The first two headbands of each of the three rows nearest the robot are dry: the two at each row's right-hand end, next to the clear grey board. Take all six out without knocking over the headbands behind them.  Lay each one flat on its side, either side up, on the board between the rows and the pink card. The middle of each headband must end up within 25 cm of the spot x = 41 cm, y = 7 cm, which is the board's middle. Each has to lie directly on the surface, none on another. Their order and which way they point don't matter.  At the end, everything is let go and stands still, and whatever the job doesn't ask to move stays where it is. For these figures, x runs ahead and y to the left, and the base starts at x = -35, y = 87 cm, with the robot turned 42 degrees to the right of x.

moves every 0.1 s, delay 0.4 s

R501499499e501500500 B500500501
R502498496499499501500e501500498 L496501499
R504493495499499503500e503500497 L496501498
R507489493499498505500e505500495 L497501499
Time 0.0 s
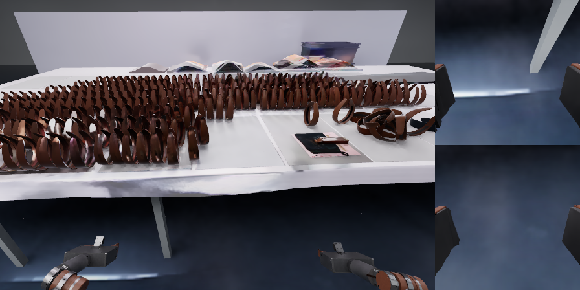C530 R616705378499569572600502500072e620657247 L388699382499564577600502499072e383657248 E500530

R508484490499497506500e507500494 L497501499
R508478488500496506500e509499492 L498501499
R506472487502493506500e510499491
R505466486503492506500e511498491
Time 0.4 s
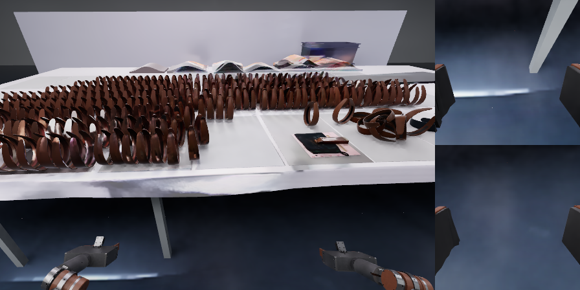C530 R617702377495569572600506501072e622657246 L388699382500564577600501499072e383657248 E500530

R503460484504490506500e512498491
R500454481506487505500e513497491
R497450478507486504500e514497490
R493449475509485503500e514496490
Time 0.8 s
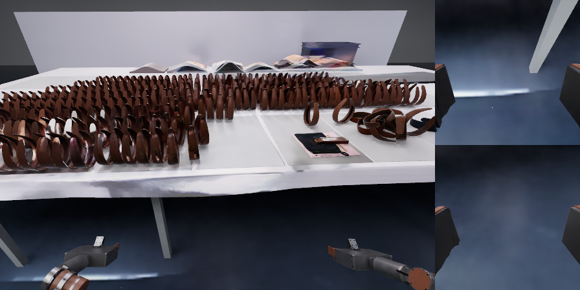C530 R619693373484567572599515508072e625657244 L388699382500564577600501499072e383657248 E500530

R491448472511483501500e513496489
R489450468510482500500e513496491
R487453466511482499500e513496492
R487458466511483498500e511496491
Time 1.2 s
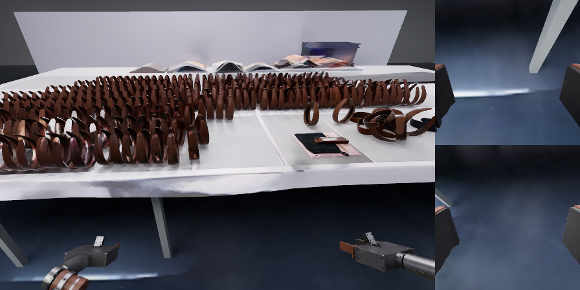C530 R618669363462557573592522532072e632655240 L388699382500564577600501499072e383657248 E500530

R487464466510485497500e510496492
R488471469509486497500e509496493
R490479473507488497500e507497495
R493485481505492497500e505498496
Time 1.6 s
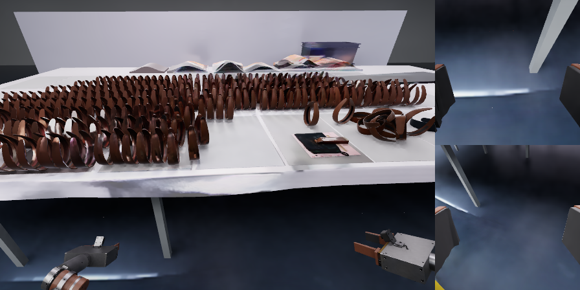C530 R613648351444546569581515556072e637654236 L388699382500564577600501499072e383657248 E500530

R496492489503496498500e502499497
R499499495e499500497
R500502499
hold
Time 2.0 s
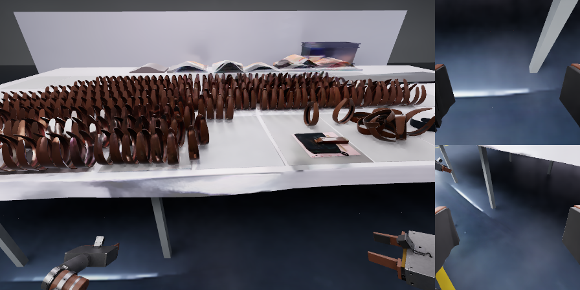C530 R608634338431539561567503574072e642652234 L388699382500564577600501499072e383657248 E500530

hold
hold
hold
hold
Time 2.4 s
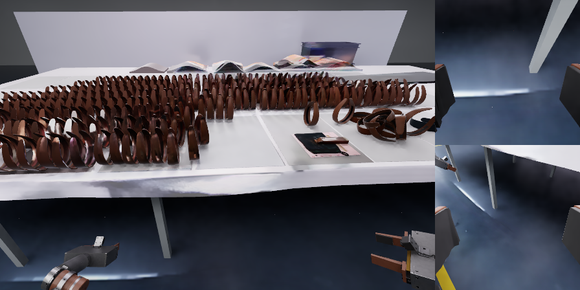C530 R607632335430539560564500576072e643652234 L388699382500564577600501499072e383657248 E500530

R500494499
R500488499
R500490499
R500489500e517492498
R500487500e520491499
R500490499
R500488501e499491502
R500485500e493500515 L500498500e501495500
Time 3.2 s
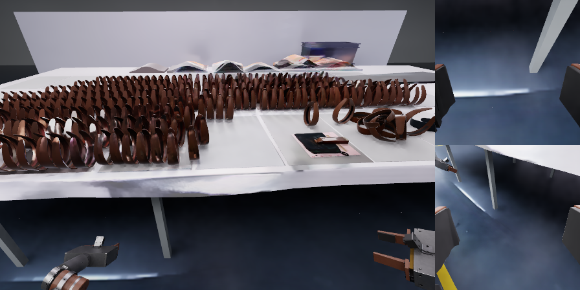C530 R607629335430539559564500576072e644651235 L388699382500564577600501499072e383657248 E500530

R500487501e494494506
R500485501e493499515 Le501496499
R500486500e494492506 L500503500
R500485501e495496511 L500503499e502494499
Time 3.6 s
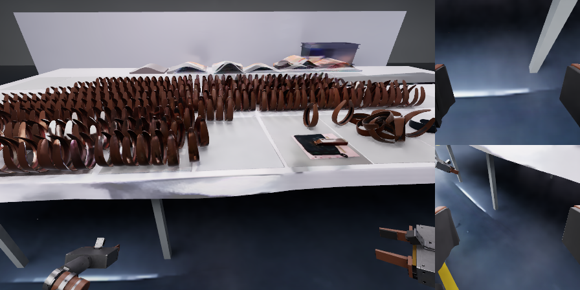C530 R607625334429539559564500577072e647650237 L388701382500564576600502499072e383656248 E500530

R500487500e497493507 L500503499e503492500
R500485501e493499517 L500505500e502496500
R499487499 L500505500
R499485503e485497520 L500505500
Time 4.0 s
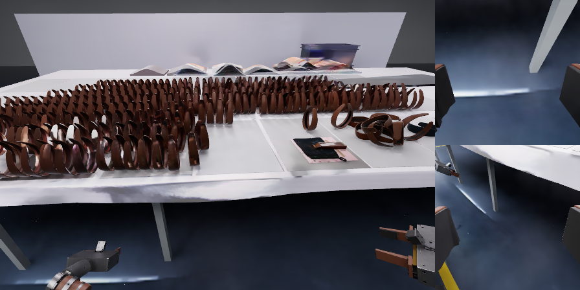C530 R605626334430539559564499576072e638653241 L386707383500565576600502499072e381657249 E500530

R500484500e486501533 L500503499e501499500
R500485502e494495514 L500505500
R500485502e505496510 L500504500e501498501
R501486500e507489497 L501505500
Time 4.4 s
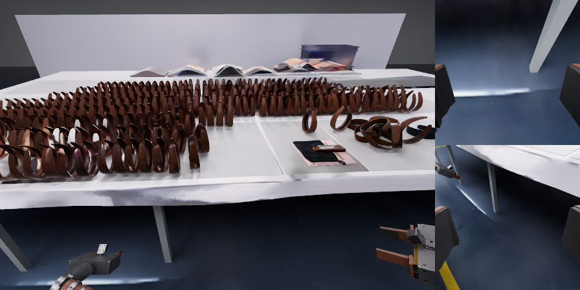C530 R605620337430540559564499577072e633650251 L386706385500565576600502499072e383652252 E500530

R500486500e508493504 L500502500e502496501
R500488500e507492501 L500503500e503494501
R500486500e509488494 L501505500e505490502
R500488500 L500507500
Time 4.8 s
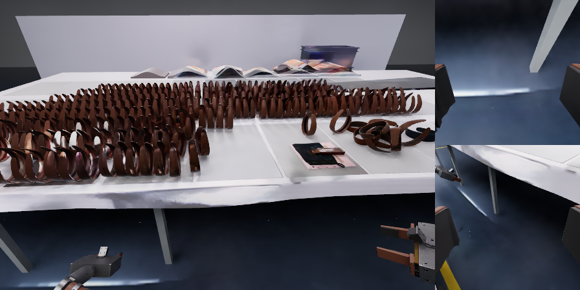C530 R607620336429539559564499577072e630652256 L387711382499565576600502500072e386653249 E500530

R499487499e503487497 L500503499
R500486500 L501504500
R500485500e507486495 L501503500
R499487500e507494505 L500505499e503496502
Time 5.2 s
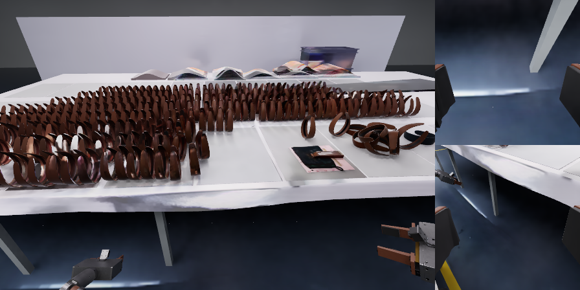C529 R604618337430539561566500576072e626651256 L385715388501565576600502498072e382652255 E500530

R500487499e506491503 L500506499e504493503
R500486501e509496507 L501507500e503498502
R500487500 L501507499
R500484500e508486495 L501504499e510487506
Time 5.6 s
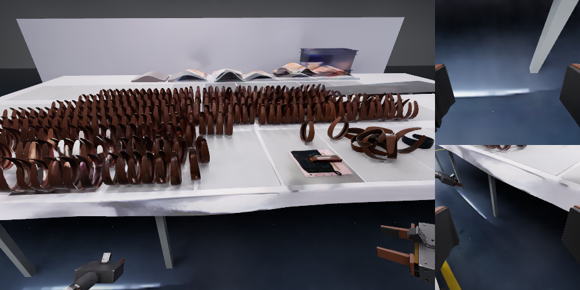C530 R603619339430539560565499576072e627651257 L384721387500565576600502499072e385652256 E500530

R500487500e509493502 L501505500e507496503
R500488500e505488494 L501506500
R500485500e508492505 L501504499e504494504
R500489500e504488493 L501506499
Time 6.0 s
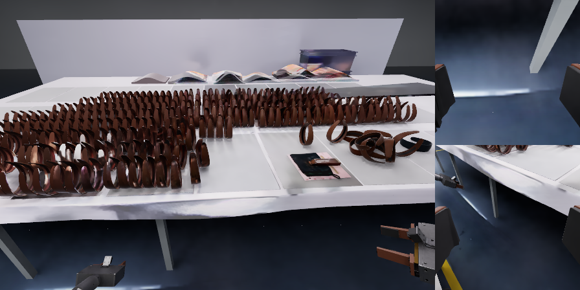C529 R608618340428539558563500578072e633651260 L388726384498565576600502501072e393652255 E500530

R500486500e506492504 L501504499e509494505
R500486499 L502505500e512490508
R499486500e506494506 L502505500e505496505
R499487500e507491499 L501506499e507491508
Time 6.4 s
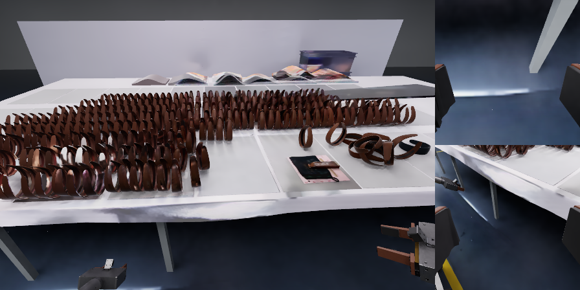C530 R608626336429539559564499577072e632658256 L388738382499564576600502500072e394659256 E500530

R500486500e509489496 L502506499e509489510
R500488500e506492500 L502507499
R500487499e506488496 L503504499e512486513
R500486500e505492504 L503506499e511490511
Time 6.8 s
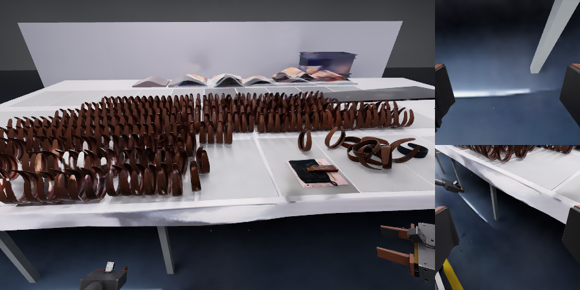C530 R606622339428539558563500578072e631654259 L386740383498564576600502502072e398654260 E500530

R500487499e504488498 L504503500e510485515
R499493500e506496498 L506503500e505495507
Re505499495 L504507498
Re505499494 L503507498
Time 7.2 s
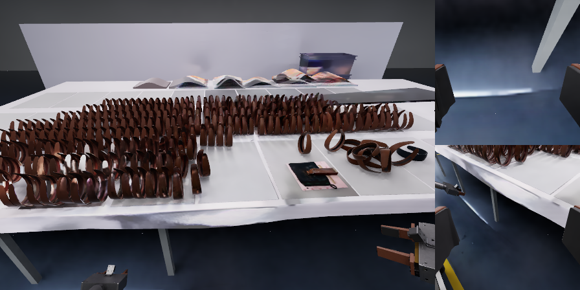C531 R607624335429539559564500577072e631656254 L386746382498564576600503499072e400655262 E500530

Re505499494 L502505499
Re505499494 L501502500
Re505499494
Re505499494
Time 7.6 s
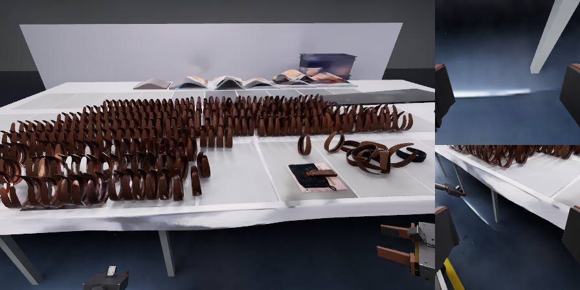C530 R604622334429539560564500576072e627654254 L385747383500564576600502499072e398653266 E500530

Re505499494
Re505499494
Re505499494
B505501504
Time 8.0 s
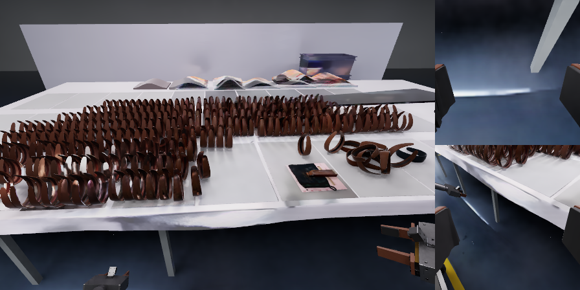C530 R604622334430539560564500576072e627654254 L385748383500565576600502499072e399653267 E500530

B510502508
B514503511
B518503512
B518504513
B519504513
B519504514
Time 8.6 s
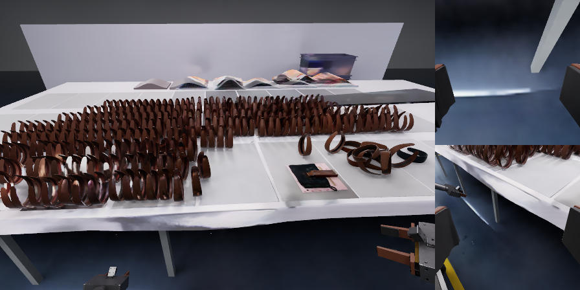C530 R607623340429539559564500577072e630656260 L387750387499565576600502499072e402654272 E500530

B519504514
B519504514
B518504514
B518504514
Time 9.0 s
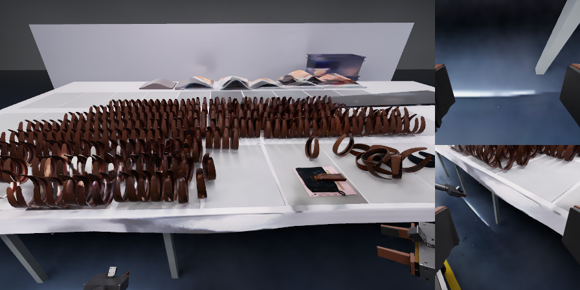C530 R604619334429539559564500577072e627651254 L385745382499565576600502499072e399650266 E500530

B518504514
B519504514
B519504513
B519504513
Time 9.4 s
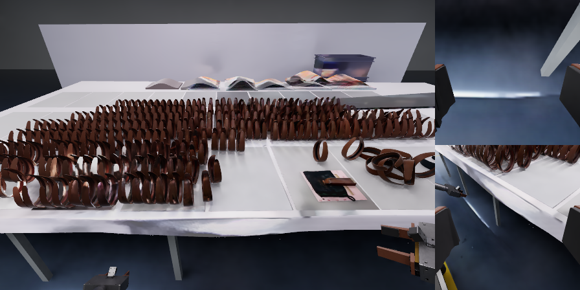C530 R604619336429539559564500577072e628652256 L385746383499565576600502499072e399650267 E500530

B519504514
B519504514
B519505514
B519505514
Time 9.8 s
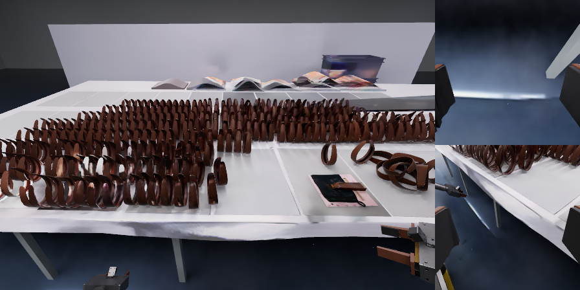C529 R605620342428539557562500578072e631653262 L385747383497565576600502502072e402651268 E500530

B519505514
B519504514
B518504514
B518504514
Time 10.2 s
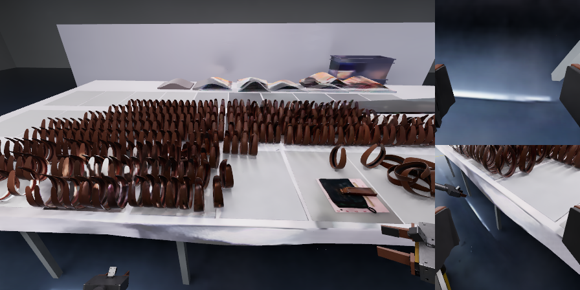C529 R605621339428539558563500578072e630654259 L385747383498565576600502501072e401652268 E500530

B518504513
B519504513
B519504513
B519504514
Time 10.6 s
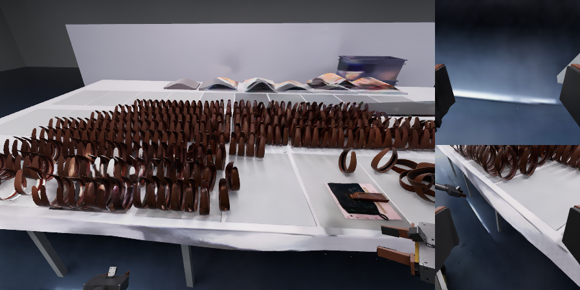C529 R604621339429539559564500577072e629654259 L385748385499565576600502500072e400652269 E500530

B519504514
B519504514
B519504514
B519504514
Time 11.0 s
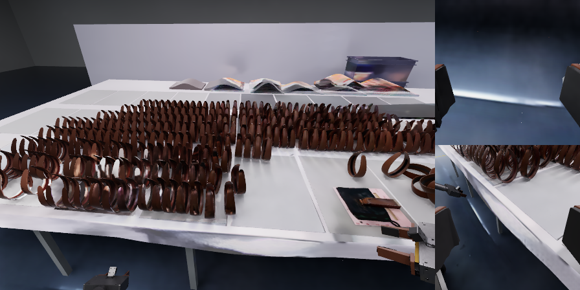C530 R604619340429539558563500577072e629652260 L385746385499565576600502500072e400650270 E500530

B519504514
B519504514
B518504514
B518504514
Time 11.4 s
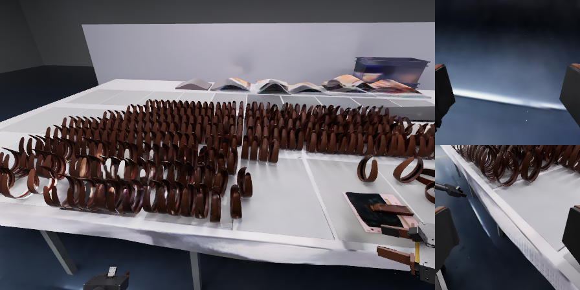C530 R607619339429539559564500577072e631652259 L388746385499565576600502500072e403650270 E500530

B518504513
B519504513
B519504513
B519504514
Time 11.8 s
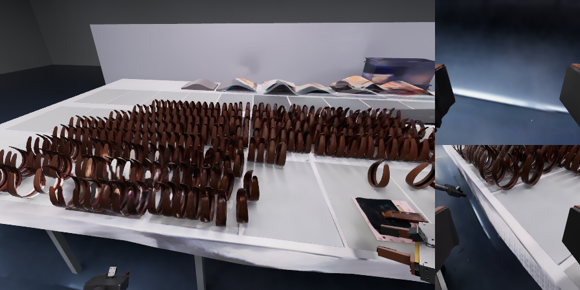C530 R605619338429539559564500577072e629652257 L386746385499565576600502499072e400651269 E500530

B519504514
B519504514
B519504514
B519504514
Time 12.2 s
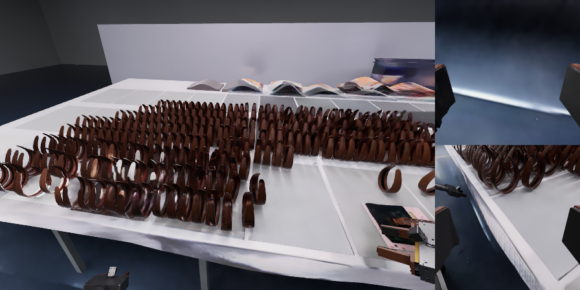C529 R604621336429539559564500577072e628654256 L385747384499565576600502499072e400652268 E500530

B519504514
B519504514
B519504514
B519504514
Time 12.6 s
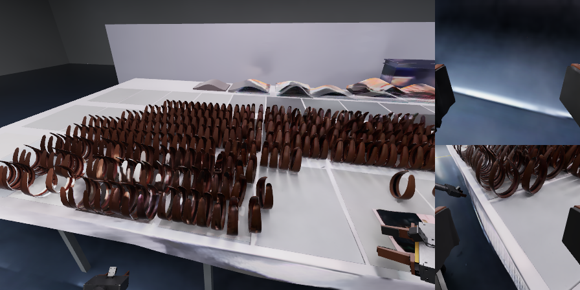C530 R604622334429539559563500577072e628655254 L384748380499565576600502500072e400653265 E500530

B519504514
B519504514
B519504513
B519504513
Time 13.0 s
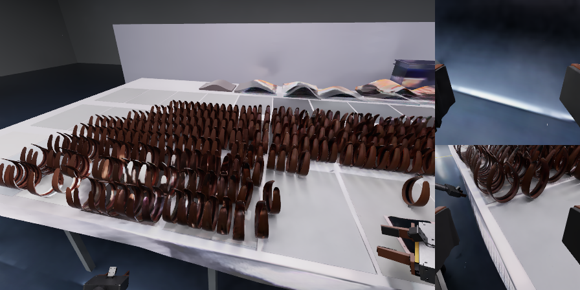C530 R610624335429539559563500577072e634657255 L390751381499565576600502500072e406655266 E500530

B518504514
B518504514
B518504514
B519504514
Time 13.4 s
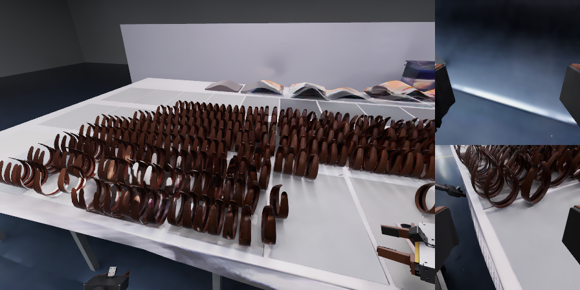C530 R608621339429539559564500577072e631654259 L388748386499565576600502500072e403652270 E500530

B519504514
B519504513
B519504514
B519504514
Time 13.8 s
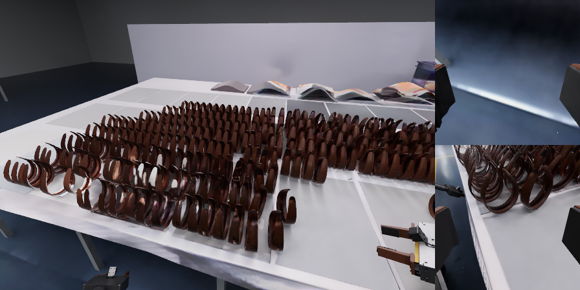C529 R603621339429539559564500577072e627654259 L383748386499565576600502500072e398652270 E500530

B519504514
B519504514
B519504514
B519504514
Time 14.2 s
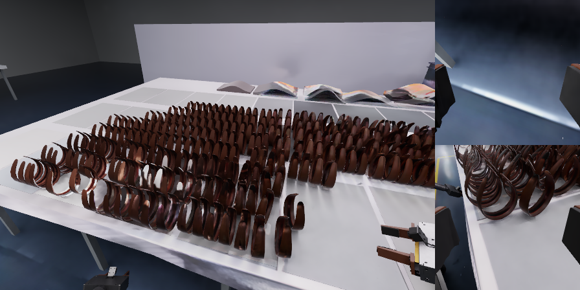C530 R608620334430539560566500576072e630653253 L390747386501565576600502497072e402651270 E500530

B519504514
B519504514
B519503513
B519503513
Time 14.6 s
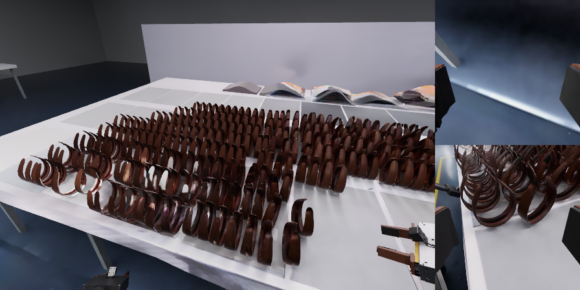C529 R607620338429539559564500577072e630653258 L387747385499565576600502499072e402651270 E500530

B514502510
B509502506
hold
hold
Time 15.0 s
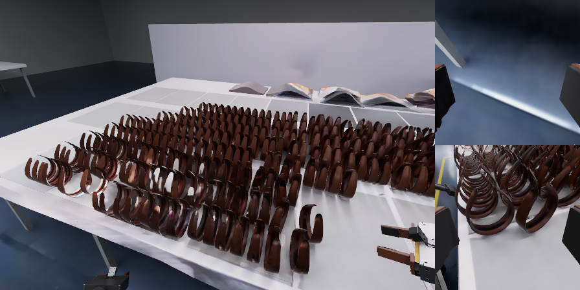C530 R605621335429539559564500577072e628654255 L385748383499565576600502499072e400652267 E500530

hold
hold
hold
E322579
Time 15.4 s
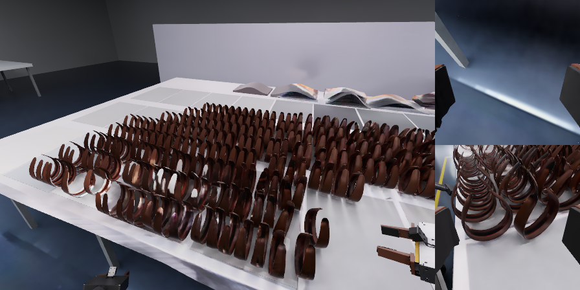C530 R607625338429539559564500577072e631658258 L388751385499565576600502499072e402656269 E499531

E322579
E369532
E439504
E486501
hold
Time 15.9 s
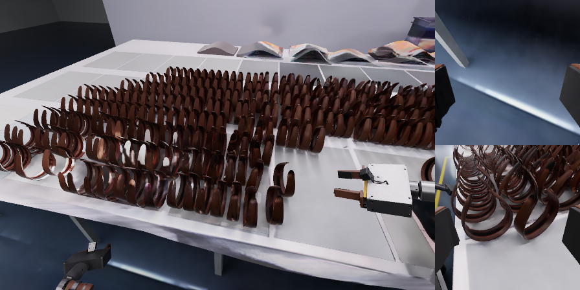C539 R585614351421539547551500586072e622647276 L361740362487565575599502515072e394645251 E491539

hold
R499498500500499501500e502499500
R494496499500497502500e504498504
R488493497500494502500e506496511
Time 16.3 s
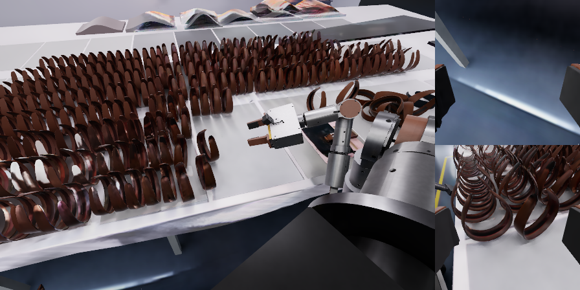C545 R528614376408539507507500600072e594646325 L322740287455565562582502558072e401645202 E465546

R483491495499490502500e509494517
R479490494499488502500e511491522
R477490491498487502500e513489524
R476492488496485501500e516486527
R476495487494485500500e518483530
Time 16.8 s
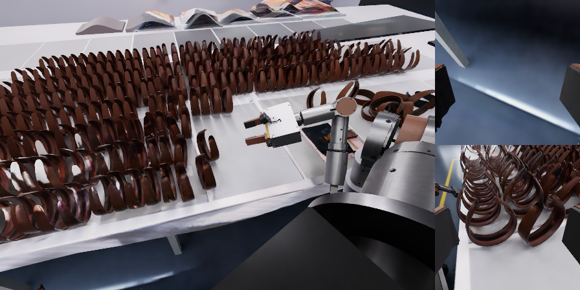C545 R524612375407536500500500600072e596645328 L322740287455565562582502558072e401645202 E465546

R477499486493485498500e518480531
R479505485492486496500e519477532
R482510486491488494500e520475531
R487515488490490491500e520472531
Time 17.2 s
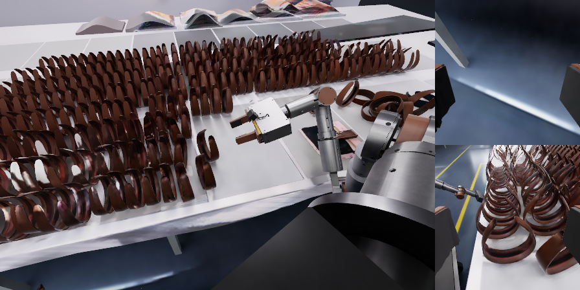C545 R514608371408533479479505598072e602640339 L322740287455565562582502558072e401645202 E465546

R491520491489492490500e520470529
R495525493490494489500e519469526
R499527496491497488500e518469524
R503528499492499487500e516469521
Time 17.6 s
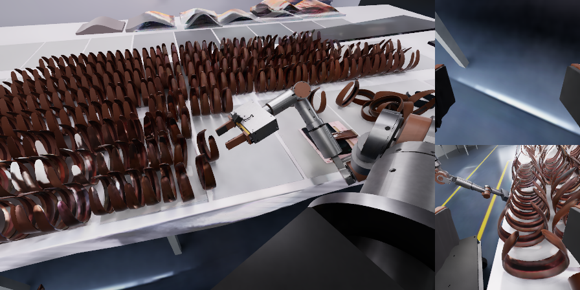C545 R505610365416534457462520590072e610630352 L322740287455565562582502558072e401645202 E465546

R506529502493500487500e514471519
R508525504494501489500e512474515
R508521505495501491500e510478511
R507516504497501493500e507484508
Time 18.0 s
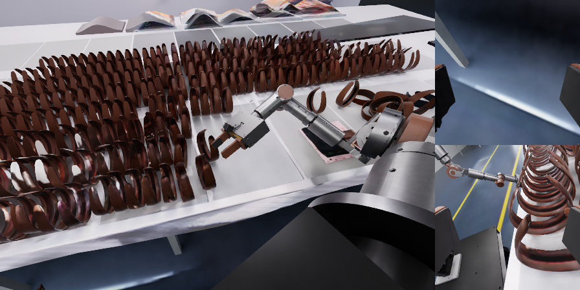C545 R502619362425539447460537584072e617619362 L322740287455565562582502558072e401645202 E465546

R505509502499501496500e504491504
R502503501e502496501
hold
hold
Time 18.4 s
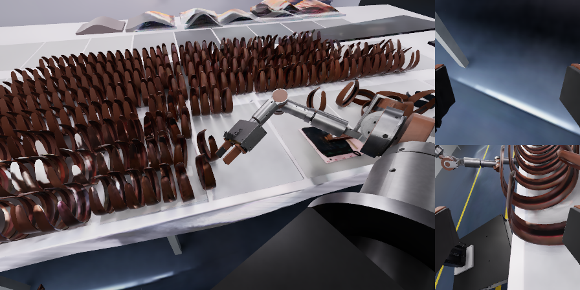C545 R505631364431546443469552580072e622608369 L322740287455565562582502558072e401645202 E465546

hold
hold
R497503496500500500460
R494506492500500500460
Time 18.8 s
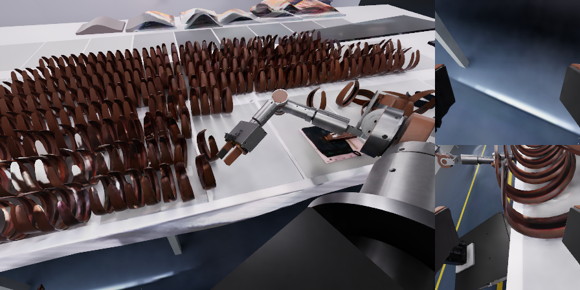C545 R506633364432547444471553580072e623606370 L322740287455565562582502558072e401645202 E465546

R495505492500500500477
R495505492499499500492
R493506491
R494504493
R494504493
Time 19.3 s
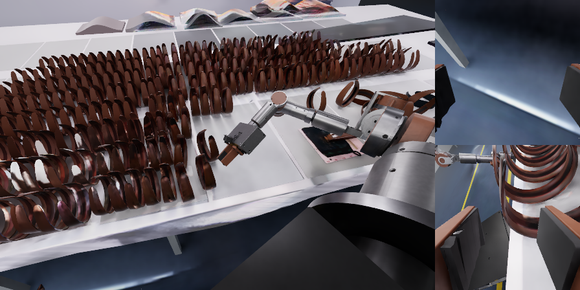C545 R505634363432548444471553580034e623607369 L322740287455565562582502558072e401645202 E465546

R492506492
R494505494
R493504494
R491505492
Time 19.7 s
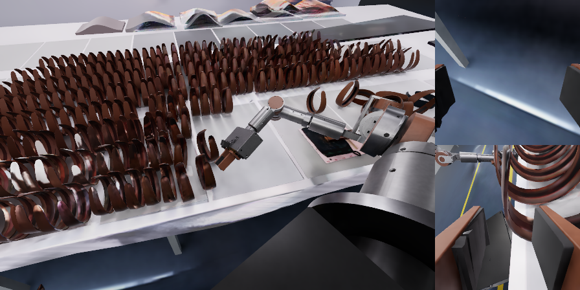C545 R503637360433547443471554579030e621609368 L322740287455565562582502558072e401645202 E465546

R493504493
R493504494
R491505493
R492504494
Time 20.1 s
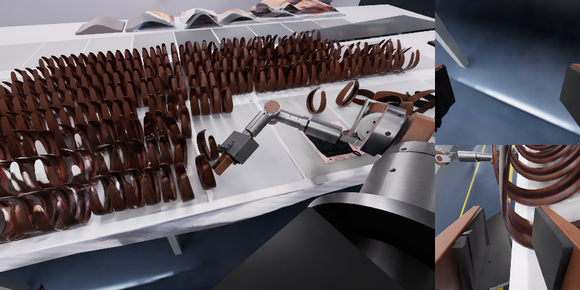C545 R500639357433547443471554579029e619612367 L322740287455565562582502558072e401645202 E465546

R495502496
R496502497
R498501498500500500471
R499500499500500500471
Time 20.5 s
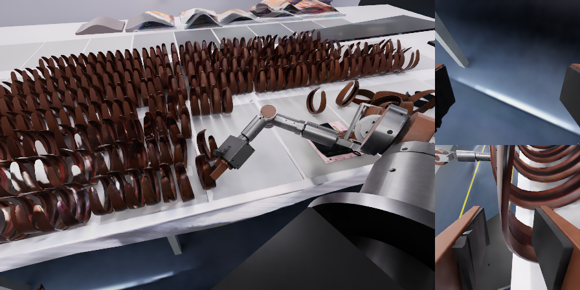C545 R496642354433547443471554579029e616615366 L322740287455565562582502558072e401645202 E465546

R500500500500500500491
R500500500500500500493
R500500500500501500493
R500500500500501500494
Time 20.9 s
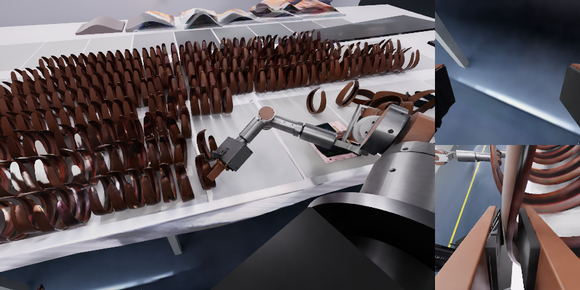C545 R495642353432547443470553580009e615616366 L322740287455565562582502558072e401645202 E465546

R501495499
R501488498
R501489498
R501489499
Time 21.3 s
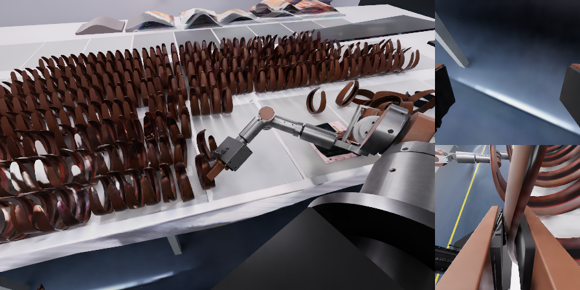C545 R494642353432547444470552580007e615616366 L322740287455565562582502558072e401645202 E465546

R501486498
R500488499
R500489499
R501487498
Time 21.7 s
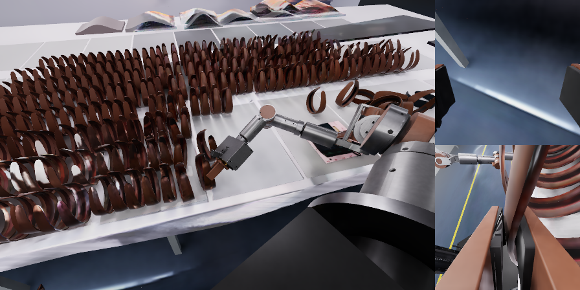C545 R495639352432547443471553579007e616615366 L322740287455565562582502558072e401645202 E465546

R501488499
R501489499
R502487499
R503489499
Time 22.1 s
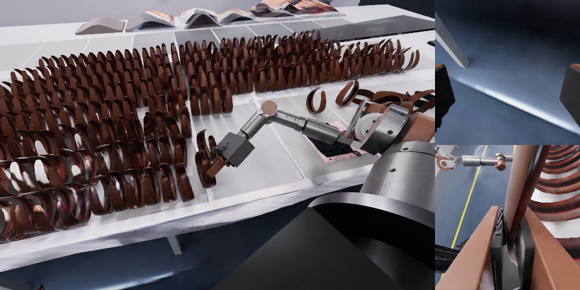C545 R495634351432547443471554579007e617613368 L322740287455565562582502558072e401645202 E465546

R506490501
R509490502
R507493502
R508493502
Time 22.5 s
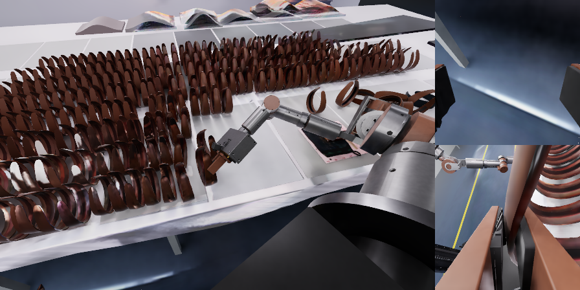C545 R496629350432547443470553579007e618610370 L322740287455565562582502558072e401645202 E465546

R510492502
R509494502
R504497501
hold
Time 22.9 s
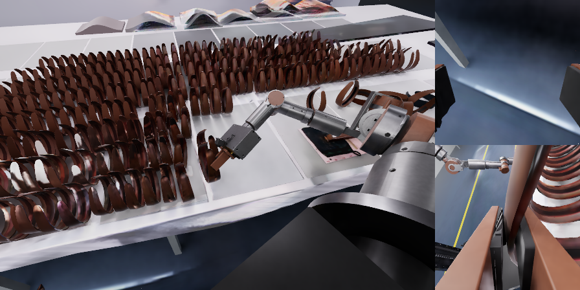C545 R499625351432547443470553579007e621607371 L322740287455565562582502558072e401645202 E465546

hold
hold
R506506497501498495494e498493505
R524523493504495481494e498477516
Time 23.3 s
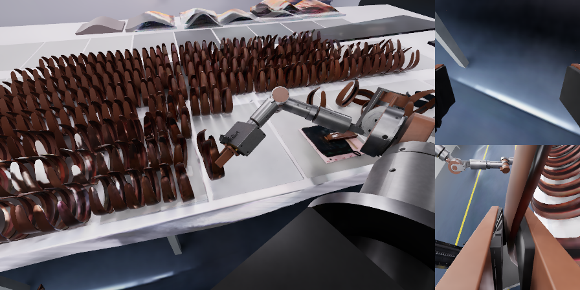C545 R502623352432547443471554579007e623604371 L322740287455565562582502558072e401645202 E465546

R548538499509494467494e499457525
R570541514515497459494e502443526
R582533530518503457494e506440520
R576519536517506464494e508448511
R550506527512505479494e508466504
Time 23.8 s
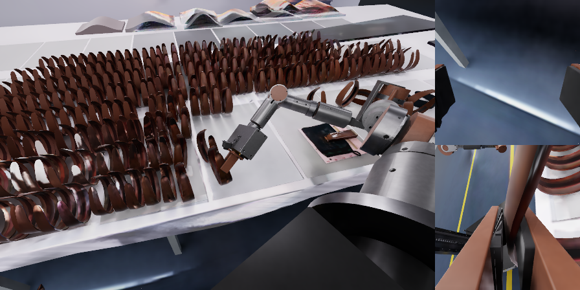C545 R510630350446562443478556580007e623597375 L322740287455565562582502558072e401645202 E465546

R518500512505503493494e504486501
R503499502
hold
hold
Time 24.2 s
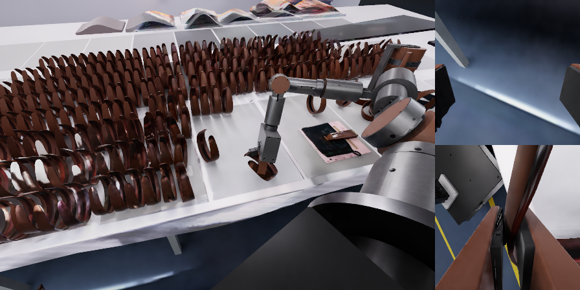C545 R542643361490592462510539592007e625576383 L322740287455565562582502558072e401645202 E465546

hold
hold
R502504502502500493494
R504509504504500487494
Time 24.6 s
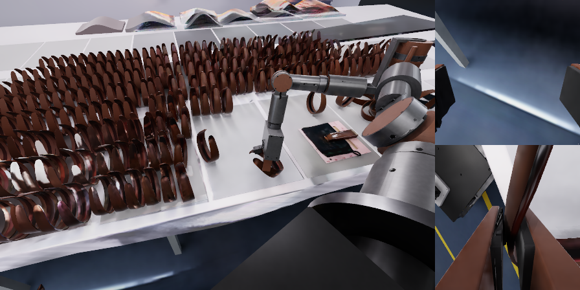C545 R545643363493593465513536592007e625574383 L322740287455565562582502558072e401645202 E465546

R501510503505500487494
R503509502505500486494
R503509502504500487494
R502509503504500488494
R504510503504500487494
R504511502504500487494
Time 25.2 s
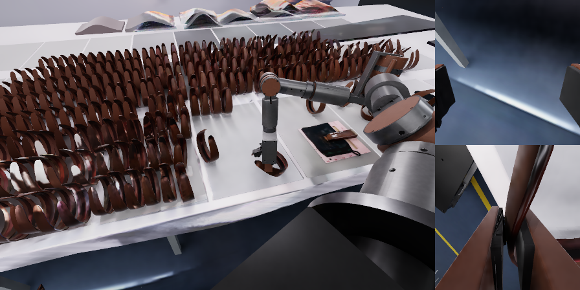C545 R548647365512595471520526594007e616584384 L322740287455565562582502558072e401645201 E465546

R502507501503500492494
R502507501502500493494e487501502
R505510503503500490494e484501502
R506510503503500490494
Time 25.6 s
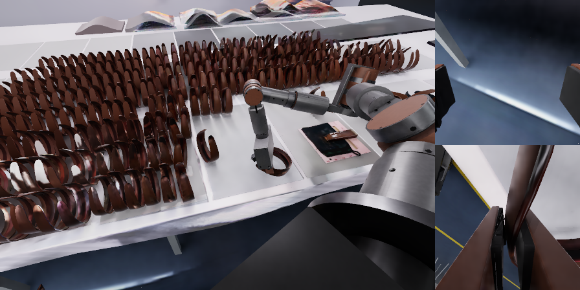C545 R551652366531592477525515596007e604593385 L322740287455565562582502558072e401645201 E465546

R504510503502500492494
R505511503502500492494
R505510502502500493494e490499502
R504510501502500494494e491496503
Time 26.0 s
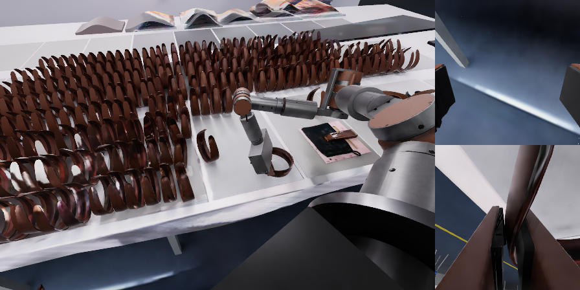C545 R553655367543588481527508596007e598595385 L322740287455565562582502558072e401645201 E465546

R505510503502500494494
R502507502501500496494
R501504500
R501505500501500499494e497495503
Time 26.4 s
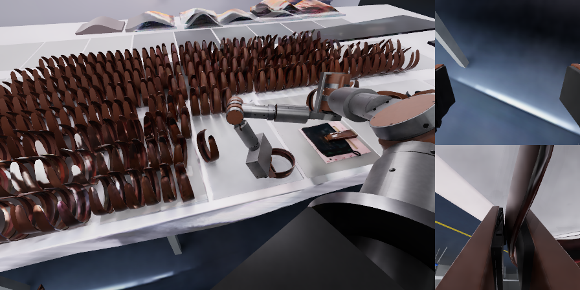C545 R556660368554582484528501596007e593597385 L322740287455565562582502558072e401645201 E465546

R501506500e497493503
R500505501
R500503500500500500514
R500501500499500500513
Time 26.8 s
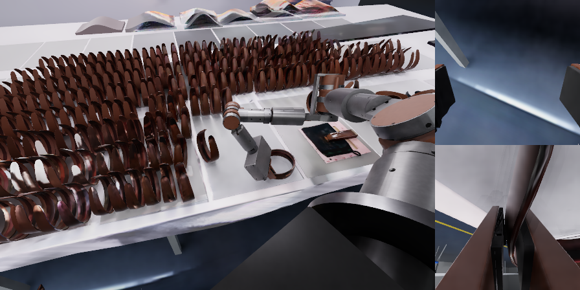C545 R557663369558580485528497596007e590598385 L322740287455565562582502558072e401645201 E464546

hold
hold
hold
hold
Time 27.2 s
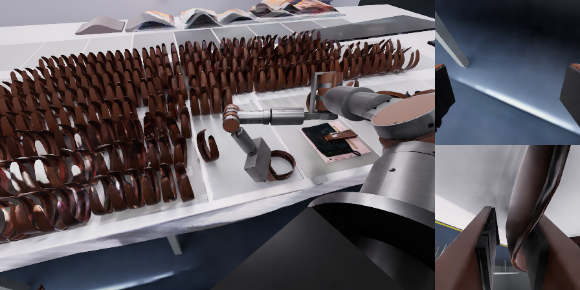C545 R557665369559580485529497596018e590597386 L322740287455565562582502558072e401645201 E464546

R500493500
R500487500
R499489501
R500489501
R500487500e498485507
R499489500e498484507
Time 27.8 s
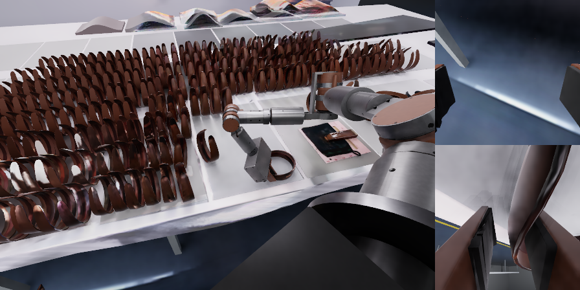C545 R556664369559580485528498596020e589596386 L322740287455565562582502558072e401645201 E464546

R501488502500499505508
R502487502499499510508
R502491502499499507500
R503492502499499508500
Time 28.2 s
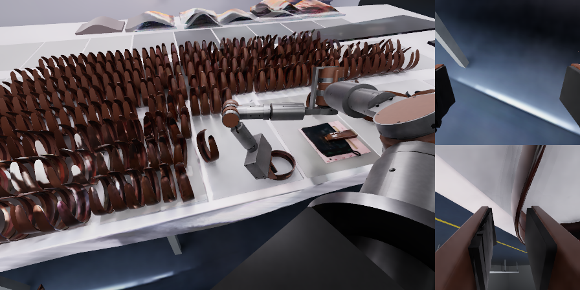C545 R556659368559579484528498596020e589593387 L322740287455565562582502558072e401645201 E464546

R503490501498499513500
R505489502498499515500
R506489503498499515500
R507489503498499515500
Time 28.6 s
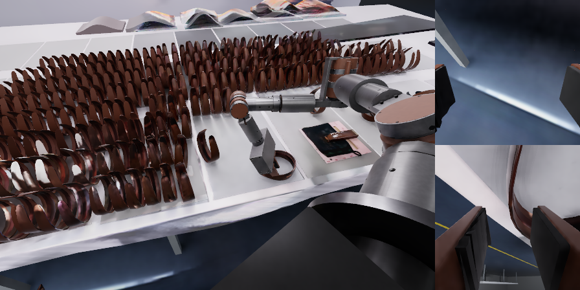C546 R553658369549586484527503596027e594589389 L318743289455565562582502557072e396648203 E465546

R507489502498499515500
R506493502499500507500
R504498502
hold
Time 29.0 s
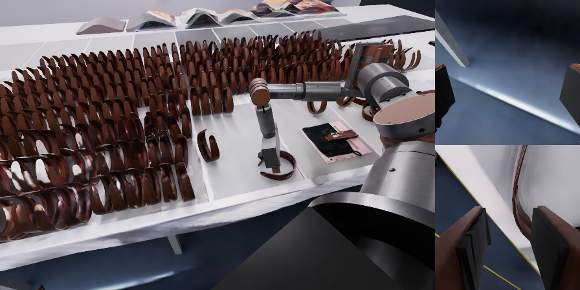C546 R554653370528594481523512597027e609579388 L318743289455565562582502557072e396648203 E465546

hold
hold
R497501498499499501500e500501500
R488504491496497505500e499505500
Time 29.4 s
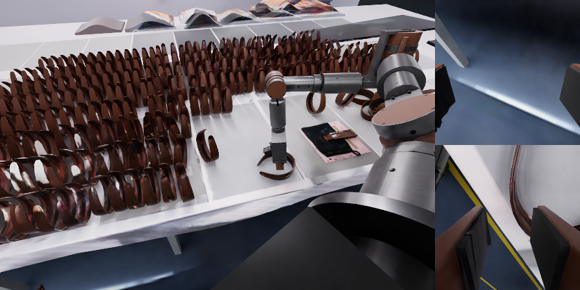C546 R560650374520596481520515597027e622571390 L323742290455565561581502558072e403646205 E465546

R475507482492494510500e497511499
R465510474489491515500e496518499
R457509467487490519500e496523497
R452507462485490522500e496527495
R446503461485491525500e497530493
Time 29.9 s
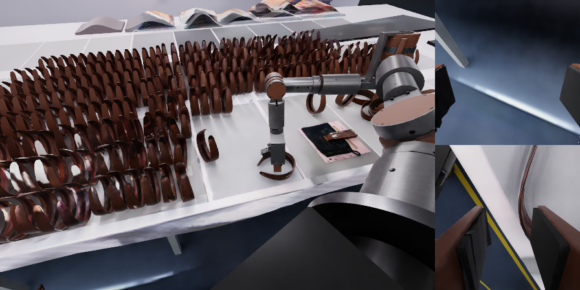C545 R555649367515596477516521596027e621571385 L322740287455565562582502558072e401645201 E465546

R445498463486493527500e499533489
R444492467488496529500e502535485
R446488475490500530500e505535482
R451485485491503529500e508533479
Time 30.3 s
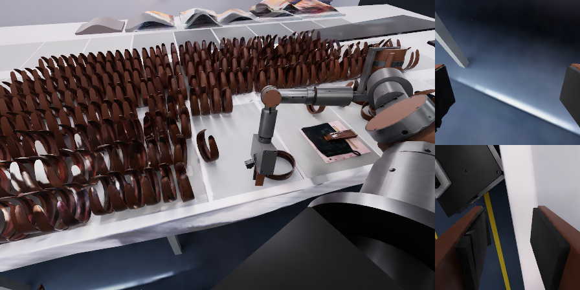C545 R538652355493592461495539592027e619579384 L322740287455565562582502558072e401645201 E465546

R458485495493507527500e509530477
R465486505496509524500e511527476
R474489512498510519500e510524477
R480491517500511516500e511519478
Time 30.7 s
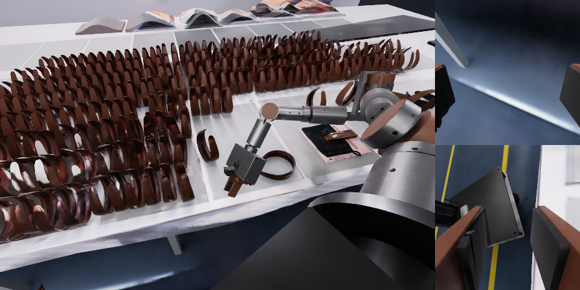C545 R509647341454568444466545583027e620595378 L322740287455565562582502558072e401645201 E465546

R487494517501510512500e510514481
R493497514500508508500e508510485
R497499508500505505500e505506491
R499500503e502502497
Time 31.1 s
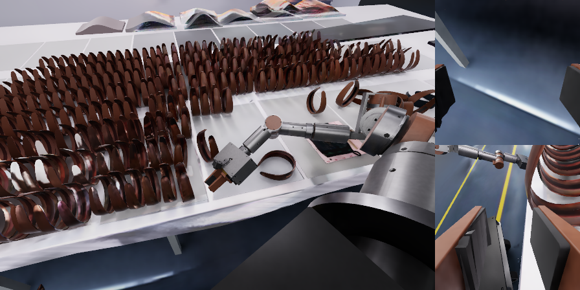C545 R495641343428546448462537585027e624605369 L322740287455565562582502558072e401645202 E465546

hold
hold
hold
hold
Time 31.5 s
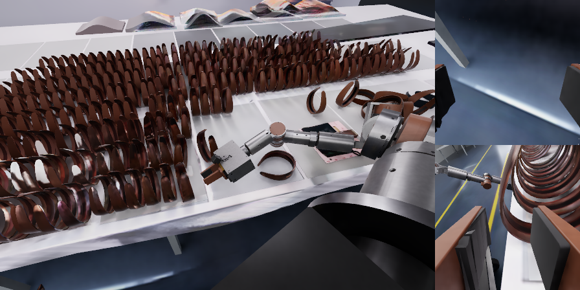C545 R491639350417536458468531590027e627610363 L322740287455565562582502558072e401645202 E465546

R497502496
R493505492500501500500
R493504493500502500500
R493504493
R492505491500502499500
R493504493
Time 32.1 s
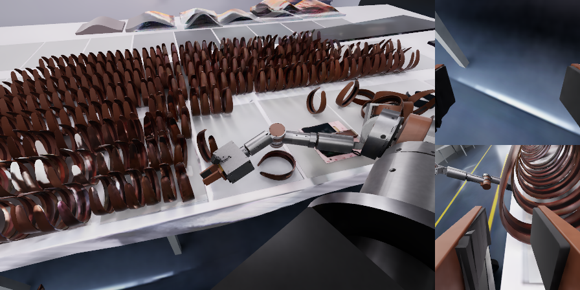C545 R490640349416536459469531590027e626611363 L322740287455565562582502558072e401645202 E465546

R493503493
R490504493
R491504494500501501500
R491503495
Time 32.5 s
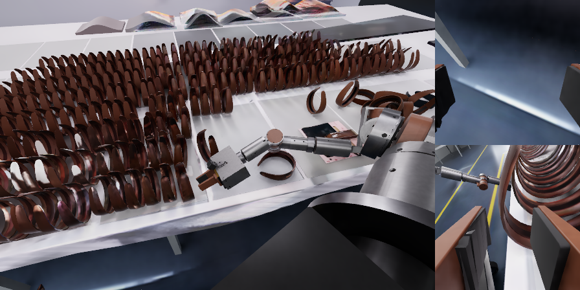C545 R487642346415536461472531591027e625613361 L322740287455565562582502558072e401645202 E465546

R490504494
R490503496
R490503496
R489504495
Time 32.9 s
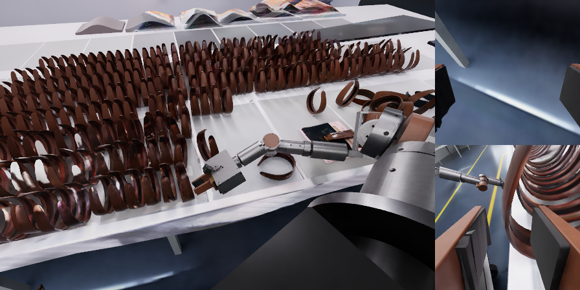C545 R483644343415536462472531591027e622617360 L322740287455565562582502558072e401645202 E465546

R490502496
R493501497
R494502498
R497501499500500500472
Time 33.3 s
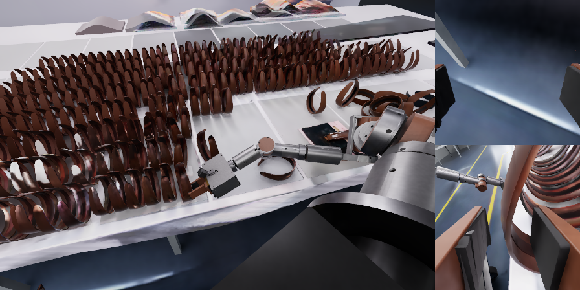C545 R479646341415536462472531591027e618620359 L322740287455565562582502558072e401645202 E465546

R499499499500500500472
R500499499499500499490
R500500500499500499492
R500500500500500500492
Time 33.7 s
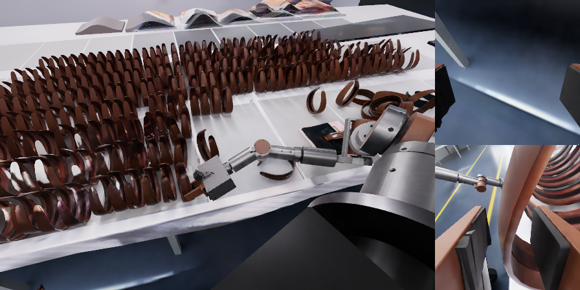C545 R476647340415536462472530591019e615622359 L322740287455565562582502558072e401645202 E465546

R500500500500500500492
R505496501
R509492503
R510492503
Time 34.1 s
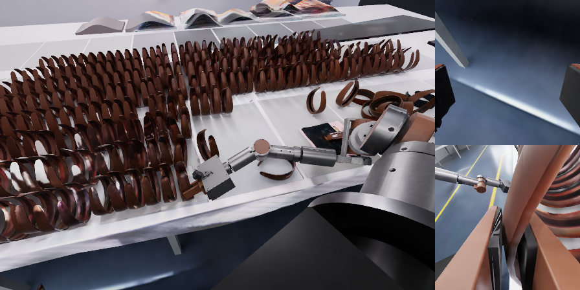C545 R475647340415536462472531591008e615621359 L322740287455565562582502558072e401645202 E465546

R510493503
R511493503
R511492503
R510492503
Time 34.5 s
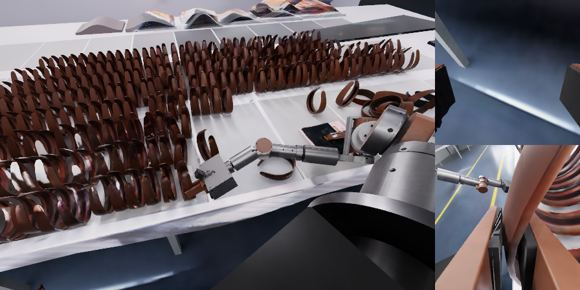C545 R477646340415535462472531591008e616620359 L322740287455565562582502558072e401645202 E465546

R511492503
R511493502
R506497501
Re502494504
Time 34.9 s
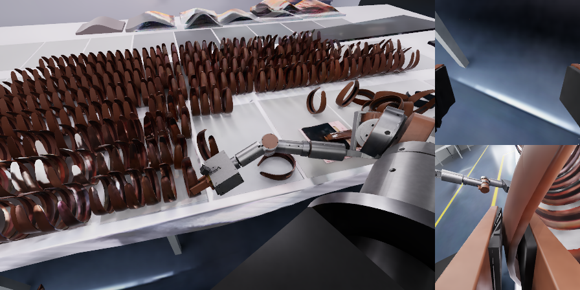C545 R482642341415536461472532591008e621616361 L322740287455565562582502558072e401645202 E465546

Re500495504
hold
hold
hold
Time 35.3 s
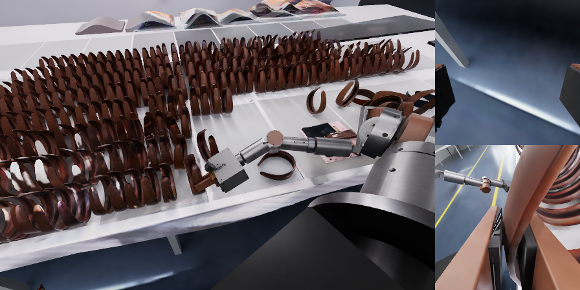C545 R485639342415536462472532591008e624613362 L322740287455565562582502558072e401645202 E465546

R505502501502500493493
R511504502504501486493
R512503505506500485493
R512504505506500484493
R511503505505500485493
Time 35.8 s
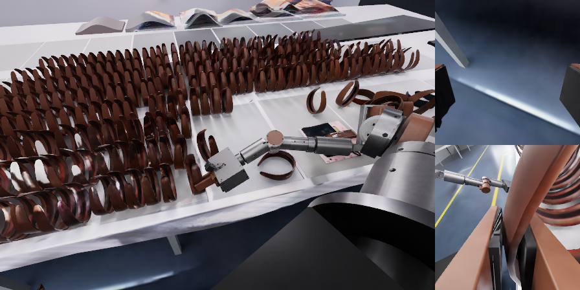C545 R486640342416538462473532591008e624610364 L322740287455565562582502558072e401645202 E465546

R510502506505500486493
R510503505505500485493
R510503504505500485493e477492514
R508503504505500486493e475494513
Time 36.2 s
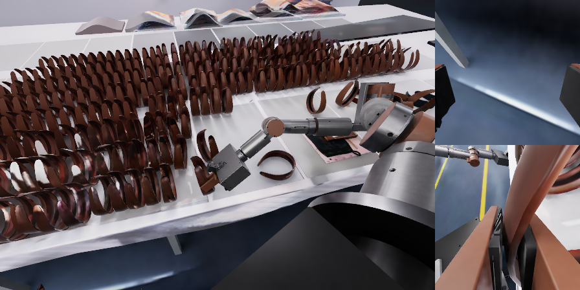C545 R491642343427559466482532593008e621599375 L322740287455565562582502558072e401645201 E465546

R509504505505500485493
R508504504505500485493
R507504503505500486493
R507504503504500486493
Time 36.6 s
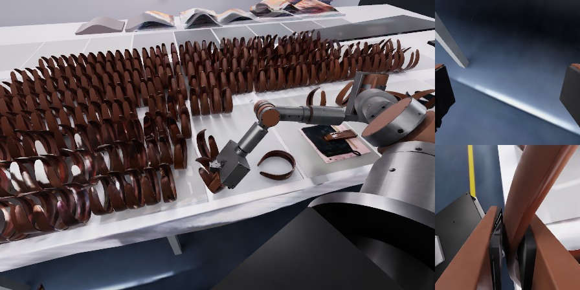C545 R497645345445578471490528595008e613595381 L322740287455565562582502558072e401645201 E465546

R508505504504500486493
R507506503504500486493e469498506
R507507503504500486493e469497505
R507507504504500487493
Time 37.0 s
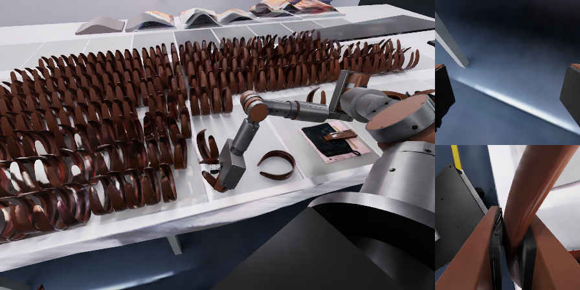C545 R502648347463590477496523597008e602596384 L322740287455565562582502558072e401645201 E465546

R507507503504500487493
R507507503504500486493
R507508503504500486493
R508508503504500487493
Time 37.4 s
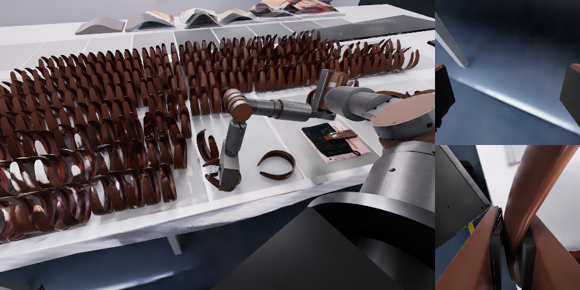C545 R507652349487598483502517599008e587597386 L322740287455565562582502558072e401645201 E464546

R508508502503500487493
R504505501502500492493
R505505502502500492493
R509507504503500488493
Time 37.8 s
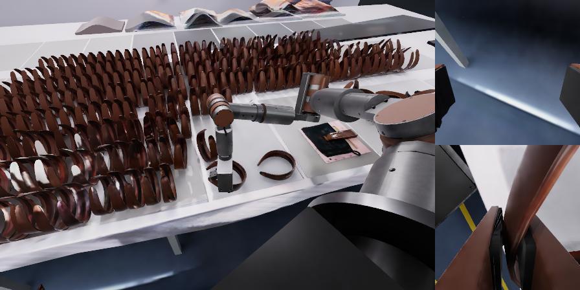C545 R511656351508599490505510599008e575599385 L322740287455565562582502558072e401645201 E464546

R508507503503500490493
R509507503503501491493
R510507504502501491493
R509507504502500492493
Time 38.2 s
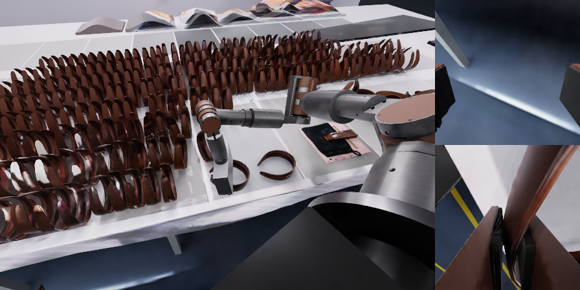C545 R514659352524597494506505600008e568600383 L322740287455565562582502558072e401645201 E464546

R506507502502500495493
R504506501501500497493e497495502
R502506501e498494503
R500506502
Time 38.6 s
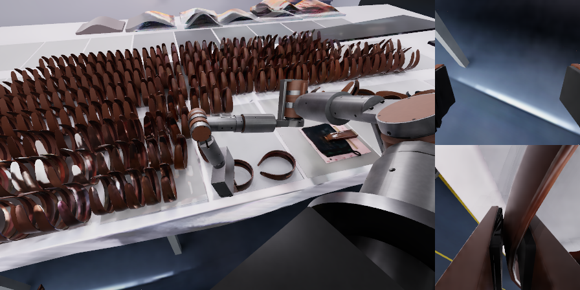C545 R518662353536593497508501600007e563601382 L322740287455565562582502558072e401645201 E464546

R500503500500500500514
R500500500500500500512
hold
hold
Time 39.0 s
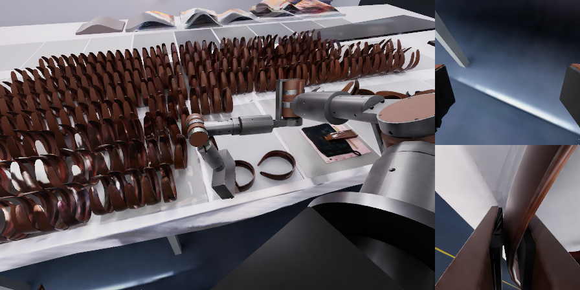C545 R520665354542591499508498600007e561601382 L322740287455565562582502558072e401645201 E464546

hold
hold
R500494500
R501488500
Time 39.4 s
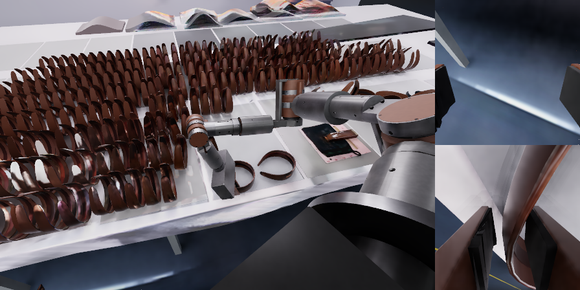C545 R520665354542591499508498600020e561601382 L322740287455565562582502558072e401645201 E464546

R500487500
R499487500
R499487500
R499488501e499487506
R499488501499500503508e504485509
R500486501498499506508
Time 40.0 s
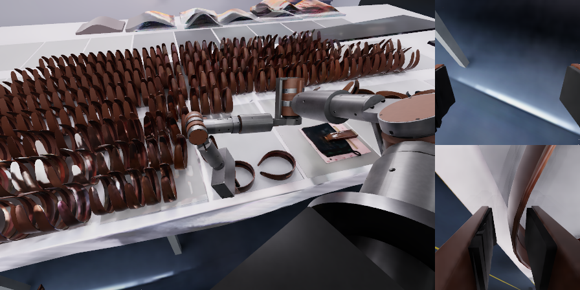C545 R520661354542591499507498600020e561599382 L322740287455565562582502558072e401645201 E464546

R500487501498499505500
R500487501498499505500
R500487500497499507500
R500488501498499507500
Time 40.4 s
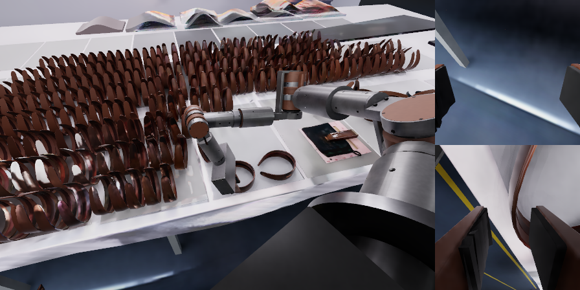C546 R516659354539592497507500600026e558598385 L318743289455565562582502557072e396648203 E464546

R500487501498500507500
R499486501497500507500
R500488501498499506500
R500488500498499506500
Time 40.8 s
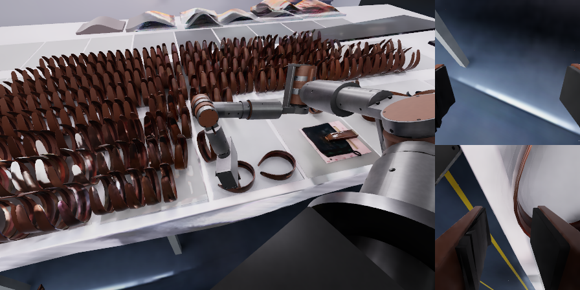C546 R516653354531595494505504600027e564595388 L318743289455565562582502557072e396648203 E464546

R500486500497499507500
R500487501497499507500
R500488502498499506500
R500487501498499507500
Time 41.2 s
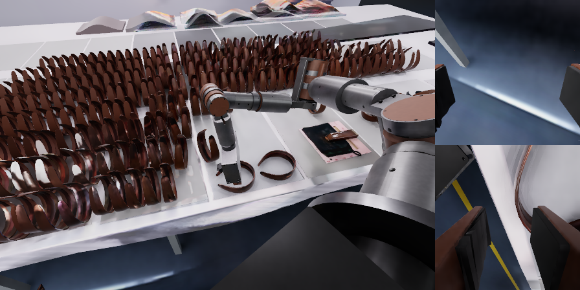C546 R516648354521597491504508600027e570592390 L318743289455565562582502557072e396648203 E464546

R500487501497499507500e518485505
R501493501499500503500e510489503
R501498502
hold
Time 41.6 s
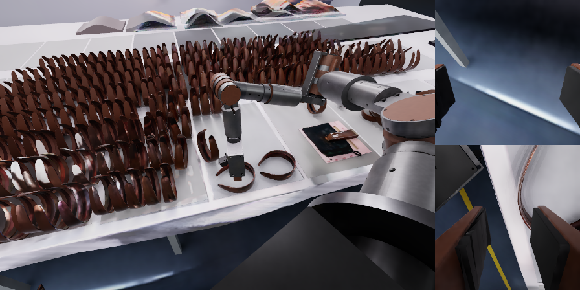C546 R515642354510599487501513599027e576588392 L318743289455565562582502557072e396648203 E464546

hold
hold
R500500500499500500500e501501500
R500500502496499500500e505504499
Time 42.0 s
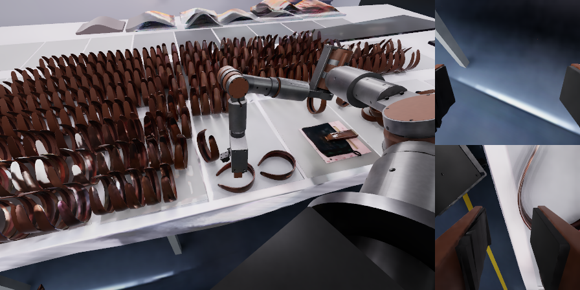C546 R515640355506599485500515599027e581585393 L318743289455565562582502557072e396648203 E464546

R501500504492497501500e509507497
R501500506489497502500e514510496
R502500509487497503500e517511495
R503499512485496505500e519511494
R504498516484497507500e521511493
R505497520485497509500e522510493
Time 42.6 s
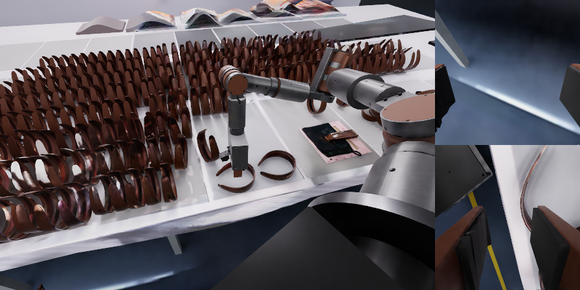C546 R515640355505597477496523597027e583587392 L318743289455565562582502557072e396648203 E464546

R506496522486498511500e522508493
R507495524488499512500e522507493
R508494525490499513500e520505493
R508493523493499513500e518503494
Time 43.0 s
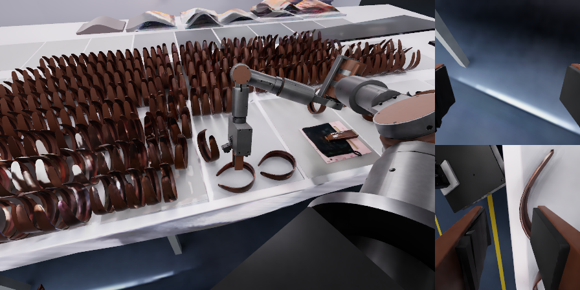C546 R516639361498590456486543589027e591592389 L318743289455565562582502557072e396648203 E465546

R508494521495500511500e515502495
R507496516496500508500e510501497
R504498509498500504500e506500498
R502499504e502500499
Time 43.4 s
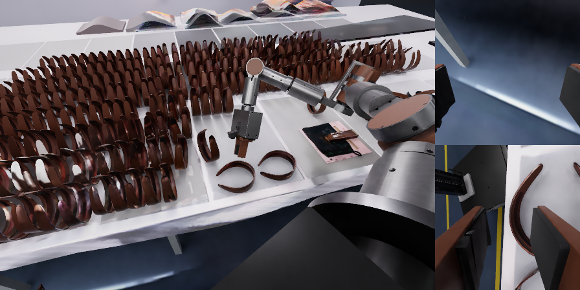C546 R518636370485581443475553581027e599594387 L318743289455565562582502557072e396648203 E465546

hold
hold
hold
hold
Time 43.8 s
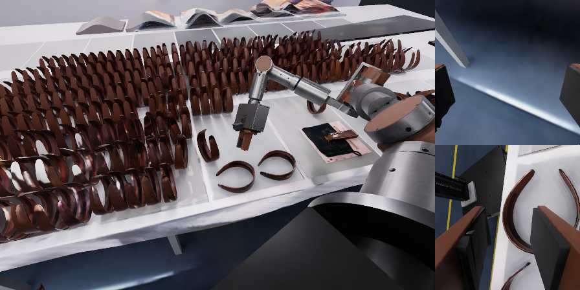C546 R520634377475575439468553578027e604595385 L318743289455565562582502557072e396648203 E465546

R497500501500500503500e500502499
R488501505498500509500e497510496
R480503511495501516500e493520492
R475505517494503521500e492528488
R476508522495505524500e492533484
R480511525496508526500e493534480
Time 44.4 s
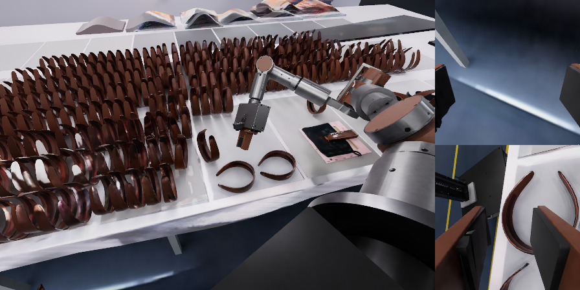C546 R520634379472574438465552578027e604597384 L318743289455565562582502557072e396648203 E465546

R487513527496510524500e495532479
R494516525497510520500e496528480
R498514520499509515500e498522483
R501510512500506508500e499513489
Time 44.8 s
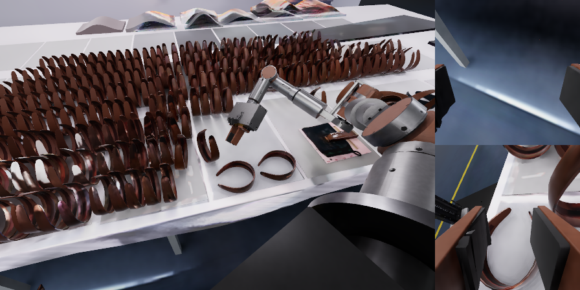C546 R510636388447556437453543577027e601608380 L318743289455565562582502557072e396648203 E465546

R501504504500502503500e500505495
hold
hold
hold
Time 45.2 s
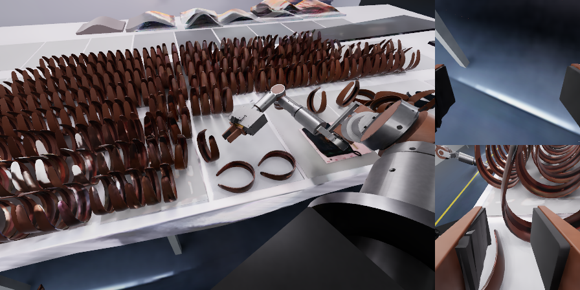C546 R507642397426537444453531583027e600618372 L318743289455565562582502557072e396648203 E465546

hold
R497502495
R495505491
R495506490
R494505490
R493505489
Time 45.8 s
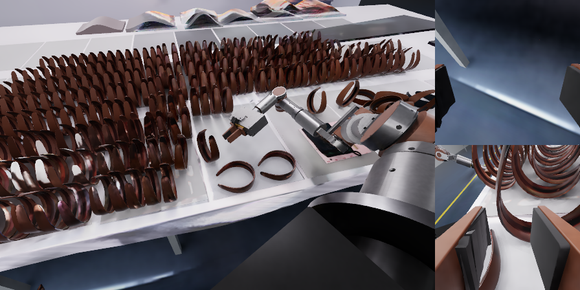C546 R507643398425536445453530583027e600620371 L318743289455565562582502557072e396648203 E465546

R493505490
R492505491
R491505492
R491505492
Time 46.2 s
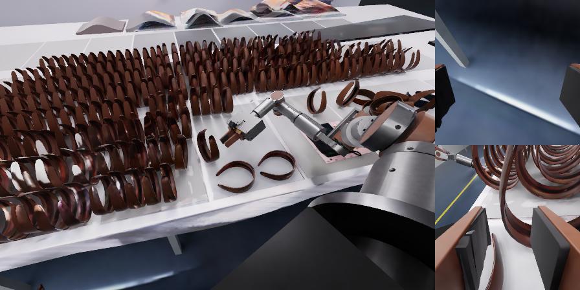C546 R504645394425536445453530583027e600622369 L318743289455565562582502557072e396648203 E465546

R491504492
R490504492
R491504493
R492503494
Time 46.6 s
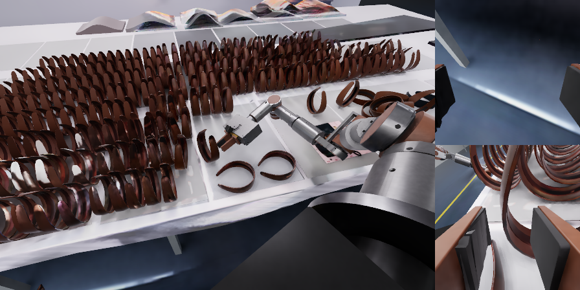C546 R501647390425536445453530583027e599624367 L318743289455565562582502557072e396648203 E465546

R493503495
R497502497499500499472
R500500499499500499472
R500499500499500500491
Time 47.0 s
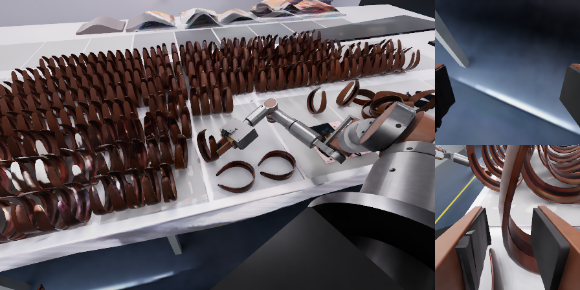C546 R497649387425536445453530583027e597626365 L318743289455565562582502557072e396648203 E465546

R500500500500500500493
R500500500500500500493
R500500500499500500493
R504496502
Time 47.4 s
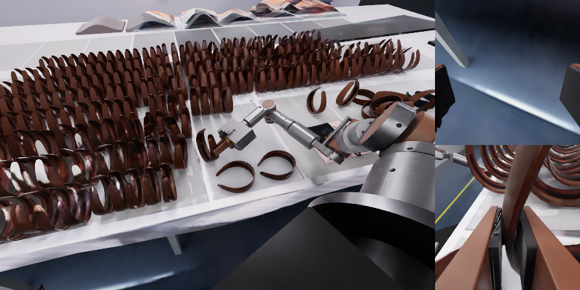C545 R499646385425536444453530583008e600624365 L322740287455565562582502558072e401645201 E465546

R508492504
R509492505
R509492505
R510491504
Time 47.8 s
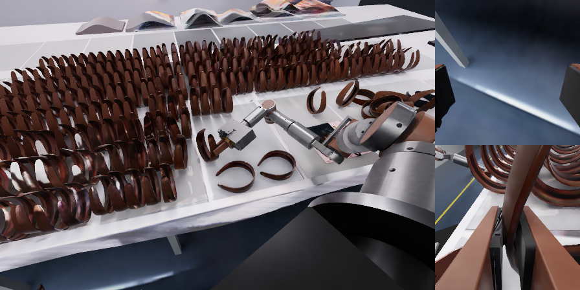C545 R499646385425535444453531583007e600623365 L322740287455565562582502558072e401645201 E465546

R510492503
R510492503
R511491503
R510492503
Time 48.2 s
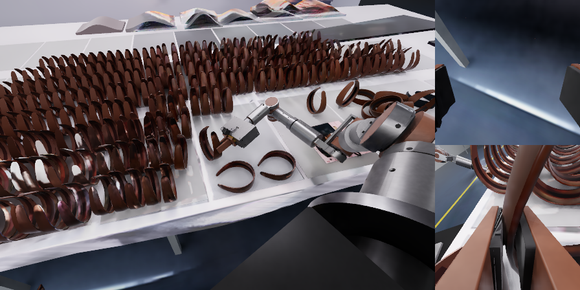C545 R502643386425535444453532582007e602622365 L322740287455565562582502558072e401645201 E465546

R505496502
hold
hold
hold
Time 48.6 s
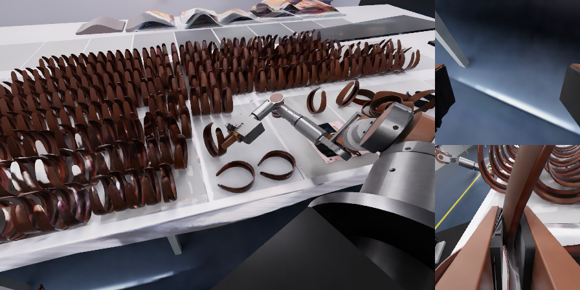C545 R507640388425535444453532582007e605621366 L322740287455565562582502558072e401645201 E465546

R522504510505500491494e512489506
R571511535514502469494e535464518
R605505555520505454494e546443526
R586495547517506463494e533451520
R536494521508503485494e514477508
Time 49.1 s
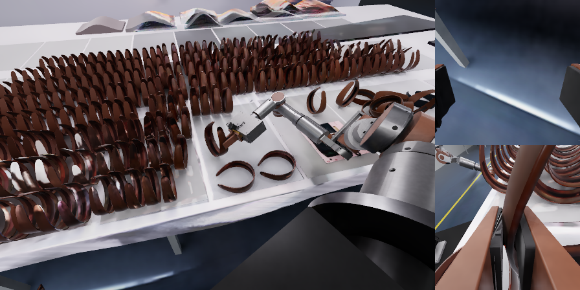C545 R509640389426538444454532583007e608618367 L322740286455565562582502558072e401645201 E465546

R506498504
hold
hold
hold
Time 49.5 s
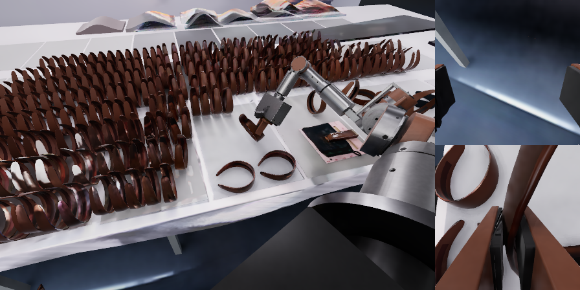C546 R539643407453579462476530592007e618605375 L318743289455565562582502557072e396648203 E465546

R501506500503501493494
R503511501505502486494
R504511500506501485494
R503511500507501485494
R503511500507501484494
R503510500507501484494
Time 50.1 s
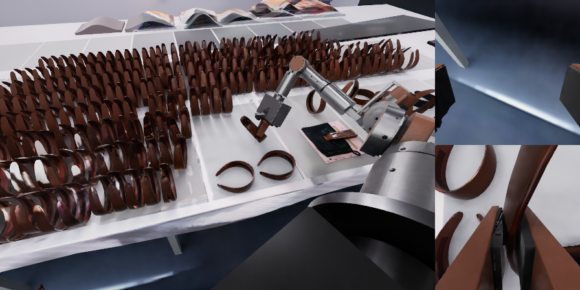C545 R544643406461585464480530593007e621600376 L322740287455565562582502558072e401645201 E465546

R503510501507502485494
R503510501507502485494
R503510500507501485494
R502510500507501486494
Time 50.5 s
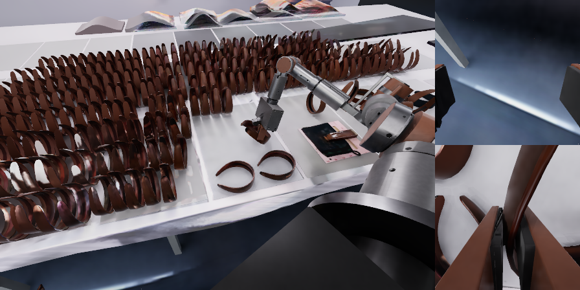C545 R546648407483595475489523597007e618597379 L322740287455565562582502558072e401645201 E465546

R502510499507501486494
R502510499506501486494
R503510500506501487494
R503510499506501487494
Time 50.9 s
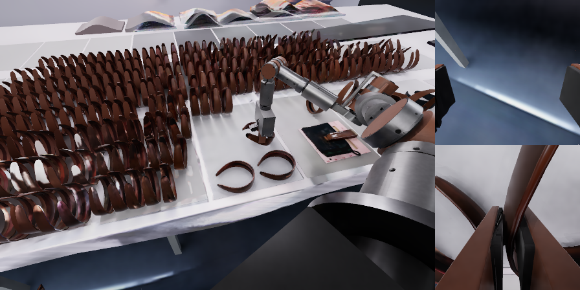C545 R549653407506599486497514599007e611597382 L322740287455565562582502558072e401645201 E464546

R504511499506501487494
R503511499505501488494
R501506499503501493494
R499504500501500497494
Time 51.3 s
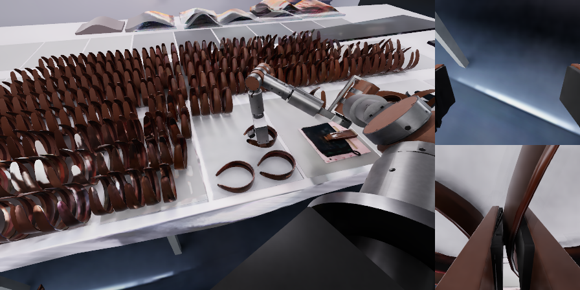C545 R551658407525597494501506600007e603601382 L322740287455565562582502558072e401645201 E464546

R501505500501500498494e498495503
R500506500e501494503
R501506501
R501503500500500499514
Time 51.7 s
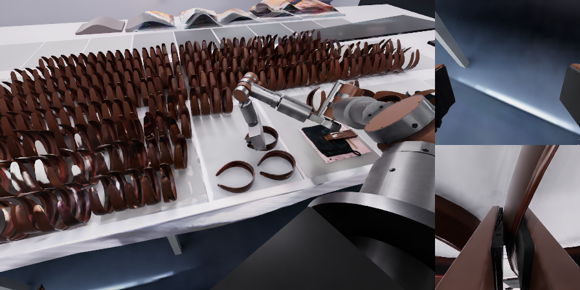C545 R553662406541591500503498600007e595604382 L322740287455565562582502558072e401645201 E464546

R500500499499500499513
hold
hold
hold
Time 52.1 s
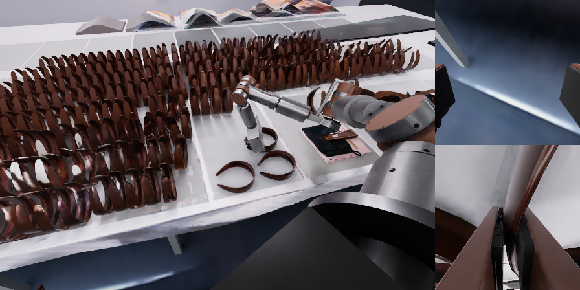C546 R549668407542591500504498600011e591606382 L318743289455565562582502557072e396648203 E464546

hold
R500494500
R500488500
R500487501
R499487500
R499486500500500501500e504487506
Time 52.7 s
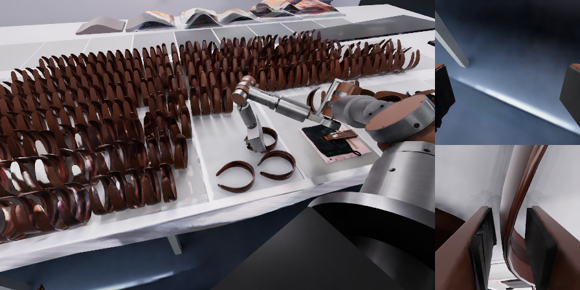C546 R550667407543590500504498600020e591606383 L318743289455565562582502557072e396648203 E464546

R499488501e505486507
R496488500499502508508
R491489498497503514508
R497494499498502507500
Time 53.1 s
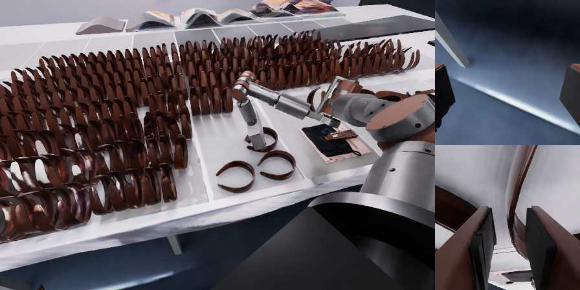C546 R549662406543590499504499600020e592604384 L318743289455565562582502557072e396648203 E464546

R496495498498503508500
R491493497496504515500
R492493497495504516500
R492493497496504515500
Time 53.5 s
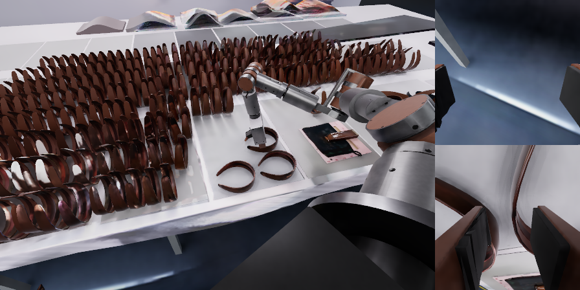C546 R547657406531595496506502600027e597599385 L318743289455565562582502557072e396648203 E464546

R492493496496504515500
R493493496495504515500
R493493496495504515500
R493494496495504515500
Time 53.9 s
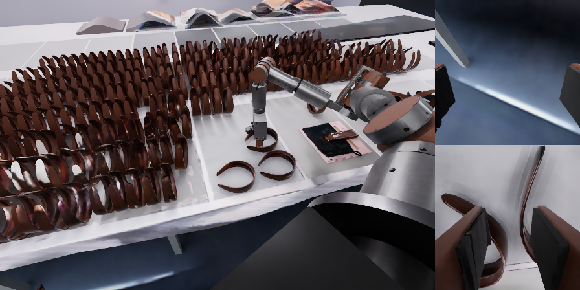C546 R542655404509599489510510599027e606597384 L318743289455565562582502557072e396648203 E464546

R498497498497502508500e518487496
R504501499e506492500
hold
hold
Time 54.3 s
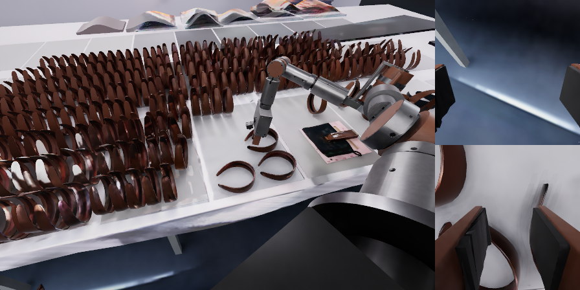C546 R537651403483597482512520597027e616592382 L318743289455565562582502557072e396648203 E465546

hold
R489502495499500504500e499506498
R459506483496499515500e493525493
R428507468492499527500e485547484
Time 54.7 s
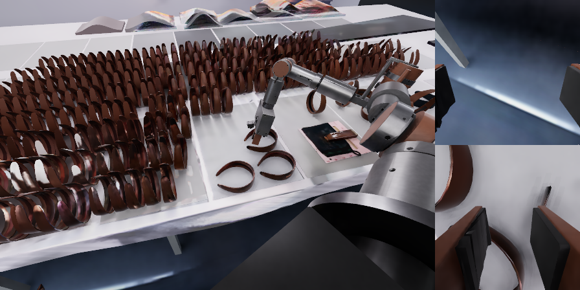C545 R540648402480596481512522597027e623587381 L322740287455565562582502558072e401645201 E465546

R408499459488502535500e479563473
R406486460487506539500e475568463
R415474469487510539500e474566455
R436470483487513534500e475555453
R457474494489513526500e480541459
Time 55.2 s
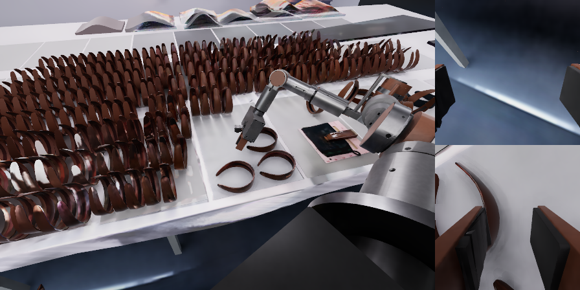C545 R523649395459588476505529596027e621597378 L322740287455565562582502558072e401645201 E465546

R478484498493508515500e487523474
R493495499497503505500e495508491
hold
hold
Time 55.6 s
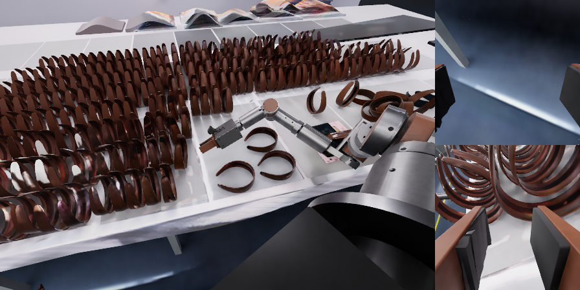C545 R487639383415546473496546589027e610624360 L322740287455565562582502558072e401645201 E465546

hold
hold
R495502497
R491505494
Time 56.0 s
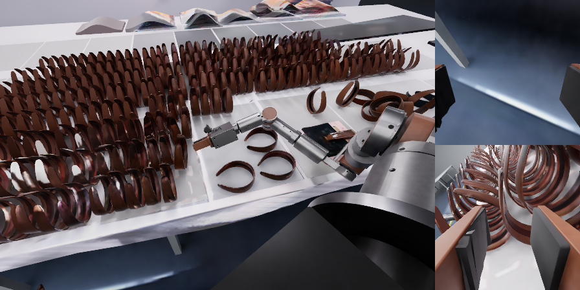C546 R478638384408532477497551586027e603633353 L318743289455565562582502557072e396648203 E465546

R492504494
R492504495
R490505494500499500500
R492504495
R491503496
R489504496
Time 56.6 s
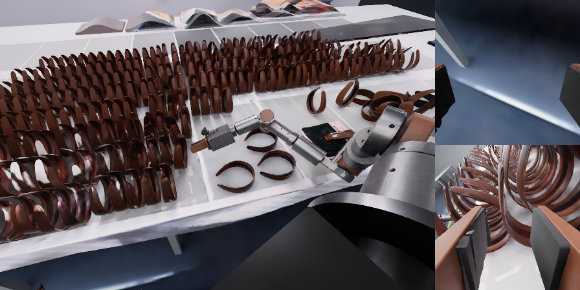C545 R478637381408532477496551586027e605632352 L322740287455565562582502558072e401645201 E465546

R491503497
R490503497
R488503497
R490502497
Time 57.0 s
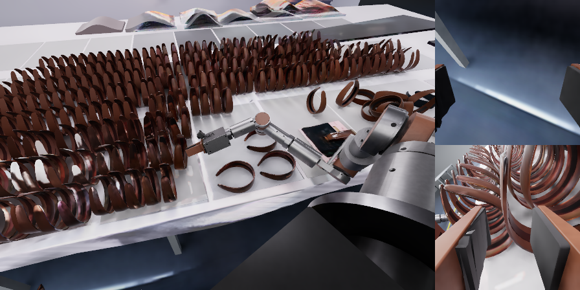C545 R474639379408532476496551586027e602633351 L322740287455565562582502558072e401645201 E465546

R490503497
R488504497
R490502498
R493501498
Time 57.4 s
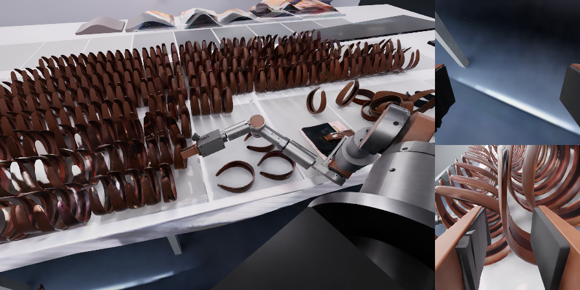C545 R470640377408532476496551586027e598634351 L322740287455565562582502558072e401645201 E465546

R494501498
R497501499500500500472
R500500500500500500472
R500499500499500499491
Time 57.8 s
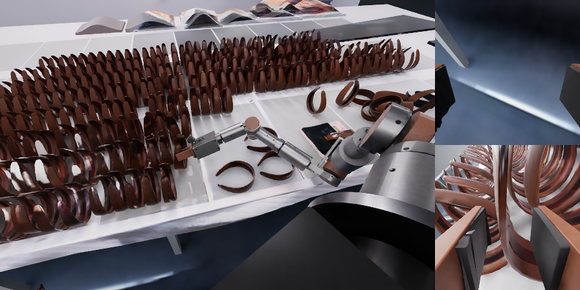C545 R466642376408532476496551586027e595635350 L322740287455565562582502558072e401645201 E465546

R500500500500500499493
R500500500500500500494
R500501500499500500494
R504497497
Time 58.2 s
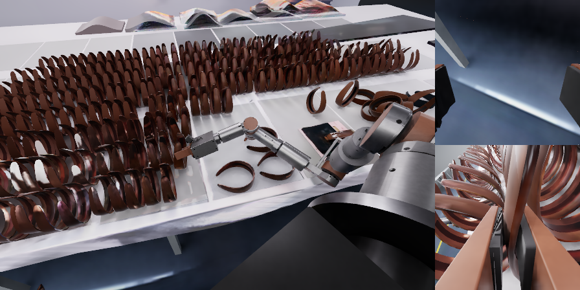C545 R464641376408532477495550586007e593635350 L322740287455565562582502558072e401645201 E465546

R509493495
R507496496
R507495498
R510492498
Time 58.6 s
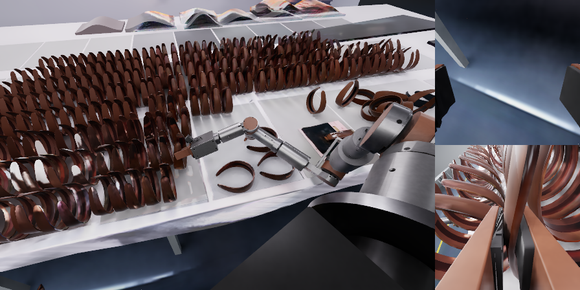C545 R464641376408531476495551586007e594635350 L322740287455565562582502558072e401645201 E465546

R507495499
R507495501
R510492503
R507494502
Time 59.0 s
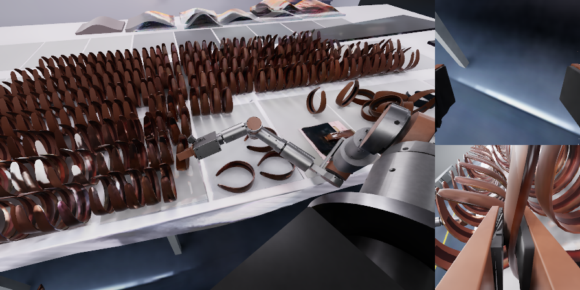C545 R467640374408532476496552585007e597635350 L322740287455565562582502558072e401645201 E465546

R507494502
R510492503
R507494502
R502498501
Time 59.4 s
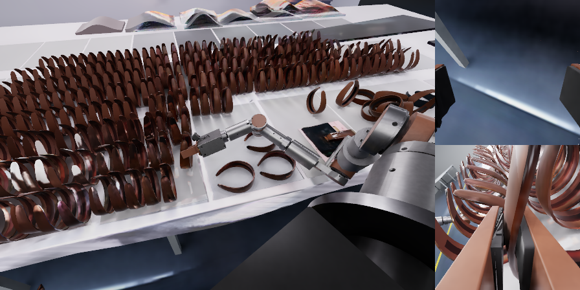C545 R471637374408532476496552585007e600633351 L322740287455565562582502558072e401645201 E465546

hold
hold
hold
R505502503502499493494
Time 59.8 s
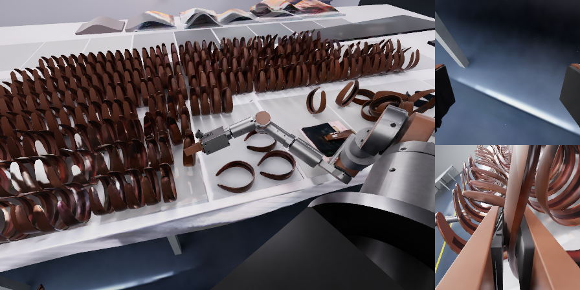C545 R474634375408532476496552585007e603632352 L322740287455565562582502558072e401645201 E465546

R510506505503499485494
R510506507504498483494
R510506508504498483494
R509505508504498483494
R509505508504498483494
R508504508504498484494
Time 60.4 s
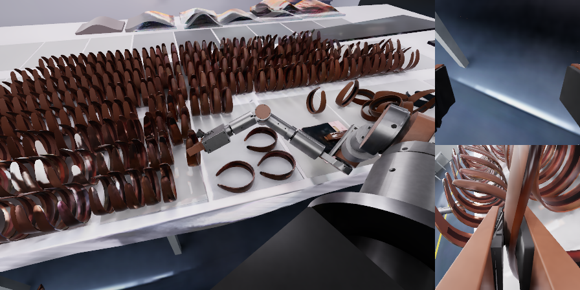C545 R477636376414545476502551586007e604627359 L322740287455565562582502558072e401645201 E465546

R508505507503498484494
R508505507503498483494
R507505508504498484494
R507505507503498484494
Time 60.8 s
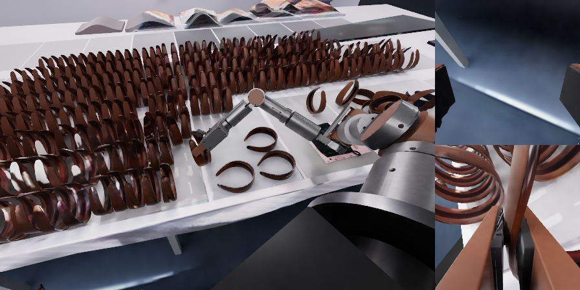C546 R482642382431568475512544589007e601619375 L323742290455565561581502558072e403646205 E465546

R507505506503498484494
R506505507503498484494
R507506507503498484494
R506506506503498485494
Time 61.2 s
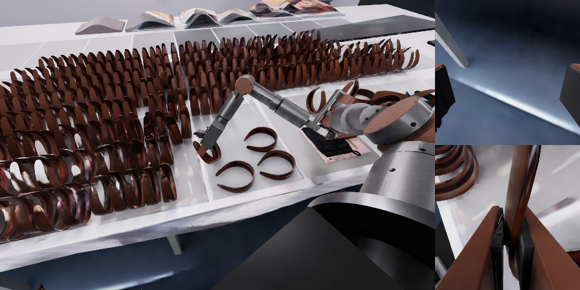C546 R487646385453585478521535591006e591611383 L323742290455565561581502558072e403646205 E464546

R506506505502498485494
R507506505502498485494
R507507505503498486494
R503503503502499493494
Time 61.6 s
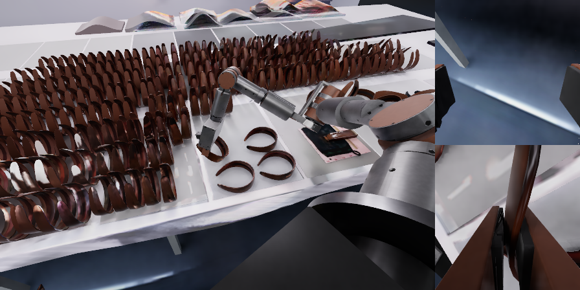C546 R492650388477595481526525593006e579607386 L323742289455565561581502558072e403646205 E464546

R503504503501499493494
R508508504501498488494
R507507504502498489494
R507507504502499490494
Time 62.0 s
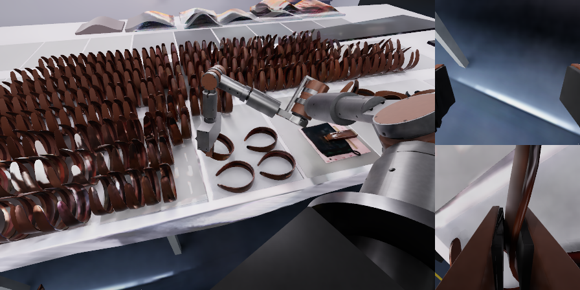C546 R495653390498599484529516594006e568603387 L323742289454565561581502558072e403646205 E464546

R508508504501499490494
R507507504501498490494
R508508504502498491494
R508509503502499492494
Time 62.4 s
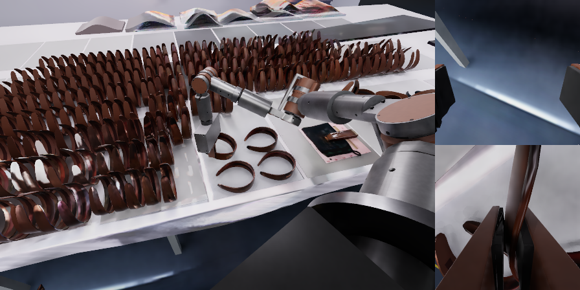C546 R499657392514598487529509595006e562601387 L323742289455565561581502558072e403646205 E464546

R508508503501499492494
R508508503501499493494
R508509503501499493494
R505506502500499495494
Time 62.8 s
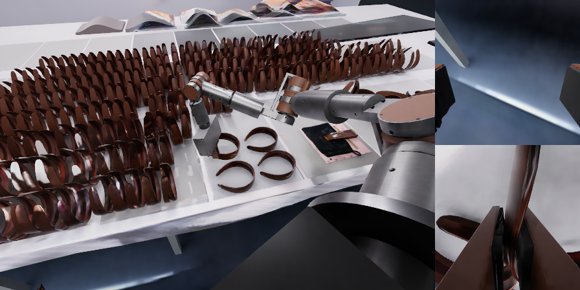C546 R499660390527596489529503596006e554601381 L319743286455565562582502558072e398647201 E464546

R502504501500500497494
R502505501
R501506501
R500506500
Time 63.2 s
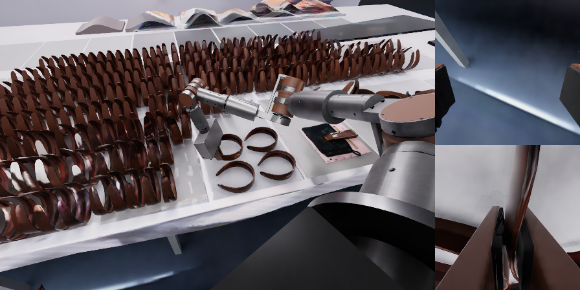C546 R503665391539592491528498596006e550601380 L319743286455565562582502558072e398647201 E464546

R500504499500499499514
R500501500500499499513
Re501495503
hold
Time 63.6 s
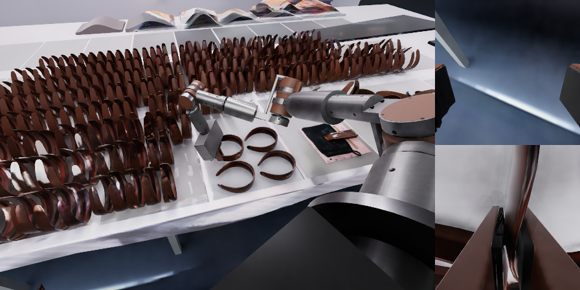C546 R504667392541591491529497596006e548601379 L319743286455565562582502558072e398647201 E464546

hold
hold
R500494500
R500488500
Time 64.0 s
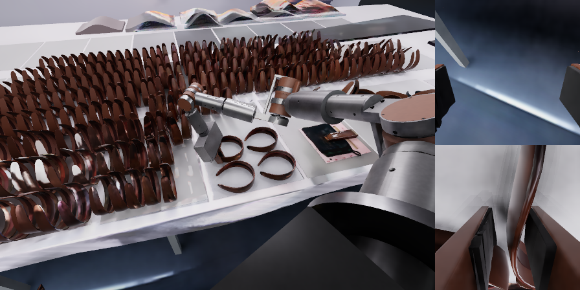C546 R503668391542591491528497596020e548600379 L319743286455565562582502558072e398647201 E464546

R500488500
R500488500
R500486501
R499487501500500501500
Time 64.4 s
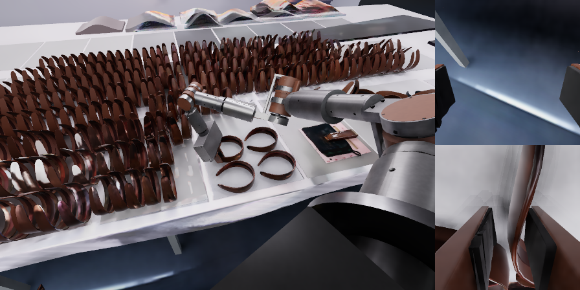C546 R503667391542591491527497596020e548600379 L319743286455565562582502558072e398647201 E464546

R496490504499501508509
R495490507498501514509
R497491509498502515500
R496492509498502515500
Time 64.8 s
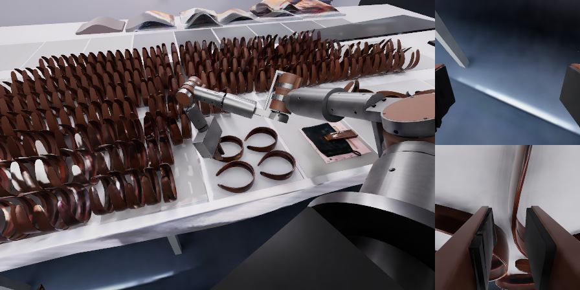C546 R503661391541591491527497596020e549598381 L319743286455565562582502558072e398647201 E464546

R496493508498502515500
R496493508498502515500
R497493509498501516500e533498505
R496493509498501516500e534498504
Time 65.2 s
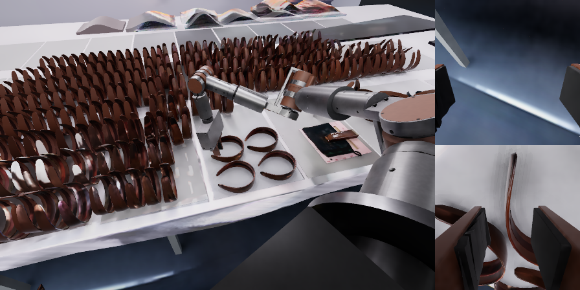C546 R500657393522597488529505596028e558598384 L319743286455565562582502558072e398647201 E464546

R497493509498502516500
R497494508498502516500
R497494508497502515500
R497493508497502515500
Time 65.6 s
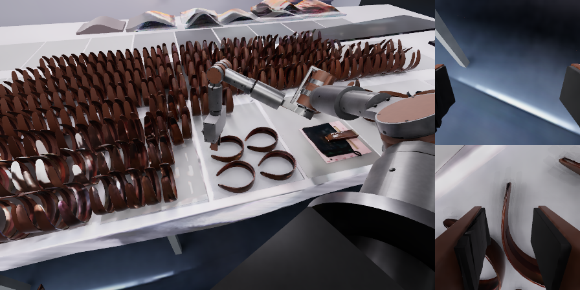C546 R498653397497599485528515595028e571598386 L319743286455565562582502558072e398647201 E464546

R496494507498502516500
R497494507498501516500
R497494507497501515500
R496494508497502515500
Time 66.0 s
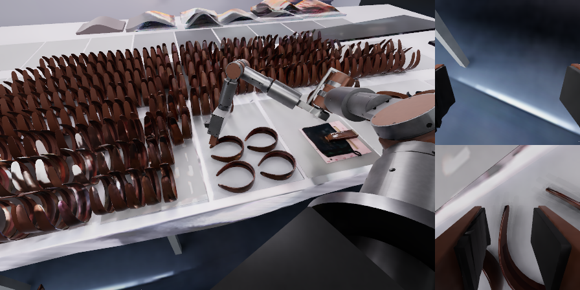C546 R495650400475595482526524593028e583599386 L319743286455565562582502558072e398647201 E464546

R496494507497502516500
R497494507497502516500
R497495507497502516500
R496495507497501516500
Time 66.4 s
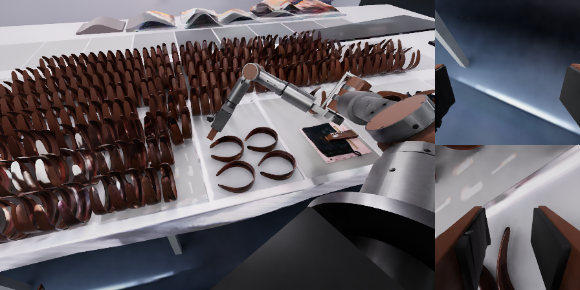C546 R492646404449584480519534592028e595602383 L319743286455565562582502558072e398647201 E465546

R498498504498501508500
hold
hold
hold
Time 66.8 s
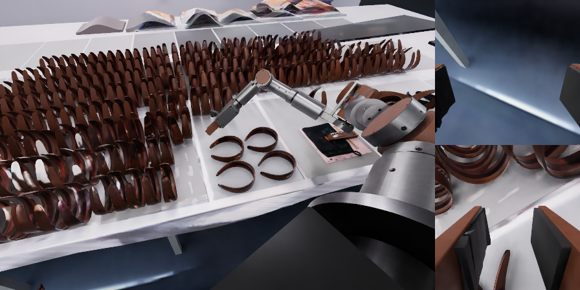C546 R490643410431569479513540591028e602607380 L318743289455565562582502557072e396648203 E465546

hold
R498498502500500502500e498502499
R494496509499500506500e490509497
R489494517498500511500e481516495
R486493522497500515500e473521492
R486493524496501519500e468523490
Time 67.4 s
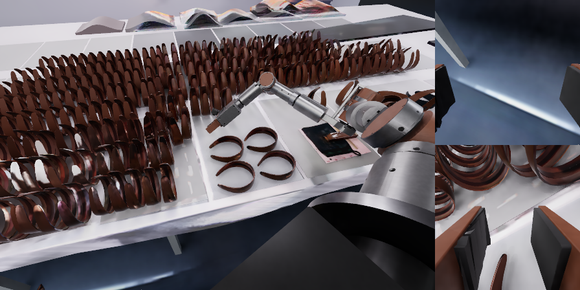C545 R493640411426564479511542590028e606606378 L322740287455565562582502558072e401645201 E465546

R486495522496502521500e466523488
R488499518496503520500e466521487
R490502513496504518500e470517487
R493503508497503515500e476513489
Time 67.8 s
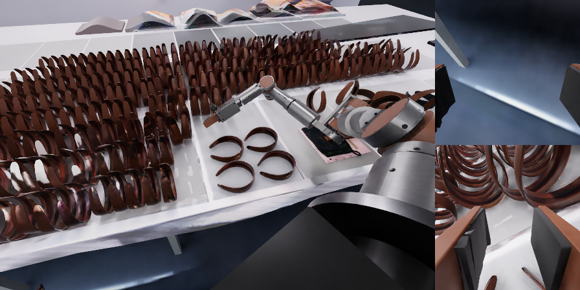C545 R488637419415548477502546589028e598613375 L322740287455565562582502558072e401645201 E465546

R496502503498502509500e485507493
R497500501499501503500e495503497
R499499501
hold
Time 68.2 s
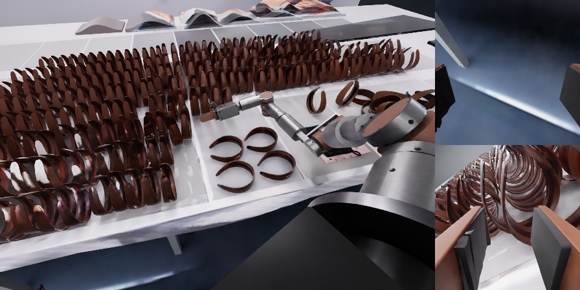C545 R484637426404521479492549587028e585621370 L322740287455565562582502558072e401645201 E465546

hold
hold
hold
R495501497
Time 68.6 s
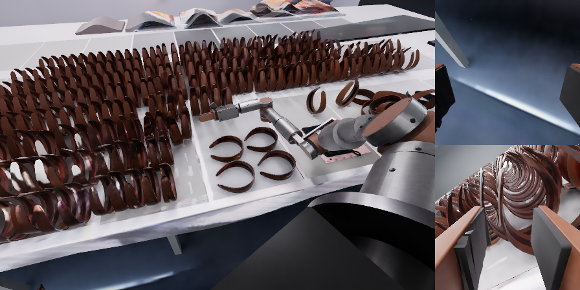C545 R483637427403515480490550586028e581623369 L322740287455565562582502558072e401645201 E465546

R491503493500499501500
R490504492500498501500
R489503493
R488502493500499500500
R489503493500498500500
R488502495
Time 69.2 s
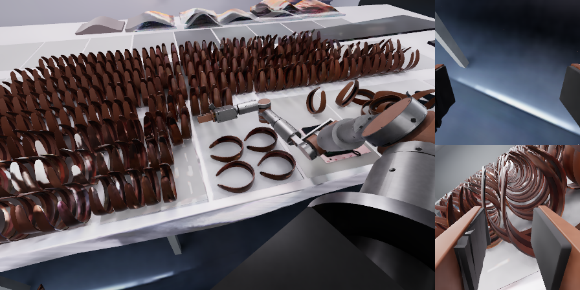C545 R481638425403515479489549586028e580623368 L322740287455565562582502558072e401645201 E465546

R487501496
R487502496
R487502496
R487501497
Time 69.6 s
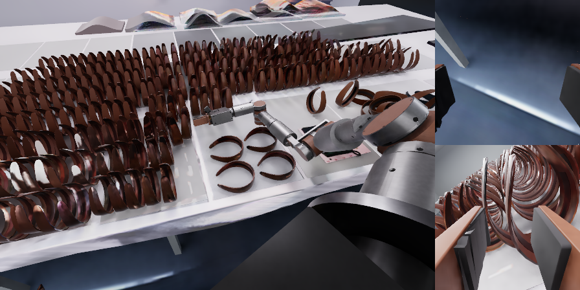C545 R477639422404515477487549586028e577623368 L322740287455565562582502558072e401645201 E465546

R487501497
R489501497
R491501497
R495500499500500500472
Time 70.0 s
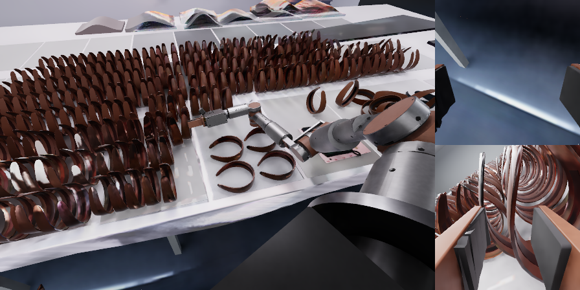C545 R471640420404514477487549586028e573624367 L322740287455565562582502558072e401645201 E465546

R499499500500500500472
R500499500500500500492
R500500500500500500494
R500500500500500500494
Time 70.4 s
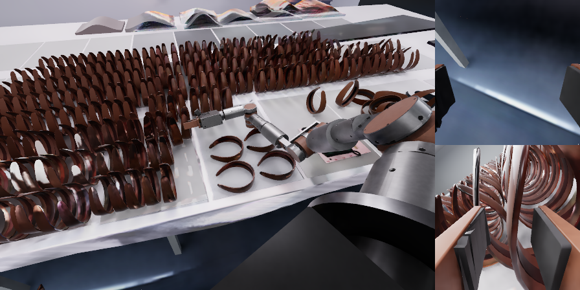C545 R466641419404514477487549586018e570623367 L322740287455565562582502558072e401645201 E465546

R500500500500500500494
R505496500
R509492501
R510493502
R511492503
R511492503
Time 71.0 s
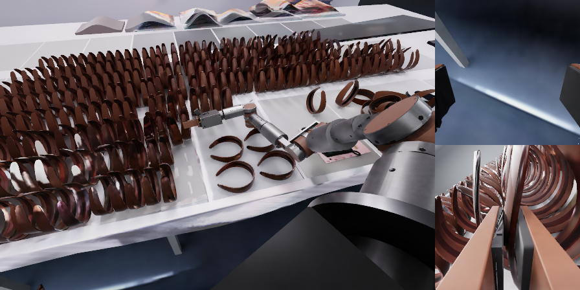C545 R466641419404514477487549586006e570623367 L322740287455565562582502558072e401645201 E465546

R510492502
R510492502
R511492503
R510492503
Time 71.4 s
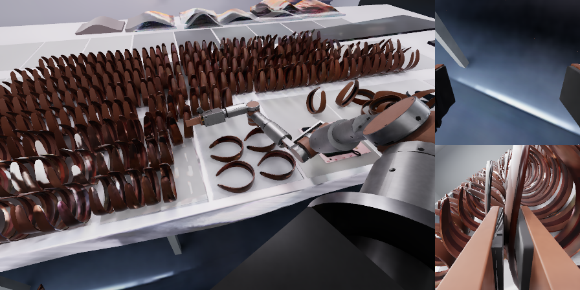C545 R470638419404514477487549586006e574624367 L322740287455565562582502558072e401645201 E465546

R506496502
R502499501
hold
hold
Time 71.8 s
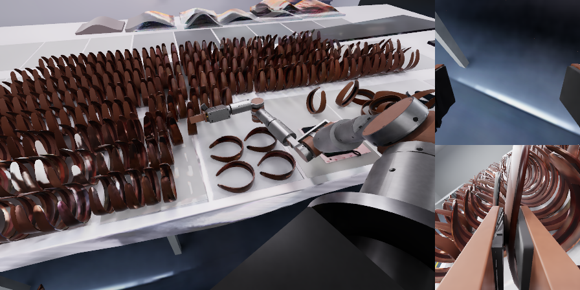C545 R474634420404514477487549586006e577624367 L322740287455565562582502558072e401645201 E465546

R506499500502498495495e505494506
R526499502506493483495e519478521
R553500510510490468495e534459535
R581500523512493457495e544444540
R597495534512501454495e547439534
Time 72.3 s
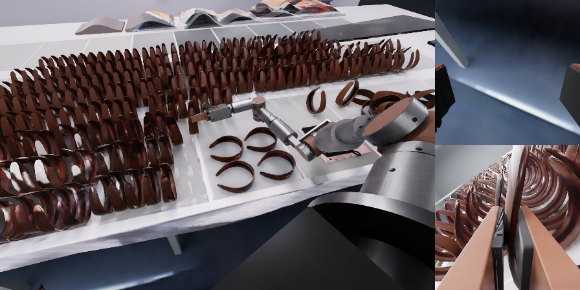C545 R476634420404516476487549586006e580622369 L322740287455565562582502558072e401645201 E465546

R594490536511506460495e541445523
R564489524508506475495e527464512
R525493510503503491495e511486504
R505498502
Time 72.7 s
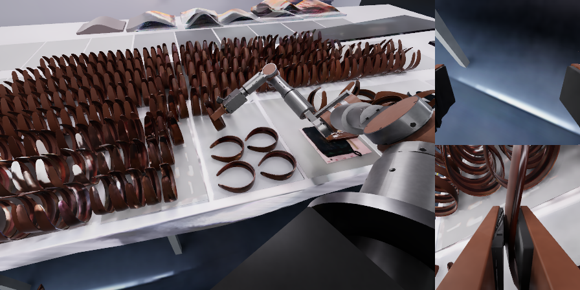C546 R500638427428564473502541591006e589609382 L318743289455565562582502557072e396648203 E465546

hold
hold
hold
R502505502502499495495
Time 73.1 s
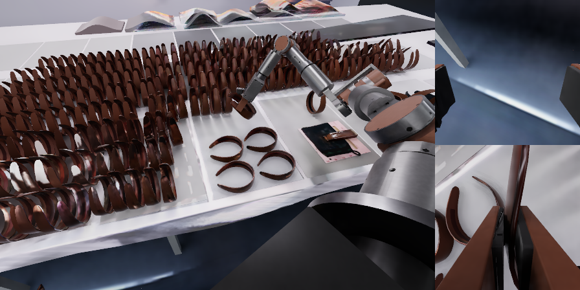C545 R525631435451585483519529594006e603592387 L322740287455565562582502558072e401645201 E465546

R504511504503499490495
R504510505503499490495
R504510504502499490495
R504511504502500489495
R503510504502500490495
R503510504502499491495
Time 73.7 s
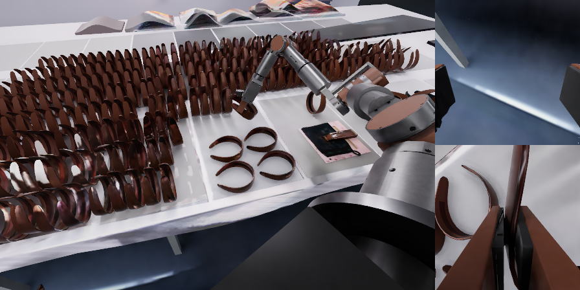C545 R526635436460590485520525595006e601591388 L322740287455565562582502558072e401645201 E465546

R504511503502499490495
R504510503502499490495
R503510503502499491495
R503511503502499492495
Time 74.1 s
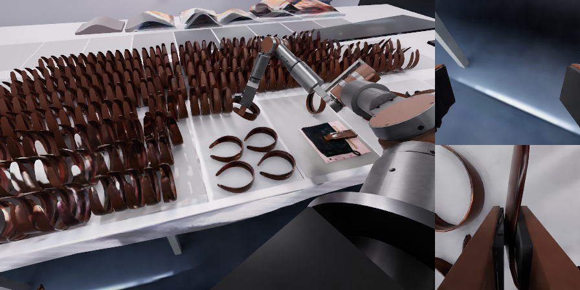C545 R528639437473595487523519595006e596590389 L322740287455565562582502558072e401645201 E464546

R504511503502499492495
R504511504502500492495
R504512504502500492495
R504511503502499493495
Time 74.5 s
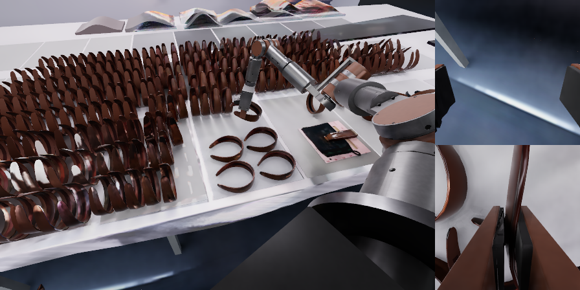C545 R531645439489599491525512596006e590589390 L322740287455565562582502558072e401645201 E464546

R504511503501499493495
R504512503501500493495
R503511502501500494495
R504511502501500495495
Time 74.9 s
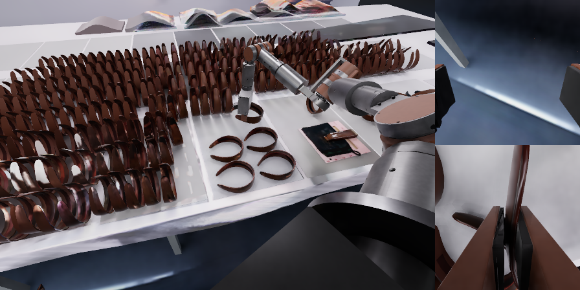C545 R533651440502600493525506597006e585589390 L322740287455565562582502558072e401645201 E464546

R504511503501499495495
R504511503501499495495
R503511503501500495495
R504512503501500495495
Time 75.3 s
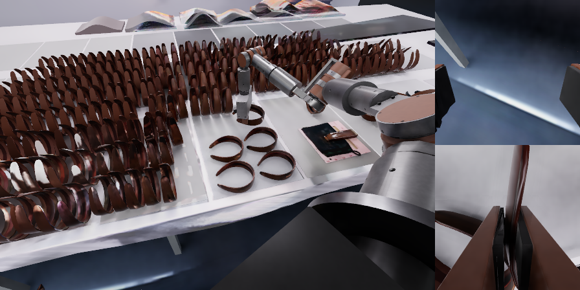C545 R535656442512599495525502597006e580590390 L322740287455565562582502558072e401645201 E464546

R502509501501500497495
R501507500
R501507500
R500507500
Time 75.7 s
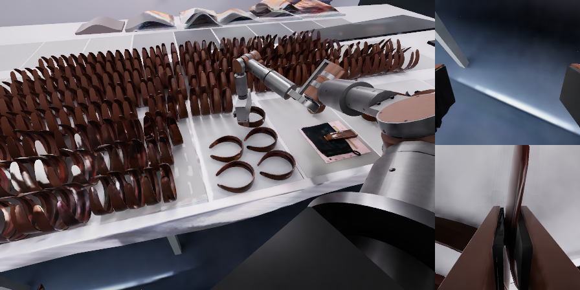C545 R538661443520598497525498597006e577590390 L322740287455565562582502558072e401645201 E464546

R500504500500500499514
R500500500500500499514
hold
hold
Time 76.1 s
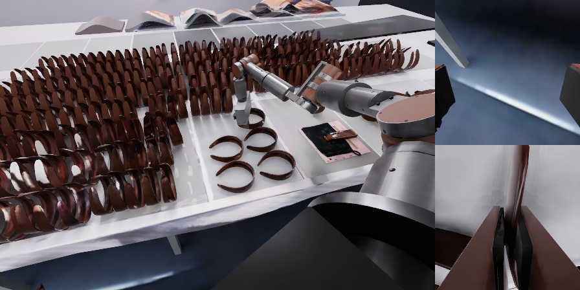C545 R538664444521598498525497597006e575591389 L322740287455565562582502558072e401645201 E464546

hold
hold
R500494500
R500488500
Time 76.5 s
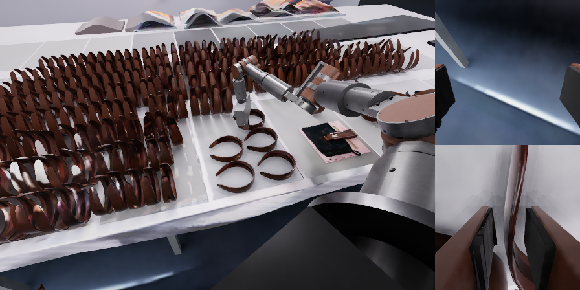C545 R538665444522597498525497597019e574591389 L322740287455565562582502558072e401645201 E464546

R500487500
R500487500500500501500
R500486501
R501487501500500501500
R501487501499498507509
R503487502499496513509
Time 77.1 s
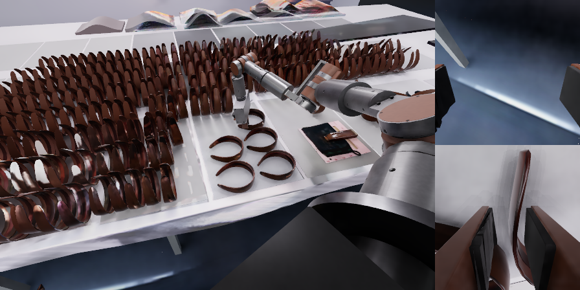C545 R537662443522597498524497597019e574591389 L322740287455565562582502558072e401645201 E464546

R505492502499498509500
R505493501499498509500
R504490502499496515500
R507489503498496516500
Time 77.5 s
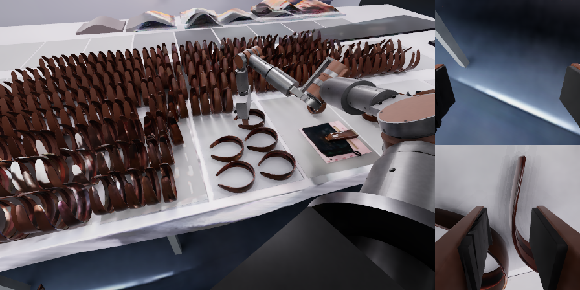C546 R533658444514599497522500598027e576592391 L318743289455565562582502557072e396648203 E465546

R508489502498496515500
R506489502498496516500
R507489502498496516500
R507489501498496516500
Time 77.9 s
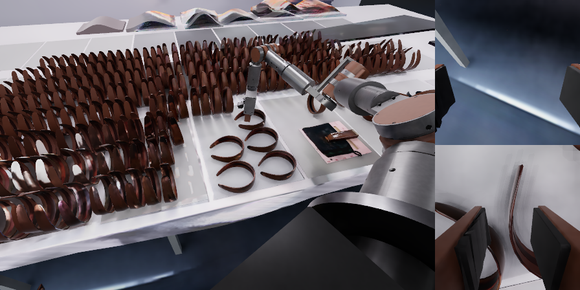C546 R535655444497600495517505598028e587592390 L318743289455565562582502557072e396648203 E465546

R506489501498496516500
R504495501499498509500
R503500500
hold
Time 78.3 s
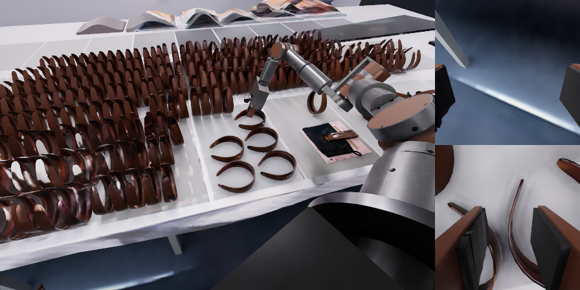C546 R536648445469595491506512599028e600591388 L318743289455564562582502557072e396648203 E465546

hold
hold
R494501499499499502500e496503500
R478505493498496508500e488511499
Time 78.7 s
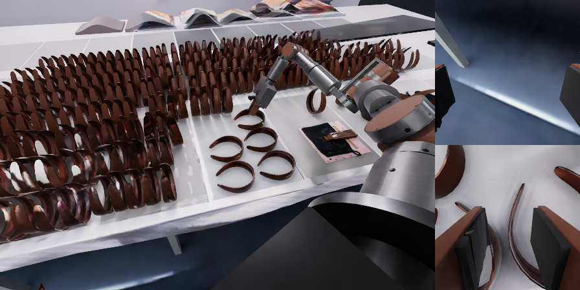C545 R541643445459591488502514599028e607589387 L322740287455564562582502558072e401645202 E465546

R458507487496493515500e478521497
R441510479494490522500e467529495
R429509473494489527500e460534491
R424506469495490530500e455535487
R423503467495492532500e452534483
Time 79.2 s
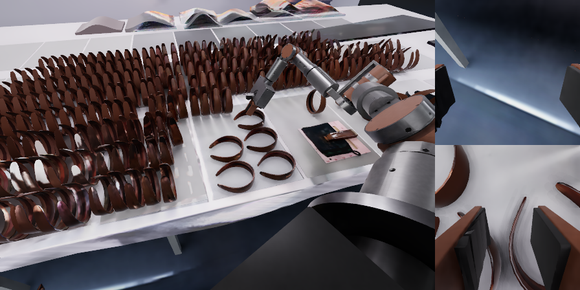C545 R535644444453587485496515599028e604592386 L322740287455564562582502558072e401645202 E465546

R427500465495494531500e451530481
R435499466495496528500e454525480
R446497471496498524500e461519481
R460497477497500518500e471514484
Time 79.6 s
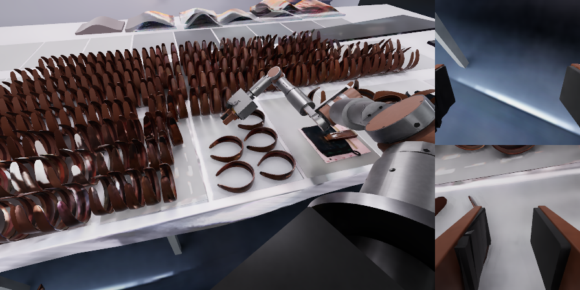C545 R504647432425559469473515595028e587605382 L322740287455564562582502558072e401645201 E465546

R477497486498500510500e483508489
R492499494499500504500e493502496
hold
hold
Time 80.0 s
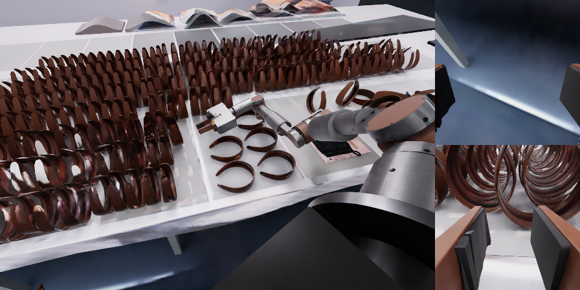C545 R479647419410524463463507593028e570615375 L322740287455564562582502558072e401645201 E465546

hold
hold
R496502497
R491504493500501499500
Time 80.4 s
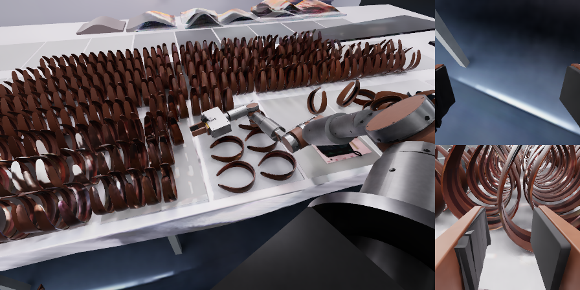C546 R471650417409517463464507593028e562621373 L318743289455564562582502557072e396648203 E465546

R491504492
R491505491
R490505492
R491504493499501500500
R490503494
R488503494
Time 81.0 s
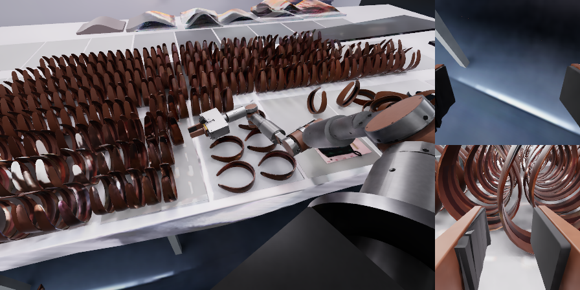C546 R469651415408518465465506594028e562623370 L318743289455564562582502557072e396648203 E465546

R488501494
R488501495
R488502495
R488501495
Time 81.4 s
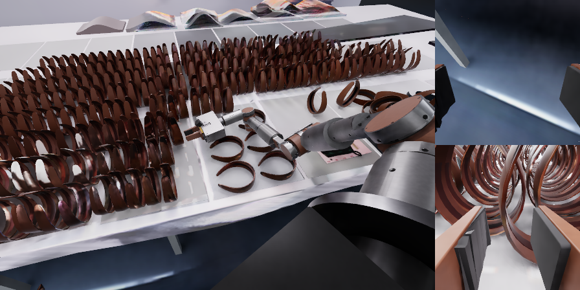C546 R465652413408517465466507594028e561625368 L318743289455564562582502557072e396648203 E465546

R490501496
R492501497
R496501498500500500472
R499500499500500500472
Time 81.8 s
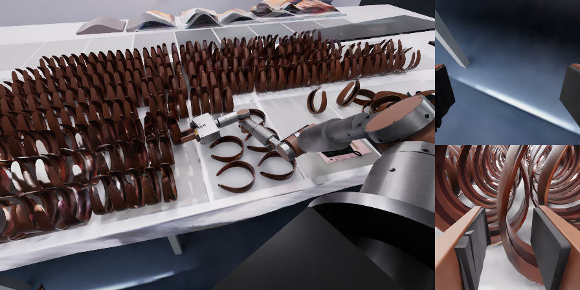C546 R459653411408517465466507594028e557625367 L318743289455564562582502557072e396648203 E465546

R500499500499500500491
R500500500499500500493
R500500500499500500493
R500500500499500499494
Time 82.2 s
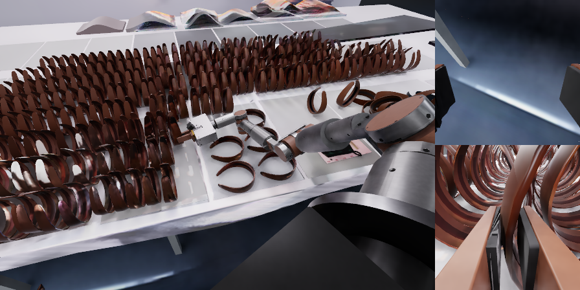C546 R456653410408517466466505594009e555625367 L318743289455564562582502557072e396648203 E465546

R504496501
R509493503
R510493504
R510492504
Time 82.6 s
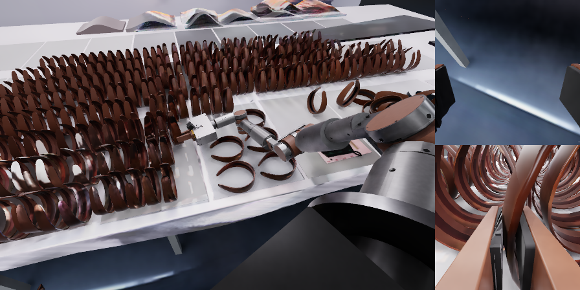C546 R456653410408517465466506594007e555625367 L318743289455564562582502557072e396648203 E465546

R510491503
R510492503
R511492503
R511491503
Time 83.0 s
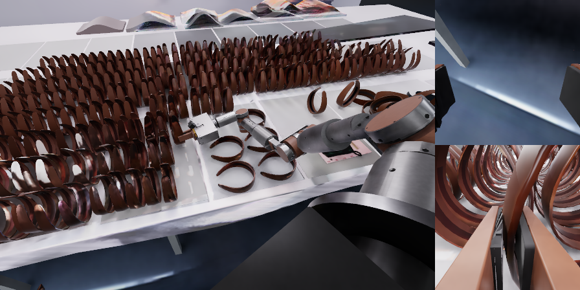C546 R458652410408518465466508594007e557625366 L318743289455564562582502557072e396648203 E465546

R510491503
R505495502
hold
hold
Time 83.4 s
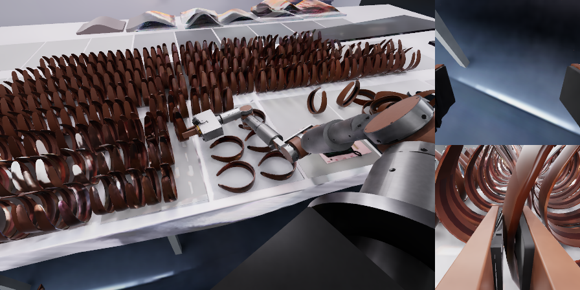C546 R463648411408517465466508594007e561626367 L318743289455564562582502557072e396648203 E465546

hold
R505502503504500493494
R510504506506501486494
R512505507506501484494
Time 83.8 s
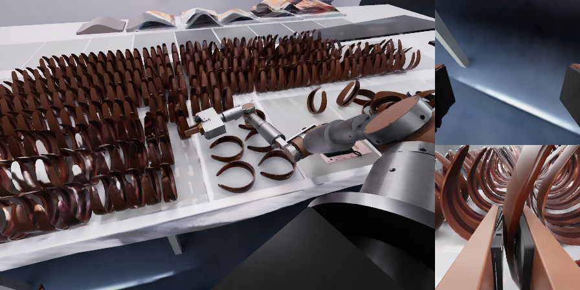C546 R465646411408517465466508594007e563627367 L318743289455564562582502557072e396648203 E465546

R512506507506500483494
R512504507506500483494
R512503508507500483494
R512504508507500483494
R511503508506500484494
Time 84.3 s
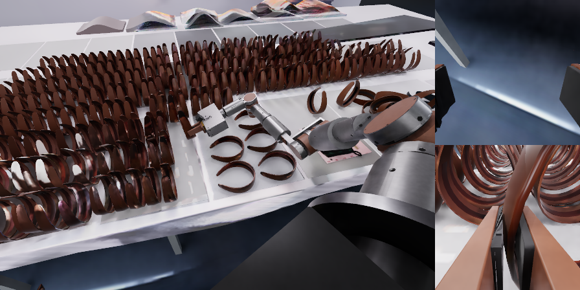C546 R468648413412535467468508594007e569625369 L318743289455564562582502557072e396648203 E465546

R511503507506500484494
R511503507506500484494
R511503508506500484494
R511502508506500484494
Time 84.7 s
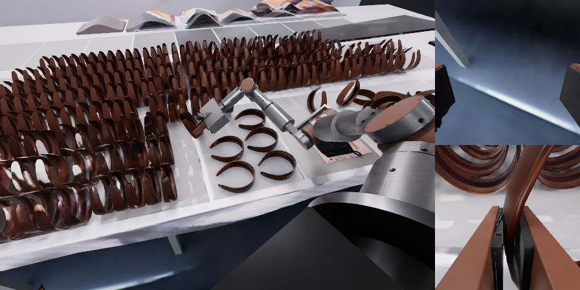C546 R474651417427562473471508595007e573618376 L318743289455564562582502557072e396648203 E465546

R510502507506500484494
R510502508506500483494
R510503507506500484494
R510502507506500484494
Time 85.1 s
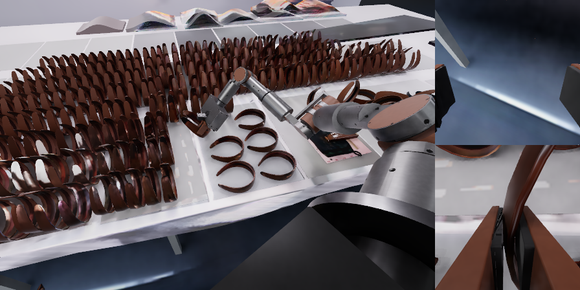C546 R479653419443579478473508596007e572612380 L318743289455564562582502557072e396648203 E465546

R510503507506500484494
R509502507506500485494
R510503506506500485494
R510504506506500484494
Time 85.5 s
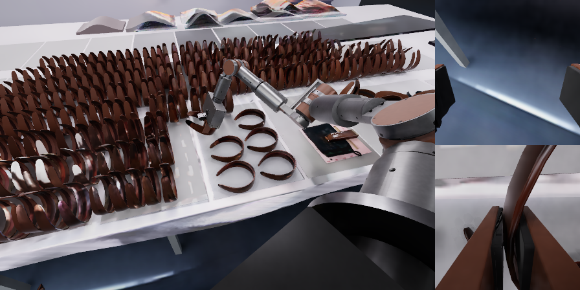C546 R486655423469594487476505597007e567604384 L318743289455565562582502557072e396648203 E465546

R510504506505500485494
R509504506504500487494
R506502503503500492494
R506503503503500493494
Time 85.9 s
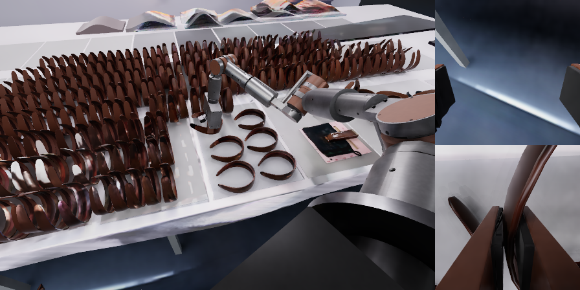C546 R491658426493600496478502598007e559599386 L318743289455565562582502557072e396648203 E465546

R510506504503500491494
R510505503502500491494
R509506503502500495494
R508508503501499498494
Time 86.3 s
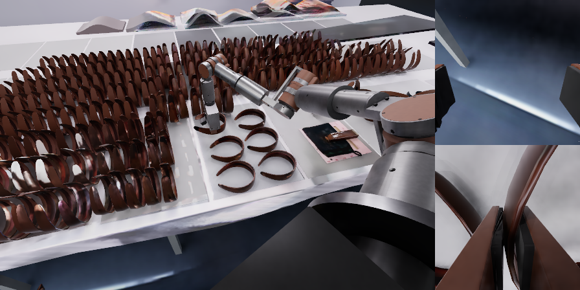C546 R495660428510599502479500598007e553596385 L318743289455565562582502557072e396648203 E464546

R510509503
R507507501
R505507500
R502507500
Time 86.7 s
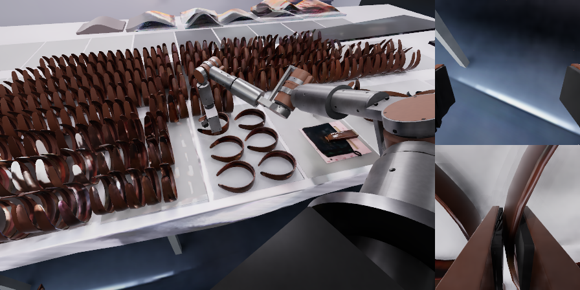C546 R499663429520598505479500598007e550595385 L318743289455565562582502557072e396648203 E464546

R501507500
R500503501500500499514
R499500502500500499513
hold
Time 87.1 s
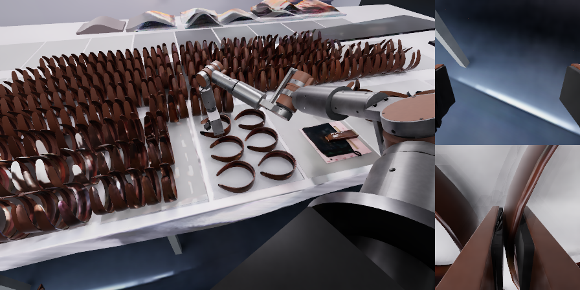C546 R501666429521598505479500598007e551597384 L318743289455565562582502557072e396648203 E464546

hold
R500494500
R500488500
R500487501
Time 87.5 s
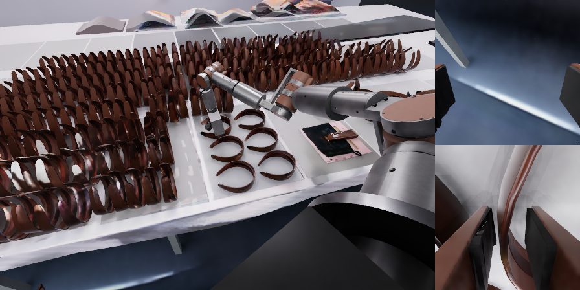C546 R502668430522597505479500598020e551597384 L318743289455565562582502557072e396648203 E464546

R500486501
R500486500
R500487501
R499487501500500500540
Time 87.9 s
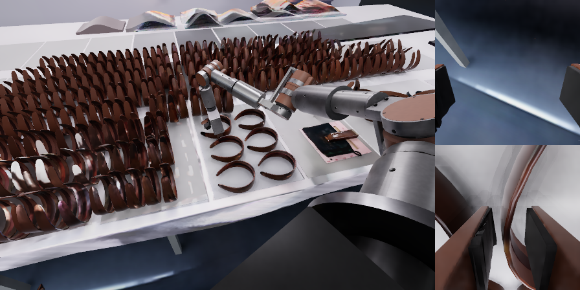C546 R501665430522598505478500598020e551596385 L318743289455565562582502557072e396648203 E464546

R499486500500500500540
R500486500500500501531
R500486501500500501512
R500486501
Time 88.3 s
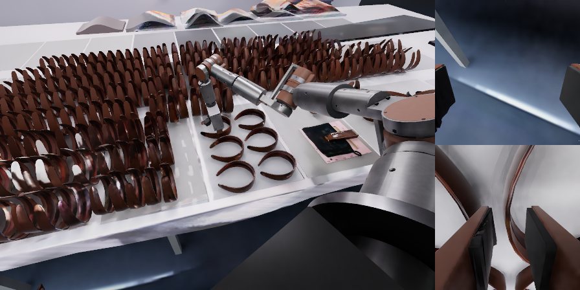C546 R501659430522597505478500598030e551594386 L318743289455565562582502557072e396648203 E464546

R499487501
R500487501
R500486500
R499487501
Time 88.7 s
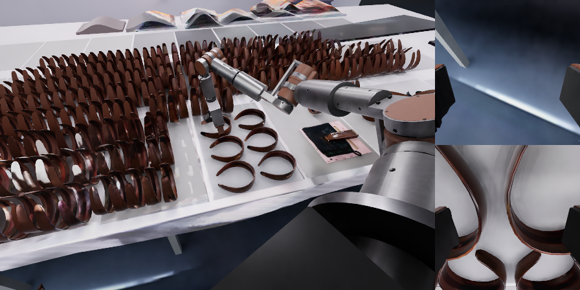C546 R501654430521598505478500598071e552592387 L318743289455565562582502557072e396648203 E464546

R499492501
R500498500
hold
hold
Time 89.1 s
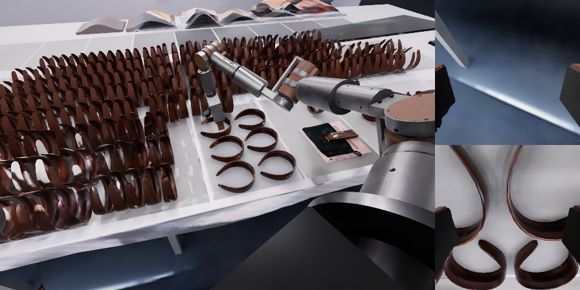C546 R501648430521598505478500598071e552590388 L318743289455565562582502557072e396648203 E464546

hold
hold
hold
hold
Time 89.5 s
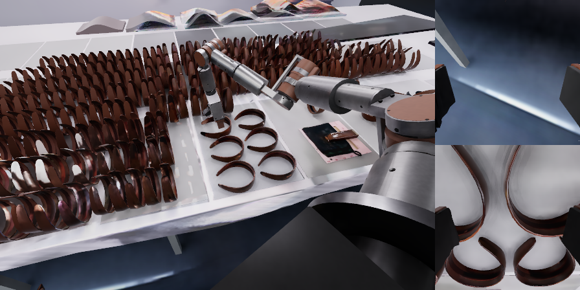C546 R501647430521598505478500598071e551589388 L318743289455565562582502557072e396648203 E464546

hold
hold
hold
hold
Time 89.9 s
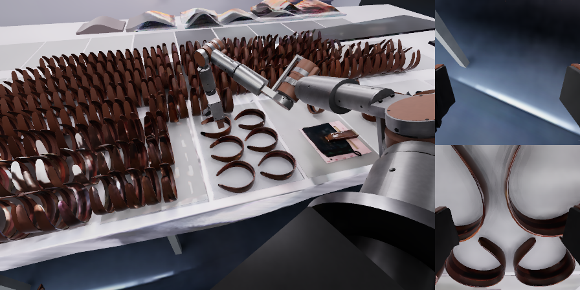C546 R501647430521598505478500598071e551589388 L318743289455565562582502557072e396648203 E464546

hold
hold
hold
hold
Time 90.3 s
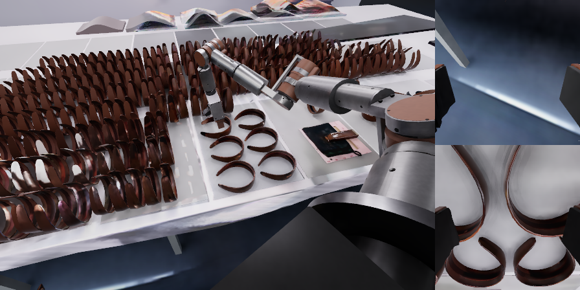C546 R501647430521598505478500598071e551589388 L318743289455565562582502557072e396648203 E464546

done
